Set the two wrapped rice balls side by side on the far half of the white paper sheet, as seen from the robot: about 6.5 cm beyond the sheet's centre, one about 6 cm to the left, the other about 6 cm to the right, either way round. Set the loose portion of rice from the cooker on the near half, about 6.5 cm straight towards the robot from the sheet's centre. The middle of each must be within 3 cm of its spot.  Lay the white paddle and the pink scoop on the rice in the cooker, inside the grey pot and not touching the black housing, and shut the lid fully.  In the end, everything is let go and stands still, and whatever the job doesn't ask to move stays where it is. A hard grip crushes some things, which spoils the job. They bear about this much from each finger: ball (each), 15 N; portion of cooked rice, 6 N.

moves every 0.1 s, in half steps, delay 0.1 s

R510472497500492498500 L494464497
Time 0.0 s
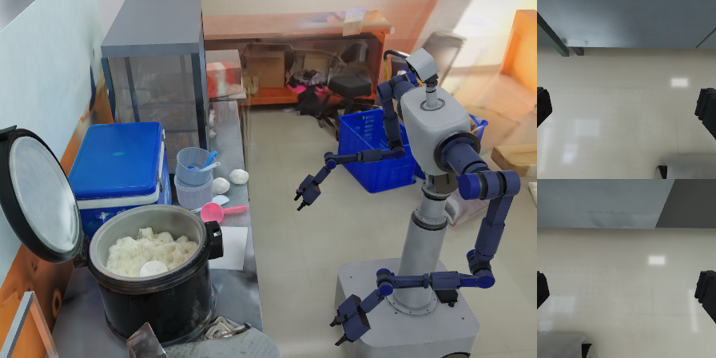C534 R541887755443582493488500599082e668815777 L565887548442581495490498599082e694815556 E500534

R523446491502484496500 L490426497500500496500
R533422492502476496500 L486400496501498494500
R539402491502470496500 L482384496501498494500
R543394491505468495500 L481370494501500494500
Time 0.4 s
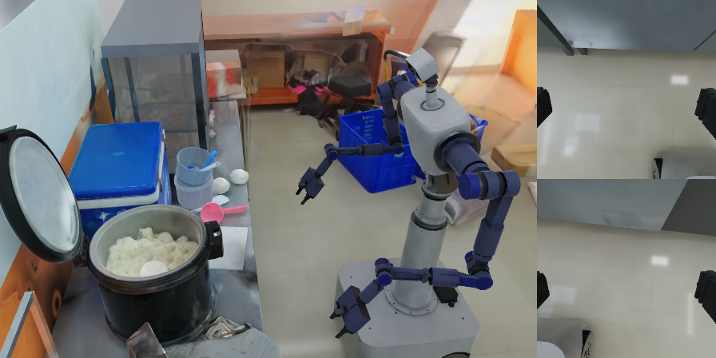C534 R545874754446583486475500597082e669813786 L564871547446584495488498599082e690815554 E500534

R544392489505466493500 L479364491501500494500
R545394491505466493500 L477366493501498494500
R543390493505466495500 L477362493501498494500
R541390491505466495500 L477362493498498496500
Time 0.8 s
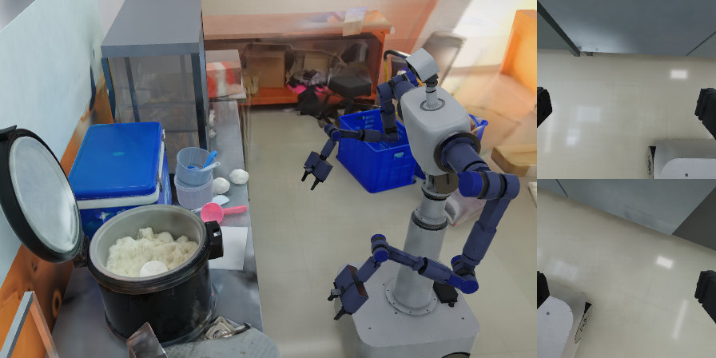C534 R554850752455586476452499588082e664807804 L560843545451587495486498599082e675815550 E500534

R543390491505466495500 L477360493498498496500
R543394491505466495500 L479362493501500494500
R543390493505466495500 L477358493501500494500
R541396493505468495500 L477360491500498496500
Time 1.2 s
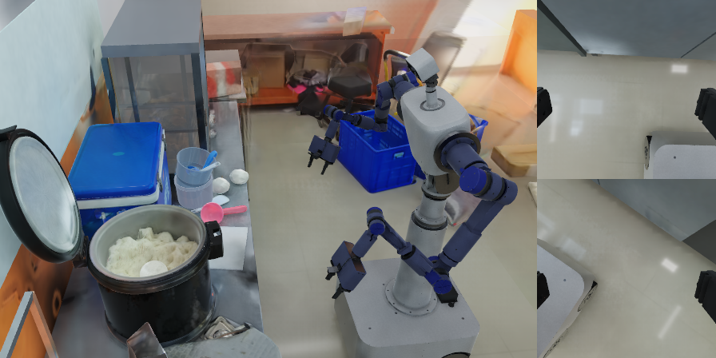C534 R563826751466589469432500573082e652799818 L556814544456589494485499599082e649810547 E500534

R537400492504470497500 L477358491500498496500
R529424493502478496500 L477362491500498496500
R523446497502484498500 L477360493500498496500
R512472497502490498500 L479358493501498494500e409364368
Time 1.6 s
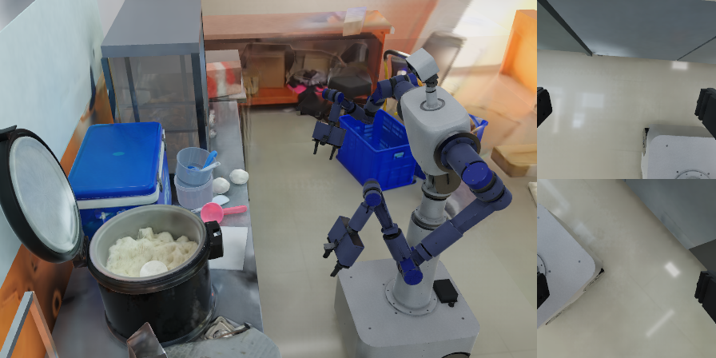C534 R570807749475590465419500558082e638792825 L552785541460591494483499599082e622794542 E500534

R504494498 L479358493501500494500e437338319
R502502498 L484356480497500492500e447322351
R504502498 L482354482498498496500
R504502498 L481358488498498496500
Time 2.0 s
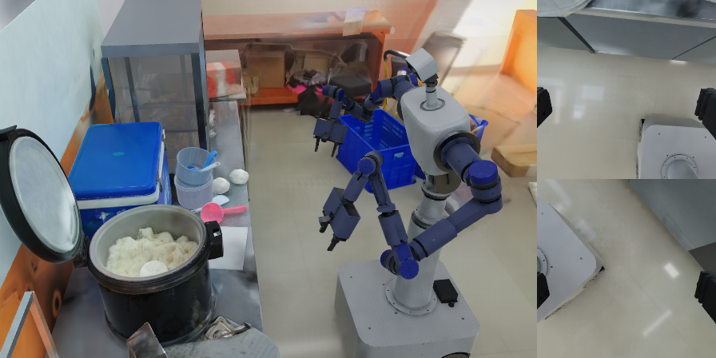C534 R571805749476591465417500556082e635791826 L547755541465594495481499598082e606763519 E500534

L481358490501500494500e470340460
L483370490501500494500e481354474
L485382492
L487398494500498498500
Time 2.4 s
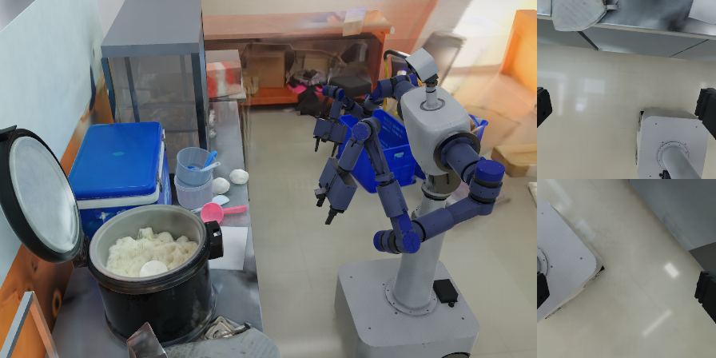C534 R571805749476591465417500556082e635791826 L543728538470595495480499598082e600733512 E500534

L490416497e500406500
L494456499e504446496
L498488502
hold
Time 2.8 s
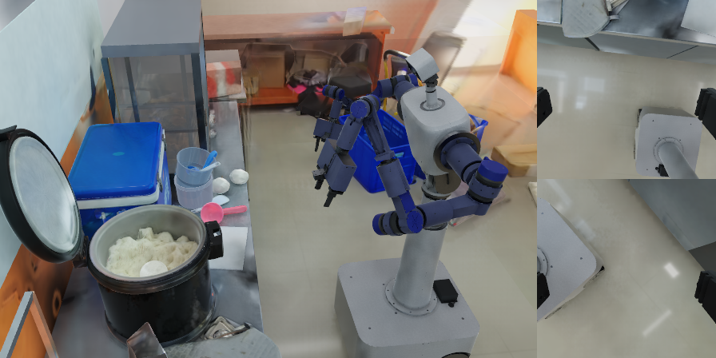C534 R571805749476591465417500556082e635791827 L542714538471595495480499598082e599717512 E500534

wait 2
Le514482482
Le530464463
Le537456462
Le541450460
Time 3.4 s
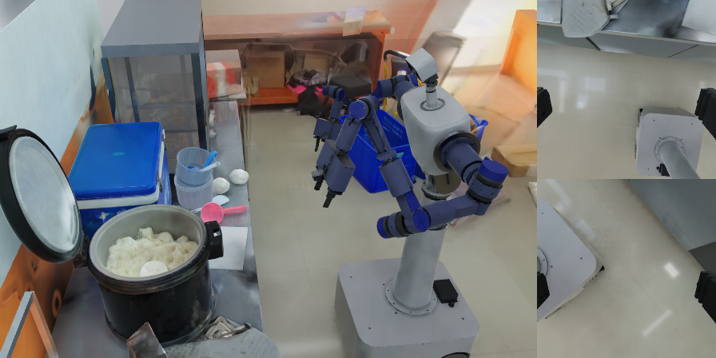C534 R571805749476591465417500556082e635791827 L541714538471596495480499598082e602713508 E500534

Le547444459
L502504498e553438460
L504506498e555434462
L502506498e558430466
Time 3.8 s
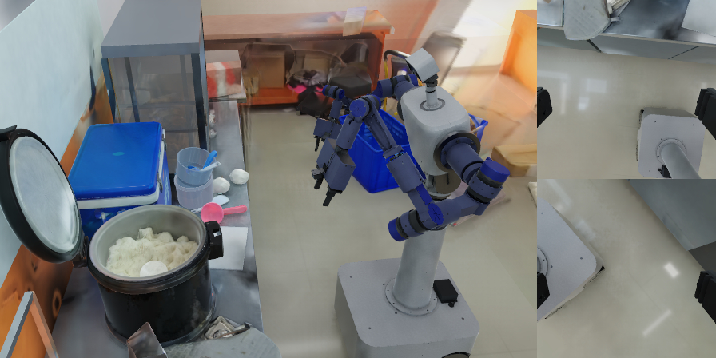C534 R571805749476591465417500556082e635791827 L541713538470595494481500598082e609705503 E500534

L502508496e560424471
L502508496e559424477
L502508496e560422483
L503508494e562420487
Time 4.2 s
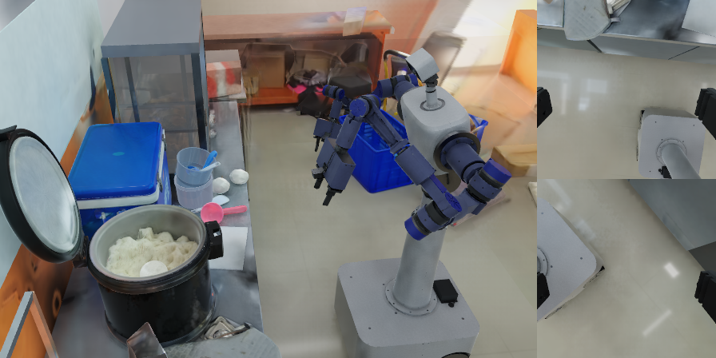C534 R571805749476591465417500556082e635791827 L541713539470595493481501598082e617694499 E500534

L503508494e561418493
L503506494e560414501
L503506494e562412507
L503504494e561410513
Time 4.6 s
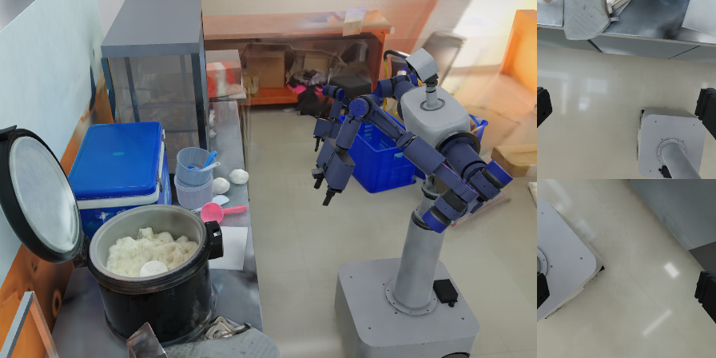C534 R571805749476591465417500556082e635791827 L541713539470595493481501598082e625682498 E500534

L503504494e556416519
L503504492
L501502492
L501506494
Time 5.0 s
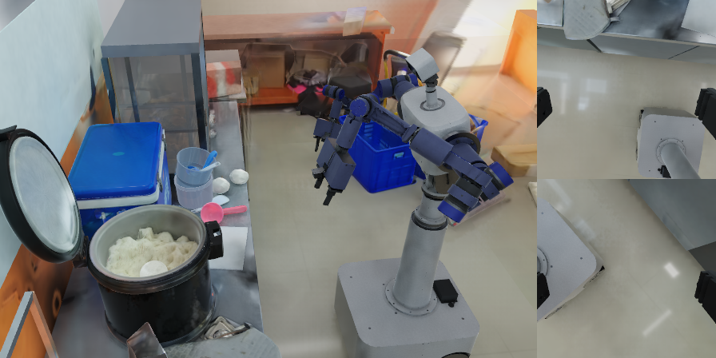C534 R571805749476591465417500556082e635791827 L541713539470595494480500598082e631673499 E500534

L500504496
L500504496
L500506496
L500504496
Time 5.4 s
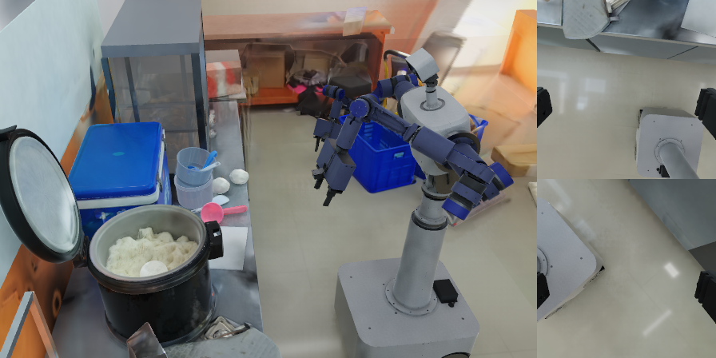C534 R571805750476591465417500556082e635791827 L541713538470595494480500598082e633672499 E500534

hold
hold
hold
hold
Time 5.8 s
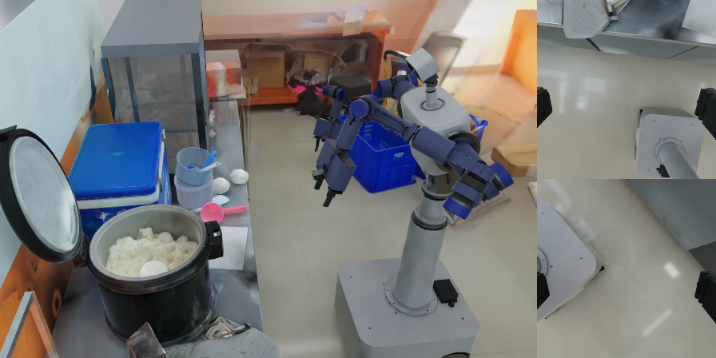C534 R571805750476591465417500556082e635791827 L541713538471595494480500598082e633671499 E500534

B505500499
B510501499
B515501498
B518501498
B520501498
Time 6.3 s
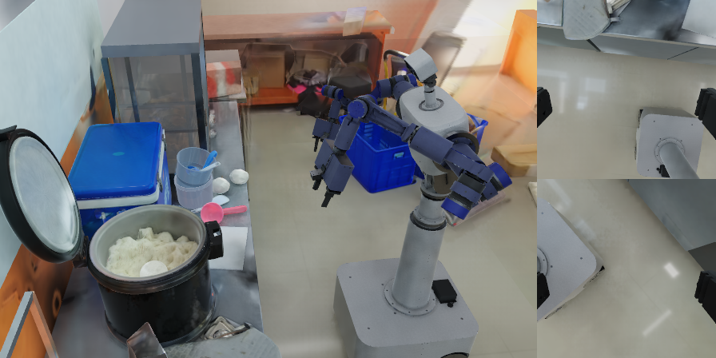C534 R569805749476591465417500556082e633791826 L539714538471595494480500598082e631671499 E500534

B520501498
B520501499
B519502499
B519502498
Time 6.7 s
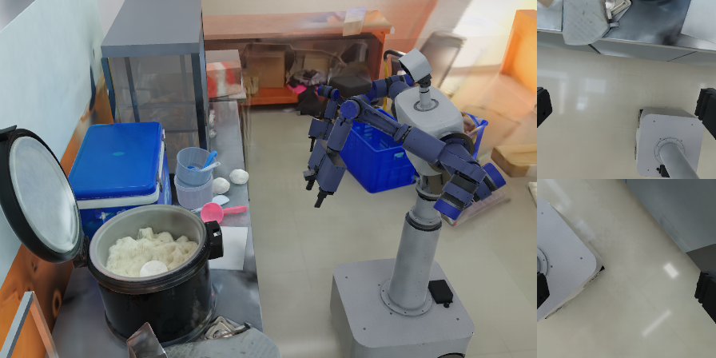C534 R565805749476591465417500556082e628791826 L534714537471595494480500598082e626671499 E500534

B519502498
B519501498
B520501498
B520501498
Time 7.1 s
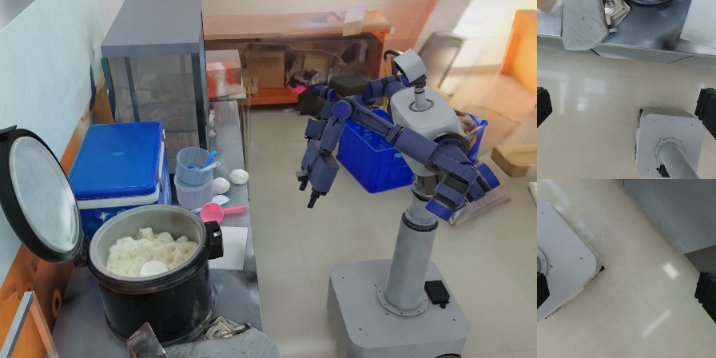C534 R560805748476591465417500556082e624791825 L529714537471595494480500598082e621671498 E500534

B520501498
B520502498
B519502498
B519502498
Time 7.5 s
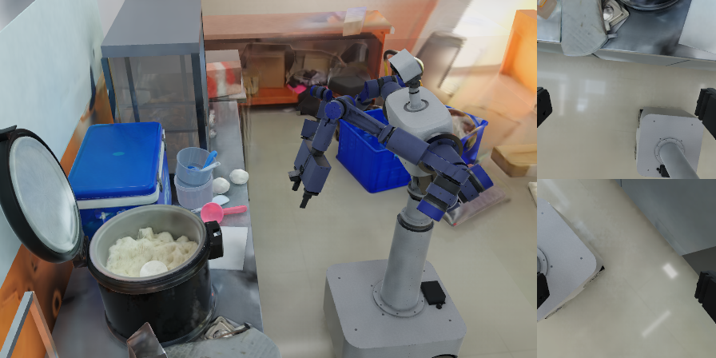C534 R555805748476591465418500557082e620791825 L524714537471595495481500598082e615671498 E500534

B519501498
B519501498
B520501498
B520501498
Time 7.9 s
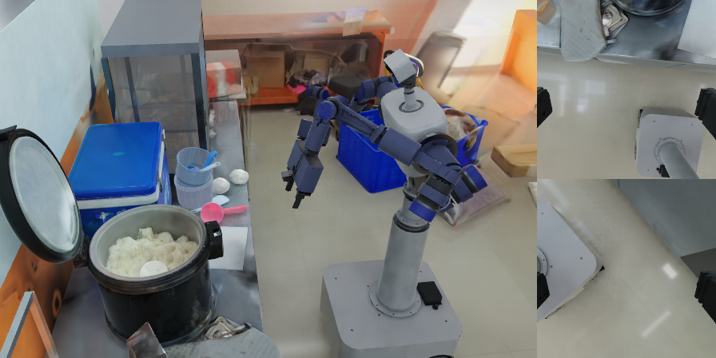C534 R551805748476591466418500557082e615791824 L518714537471595495481500598082e610671497 E500534

B520501498
B520502498
B519502498
B519502498
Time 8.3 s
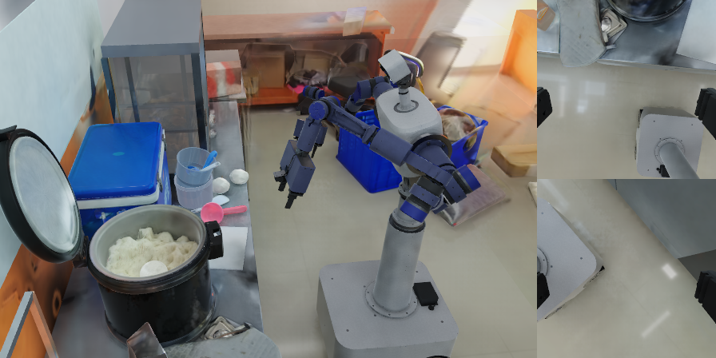C534 R546805747476591466418500557082e611791823 L513714536470595495481500598082e604671496 E500534

B519501498
B519501498
B520501498
B520501498
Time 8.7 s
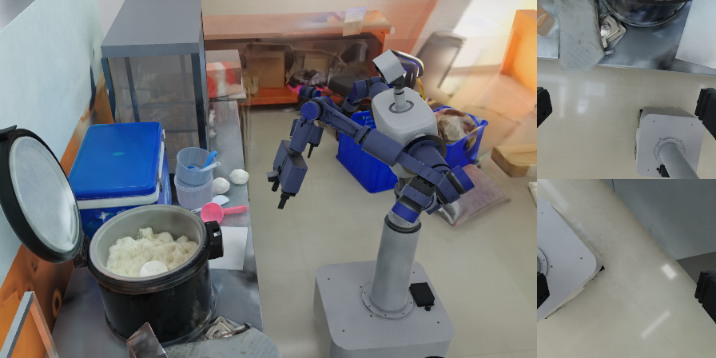C534 R542805747476591466418500558082e607791823 L508714536470595495482500598082e599671496 E500534

B520501498
B520501498
B519502498
B519502498
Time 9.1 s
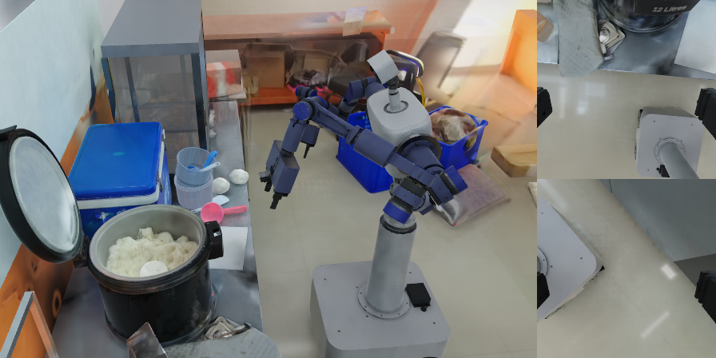C534 R537805747475591466418500558082e602791822 L502714536470595495482500598082e593671495 E500534

B519502498
B519501498
B520501498
B520501498
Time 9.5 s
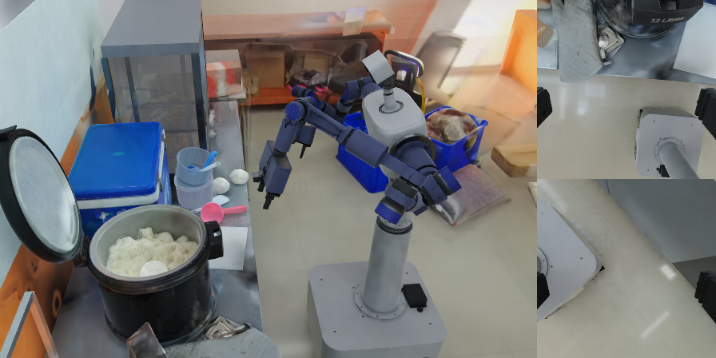C534 R533805746475591466419500558082e598791822 L497714536470595495482500598082e588671495 E500534

B520501498
B520501498
B519501498
B519501498
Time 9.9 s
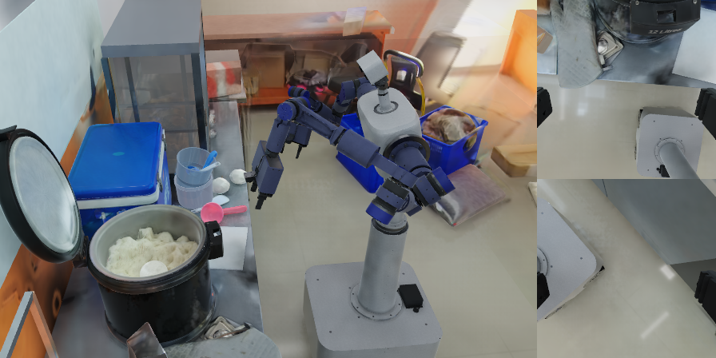C534 R528805746475591466419500559082e594791821 L492714536470595495483500598082e582671494 E500534

B519501498
B520501498
B520501498
B520501498
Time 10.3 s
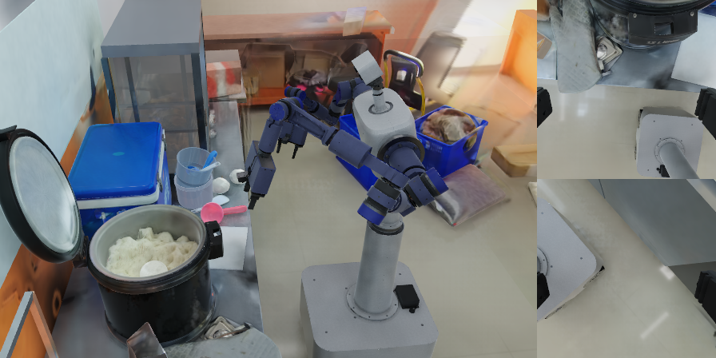C534 R524805746475591466419500559082e590791821 L486714536470595495483500599082e577671494 E500534

B520501498
B519501498
B519501498
B519501498
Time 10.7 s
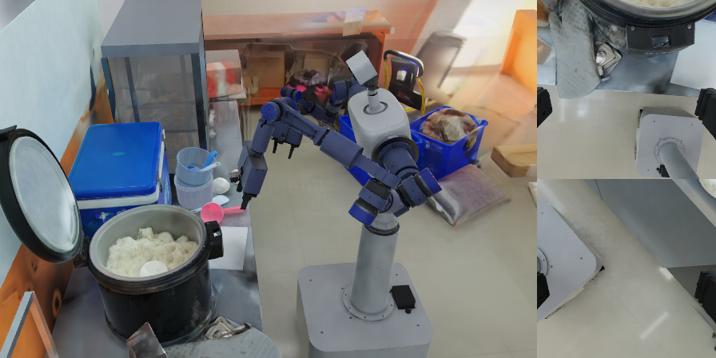C534 R519805746475591466419500559082e585791820 L481714536470595495483500599082e571671494 E500534

B519501498
B520501498
B520501498
B520501498
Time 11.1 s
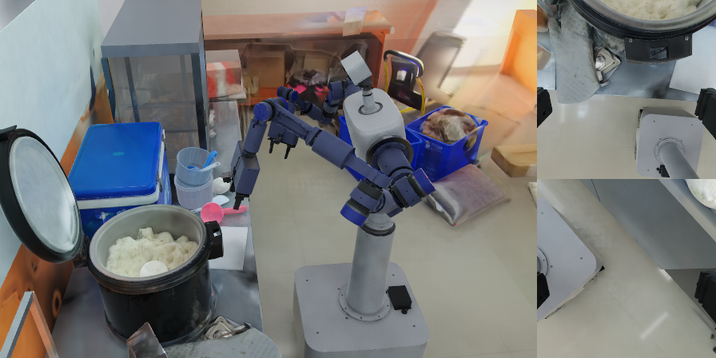C534 R515805746475591466420500559082e581791820 L476714535470595496484500599082e566671493 E500534

B520501498
B519501498
B519501498
B519501498
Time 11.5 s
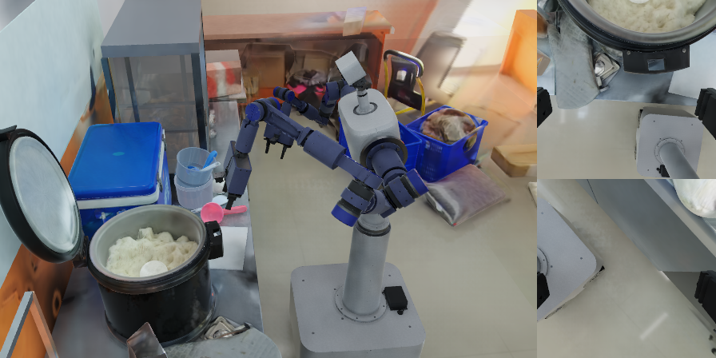C534 R510805745475591466420500560082e577791820 L470714535470595496484500599082e560671493 E500534

B519501498
B520501498
B520501498
B520501498
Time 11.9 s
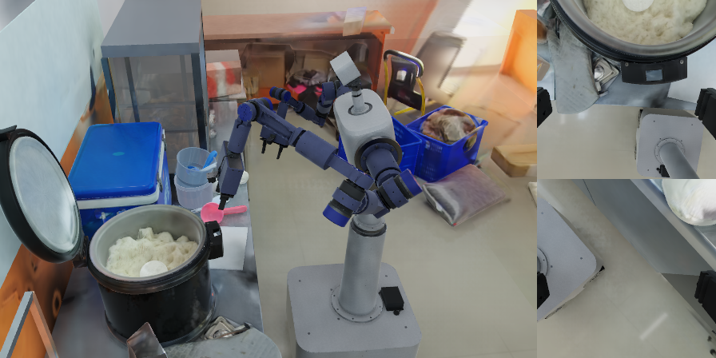C534 R505805745475591466420500560082e572791819 L465714535470595496485500599082e555671492 E500534

B520501498
B519501498
B519501498
B519500498
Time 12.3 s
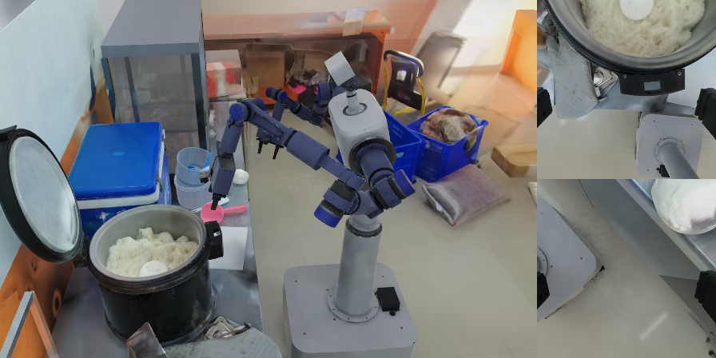C534 R501805745474591467420500560082e568791819 L460714535470595496485500599082e549671492 E500534

B519500498
B520500498
B520500498
B520500498
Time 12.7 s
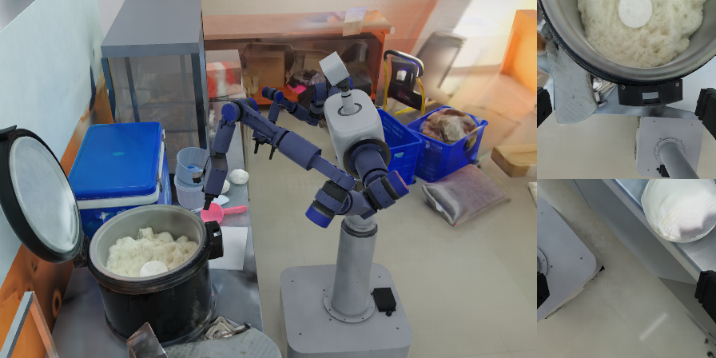C534 R496805745474591467420500561082e564791818 L454714535470595496485500599082e544671492 E500534

B520500498
B519500498
B519500498
B519500498
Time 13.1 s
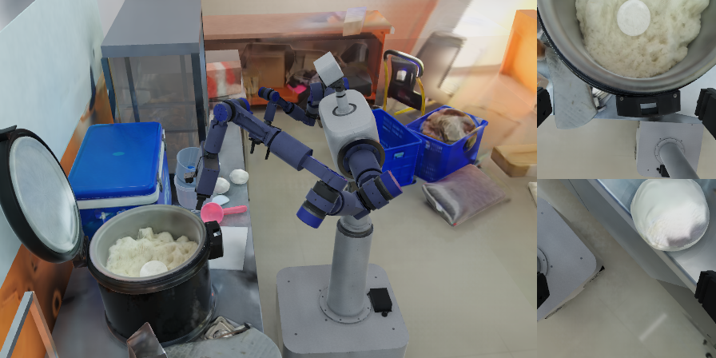C534 R492805745474591467421500561082e559791818 L449714535470595496486500599082e538671491 E500534

B520500498
B520500498
B520500498
B520500498
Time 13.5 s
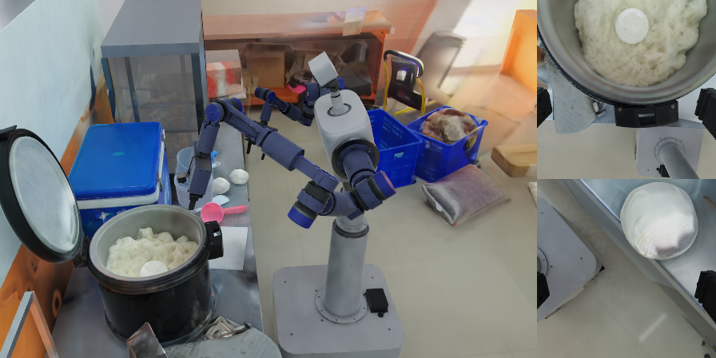C534 R487805745474591467421500561082e555791817 L444714535470595496486500599082e533671491 E500534

B519500498
B519500498
B519500498
B520500498
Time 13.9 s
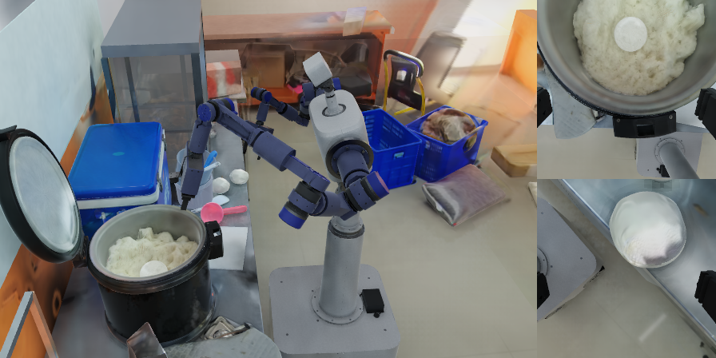C534 R483805744474591467421500561082e551791817 L438714535470595496486500599082e527671491 E500534

B520500498
B520500498
B520500498
B519500498
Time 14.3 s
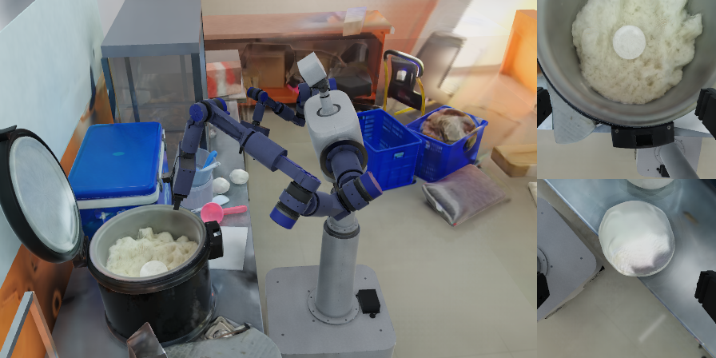C534 R478805744474591467421500562082e547791817 L433714536470595496487500599082e522671491 E500534

B519500498
B519500498
B514500498
B510500499
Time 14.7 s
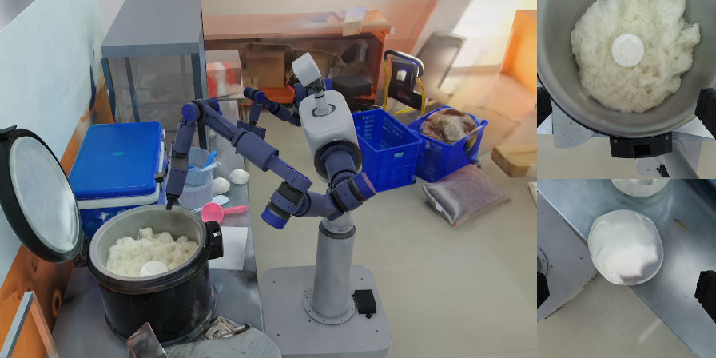C534 R473805744474591467422500562082e543791817 L428714536470595497487500599082e517671491 E500534

B505499500
hold
hold
hold
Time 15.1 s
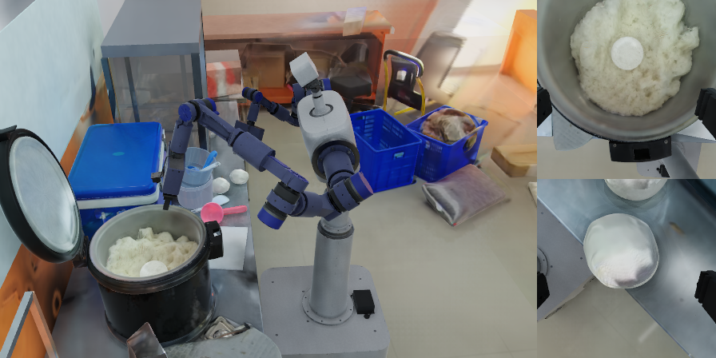C534 R472805744474591467422500562082e541791817 L426714536470595497487500599082e515671490 E500536

E514592
E514592
E506548
E501509
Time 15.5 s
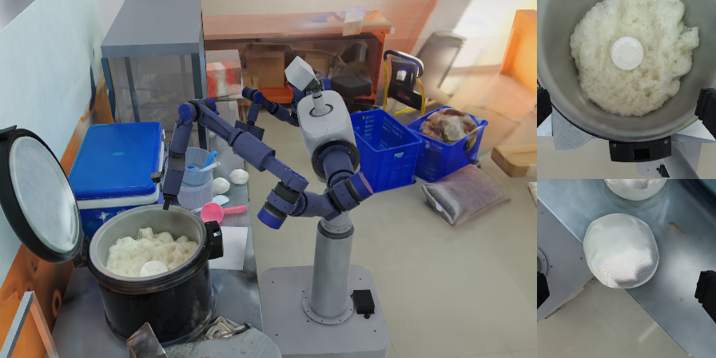C534 R472805744474591467422500562082e541791817 L426714536470595497487500599082e515671491 E503551

hold
hold
R497532492
R491562485
R492574481
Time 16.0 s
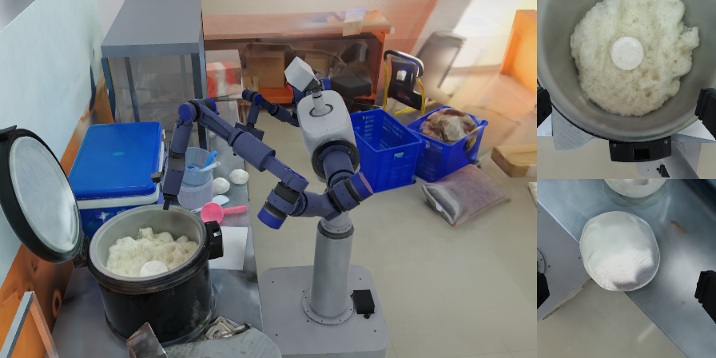C534 R471809744473591468422499562082e543792816 L426714536470595497487500599082e515671491 E503553

R492576479
R490568479
R490558481
R489548483
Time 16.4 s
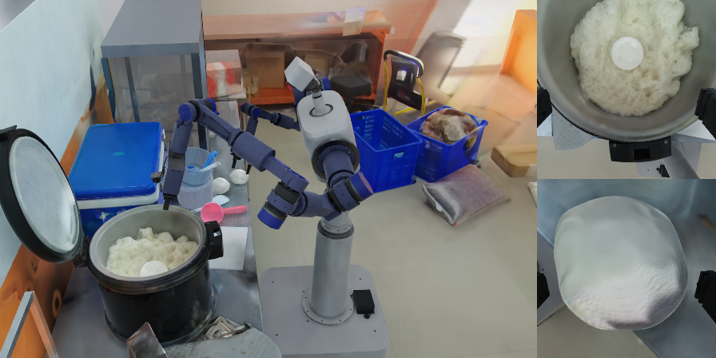C534 R469824740474591468422499562082e550796811 L426714536470595497487500599082e515671491 E503553

R491538485
R495520492500500500495
R498504498500500500495
R500500500500500500495
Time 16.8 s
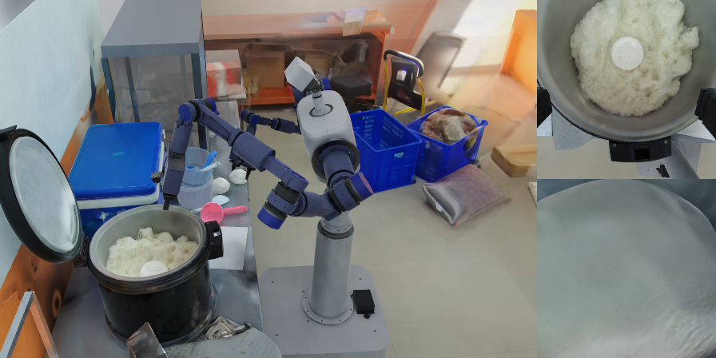C534 R468831737474591468422500562079e551799808 L426714536470595497487500599082e515671491 E503553

R500500500500500500495
R500500500500500500495
R500500500500500500495
R500500500500500500495
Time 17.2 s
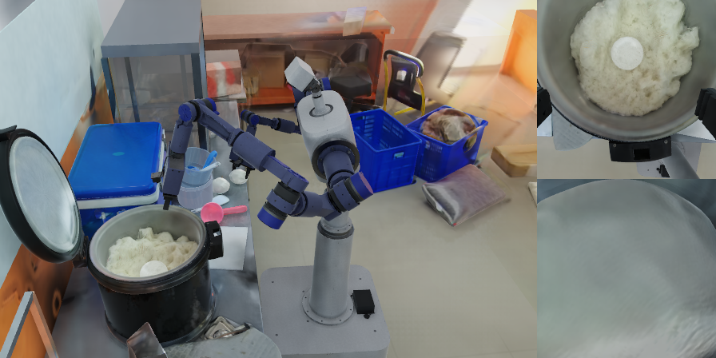C534 R468831737474591468422500562074e551799808 L426714536470595497487500599082e515671491 E503553

R500500500500500500495
R500500500500500500495
R500500500500500500495
R500500500500500500509
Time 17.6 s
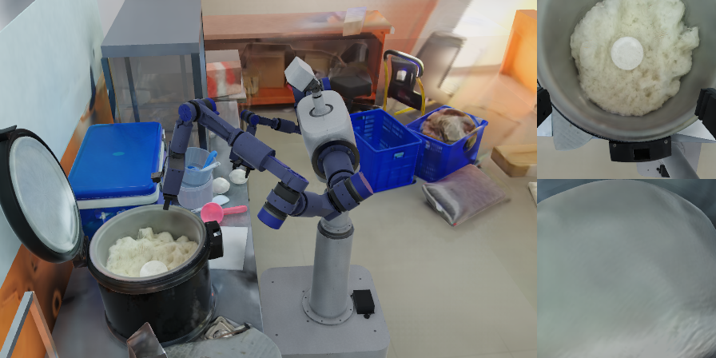C534 R468831737474591468422500562071e551799808 L426714536470595497487500599082e515671491 E503553

hold
hold
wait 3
R505472486
R508442473
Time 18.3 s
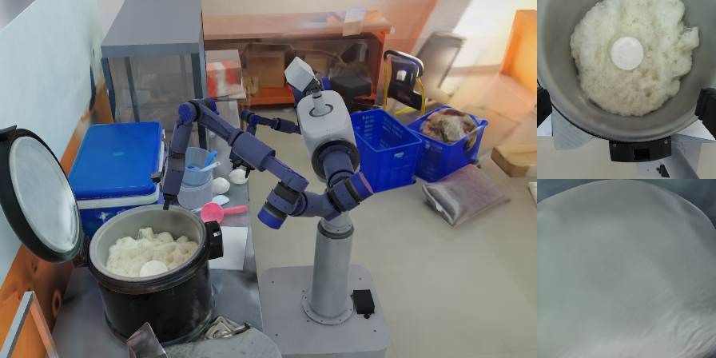C534 R468830737474591468422500562071e550799807 L426714536470595497487500599082e515671491 E503553

R510448425
R512462383500502502500
R511464366
R512462358
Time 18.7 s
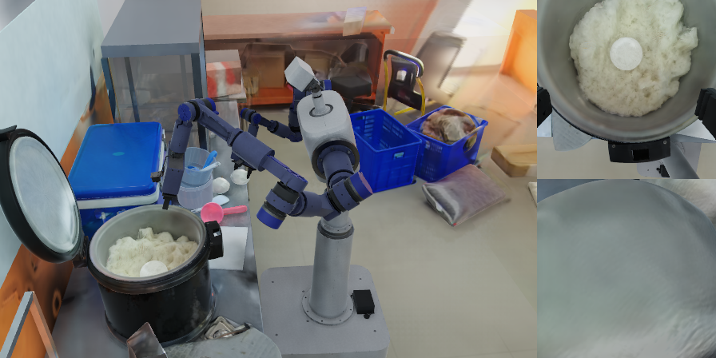C534 R471821720474591469423500564071e538804794 L426714536470595497487500599082e514671491 E503553

R508458358
R508456360
R497466363498502500500
R490470357e438486374
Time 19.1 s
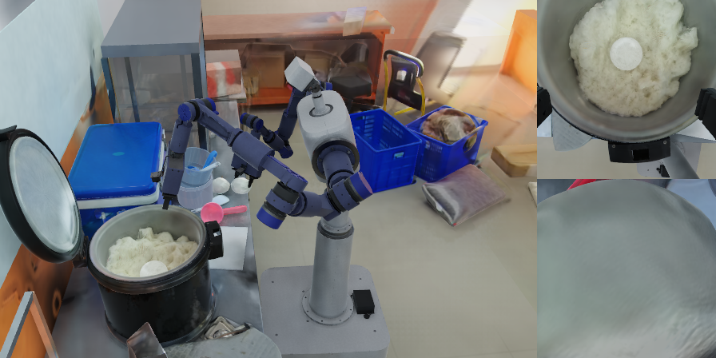C534 R473813690473591469423500564071e523809766 L426714536470595497487500599082e514671491 E503553

R482482356e445478385
R473492361
R467498361
R465504365500502500500
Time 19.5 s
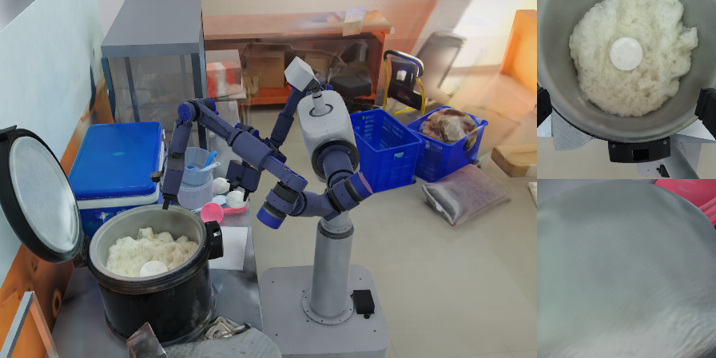C534 R468811661474591468423500564071e513805741 L426714536470595497487500599082e514671491 E503553

R459506370
R450510377
R443518393
R436518398
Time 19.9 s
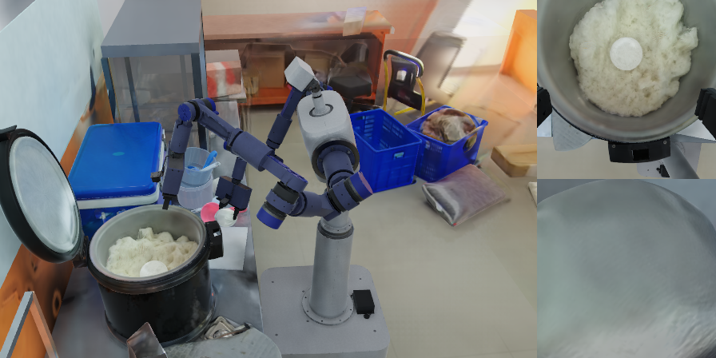C534 R458814634473591469424500565071e508797721 L426714536470595497487500599082e514671491 E503553

R435522410
R431524412
R431526418500502500500
R431524416
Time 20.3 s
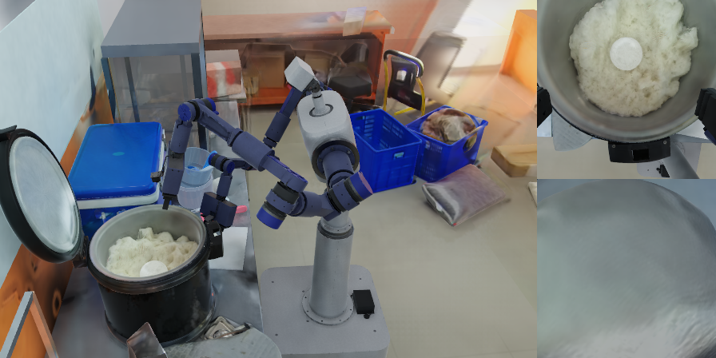C534 R443820614473591469424500565071e504786707 L426714536470595497487500599082e514671491 E503553

R438528425
R449538438
R469536461
R491534485
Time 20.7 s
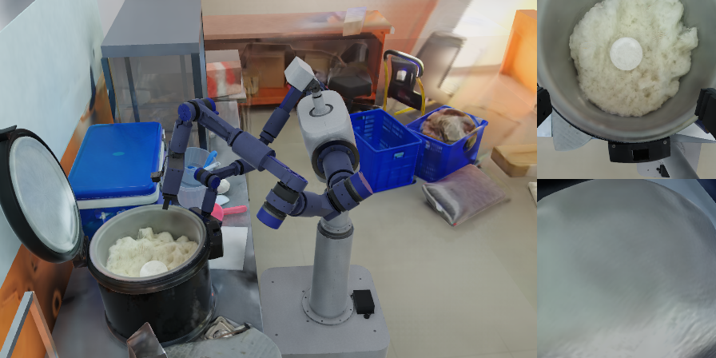C534 R431826600473591469425500566071e499773696 L426714536470595497487500599082e514671491 E503553

R498524500500502500514
R500506500500502500511e492496505
R500500500500500500505e490494505
hold
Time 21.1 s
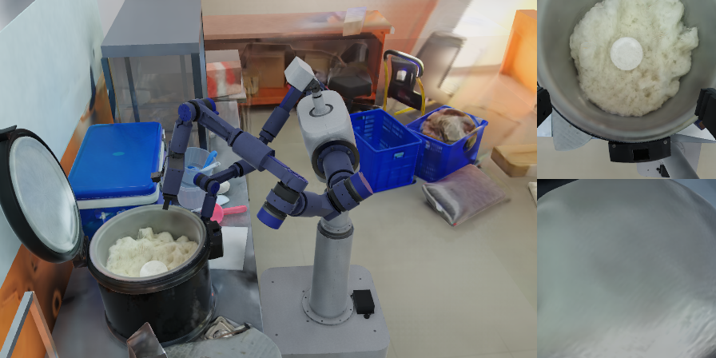C534 R431830599472591468425500566081e499771695 L426714536470595497487500599082e515671491 E503553

hold
hold
R507478509
R515454517
R509472511
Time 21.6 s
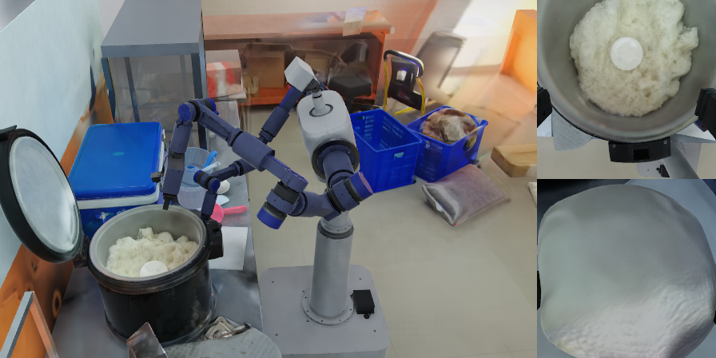C534 R431826600472591468425500566081e498771696 L426714536470595497487500599082e515671491 E503553

R502494502
hold
hold
hold
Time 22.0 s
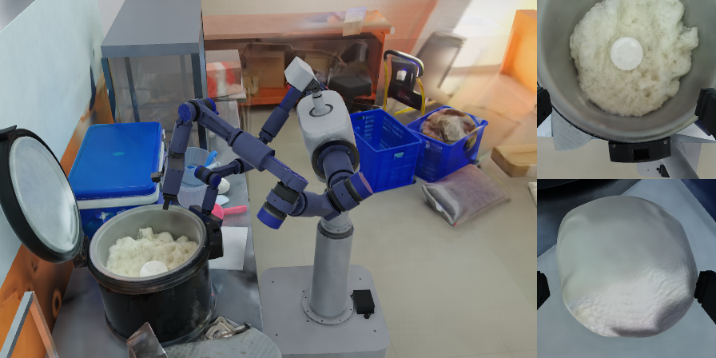C534 R432823600472590468425500566081e498773697 L426714536470595497487500599082e515671491 E503553

hold
R513476517
R525454536500504500500
R544454570500510500500
R560458597500516500500
R565462608500518500500
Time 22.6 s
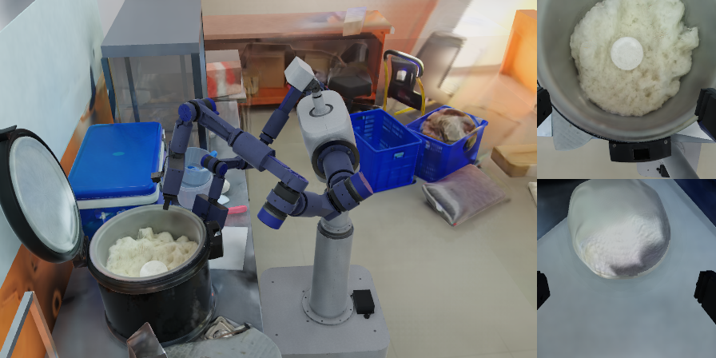C534 R439814611470590469429500570081e500781704 L426714536470595497487500599082e515671491 E503553

R568468614502518500500
R566470616502520502500
R564474618500520500500
R553482625500522500500
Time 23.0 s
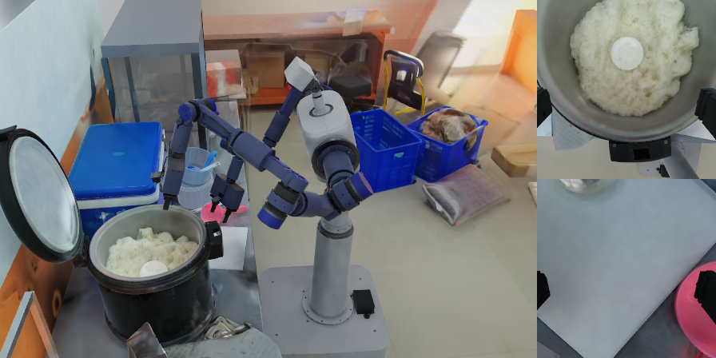C534 R454807636466591475440500580081e505794718 L426714536470595497487500599082e515671491 E503553

R543494628500524500500
R533504633500524500500
R526512635500526500500
R516514640502532500500
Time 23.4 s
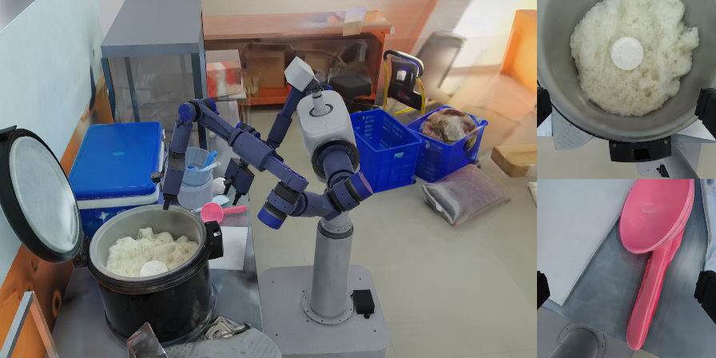C534 R463806663462590481455500589081e511802734 L426714536470595497487500599082e515671491 E503553

R508514639502534500500
R490514634500538500500
R476516634500544500500
R465518621500544500500
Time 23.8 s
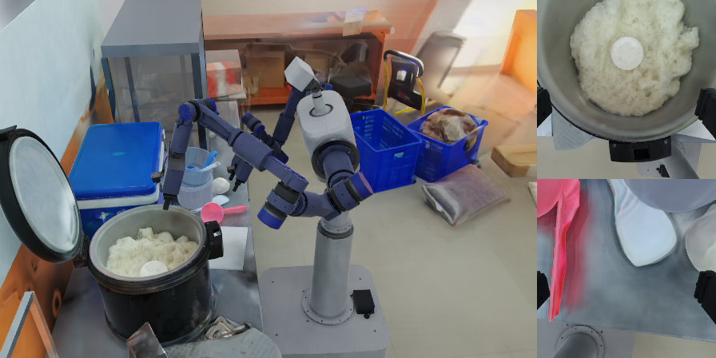C534 R462808693458590492481500598081e517808749 L426714536470595497487500599082e515671491 E503553

R458522611500544500500
R462520587502536500500
R471516560502526500500
R485508531500514500500
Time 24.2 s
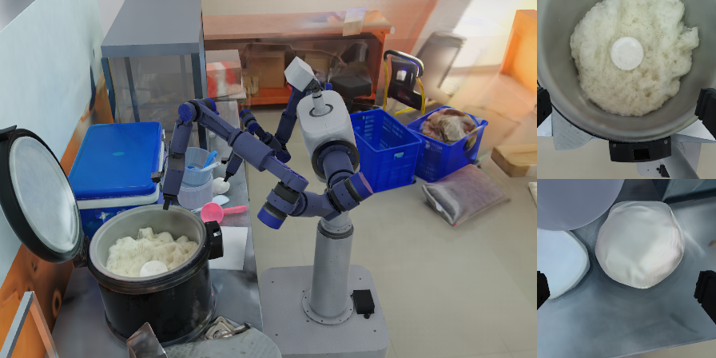C534 R454812714457590505511500599081e521810758 L426714536470595497487500599082e515671491 E503553

R497502508
hold
hold
R490522503
R482544504
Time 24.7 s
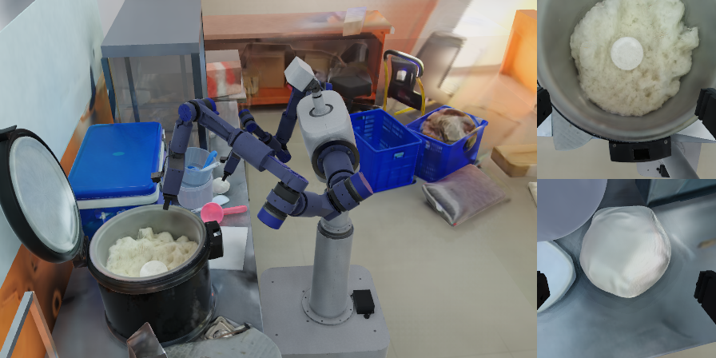C534 R453814717457590506515500599081e522810759 L426714536470595497487500599082e515671491 E503553

R481550506
R481550506
R482546504
R484542505
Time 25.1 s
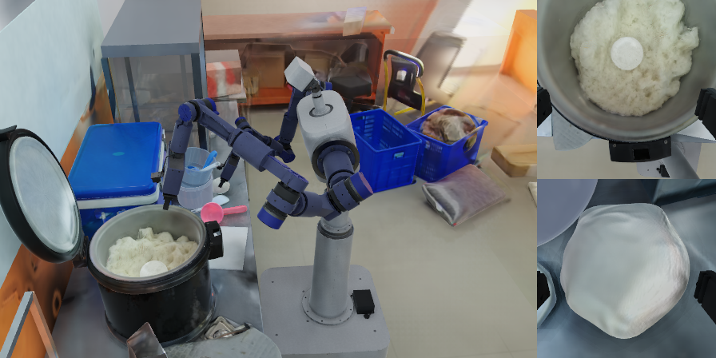C534 R448824717457590506514500599081e527811762 L426714536470595497487500599082e515671491 E503553

R486534503
R488528503
R494514501500500500495
R500504500500500500495
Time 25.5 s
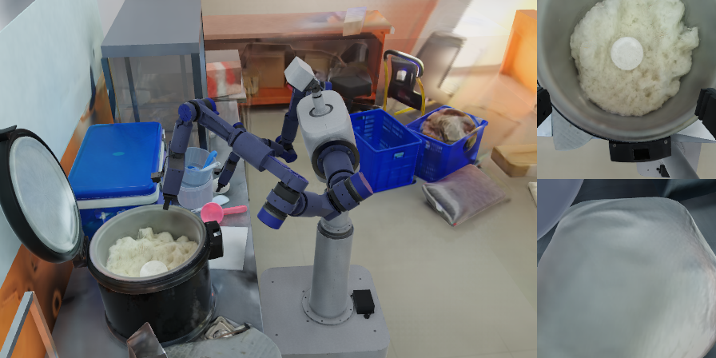C534 R445830718457590506514500599080e529812763 L426714536470595497487500599082e515671491 E503553

R500500500500500500495
R500500500500500500495
R500500500500500500495
R500500500500500500495
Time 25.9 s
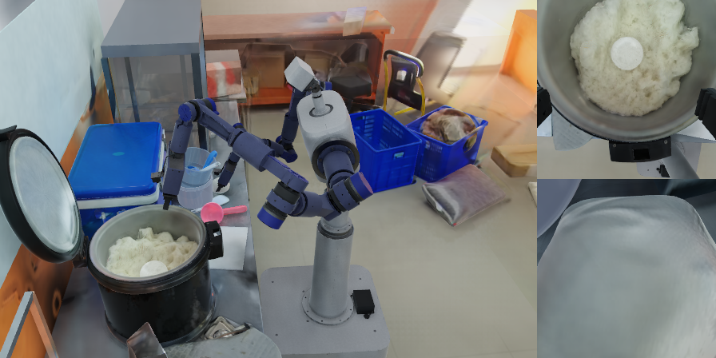C534 R445830718457590506515500599075e530812763 L426714536470595497487500599082e515671491 E503553

R500500500500500500495
R500500500500500500495
R500500500500500500509
R500500500500500500495
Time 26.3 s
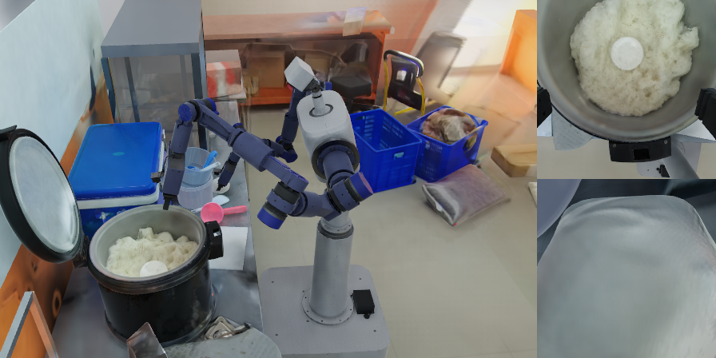C534 R445830718457590506515500599072e530812763 L426714536470595497487500599082e515671491 E503553

R500500500500500500495
R500500500500500500495
R500500500500500500509
hold
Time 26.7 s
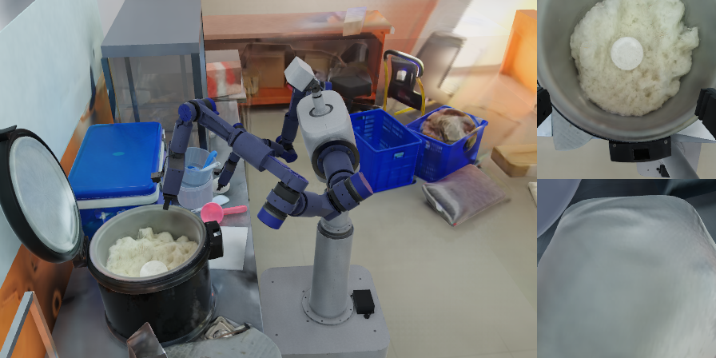C534 R445830718457590506515500599071e530812763 L426714536470595497487500599082e515671491 E503553

hold
R514474495500498500500
R527446488500494500500
R560448457500484500500
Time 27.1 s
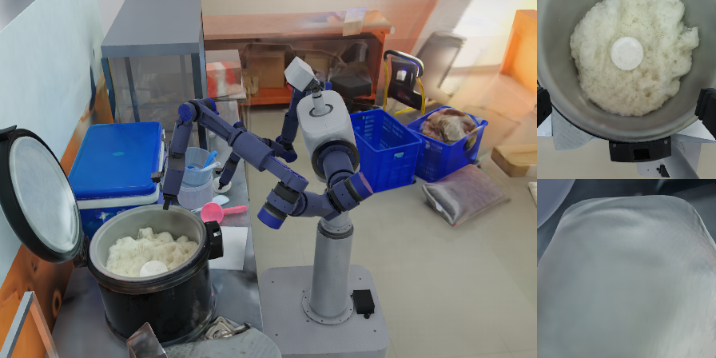C534 R448828718458591507514499599071e529812762 L426714536470595497487500599082e515671491 E503553

R590460430500476500500
R577462404500476500500
R554456386500476500500
R521452375498478500500
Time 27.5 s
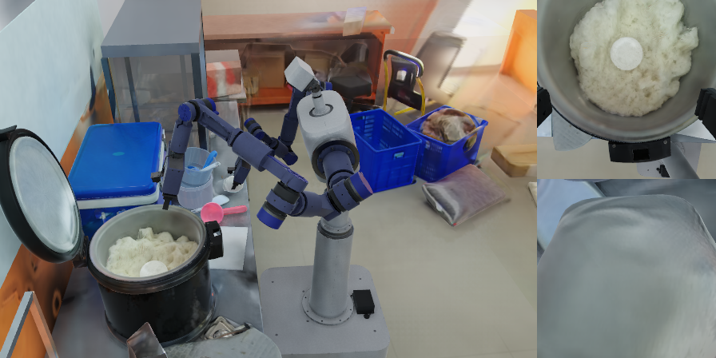C534 R463818702458591500498499600071e528811754 L426714536470595497487500599082e515671491 E503553

R495452371498480500500
R471454367500484502500
R459462370500486500500e463460389
R448466373500486500500e469454393
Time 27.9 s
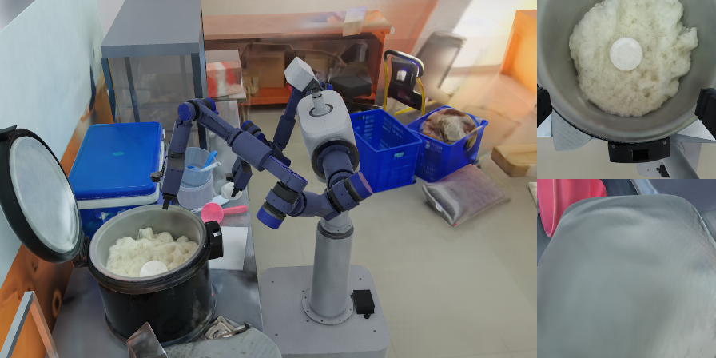C534 R461809674458591494484499599071e518805733 L426714536470595497487500599082e514671491 E503553

R442470377500488500500
R438478382500488500500
R435484384498488500500
R432516402500486500500
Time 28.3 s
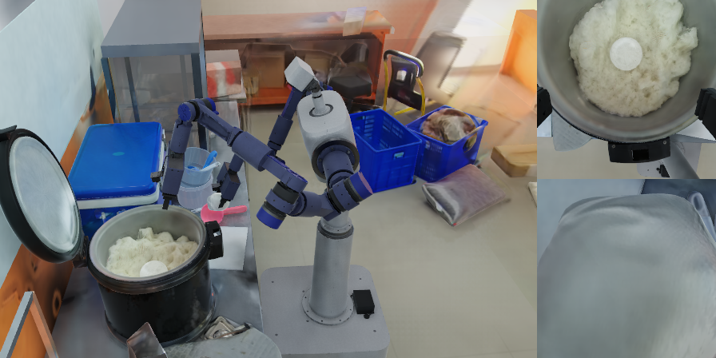C534 R448804648459591490475499597071e510795714 L426714536470595497487500599082e514671491 E503553

R428542420500484500500
R432564444500484500500
R437582465500486500500
R452580476500488500500
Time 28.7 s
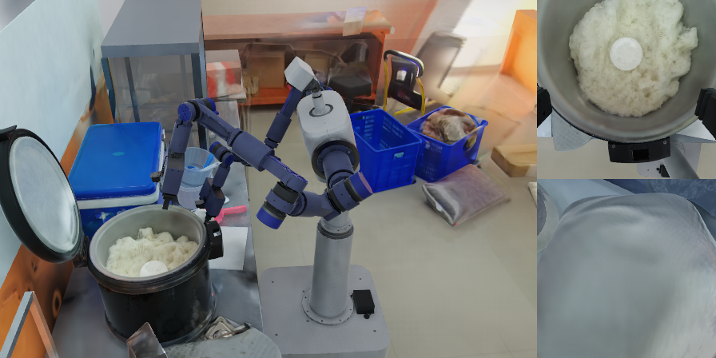C534 R433814632460590485463499593071e505788708 L426714536470595497487500599082e514671491 E503553

R463570483500490500500
R479558492
R492544497
R498522500500500498514
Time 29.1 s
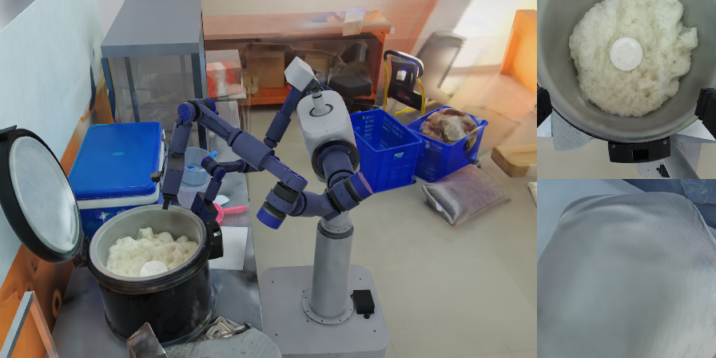C534 R426828629461590483458499591071e504788708 L426714536470595497487500599082e514671491 E503553

R500506500500500498511
R500500500500500500505
hold
hold
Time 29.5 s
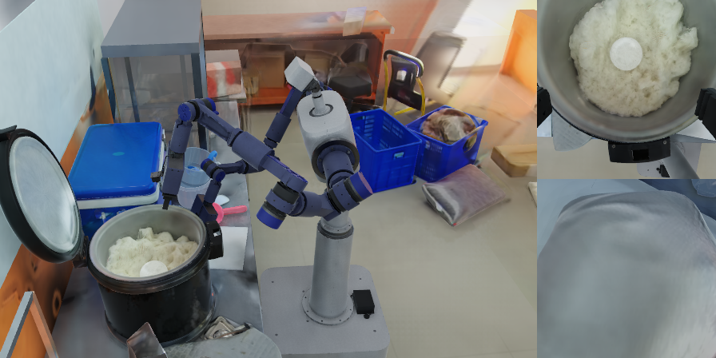C534 R426830629462591483458500591081e505788708 L426714536470595497487500599082e514671491 E503553

hold
R512478505
R519454510
R512470505
R504492500
hold
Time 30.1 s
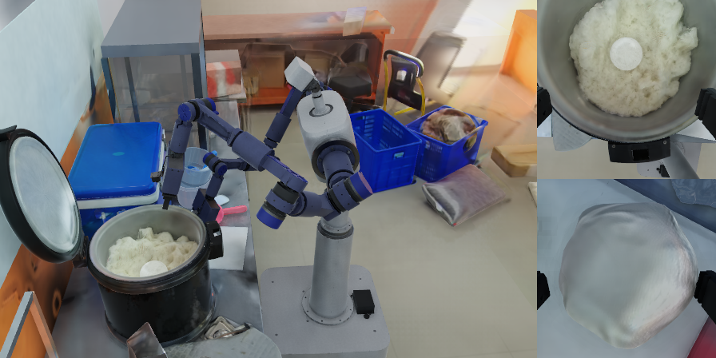C534 R428823630461590482458500591081e505789709 L426714536470595497487500599082e514671491 E503553

hold
R513472509 L492528501501490494500
R529444518 L484554501503480492500
R551424534 L478572498505474490500
R568406546500500498500 L474580498507470489500
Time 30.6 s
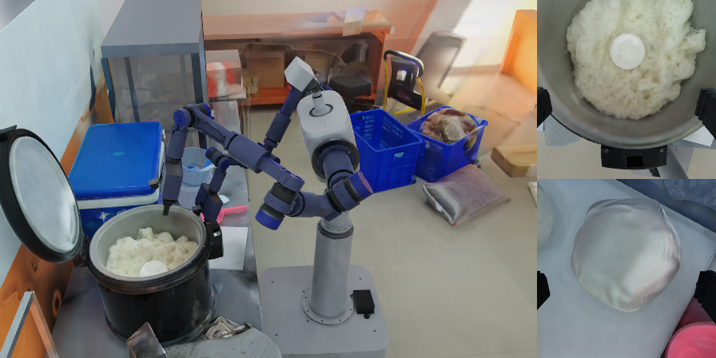C534 R433815633462591482458500591081e505789710 L424721536474597496477498597082e512672492 E503553

R583420565 L474586500507468489500
R585436580500498498500 L476584500505468488500
R588468596 L474584500505470486500
R585496606502500498500 L474584500505470488500
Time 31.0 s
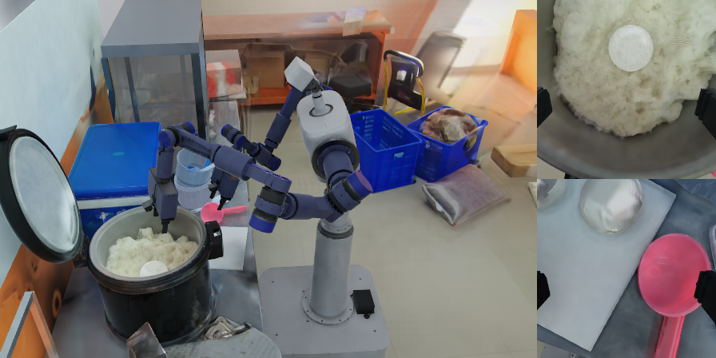C534 R451800647463591482457500591081e507794715 L418738535484599495454497589082e505676495 E503553

R583508612 L476584500505468488500
R580514613502498498500 L476584500507468489500
R578510617 L476584500507470489500
R572502619500500498500e542536568 L476582500505470488500
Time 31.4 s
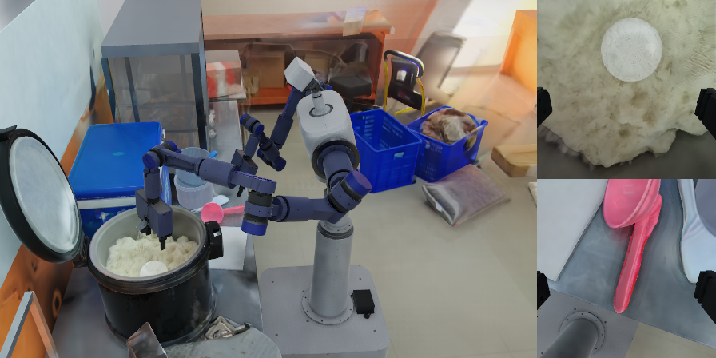C534 R469800671464592483456499590081e512802732 L413756535493600497433497574082e496682500 E503553

R560486622500500498500e457494629 L480572500505474490500
R551478625502500496500 L484560501505480490500
R537472630506496499500 L490532501503490494500
R533472629506494499500e440420664 L498510502
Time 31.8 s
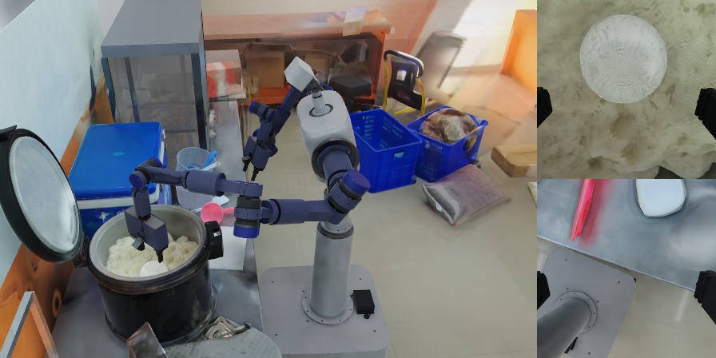C534 R482798698467593484457501590081e503798762 L408770535500600500421500562082e489689505 E503553

R524480596504498498500e478444621
R518488572
R509494537
R499498512e499488514
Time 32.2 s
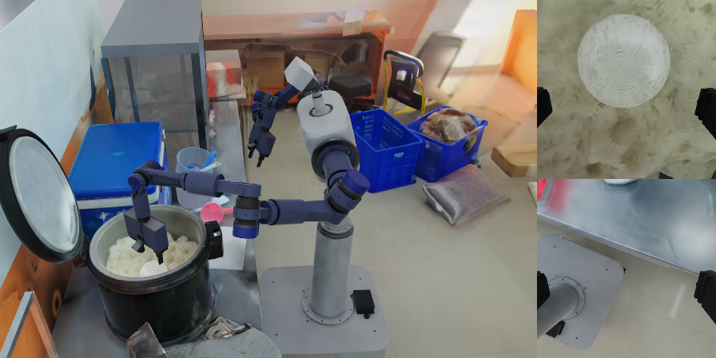C534 R487793716468594484456500590081e495784789 L408771535501600500421501562082e488689506 E503553

Re503508492
Re501508490
Re501508492
Re501508490
L498528498
L496556496
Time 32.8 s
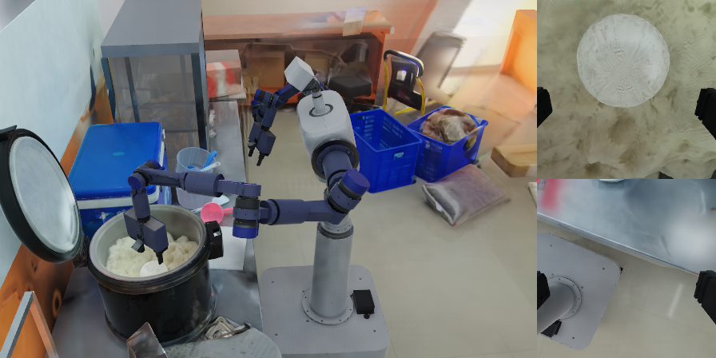C534 R487793717468594485456499590081e495781792 L407771536501600501421500562082e488690506 E503553

L498560496
L500556498
L500542498
L500532498
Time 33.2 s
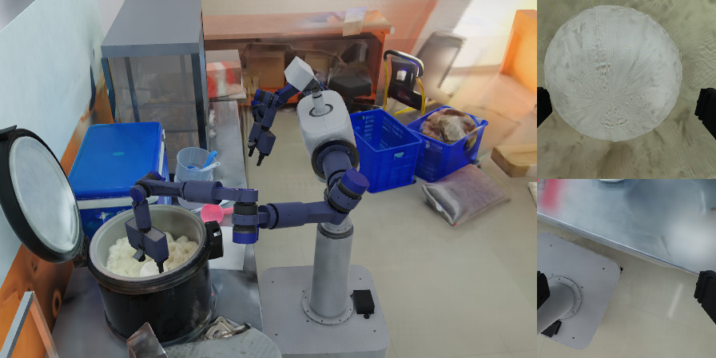C534 R487793717468594485456499590081e495781792 L407782536500600501421500562082e487694505 E503553

L500518498500500500495
L502506500500500500495
L500504500500500500495
L500502500500500500495
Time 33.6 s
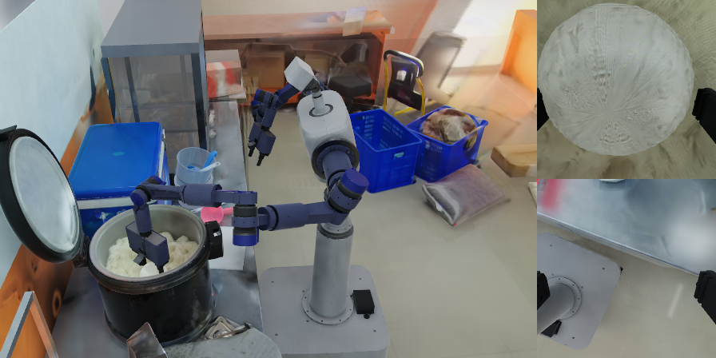C534 R487793717468594485456499590081e494781792 L407785535500600500421500562078e486696505 E503553

L500502500500500500495
L500502500500500500495
L500500500500500500495
L500500500500500500495
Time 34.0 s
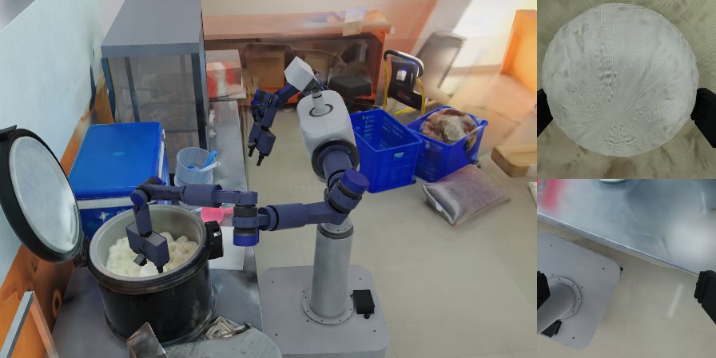C534 R487793717468594485456499590081e494781792 L407785535500600500421500562073e486696505 E503553

L500502500500500500495
L500500500500500500495
L500500500500500500509
hold
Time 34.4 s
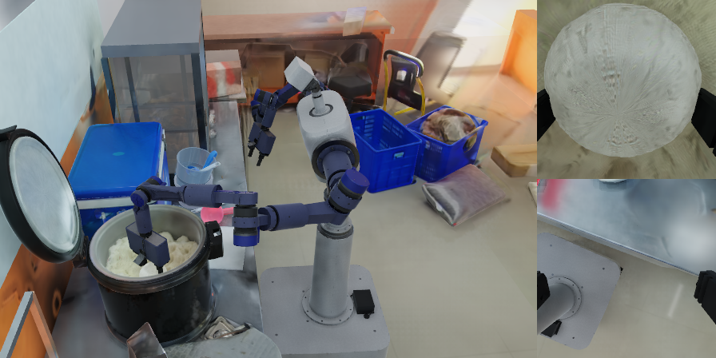C534 R487793717468594485456499590081e494781792 L407785535500600500421500561071e487696505 E503553

hold
hold
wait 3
L500500500500500500514
L500500498500500500512
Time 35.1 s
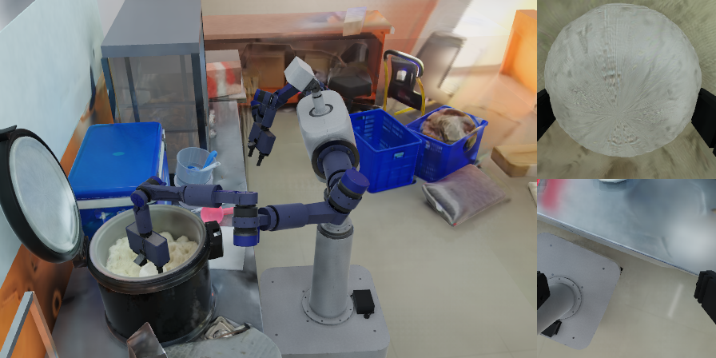C534 R487793717468594485456499590081e494781792 L407785535500600500421500561074e487696505 E503553

L500500500500500500505
hold
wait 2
L500506498
L500512500
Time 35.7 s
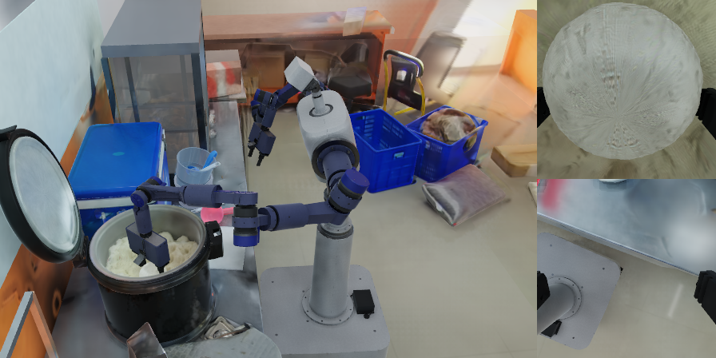C534 R487793717468594485456499590081e494781792 L407785535500600500421500562082e486696505 E503553

L500508500500500500495
L500502500500500500495
L500500500500500500495
L502500500500500500495
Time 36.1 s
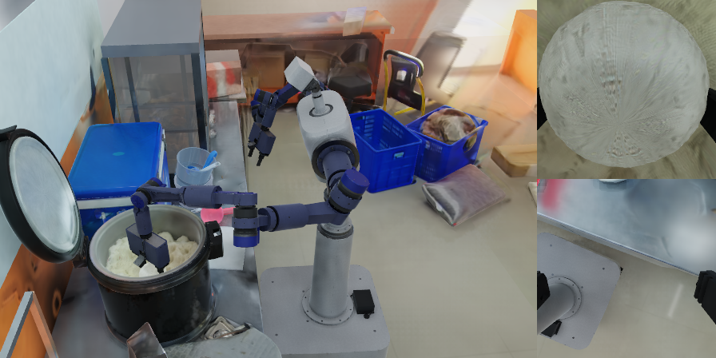C534 R487793717468594485456499590081e494781792 L407787535500600500421500562079e486696505 E503553

L500500500500500500495
L500500500500500500495
L500500500500500500509
hold
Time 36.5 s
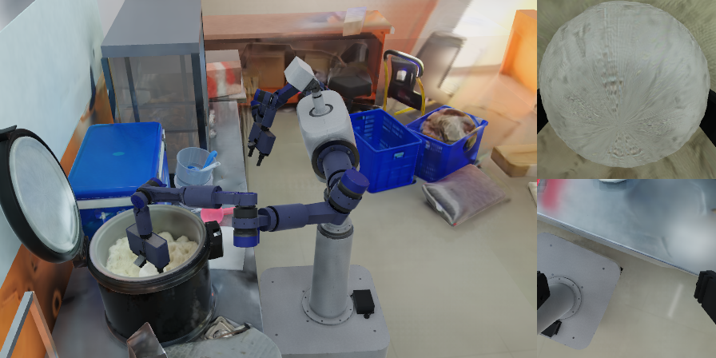C534 R487793717468594485456499590081e494781792 L407787535500600500421500562076e486696505 E503553

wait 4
L500490500
L500478500
L500462500
L502450500
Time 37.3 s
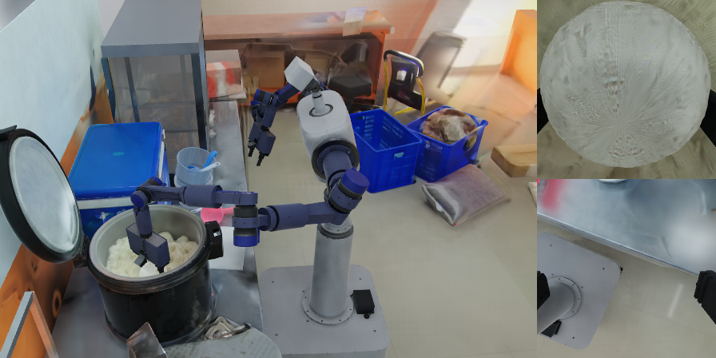C534 R487793717468594485456499590081e494781792 L408785534501600500421501561077e487695505 E503553

L504438504
L503426508
L505418512
L507418515
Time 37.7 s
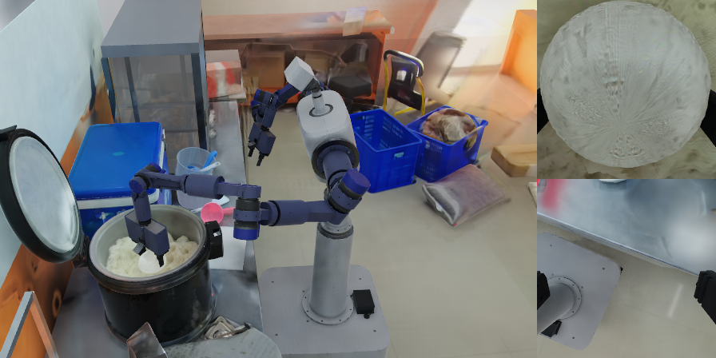C534 R487793717468594485456499590081e494781792 L409771535501600500421501561077e489690505 E503553

L509418515
L509418515
L507428513
L505442510
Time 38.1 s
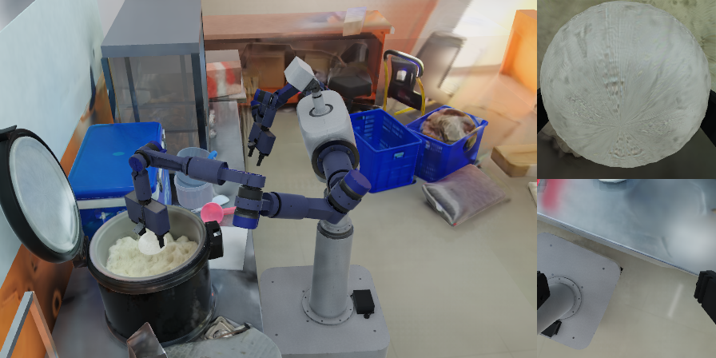C534 R487793717468594485456499590081e494781792 L411755538501600500421501561077e491683508 E503553

L501472506
L500490502
hold
hold
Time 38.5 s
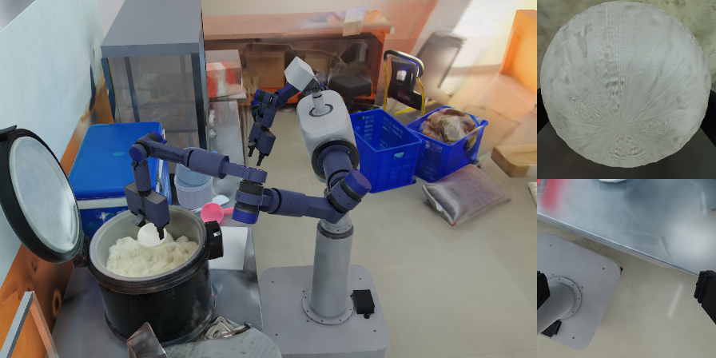C534 R487793717468594485456499590081e494781792 L411749540501600500421500561077e492679509 E503553

L516486521500510500500
L534474545500520500500
L548466566500526502500
L558468577500530502500
L561476582500528500500
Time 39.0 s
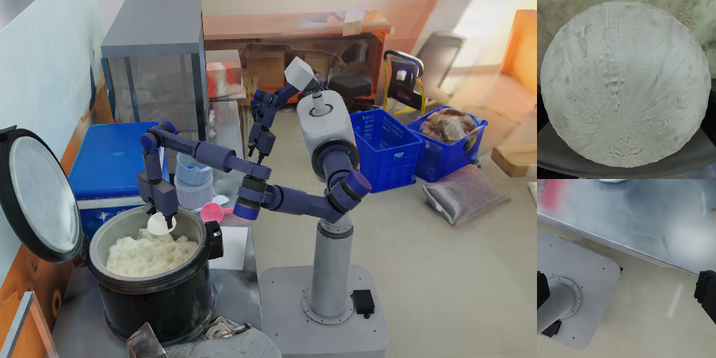C534 R487793717468594485455499590081e494781792 L419744550501600500431501573077e494676509 E503553

L561484582500524500500
L563492586500522500500
L563500584500520500500
L563508584500518500500
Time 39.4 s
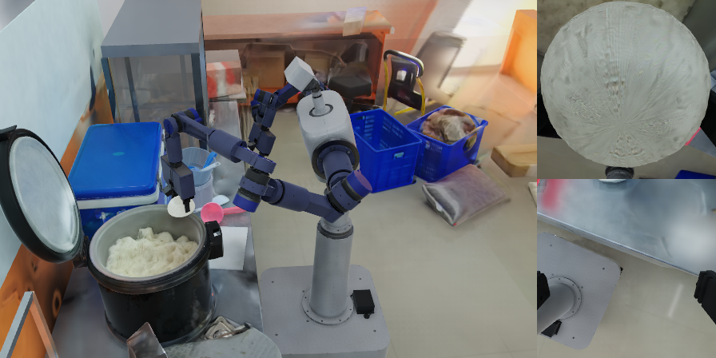C534 R487793717468594485455499590081e494781792 L433742568501600500445501584077e496671511 E503553

L563512582500516500500
L559524579500516500500
L556534577500516500500
L550548571500516500500
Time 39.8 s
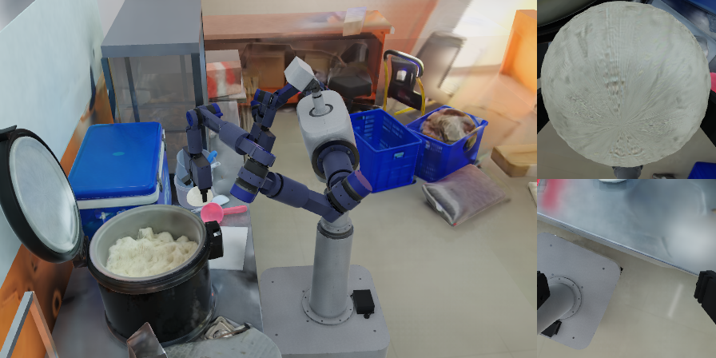C534 R487793717468594485455499590081e494781792 L445746586501600500456500590077e495669516 E503553

L545558564500514500500
L534570553498514500500
L526578546500514500500
L519584536500510500500
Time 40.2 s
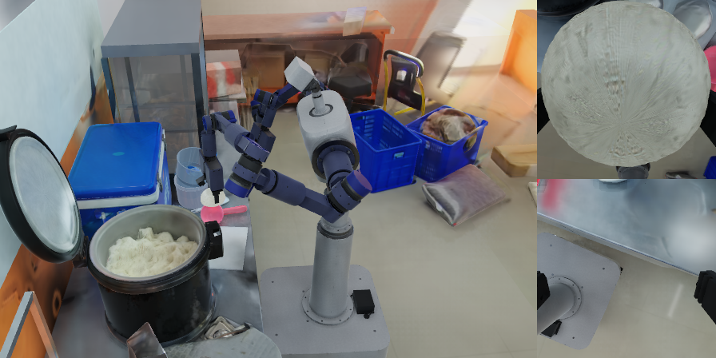C534 R487793717468594485455499590081e494781792 L454759600501600500466500594077e491670523 E503553

L512588529500508500500
L510590527500510500500
L510588525500510500500
L510590525500510500500
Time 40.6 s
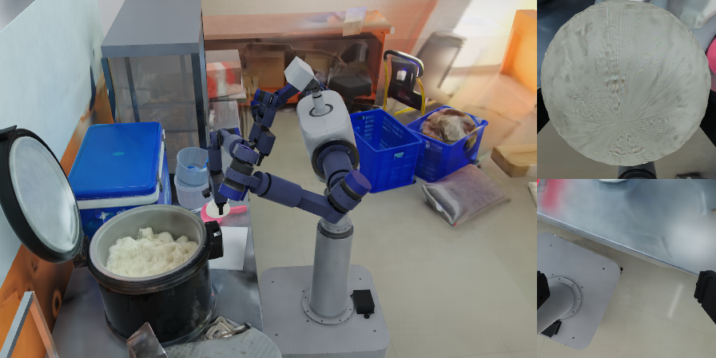C534 R487793717468594485455499590081e494781792 L457777606500600500473500596077e484677529 E503553

L510590525498510500500
L510592525498508500500
L510590525500508500500
L510590525500510498500
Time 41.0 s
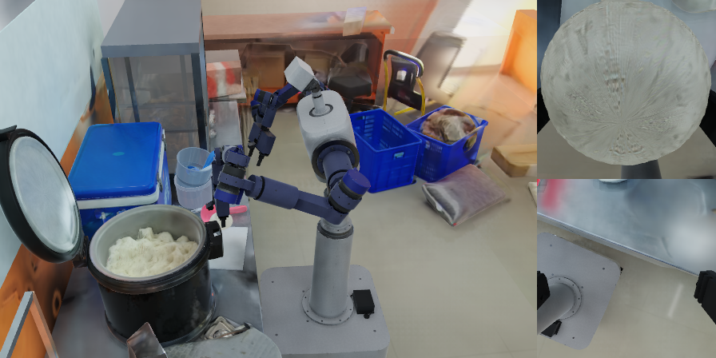C534 R487793717468594485455499590081e494781792 L458797612500600500479500598077e478685537 E503553

L510592525500510498500
L508588523500508500500
L508582521500508500500
L507570513
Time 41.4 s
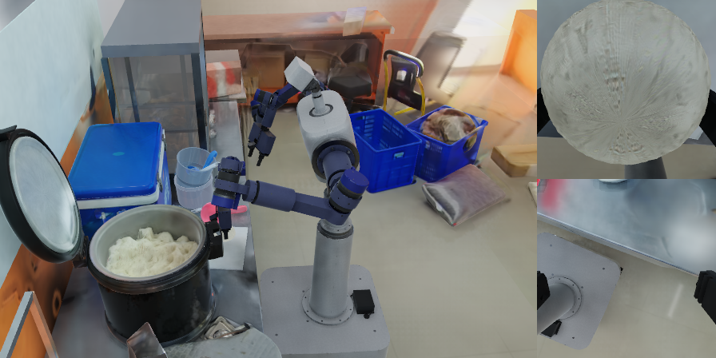C534 R487793717468594485455499590081e494781792 L460816617500600500486500599077e473696545 E503553

L504560504
L502548502
L502536502
L500520500500500500514
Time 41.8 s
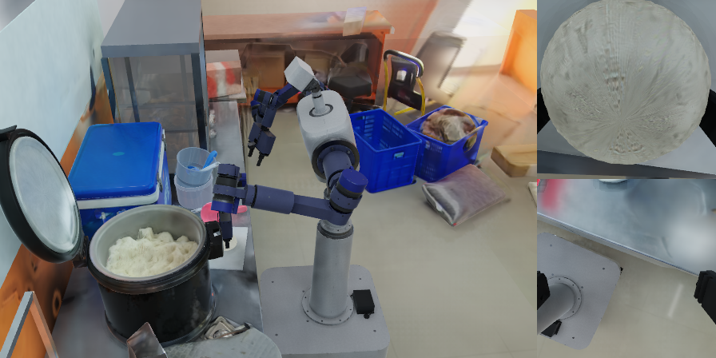C534 R487793717468594485455499590081e494781792 L461828618501600500487500599077e471703549 E503553

L500504500500500500506
hold
hold
hold
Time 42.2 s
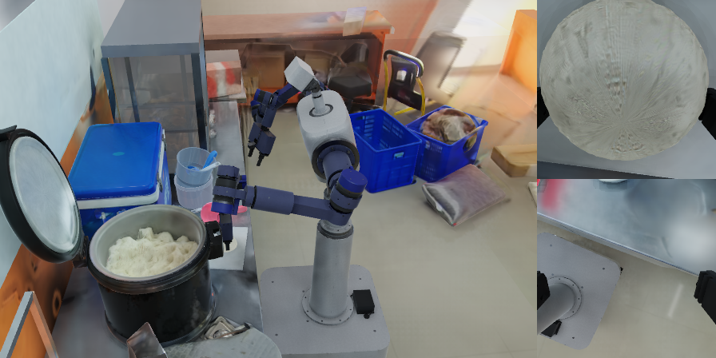C534 R487793717468594485455499590081e494781792 L461829618501600500487500599081e471704549 E503553

hold
L500476500
L500450500
L498466500
L498490500
hold
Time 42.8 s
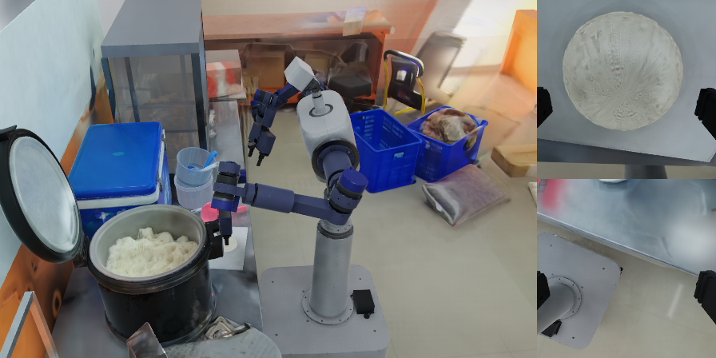C534 R487793717468594485455499590081e494781792 L460823619500600500487500599081e472700548 E503553

hold
L498472496504500504491
L497444492507500509491
L492442481518500522472
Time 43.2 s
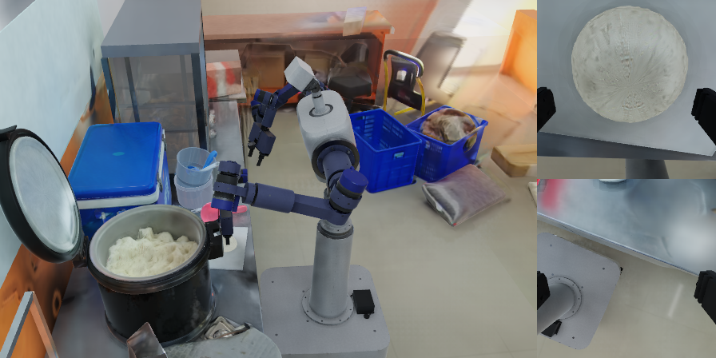C534 R487793717468594485456499590081e494781792 L461820617499600501487499599076e473698545 E503553

L488450473528500530475
L491446467529502533478
L487440463529500535487
L489448467524500528493
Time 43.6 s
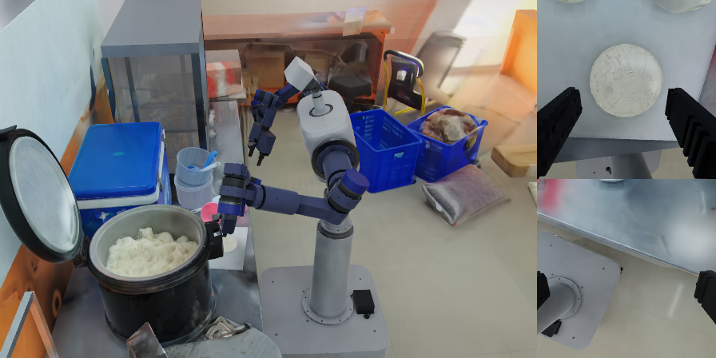C534 R487793717468594485456499590081e495781792 L458808612477595520490477597046e479690526 E503553

L492456471520500522500
L495478484511500511500
L498496496
L500500500
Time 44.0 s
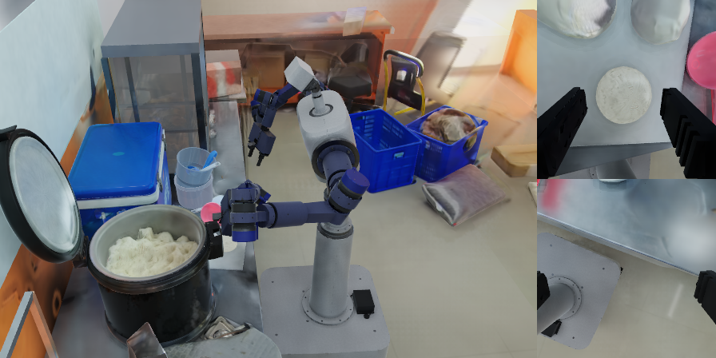C534 R487793717468594485455499590081e494781792 L457801607465588531493465593042e485695508 E503553

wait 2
B501500494
B501500488
B501499484
B501499481
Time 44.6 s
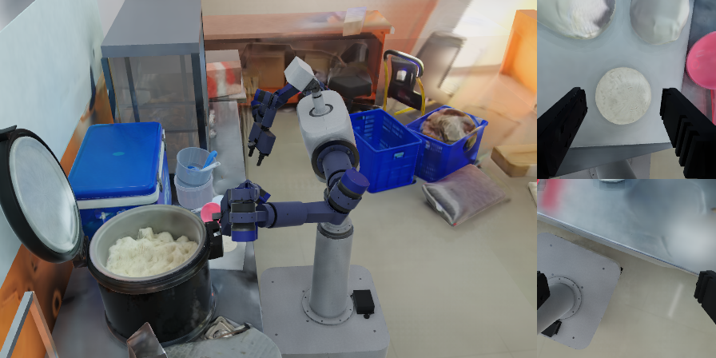C534 R487793717468594485456499590081e495781792 L457801608465588531494465593041e484695508 E503553

B501499480
B501498479
B501498479
B501498479
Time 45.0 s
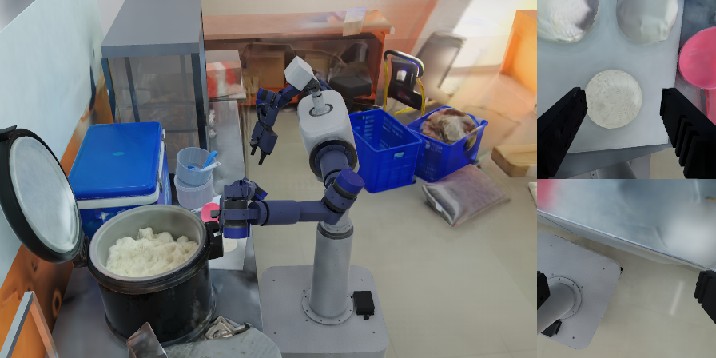C534 R490793720468594486459499591081e500781795 L455801612466588532497465594041e479695512 E503553

B501498479
B501498480
B501498479
B501498479
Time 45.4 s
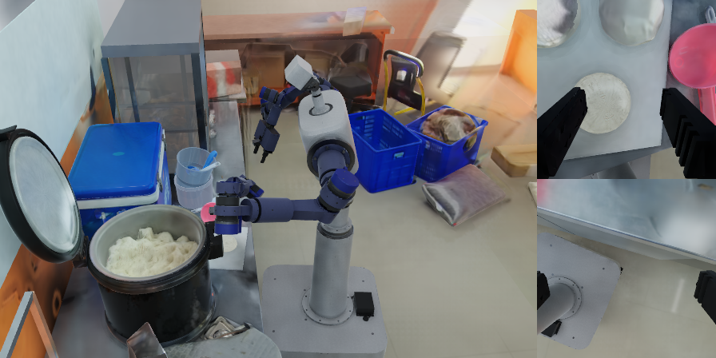C534 R493793724467594488463499593081e506781798 L453801617467588534501465594041e473695516 E503553

B501498479
B500499479
B500499480
B500498480
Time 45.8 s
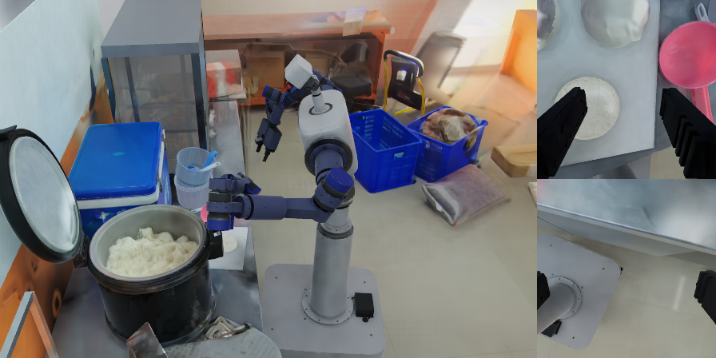C534 R495793727467594489467499594081e512781801 L452801622469588535505465593041e468695520 E503553

B500498480
B500498479
B500498479
B500498479
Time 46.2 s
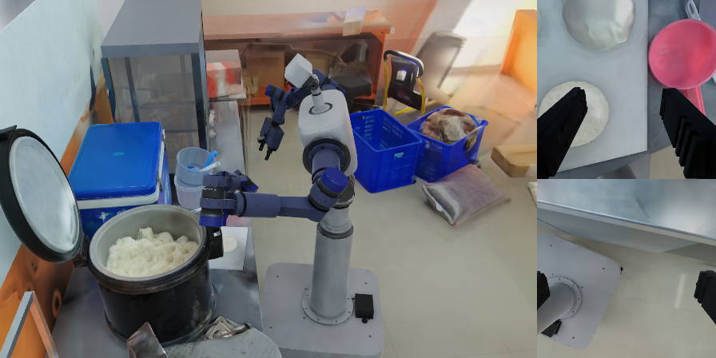C534 R498793730466594490470499595081e517781803 L451801626470588536508465593041e463695524 E503553

B500498479
B500498479
B500498479
B500498479
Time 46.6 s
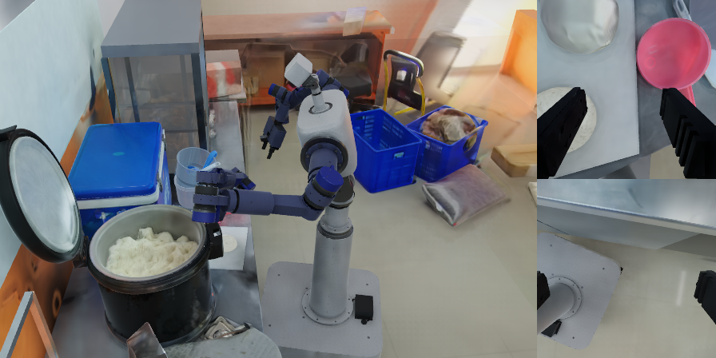C534 R501793733466594492474499597081e523781805 L450801631472588537512465593041e458695528 E503553

B500498480
B499498480
B499498480
B499498479
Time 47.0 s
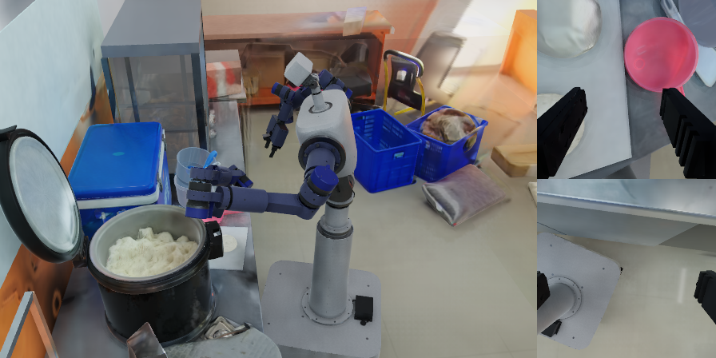C534 R504793736466594493478499598081e529781807 L449801636473588538515465592041e453695533 E503553

B499498479
B499498479
B499497479
B499497479
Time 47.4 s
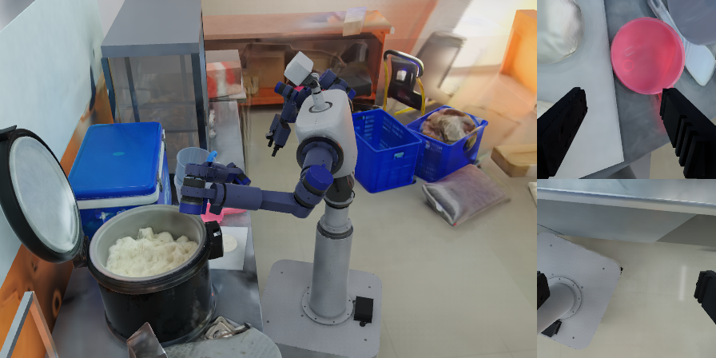C534 R508793738465594494482499598081e535781809 L449801641475588539519465592041e449695538 E503553

B499497479
B499498480
B499498480
B499498480
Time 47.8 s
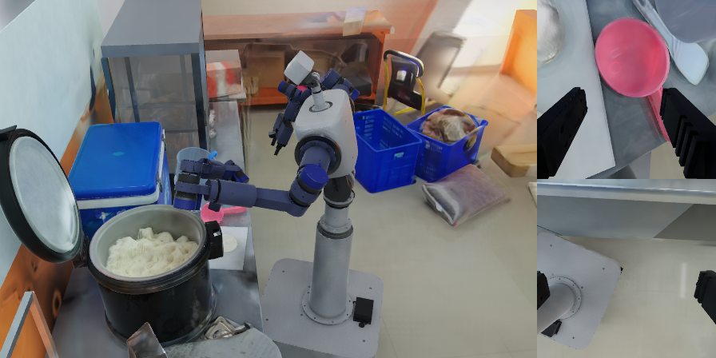C534 R511793741465594496486499599081e541781810 L448801646476588540523465591041e444695543 E503553

B499497479
B499497479
B499497479
B499498479
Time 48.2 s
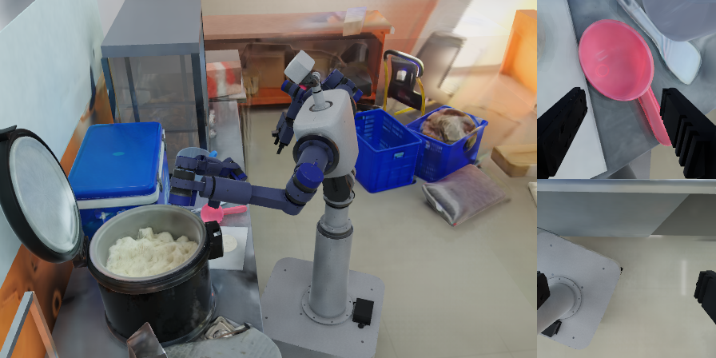C534 R514793744465594497489499599081e547781812 L448801651478588541526465590041e440695548 E503553

B499498479
B499498479
B499498485
B499498491
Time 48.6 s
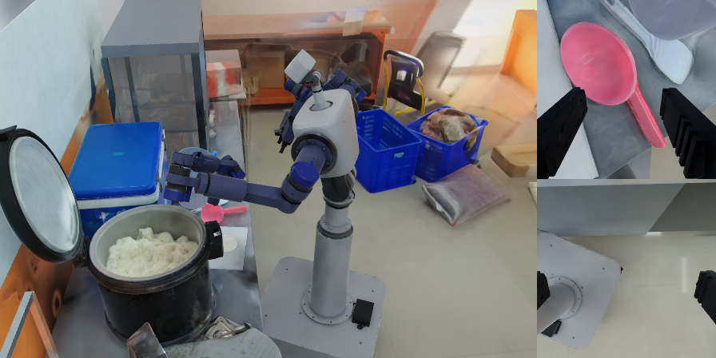C534 R518793746465594498493499600081e553781812 L448801656479588542530465589041e436695553 E503553

hold
hold
hold
hold
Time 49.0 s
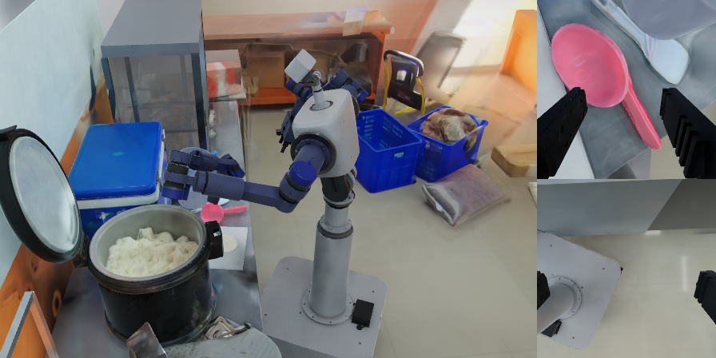C534 R519793747465594499495499600081e556781813 L448801658480588542531465588041e435695555 E506552

hold
E663466
E663466
E617487
E549499
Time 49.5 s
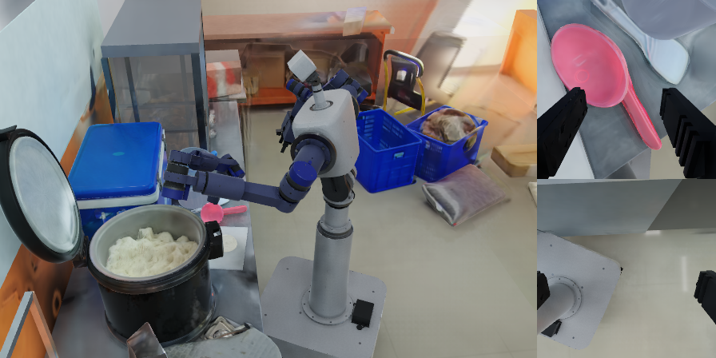C534 R519793747465594499495499600081e556781813 L448801658480588542531465588041e435695555 E527546

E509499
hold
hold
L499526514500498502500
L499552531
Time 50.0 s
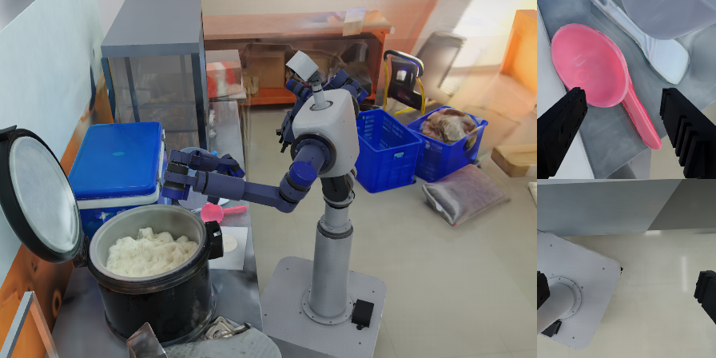C534 R519793747465594499495499600081e556781813 L448802658479588542530465589041e435696556 E535546

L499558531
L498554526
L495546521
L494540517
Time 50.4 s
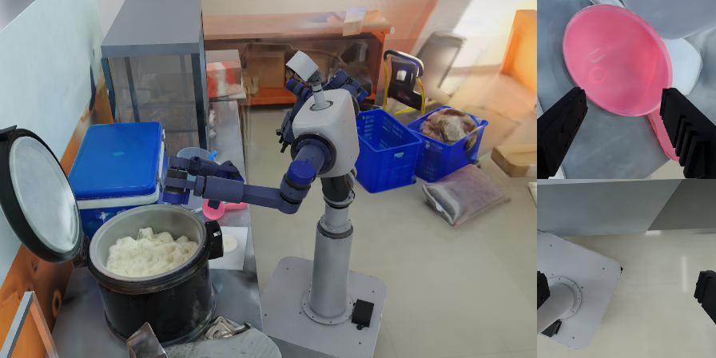C534 R519793747465594499494499600081e555781813 L447813664479588542530465589041e432705563 E535546

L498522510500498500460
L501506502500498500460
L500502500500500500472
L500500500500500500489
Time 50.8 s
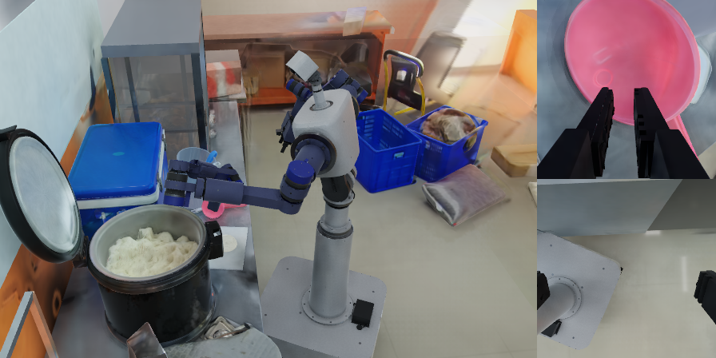C534 R519793747465594499494499600081e555781813 L446817666478588542529465589006e431709566 E535546

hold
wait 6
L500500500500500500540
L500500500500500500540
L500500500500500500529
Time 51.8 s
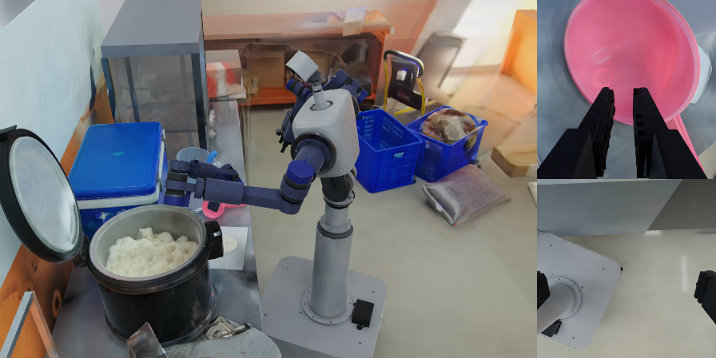C534 R519793747465594499494499600081e555781813 L446817666478588542529465589019e431709566 E535546

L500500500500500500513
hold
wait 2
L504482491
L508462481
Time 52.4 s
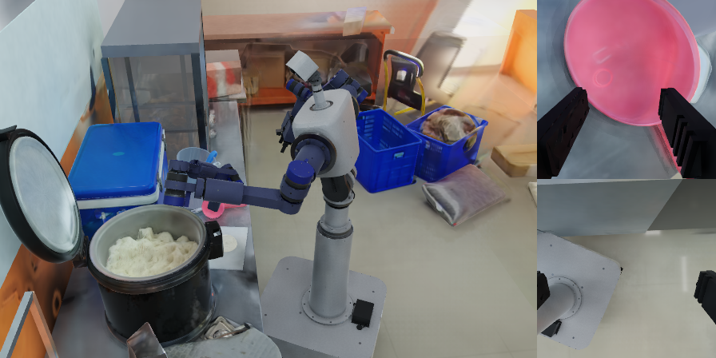C534 R519793747465594499494499600081e556781813 L447816666478588542530465589040e431708565 E535546

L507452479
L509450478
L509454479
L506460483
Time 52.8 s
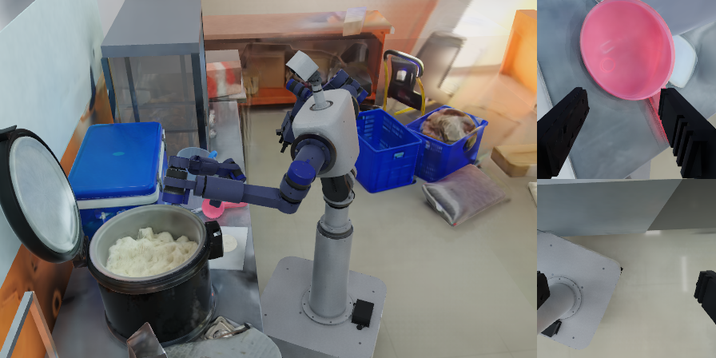C534 R519793747465594499494499600081e556781813 L449807661479588542530465589040e433702560 E535546

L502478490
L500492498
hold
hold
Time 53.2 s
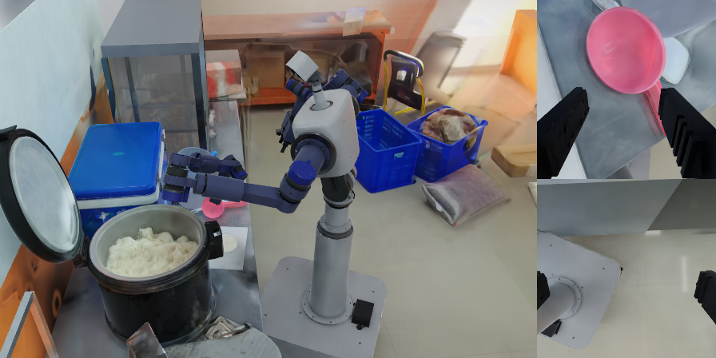C534 R519793747465594499494499600081e556781813 L450803659478588542530465589040e434699559 E535546

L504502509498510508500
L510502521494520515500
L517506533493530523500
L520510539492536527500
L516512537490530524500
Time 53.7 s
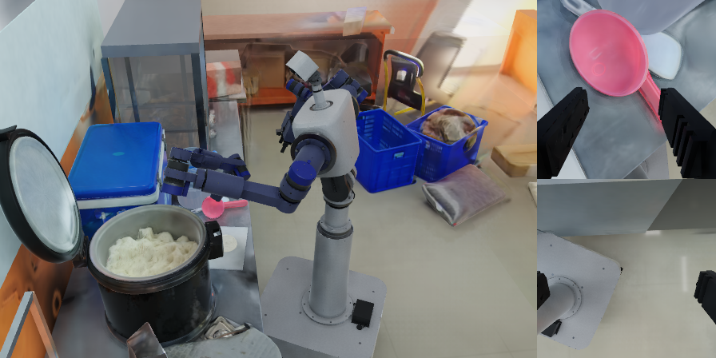C534 R519793747465594499494499600081e555781813 L452803665474587543548473583040e434698566 E535546

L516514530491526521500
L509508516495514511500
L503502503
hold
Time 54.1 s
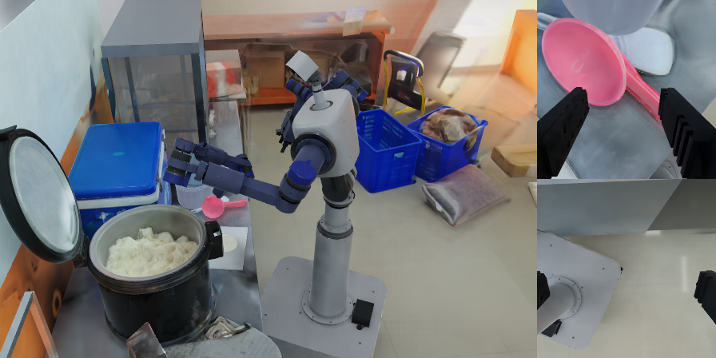C534 R519793747465594499494499600081e556781813 L455805670470585542563484576040e434697577 E535546

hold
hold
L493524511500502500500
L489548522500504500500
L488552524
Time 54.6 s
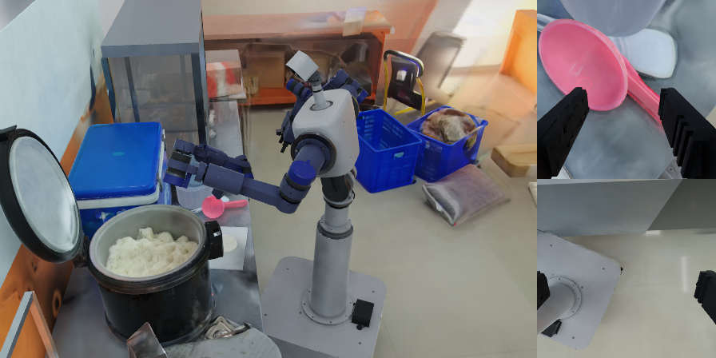C534 R519793747465594499494499600081e556781813 L453808671470585543563485576040e434700578 E535546

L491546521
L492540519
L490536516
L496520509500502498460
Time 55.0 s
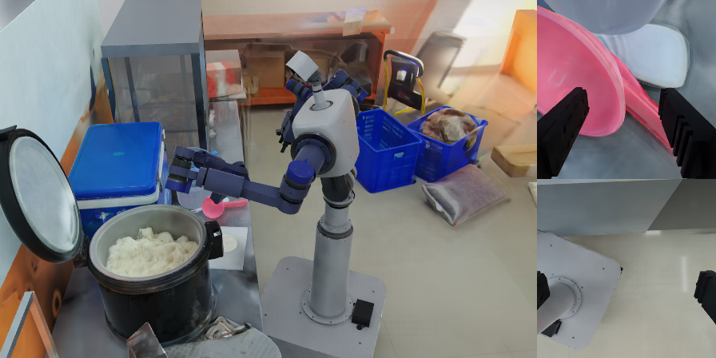C534 R519793747465594499494499600081e556781813 L451817676470585543564484576040e433707582 E535546

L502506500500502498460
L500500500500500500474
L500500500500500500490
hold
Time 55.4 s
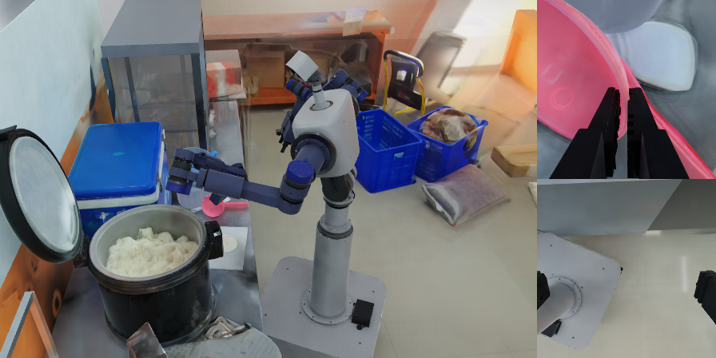C534 R519793747465594499494499600081e556781813 L451819677471585543564484575004e433709583 E535546

hold
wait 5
L500474498
L503446497
L509424488
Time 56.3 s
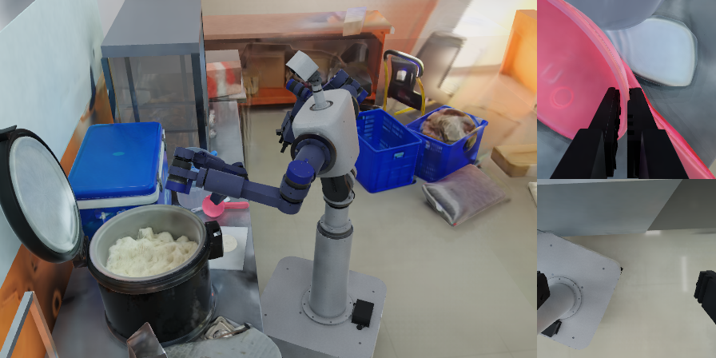C534 R519793747465594499494499600081e556781813 L451816676472586543564484575004e433706582 E535546

L516412477
L513428478
L508446483
L502472492
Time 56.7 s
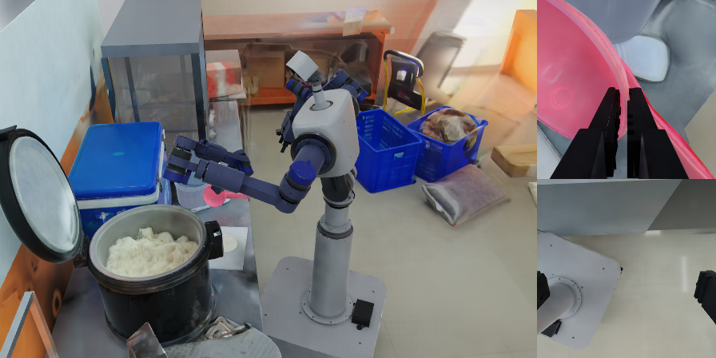C534 R519793747465594499494499600081e556781813 L454801672472586543565484575004e435694577 E535546

L500492500
hold
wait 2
L493478478
L486454454
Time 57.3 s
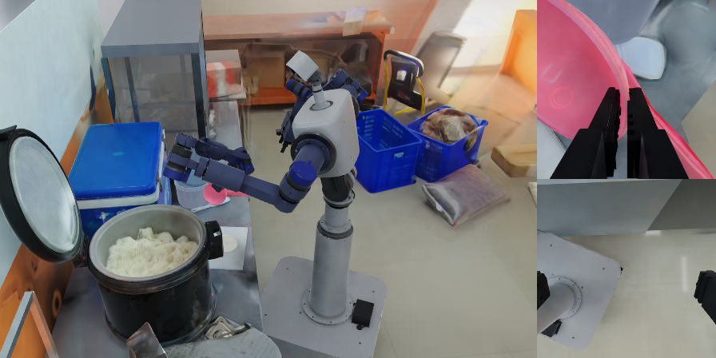C534 R519793747465594499495499600081e556781813 L454798670471586543565484575004e436690573 E535546

L476426433
L470408415500498498497
L467398409
L468396407
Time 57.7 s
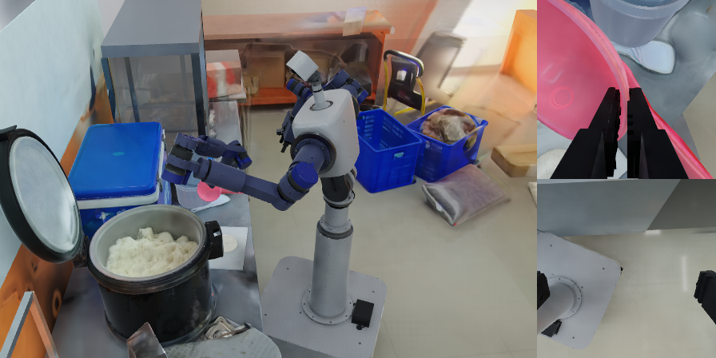C534 R520793747465594499495499600081e556781813 L450782656472586543565484574004e442680552 E535546

L468396407502496498497e571480340
L467396409e574506346
L468396407505496497497
L470396407505498497497
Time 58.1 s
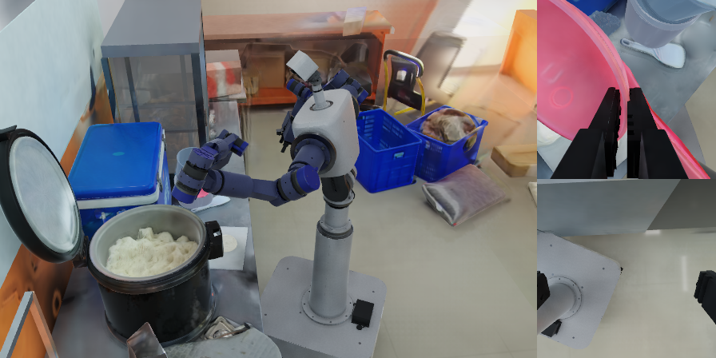C534 R520793747465594499495499600081e556781813 L444761635473587542565484574004e456677521 E535546

L470402405
L467404402503496497497
L458416396
L451432392503498497497
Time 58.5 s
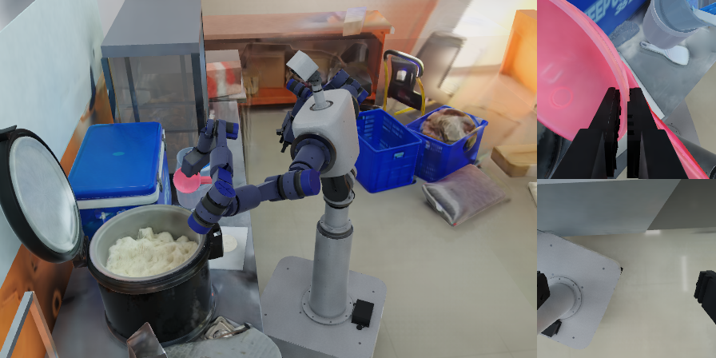C534 R520793747465594499495499600081e556781813 L436741613475587543564482575004e470688498 E535546

L446452385
L438466383501498496497
L433482380
L431490380503498497497
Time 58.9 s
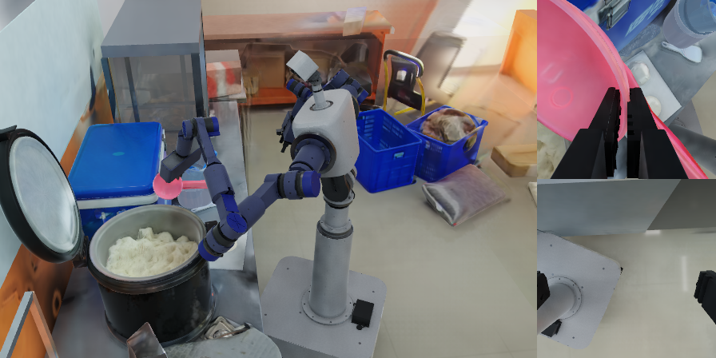C534 R520793747465594499495499600081e556781813 L424731588476587543563481575004e476704487 E535546

L432502382501498494497
L432508384
L440534392501498496497
L446556402501498494497
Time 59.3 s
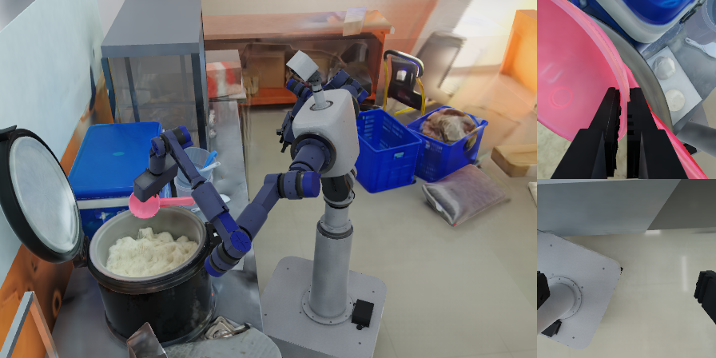C534 R520793747465594499495499600081e556781813 L409732563478587543563479575004e479716484 E535546

L465586428501498494497
L481610450501498494497
L491610469501498494497
L497606479501498494497
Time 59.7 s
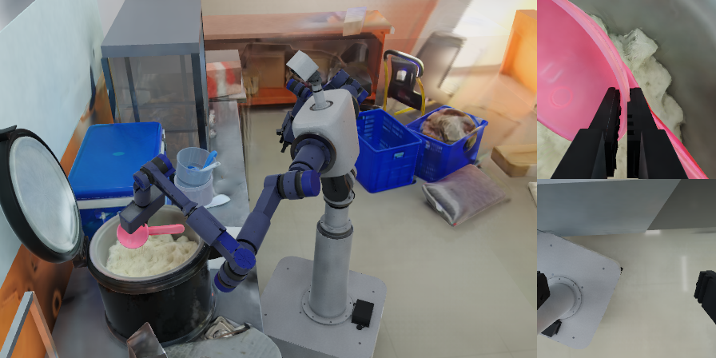C534 R520793747465594499495499600081e556781813 L402750548481588544561476575004e483729482 E535546

L499586487
L499570494
L500552498e515512495
L500542500e513504497
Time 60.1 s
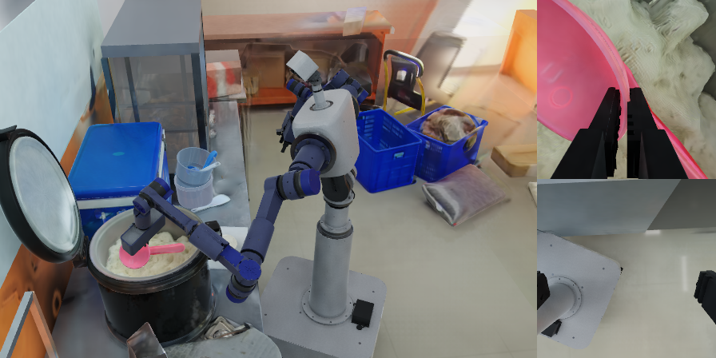C534 R519793747465594499495499600081e556781813 L401767546482588544560475576004e487737481 E535546

L502526500499500498533
L502508500500500498533
L500502502500500500522
L498500501500500500505
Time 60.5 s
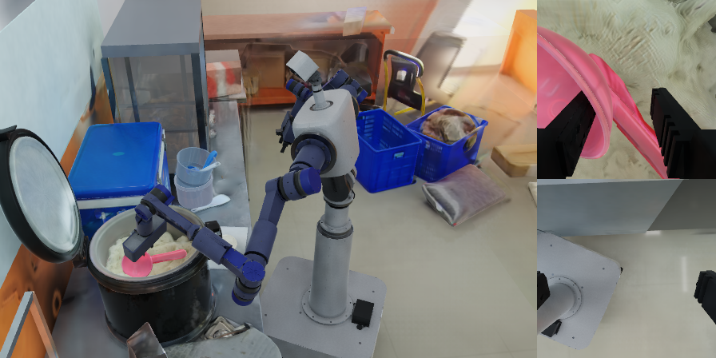C534 R519793747465594499494499600081e555781813 L402772545482588544559474576033e489738480 E535546

hold
hold
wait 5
L507470489
L513440478
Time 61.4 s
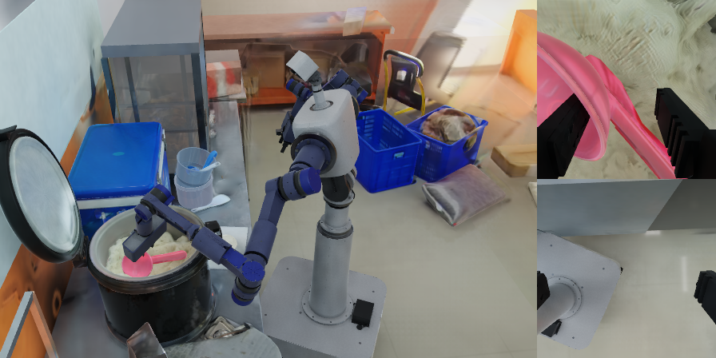C534 R519793747465594499494499600081e555781813 L403771544483588544559474576035e489737480 E535546

L525416516496484499500
L536406556492468498500
L546414585490466498500
L551428600491464496500
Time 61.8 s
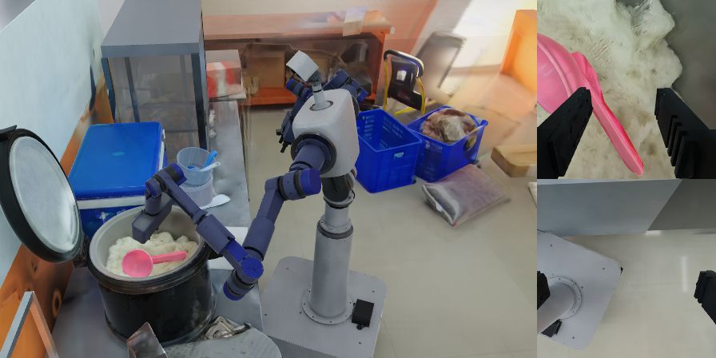C534 R519793747465594499494499600081e555781813 L409754551478590538544475586035e486732481 E535546

L558444612490468498515
L563458617490470500515
L565472616492472498520
L569482619492476498514
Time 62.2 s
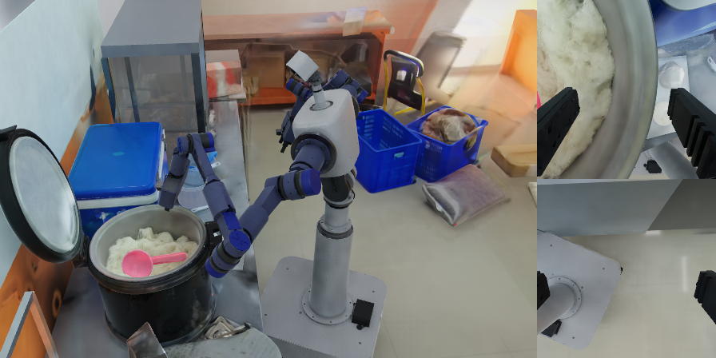C534 R519793747465594499494499600081e555781813 L422743575472593525518479596054e477711486 E535546

L568498621492478498517
L566512620492480498511
L564532620492484498510
L561546617492486498506e450390636
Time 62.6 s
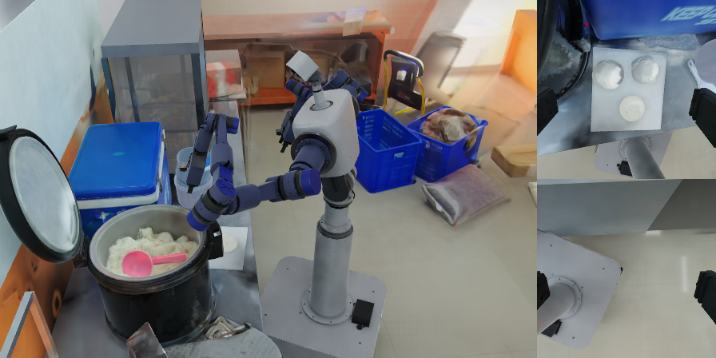C534 R519793747465594499494499600081e555781813 L436744601470594516500483599076e468682504 E535546

L554562611494488499500e447416648
L551576608494490499500
L548580604494490499500
L549582606496492499500
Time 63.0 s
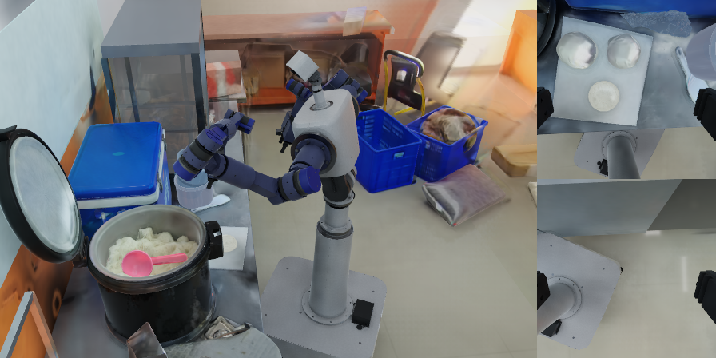C534 R519793747465594499494499600081e555781813 L448757625470595510489486598080e459664535 E535546

L549584606496494499500
L547584606494492499500
L548584604494492499500
L550584604496492499500e504534669
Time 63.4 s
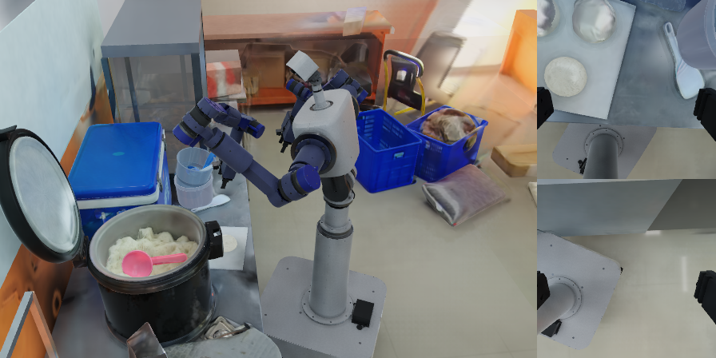C534 R519793747465594499494499600081e555781813 L457774648470595506481488597080e455660573 E535546

L552584604496492499500
L549582606497490497500
L540584602497488497500
L531584598494486499500
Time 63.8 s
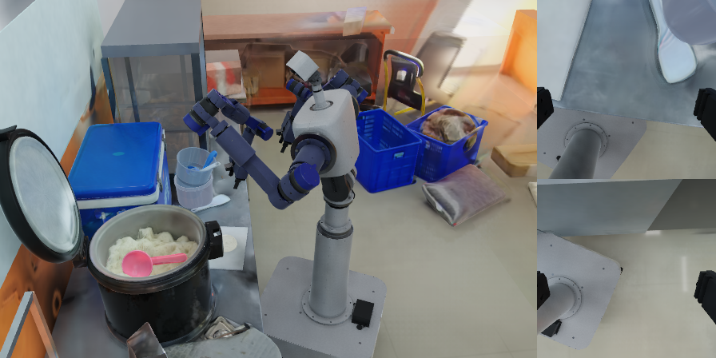C534 R519793747465594499494499600081e556781813 L467791671470595502473490596080e459670606 E535546

L509586593493478496500
L490586586493472496500
L469580573493470496500e525592578
L455572559493468496500e518596562
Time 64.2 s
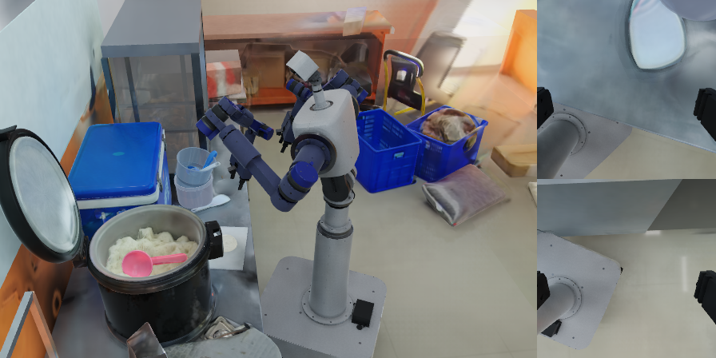C534 R519793747465594499494499600081e556781813 L466808691473596493456495590080e464688629 E535546

L455558545493470496500
L462546530493476494500
L482524514497488497500
L497506503
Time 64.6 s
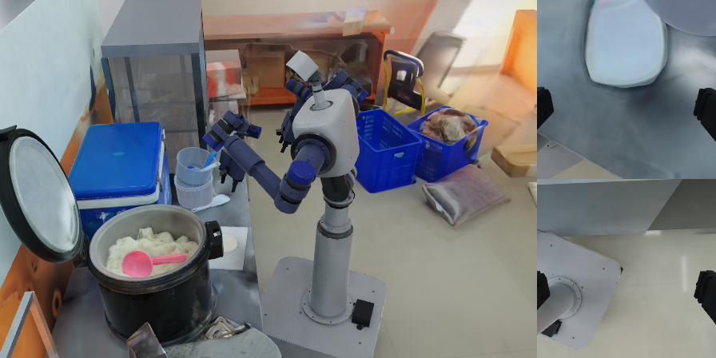C534 R519793747465594499494499600081e556781813 L456819700478596483439500579080e467704638 E536546

hold
hold
hold
L496520499
L493542496
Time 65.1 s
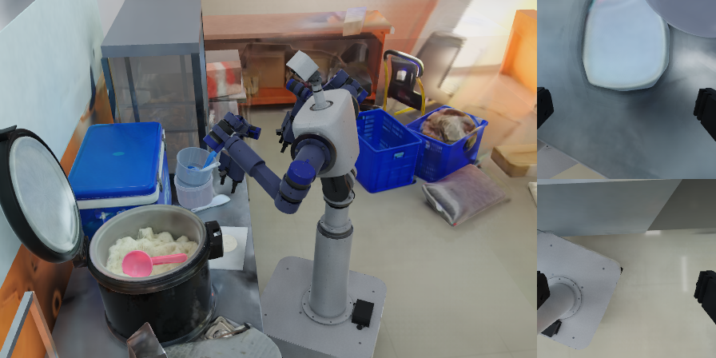C534 R519793747465594499494499600081e556781813 L456820700478596483439500579080e467706638 E536546

L492544492500498500500
L490542491
L488530491e485528492
L488520489e482522488
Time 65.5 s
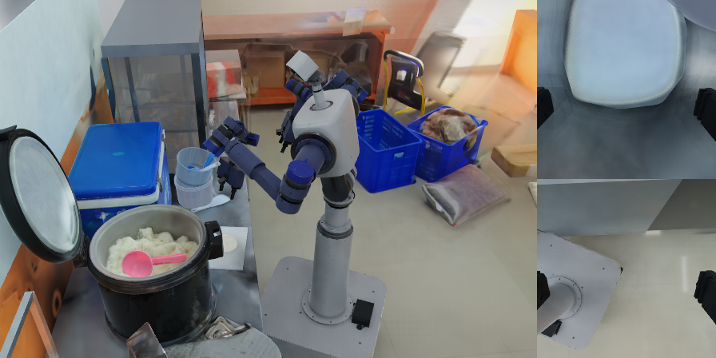C534 R519793747465594499494499600081e556781813 L455829698478596482438500579080e466711639 E536546

L490516491
L490514491
L495506495500498500460
L499502498500498500460
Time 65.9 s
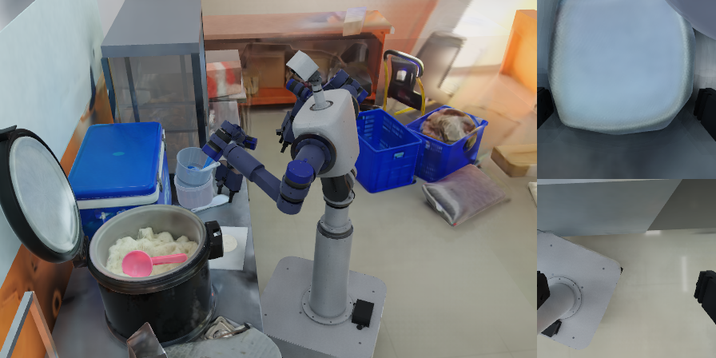C534 R519793747465594499494499600081e556781813 L452832697478596483438500578077e464714637 E536546

L500500500500500500460
L500500500500500500460
L500500500500500500460
hold
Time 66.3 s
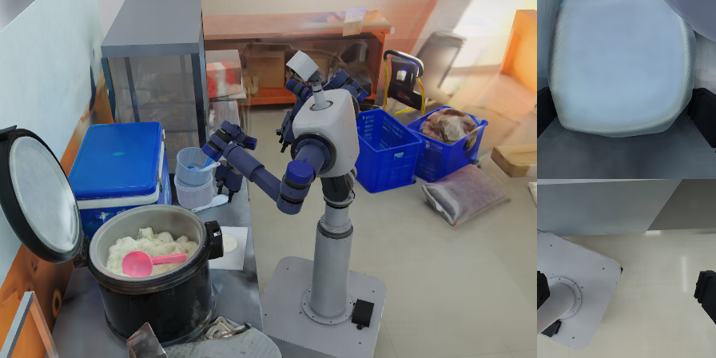C534 R519793747465594499494499600081e556781813 L452832697478596483438500578073e464713637 E536546

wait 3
L516474504
L533450508
L561436512496508499490
L587430514492512500490
L571412486492514500490
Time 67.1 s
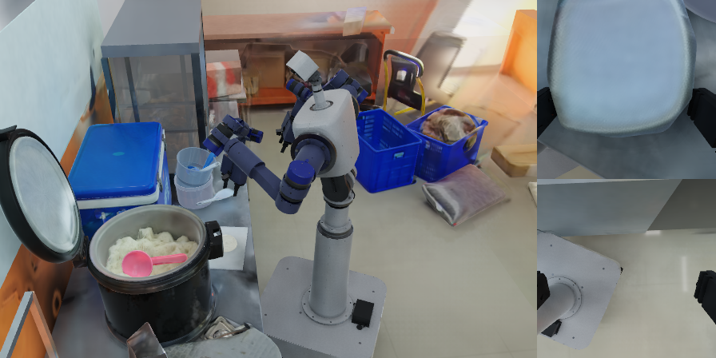C534 R519793747465594499494499600081e556781813 L462821698478596481440502580073e466706637 E535546

L545398455492514500490e490426471
L501390433493508503490e468418441
L471396419496506501490
L457396412
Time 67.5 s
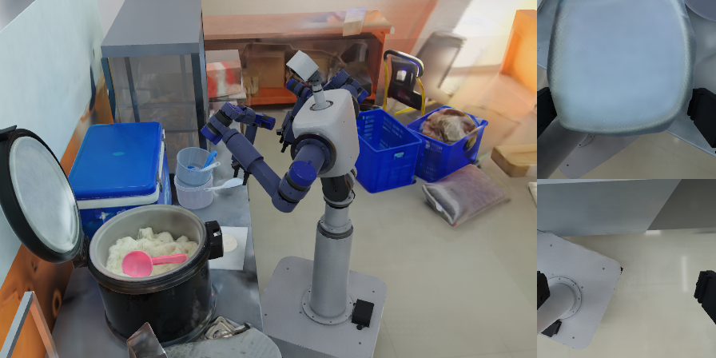C534 R520793747465594499495499600081e556781813 L470801688476594477448507585073e465691631 E535546

L454400414498502500490
L455404412498504502490
L455400412
L455402412498502500490
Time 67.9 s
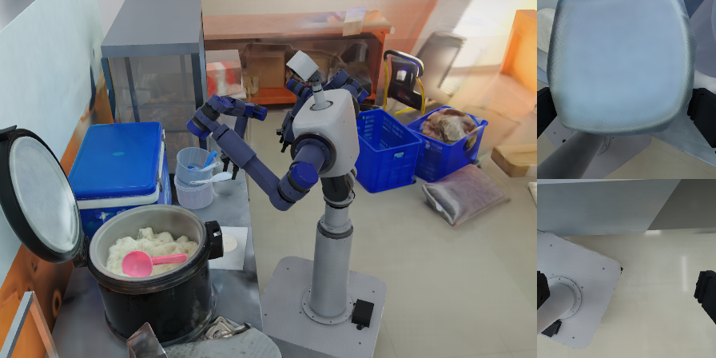C534 R520793747465594499495499600081e556781813 L460780669475594476450509586073e457676611 E535546

L455402412
L457404412498502500490e496446390
L456404414e504452392
L455400412500502502490
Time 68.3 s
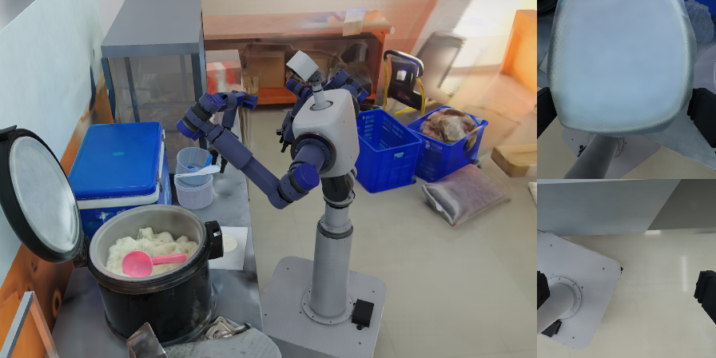C534 R520793747465594499495499600081e556781813 L451759649476594475452511587073e454665587 E535546

L455402412500504502490
L454408403498502502490
L457418402498502500490
L456438387498504500490
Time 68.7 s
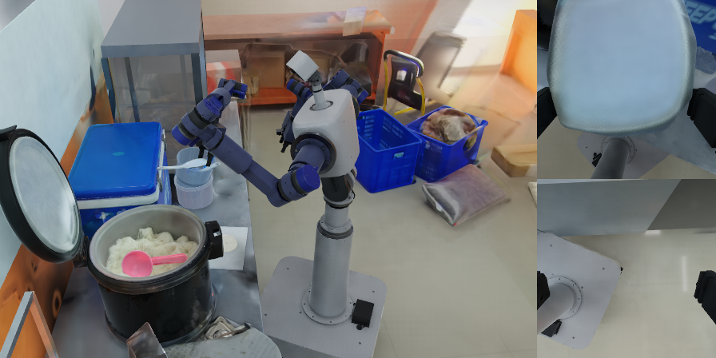C534 R520793747465594499495499600081e556781813 L441739629474593474454512588073e455660563 E535546

L456458379
L459486374498502502490
L462508368496504501490
L464524369496506499490
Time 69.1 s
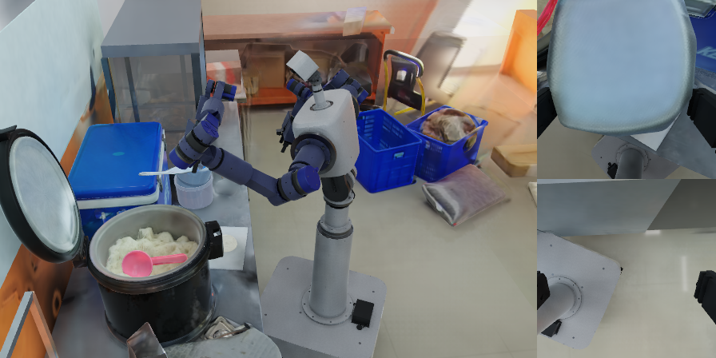C534 R520793747465594499495499600081e556781813 L433732603473592473458514589073e456665537 E535546

L468532372498506500490
L468538372498504500490
L471540374496504499490
L475548377496504499490
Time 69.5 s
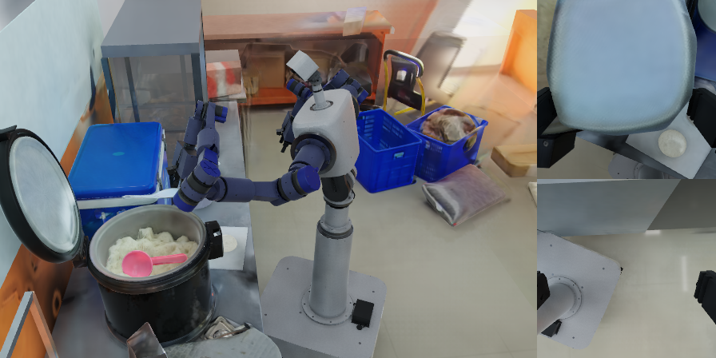C534 R520793747465594499495499600081e556781813 L425739575471591471462517591073e459682512 E535546

L478554382496504501490
L486564390496506499490
L491574395496506499490
L499582405496506499490
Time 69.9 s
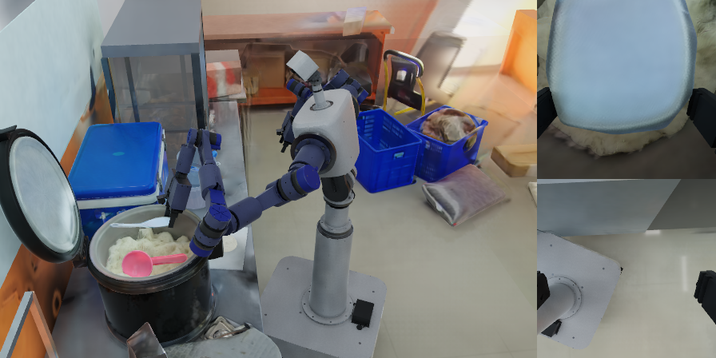C534 R520793747465594499495499600081e556781813 L420751551470590469467521592072e468704494 E535546

L504588413494508499490
L506586430494506499490
L507582444496504499490
L505564468
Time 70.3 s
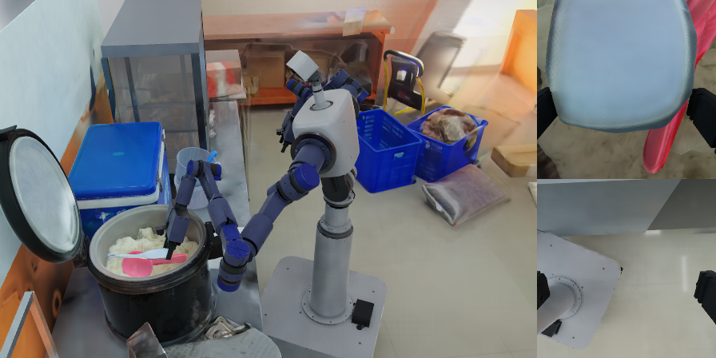C534 R520793747465594499495499600081e556781813 L421769534468589466472525593072e480724483 E535546

L506554485
L505546495
L505542497
L504524499500500500514
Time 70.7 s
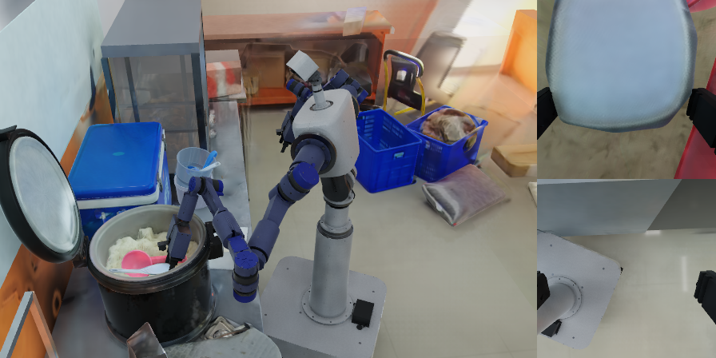C534 R519793747465594499495499600081e556781813 L421779530468588466472526593072e487730481 E535546

L502508500500502500511
L501502502500502500508
L501504504
L501504504
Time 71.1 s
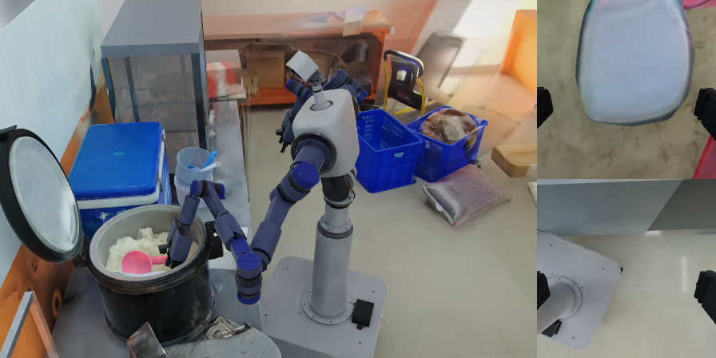C534 R519793747465594499494499600081e555781813 L422781529467587465471526592081e488731480 E535546

L501502504
L501502504
L501504504
L501504504
L501502506
L499502504
L499504504
L501504504
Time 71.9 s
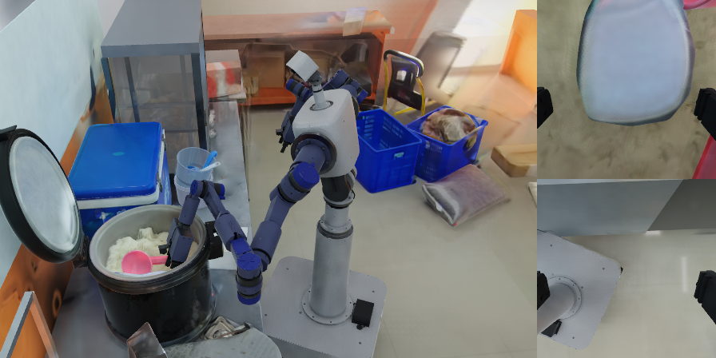C534 R519793747465594499494499600081e555781813 L422781528467588465471526592081e489731480 E535546

L501502504
L501504504
L501504504
L501502504
L501502506
L501504506
L497470505
L492436506
L487408495503504503500
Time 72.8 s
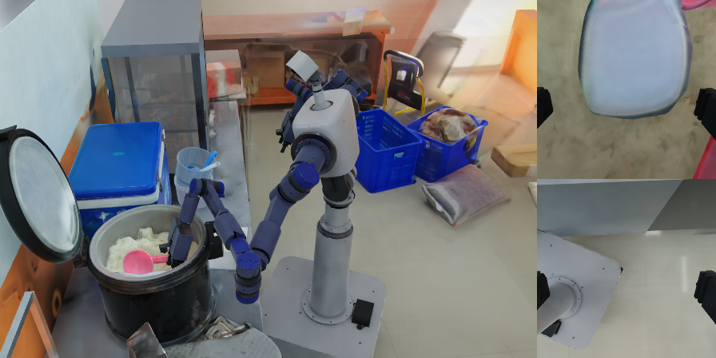C534 R519793747465594499494499600081e555781813 L422778529469589466472526592081e488731480 E535546

L484390482504508509500
L486384454510512519500
L486386429515516526500
L484392418518518529500
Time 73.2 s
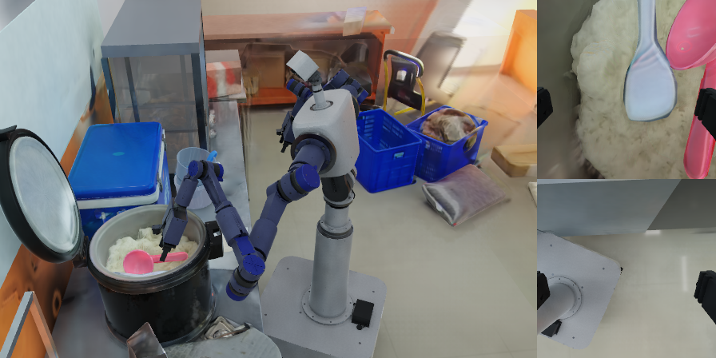C534 R520793747465594499495499600081e556781813 L419755524458587473480520596081e490734480 E535546

L481392414520520531500
L461400419521522534500
L444402422525524536500
L430416431523526536500
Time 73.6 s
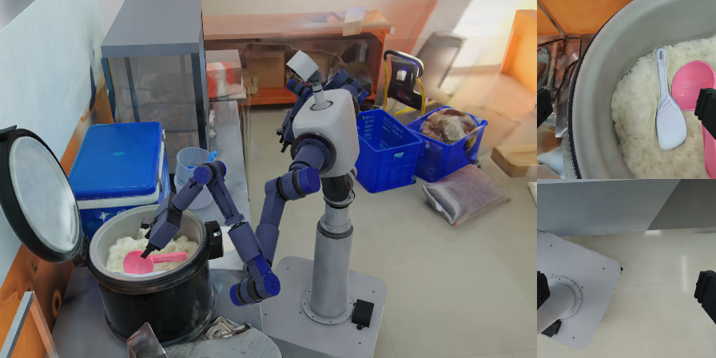C534 R520793747465594499495499600081e556781813 L412732506436576494495503600081e498747480 E535546

L414424437525526536500
L403436447523526536500
L398442454523526536500
L394446453523526536500
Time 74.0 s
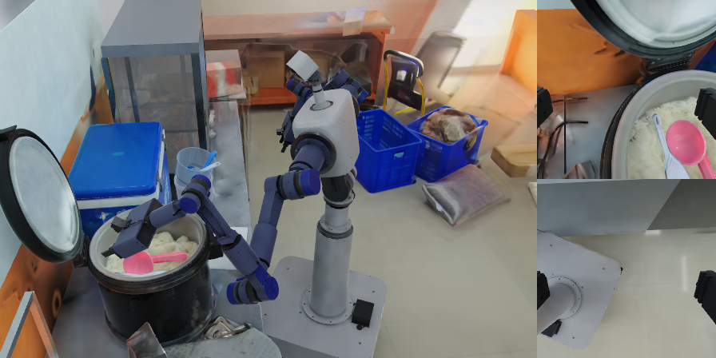C534 R520793747465594499495499600081e556781813 L392716493419554521517488598081e496750482 E535546

L393448455523528536500
L393448457523526536500
L395448458523524534500
L417456467518520527500
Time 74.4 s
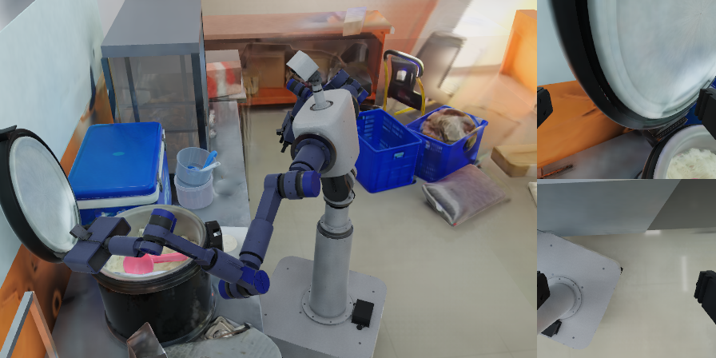C534 R520793747465594499495499600081e556781813 L369706483415526545542481589081e489744482 E535546

L440462476514514520500
L470480487508506510500
L493494496
hold
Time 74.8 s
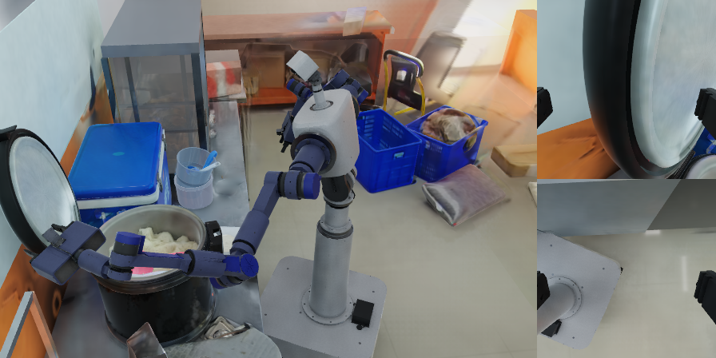C534 R520793747465594499495499600081e556781813 L358701479417513554551480583081e483731482 E535546

hold
L481504510500502498500
L465506521
L458506523501500496500
L458506523
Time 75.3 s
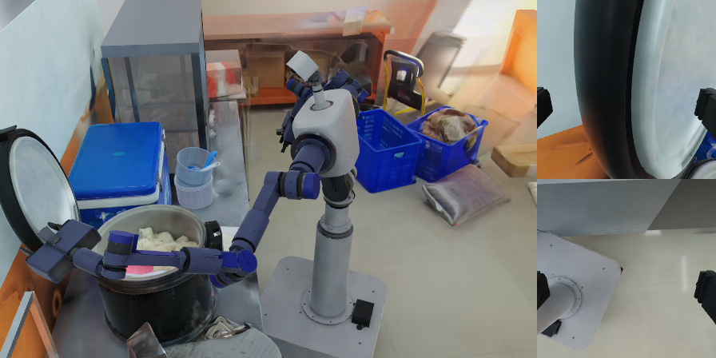C534 R520793747465594499495499600081e556781813 L354701482417513555552479583081e482728482 E535546

L476502523499502504500
L495496523496504509500
L524488520493510521492
L550482515491514529492
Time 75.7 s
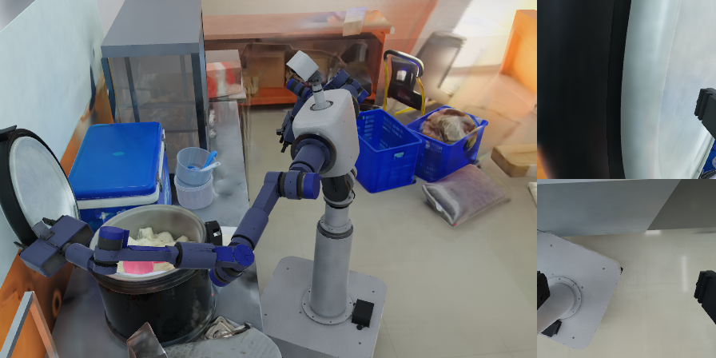C534 R520793747465594499495499600081e556781813 L350701487418510557555484582080e481726483 E535546

L569480514488516534492
L581480514483520537494
L585486513481522537493
L585492513481522539495
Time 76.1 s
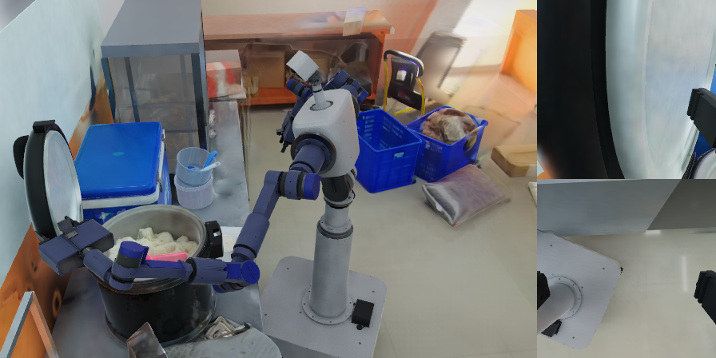C534 R520793747465594499495499600081e556781813 L365698489426497567566508574072e484738483 E535546

L584494511475522535500
L582494509472522531500
L576496507467520527500
L574498509464520524500
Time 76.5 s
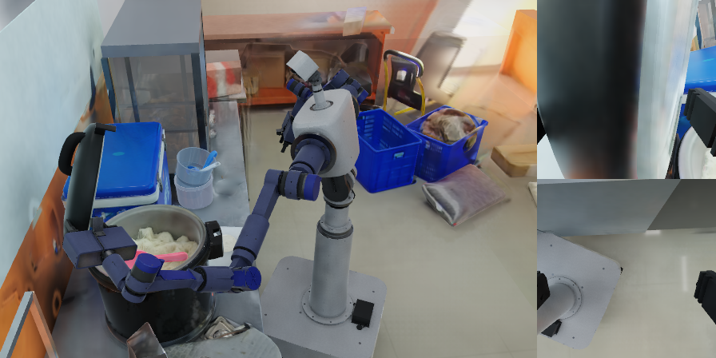C534 R520793747465594499495499600081e556781813 L383697492440495579572540557069e485743484 E535546

L572504517464518523500
L571506520464514523500
L576522528462510522500
L579530530464506523500
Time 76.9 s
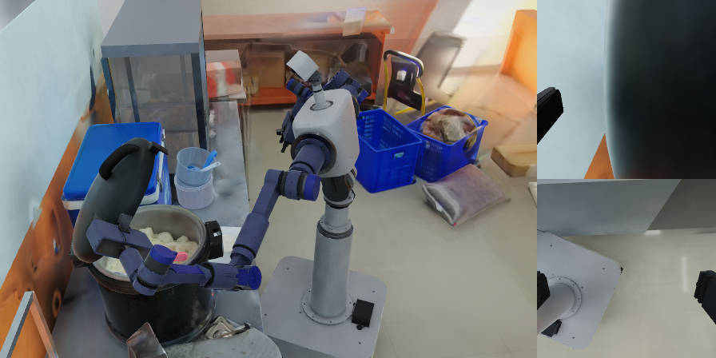C534 R520793747465594499495499600081e556781813 L400699496450510586568566532069e485743484 E535546

L577542530466502521500
L573548531468500521500
L567556530471498520500
L565560529473494520500
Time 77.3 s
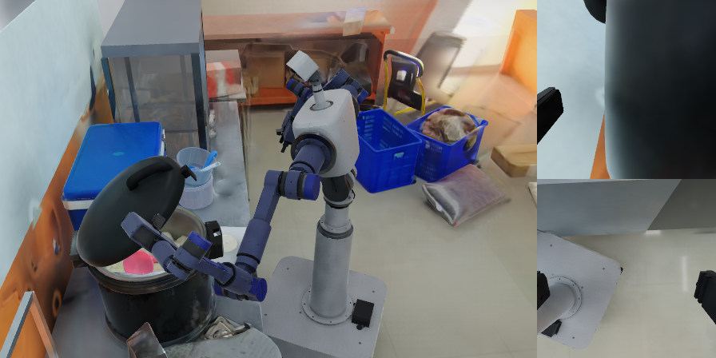C534 R519793747465594499495499600081e556781813 L416709503449524583556582512069e490756486 E535546

L556562525477492519500
L546558521481492518500
L537554519486490517500
L531550517490490516500
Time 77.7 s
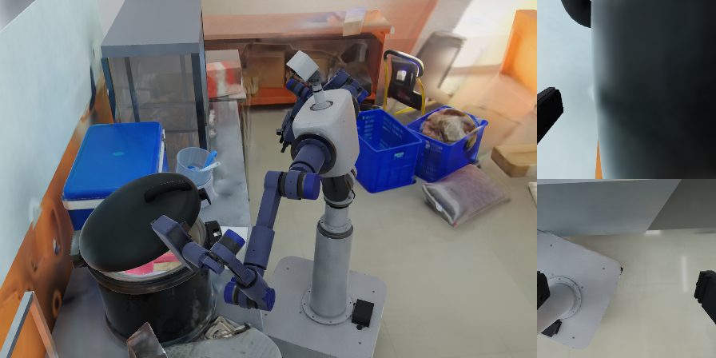C534 R519793747465594499495499600081e556781813 L428721508440529575543590499069e496772493 E535546

L525544514493492515500
L522538513494492515500
L518534510495492511500
L516532510496494509500
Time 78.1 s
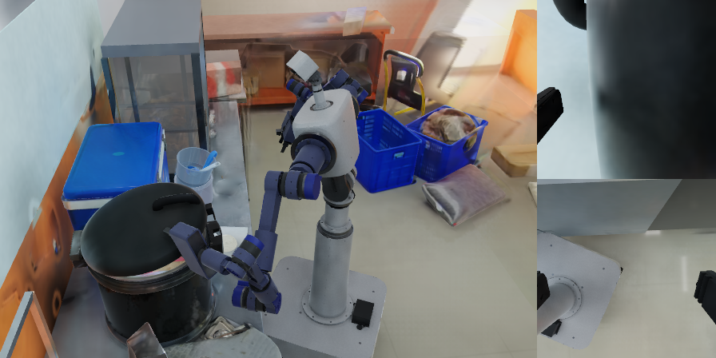C534 R519793747465594499495499600081e556781813 L433731510432527569533594495069e501784501 E535546

L514532509496494509500
L512530509498494510500
L510526509498494510500
L510524509498496508500
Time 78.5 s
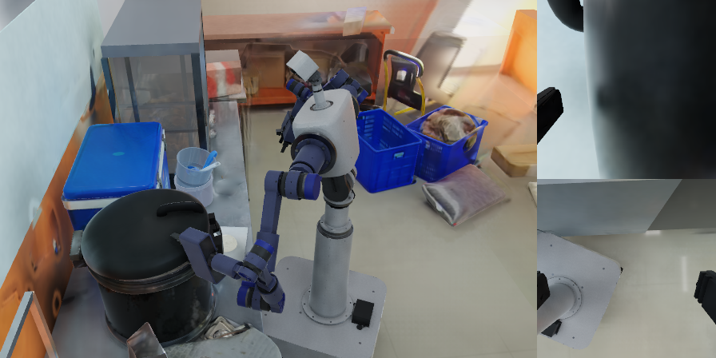C534 R519793747465594499495499600081e556781813 L436738512428525564526596492069e504792508 E535546

L505512505
hold
hold
hold
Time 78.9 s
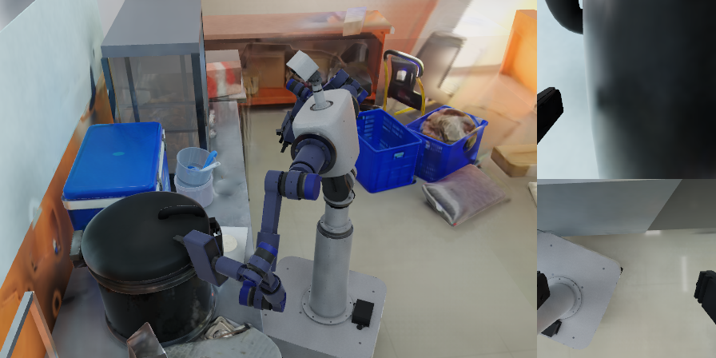C534 R519793747465594499494499600081e556781813 L437740513426523563523597491069e505795511 E535546

L512498491
L523498479
L529498474
L531496472
L541476464498500500507
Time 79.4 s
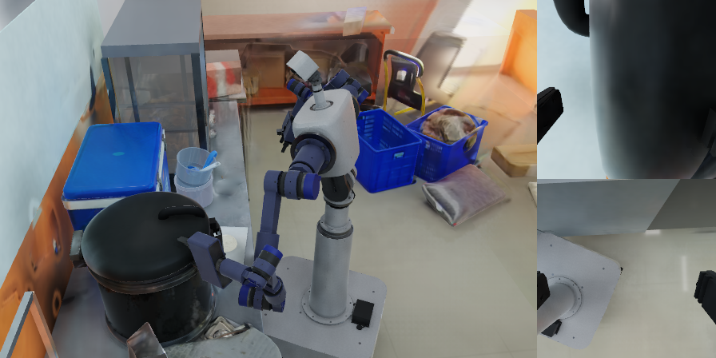C534 R520793747465594499495499600081e557781813 L441739510427523564523597492069e506794509 E535546

L551454454500498500507e532462448
L546456459498500500510e540462450
L538464468498500500507
L520480482
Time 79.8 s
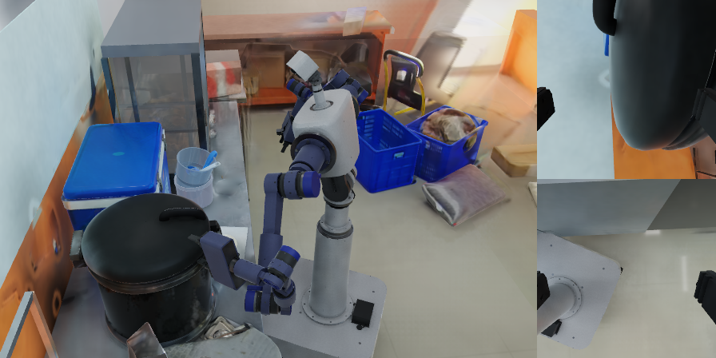C534 R520793747465594499495499600081e556781813 L451730501426522564522597493080e510788501 E535546

L505496495
hold
hold
hold
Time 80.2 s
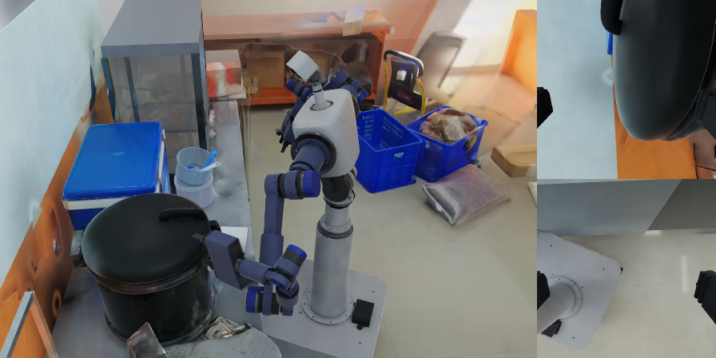C534 R519793747465594499495499600081e556781813 L453729500425522563522597493081e511786499 E535546

hold
hold
hold
hold
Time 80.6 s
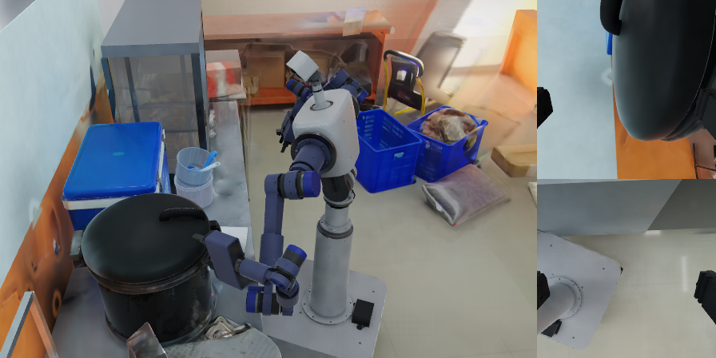C534 R519793747465594499495499600081e556781813 L453729500426522563522597492081e511786499 E535546

hold
hold
hold
hold
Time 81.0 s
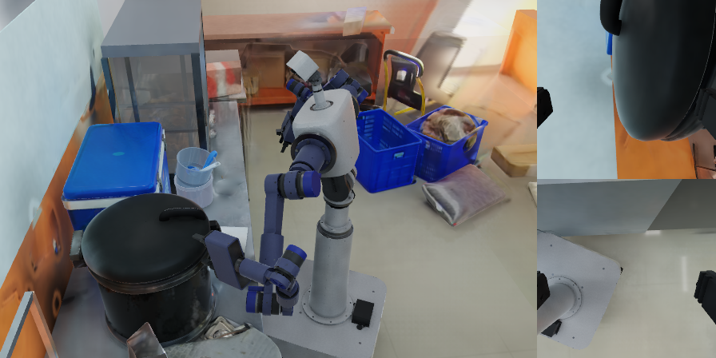C534 R519793747465594499495499600081e556781813 L453729500426522563522597492081e511786499 E535546

hold
hold
hold
hold
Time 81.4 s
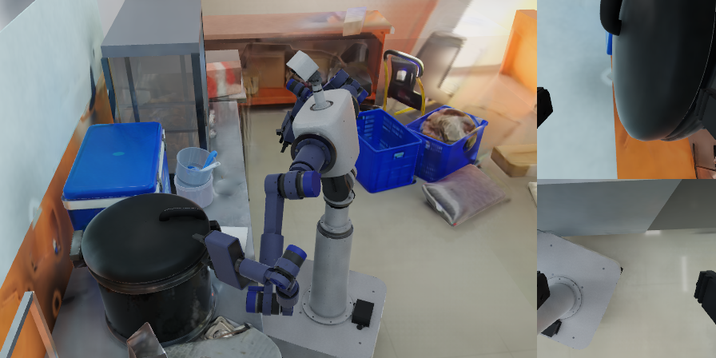C534 R519793747465594499495499600081e556781813 L453729500426522563522597492081e511786499 E535546

done
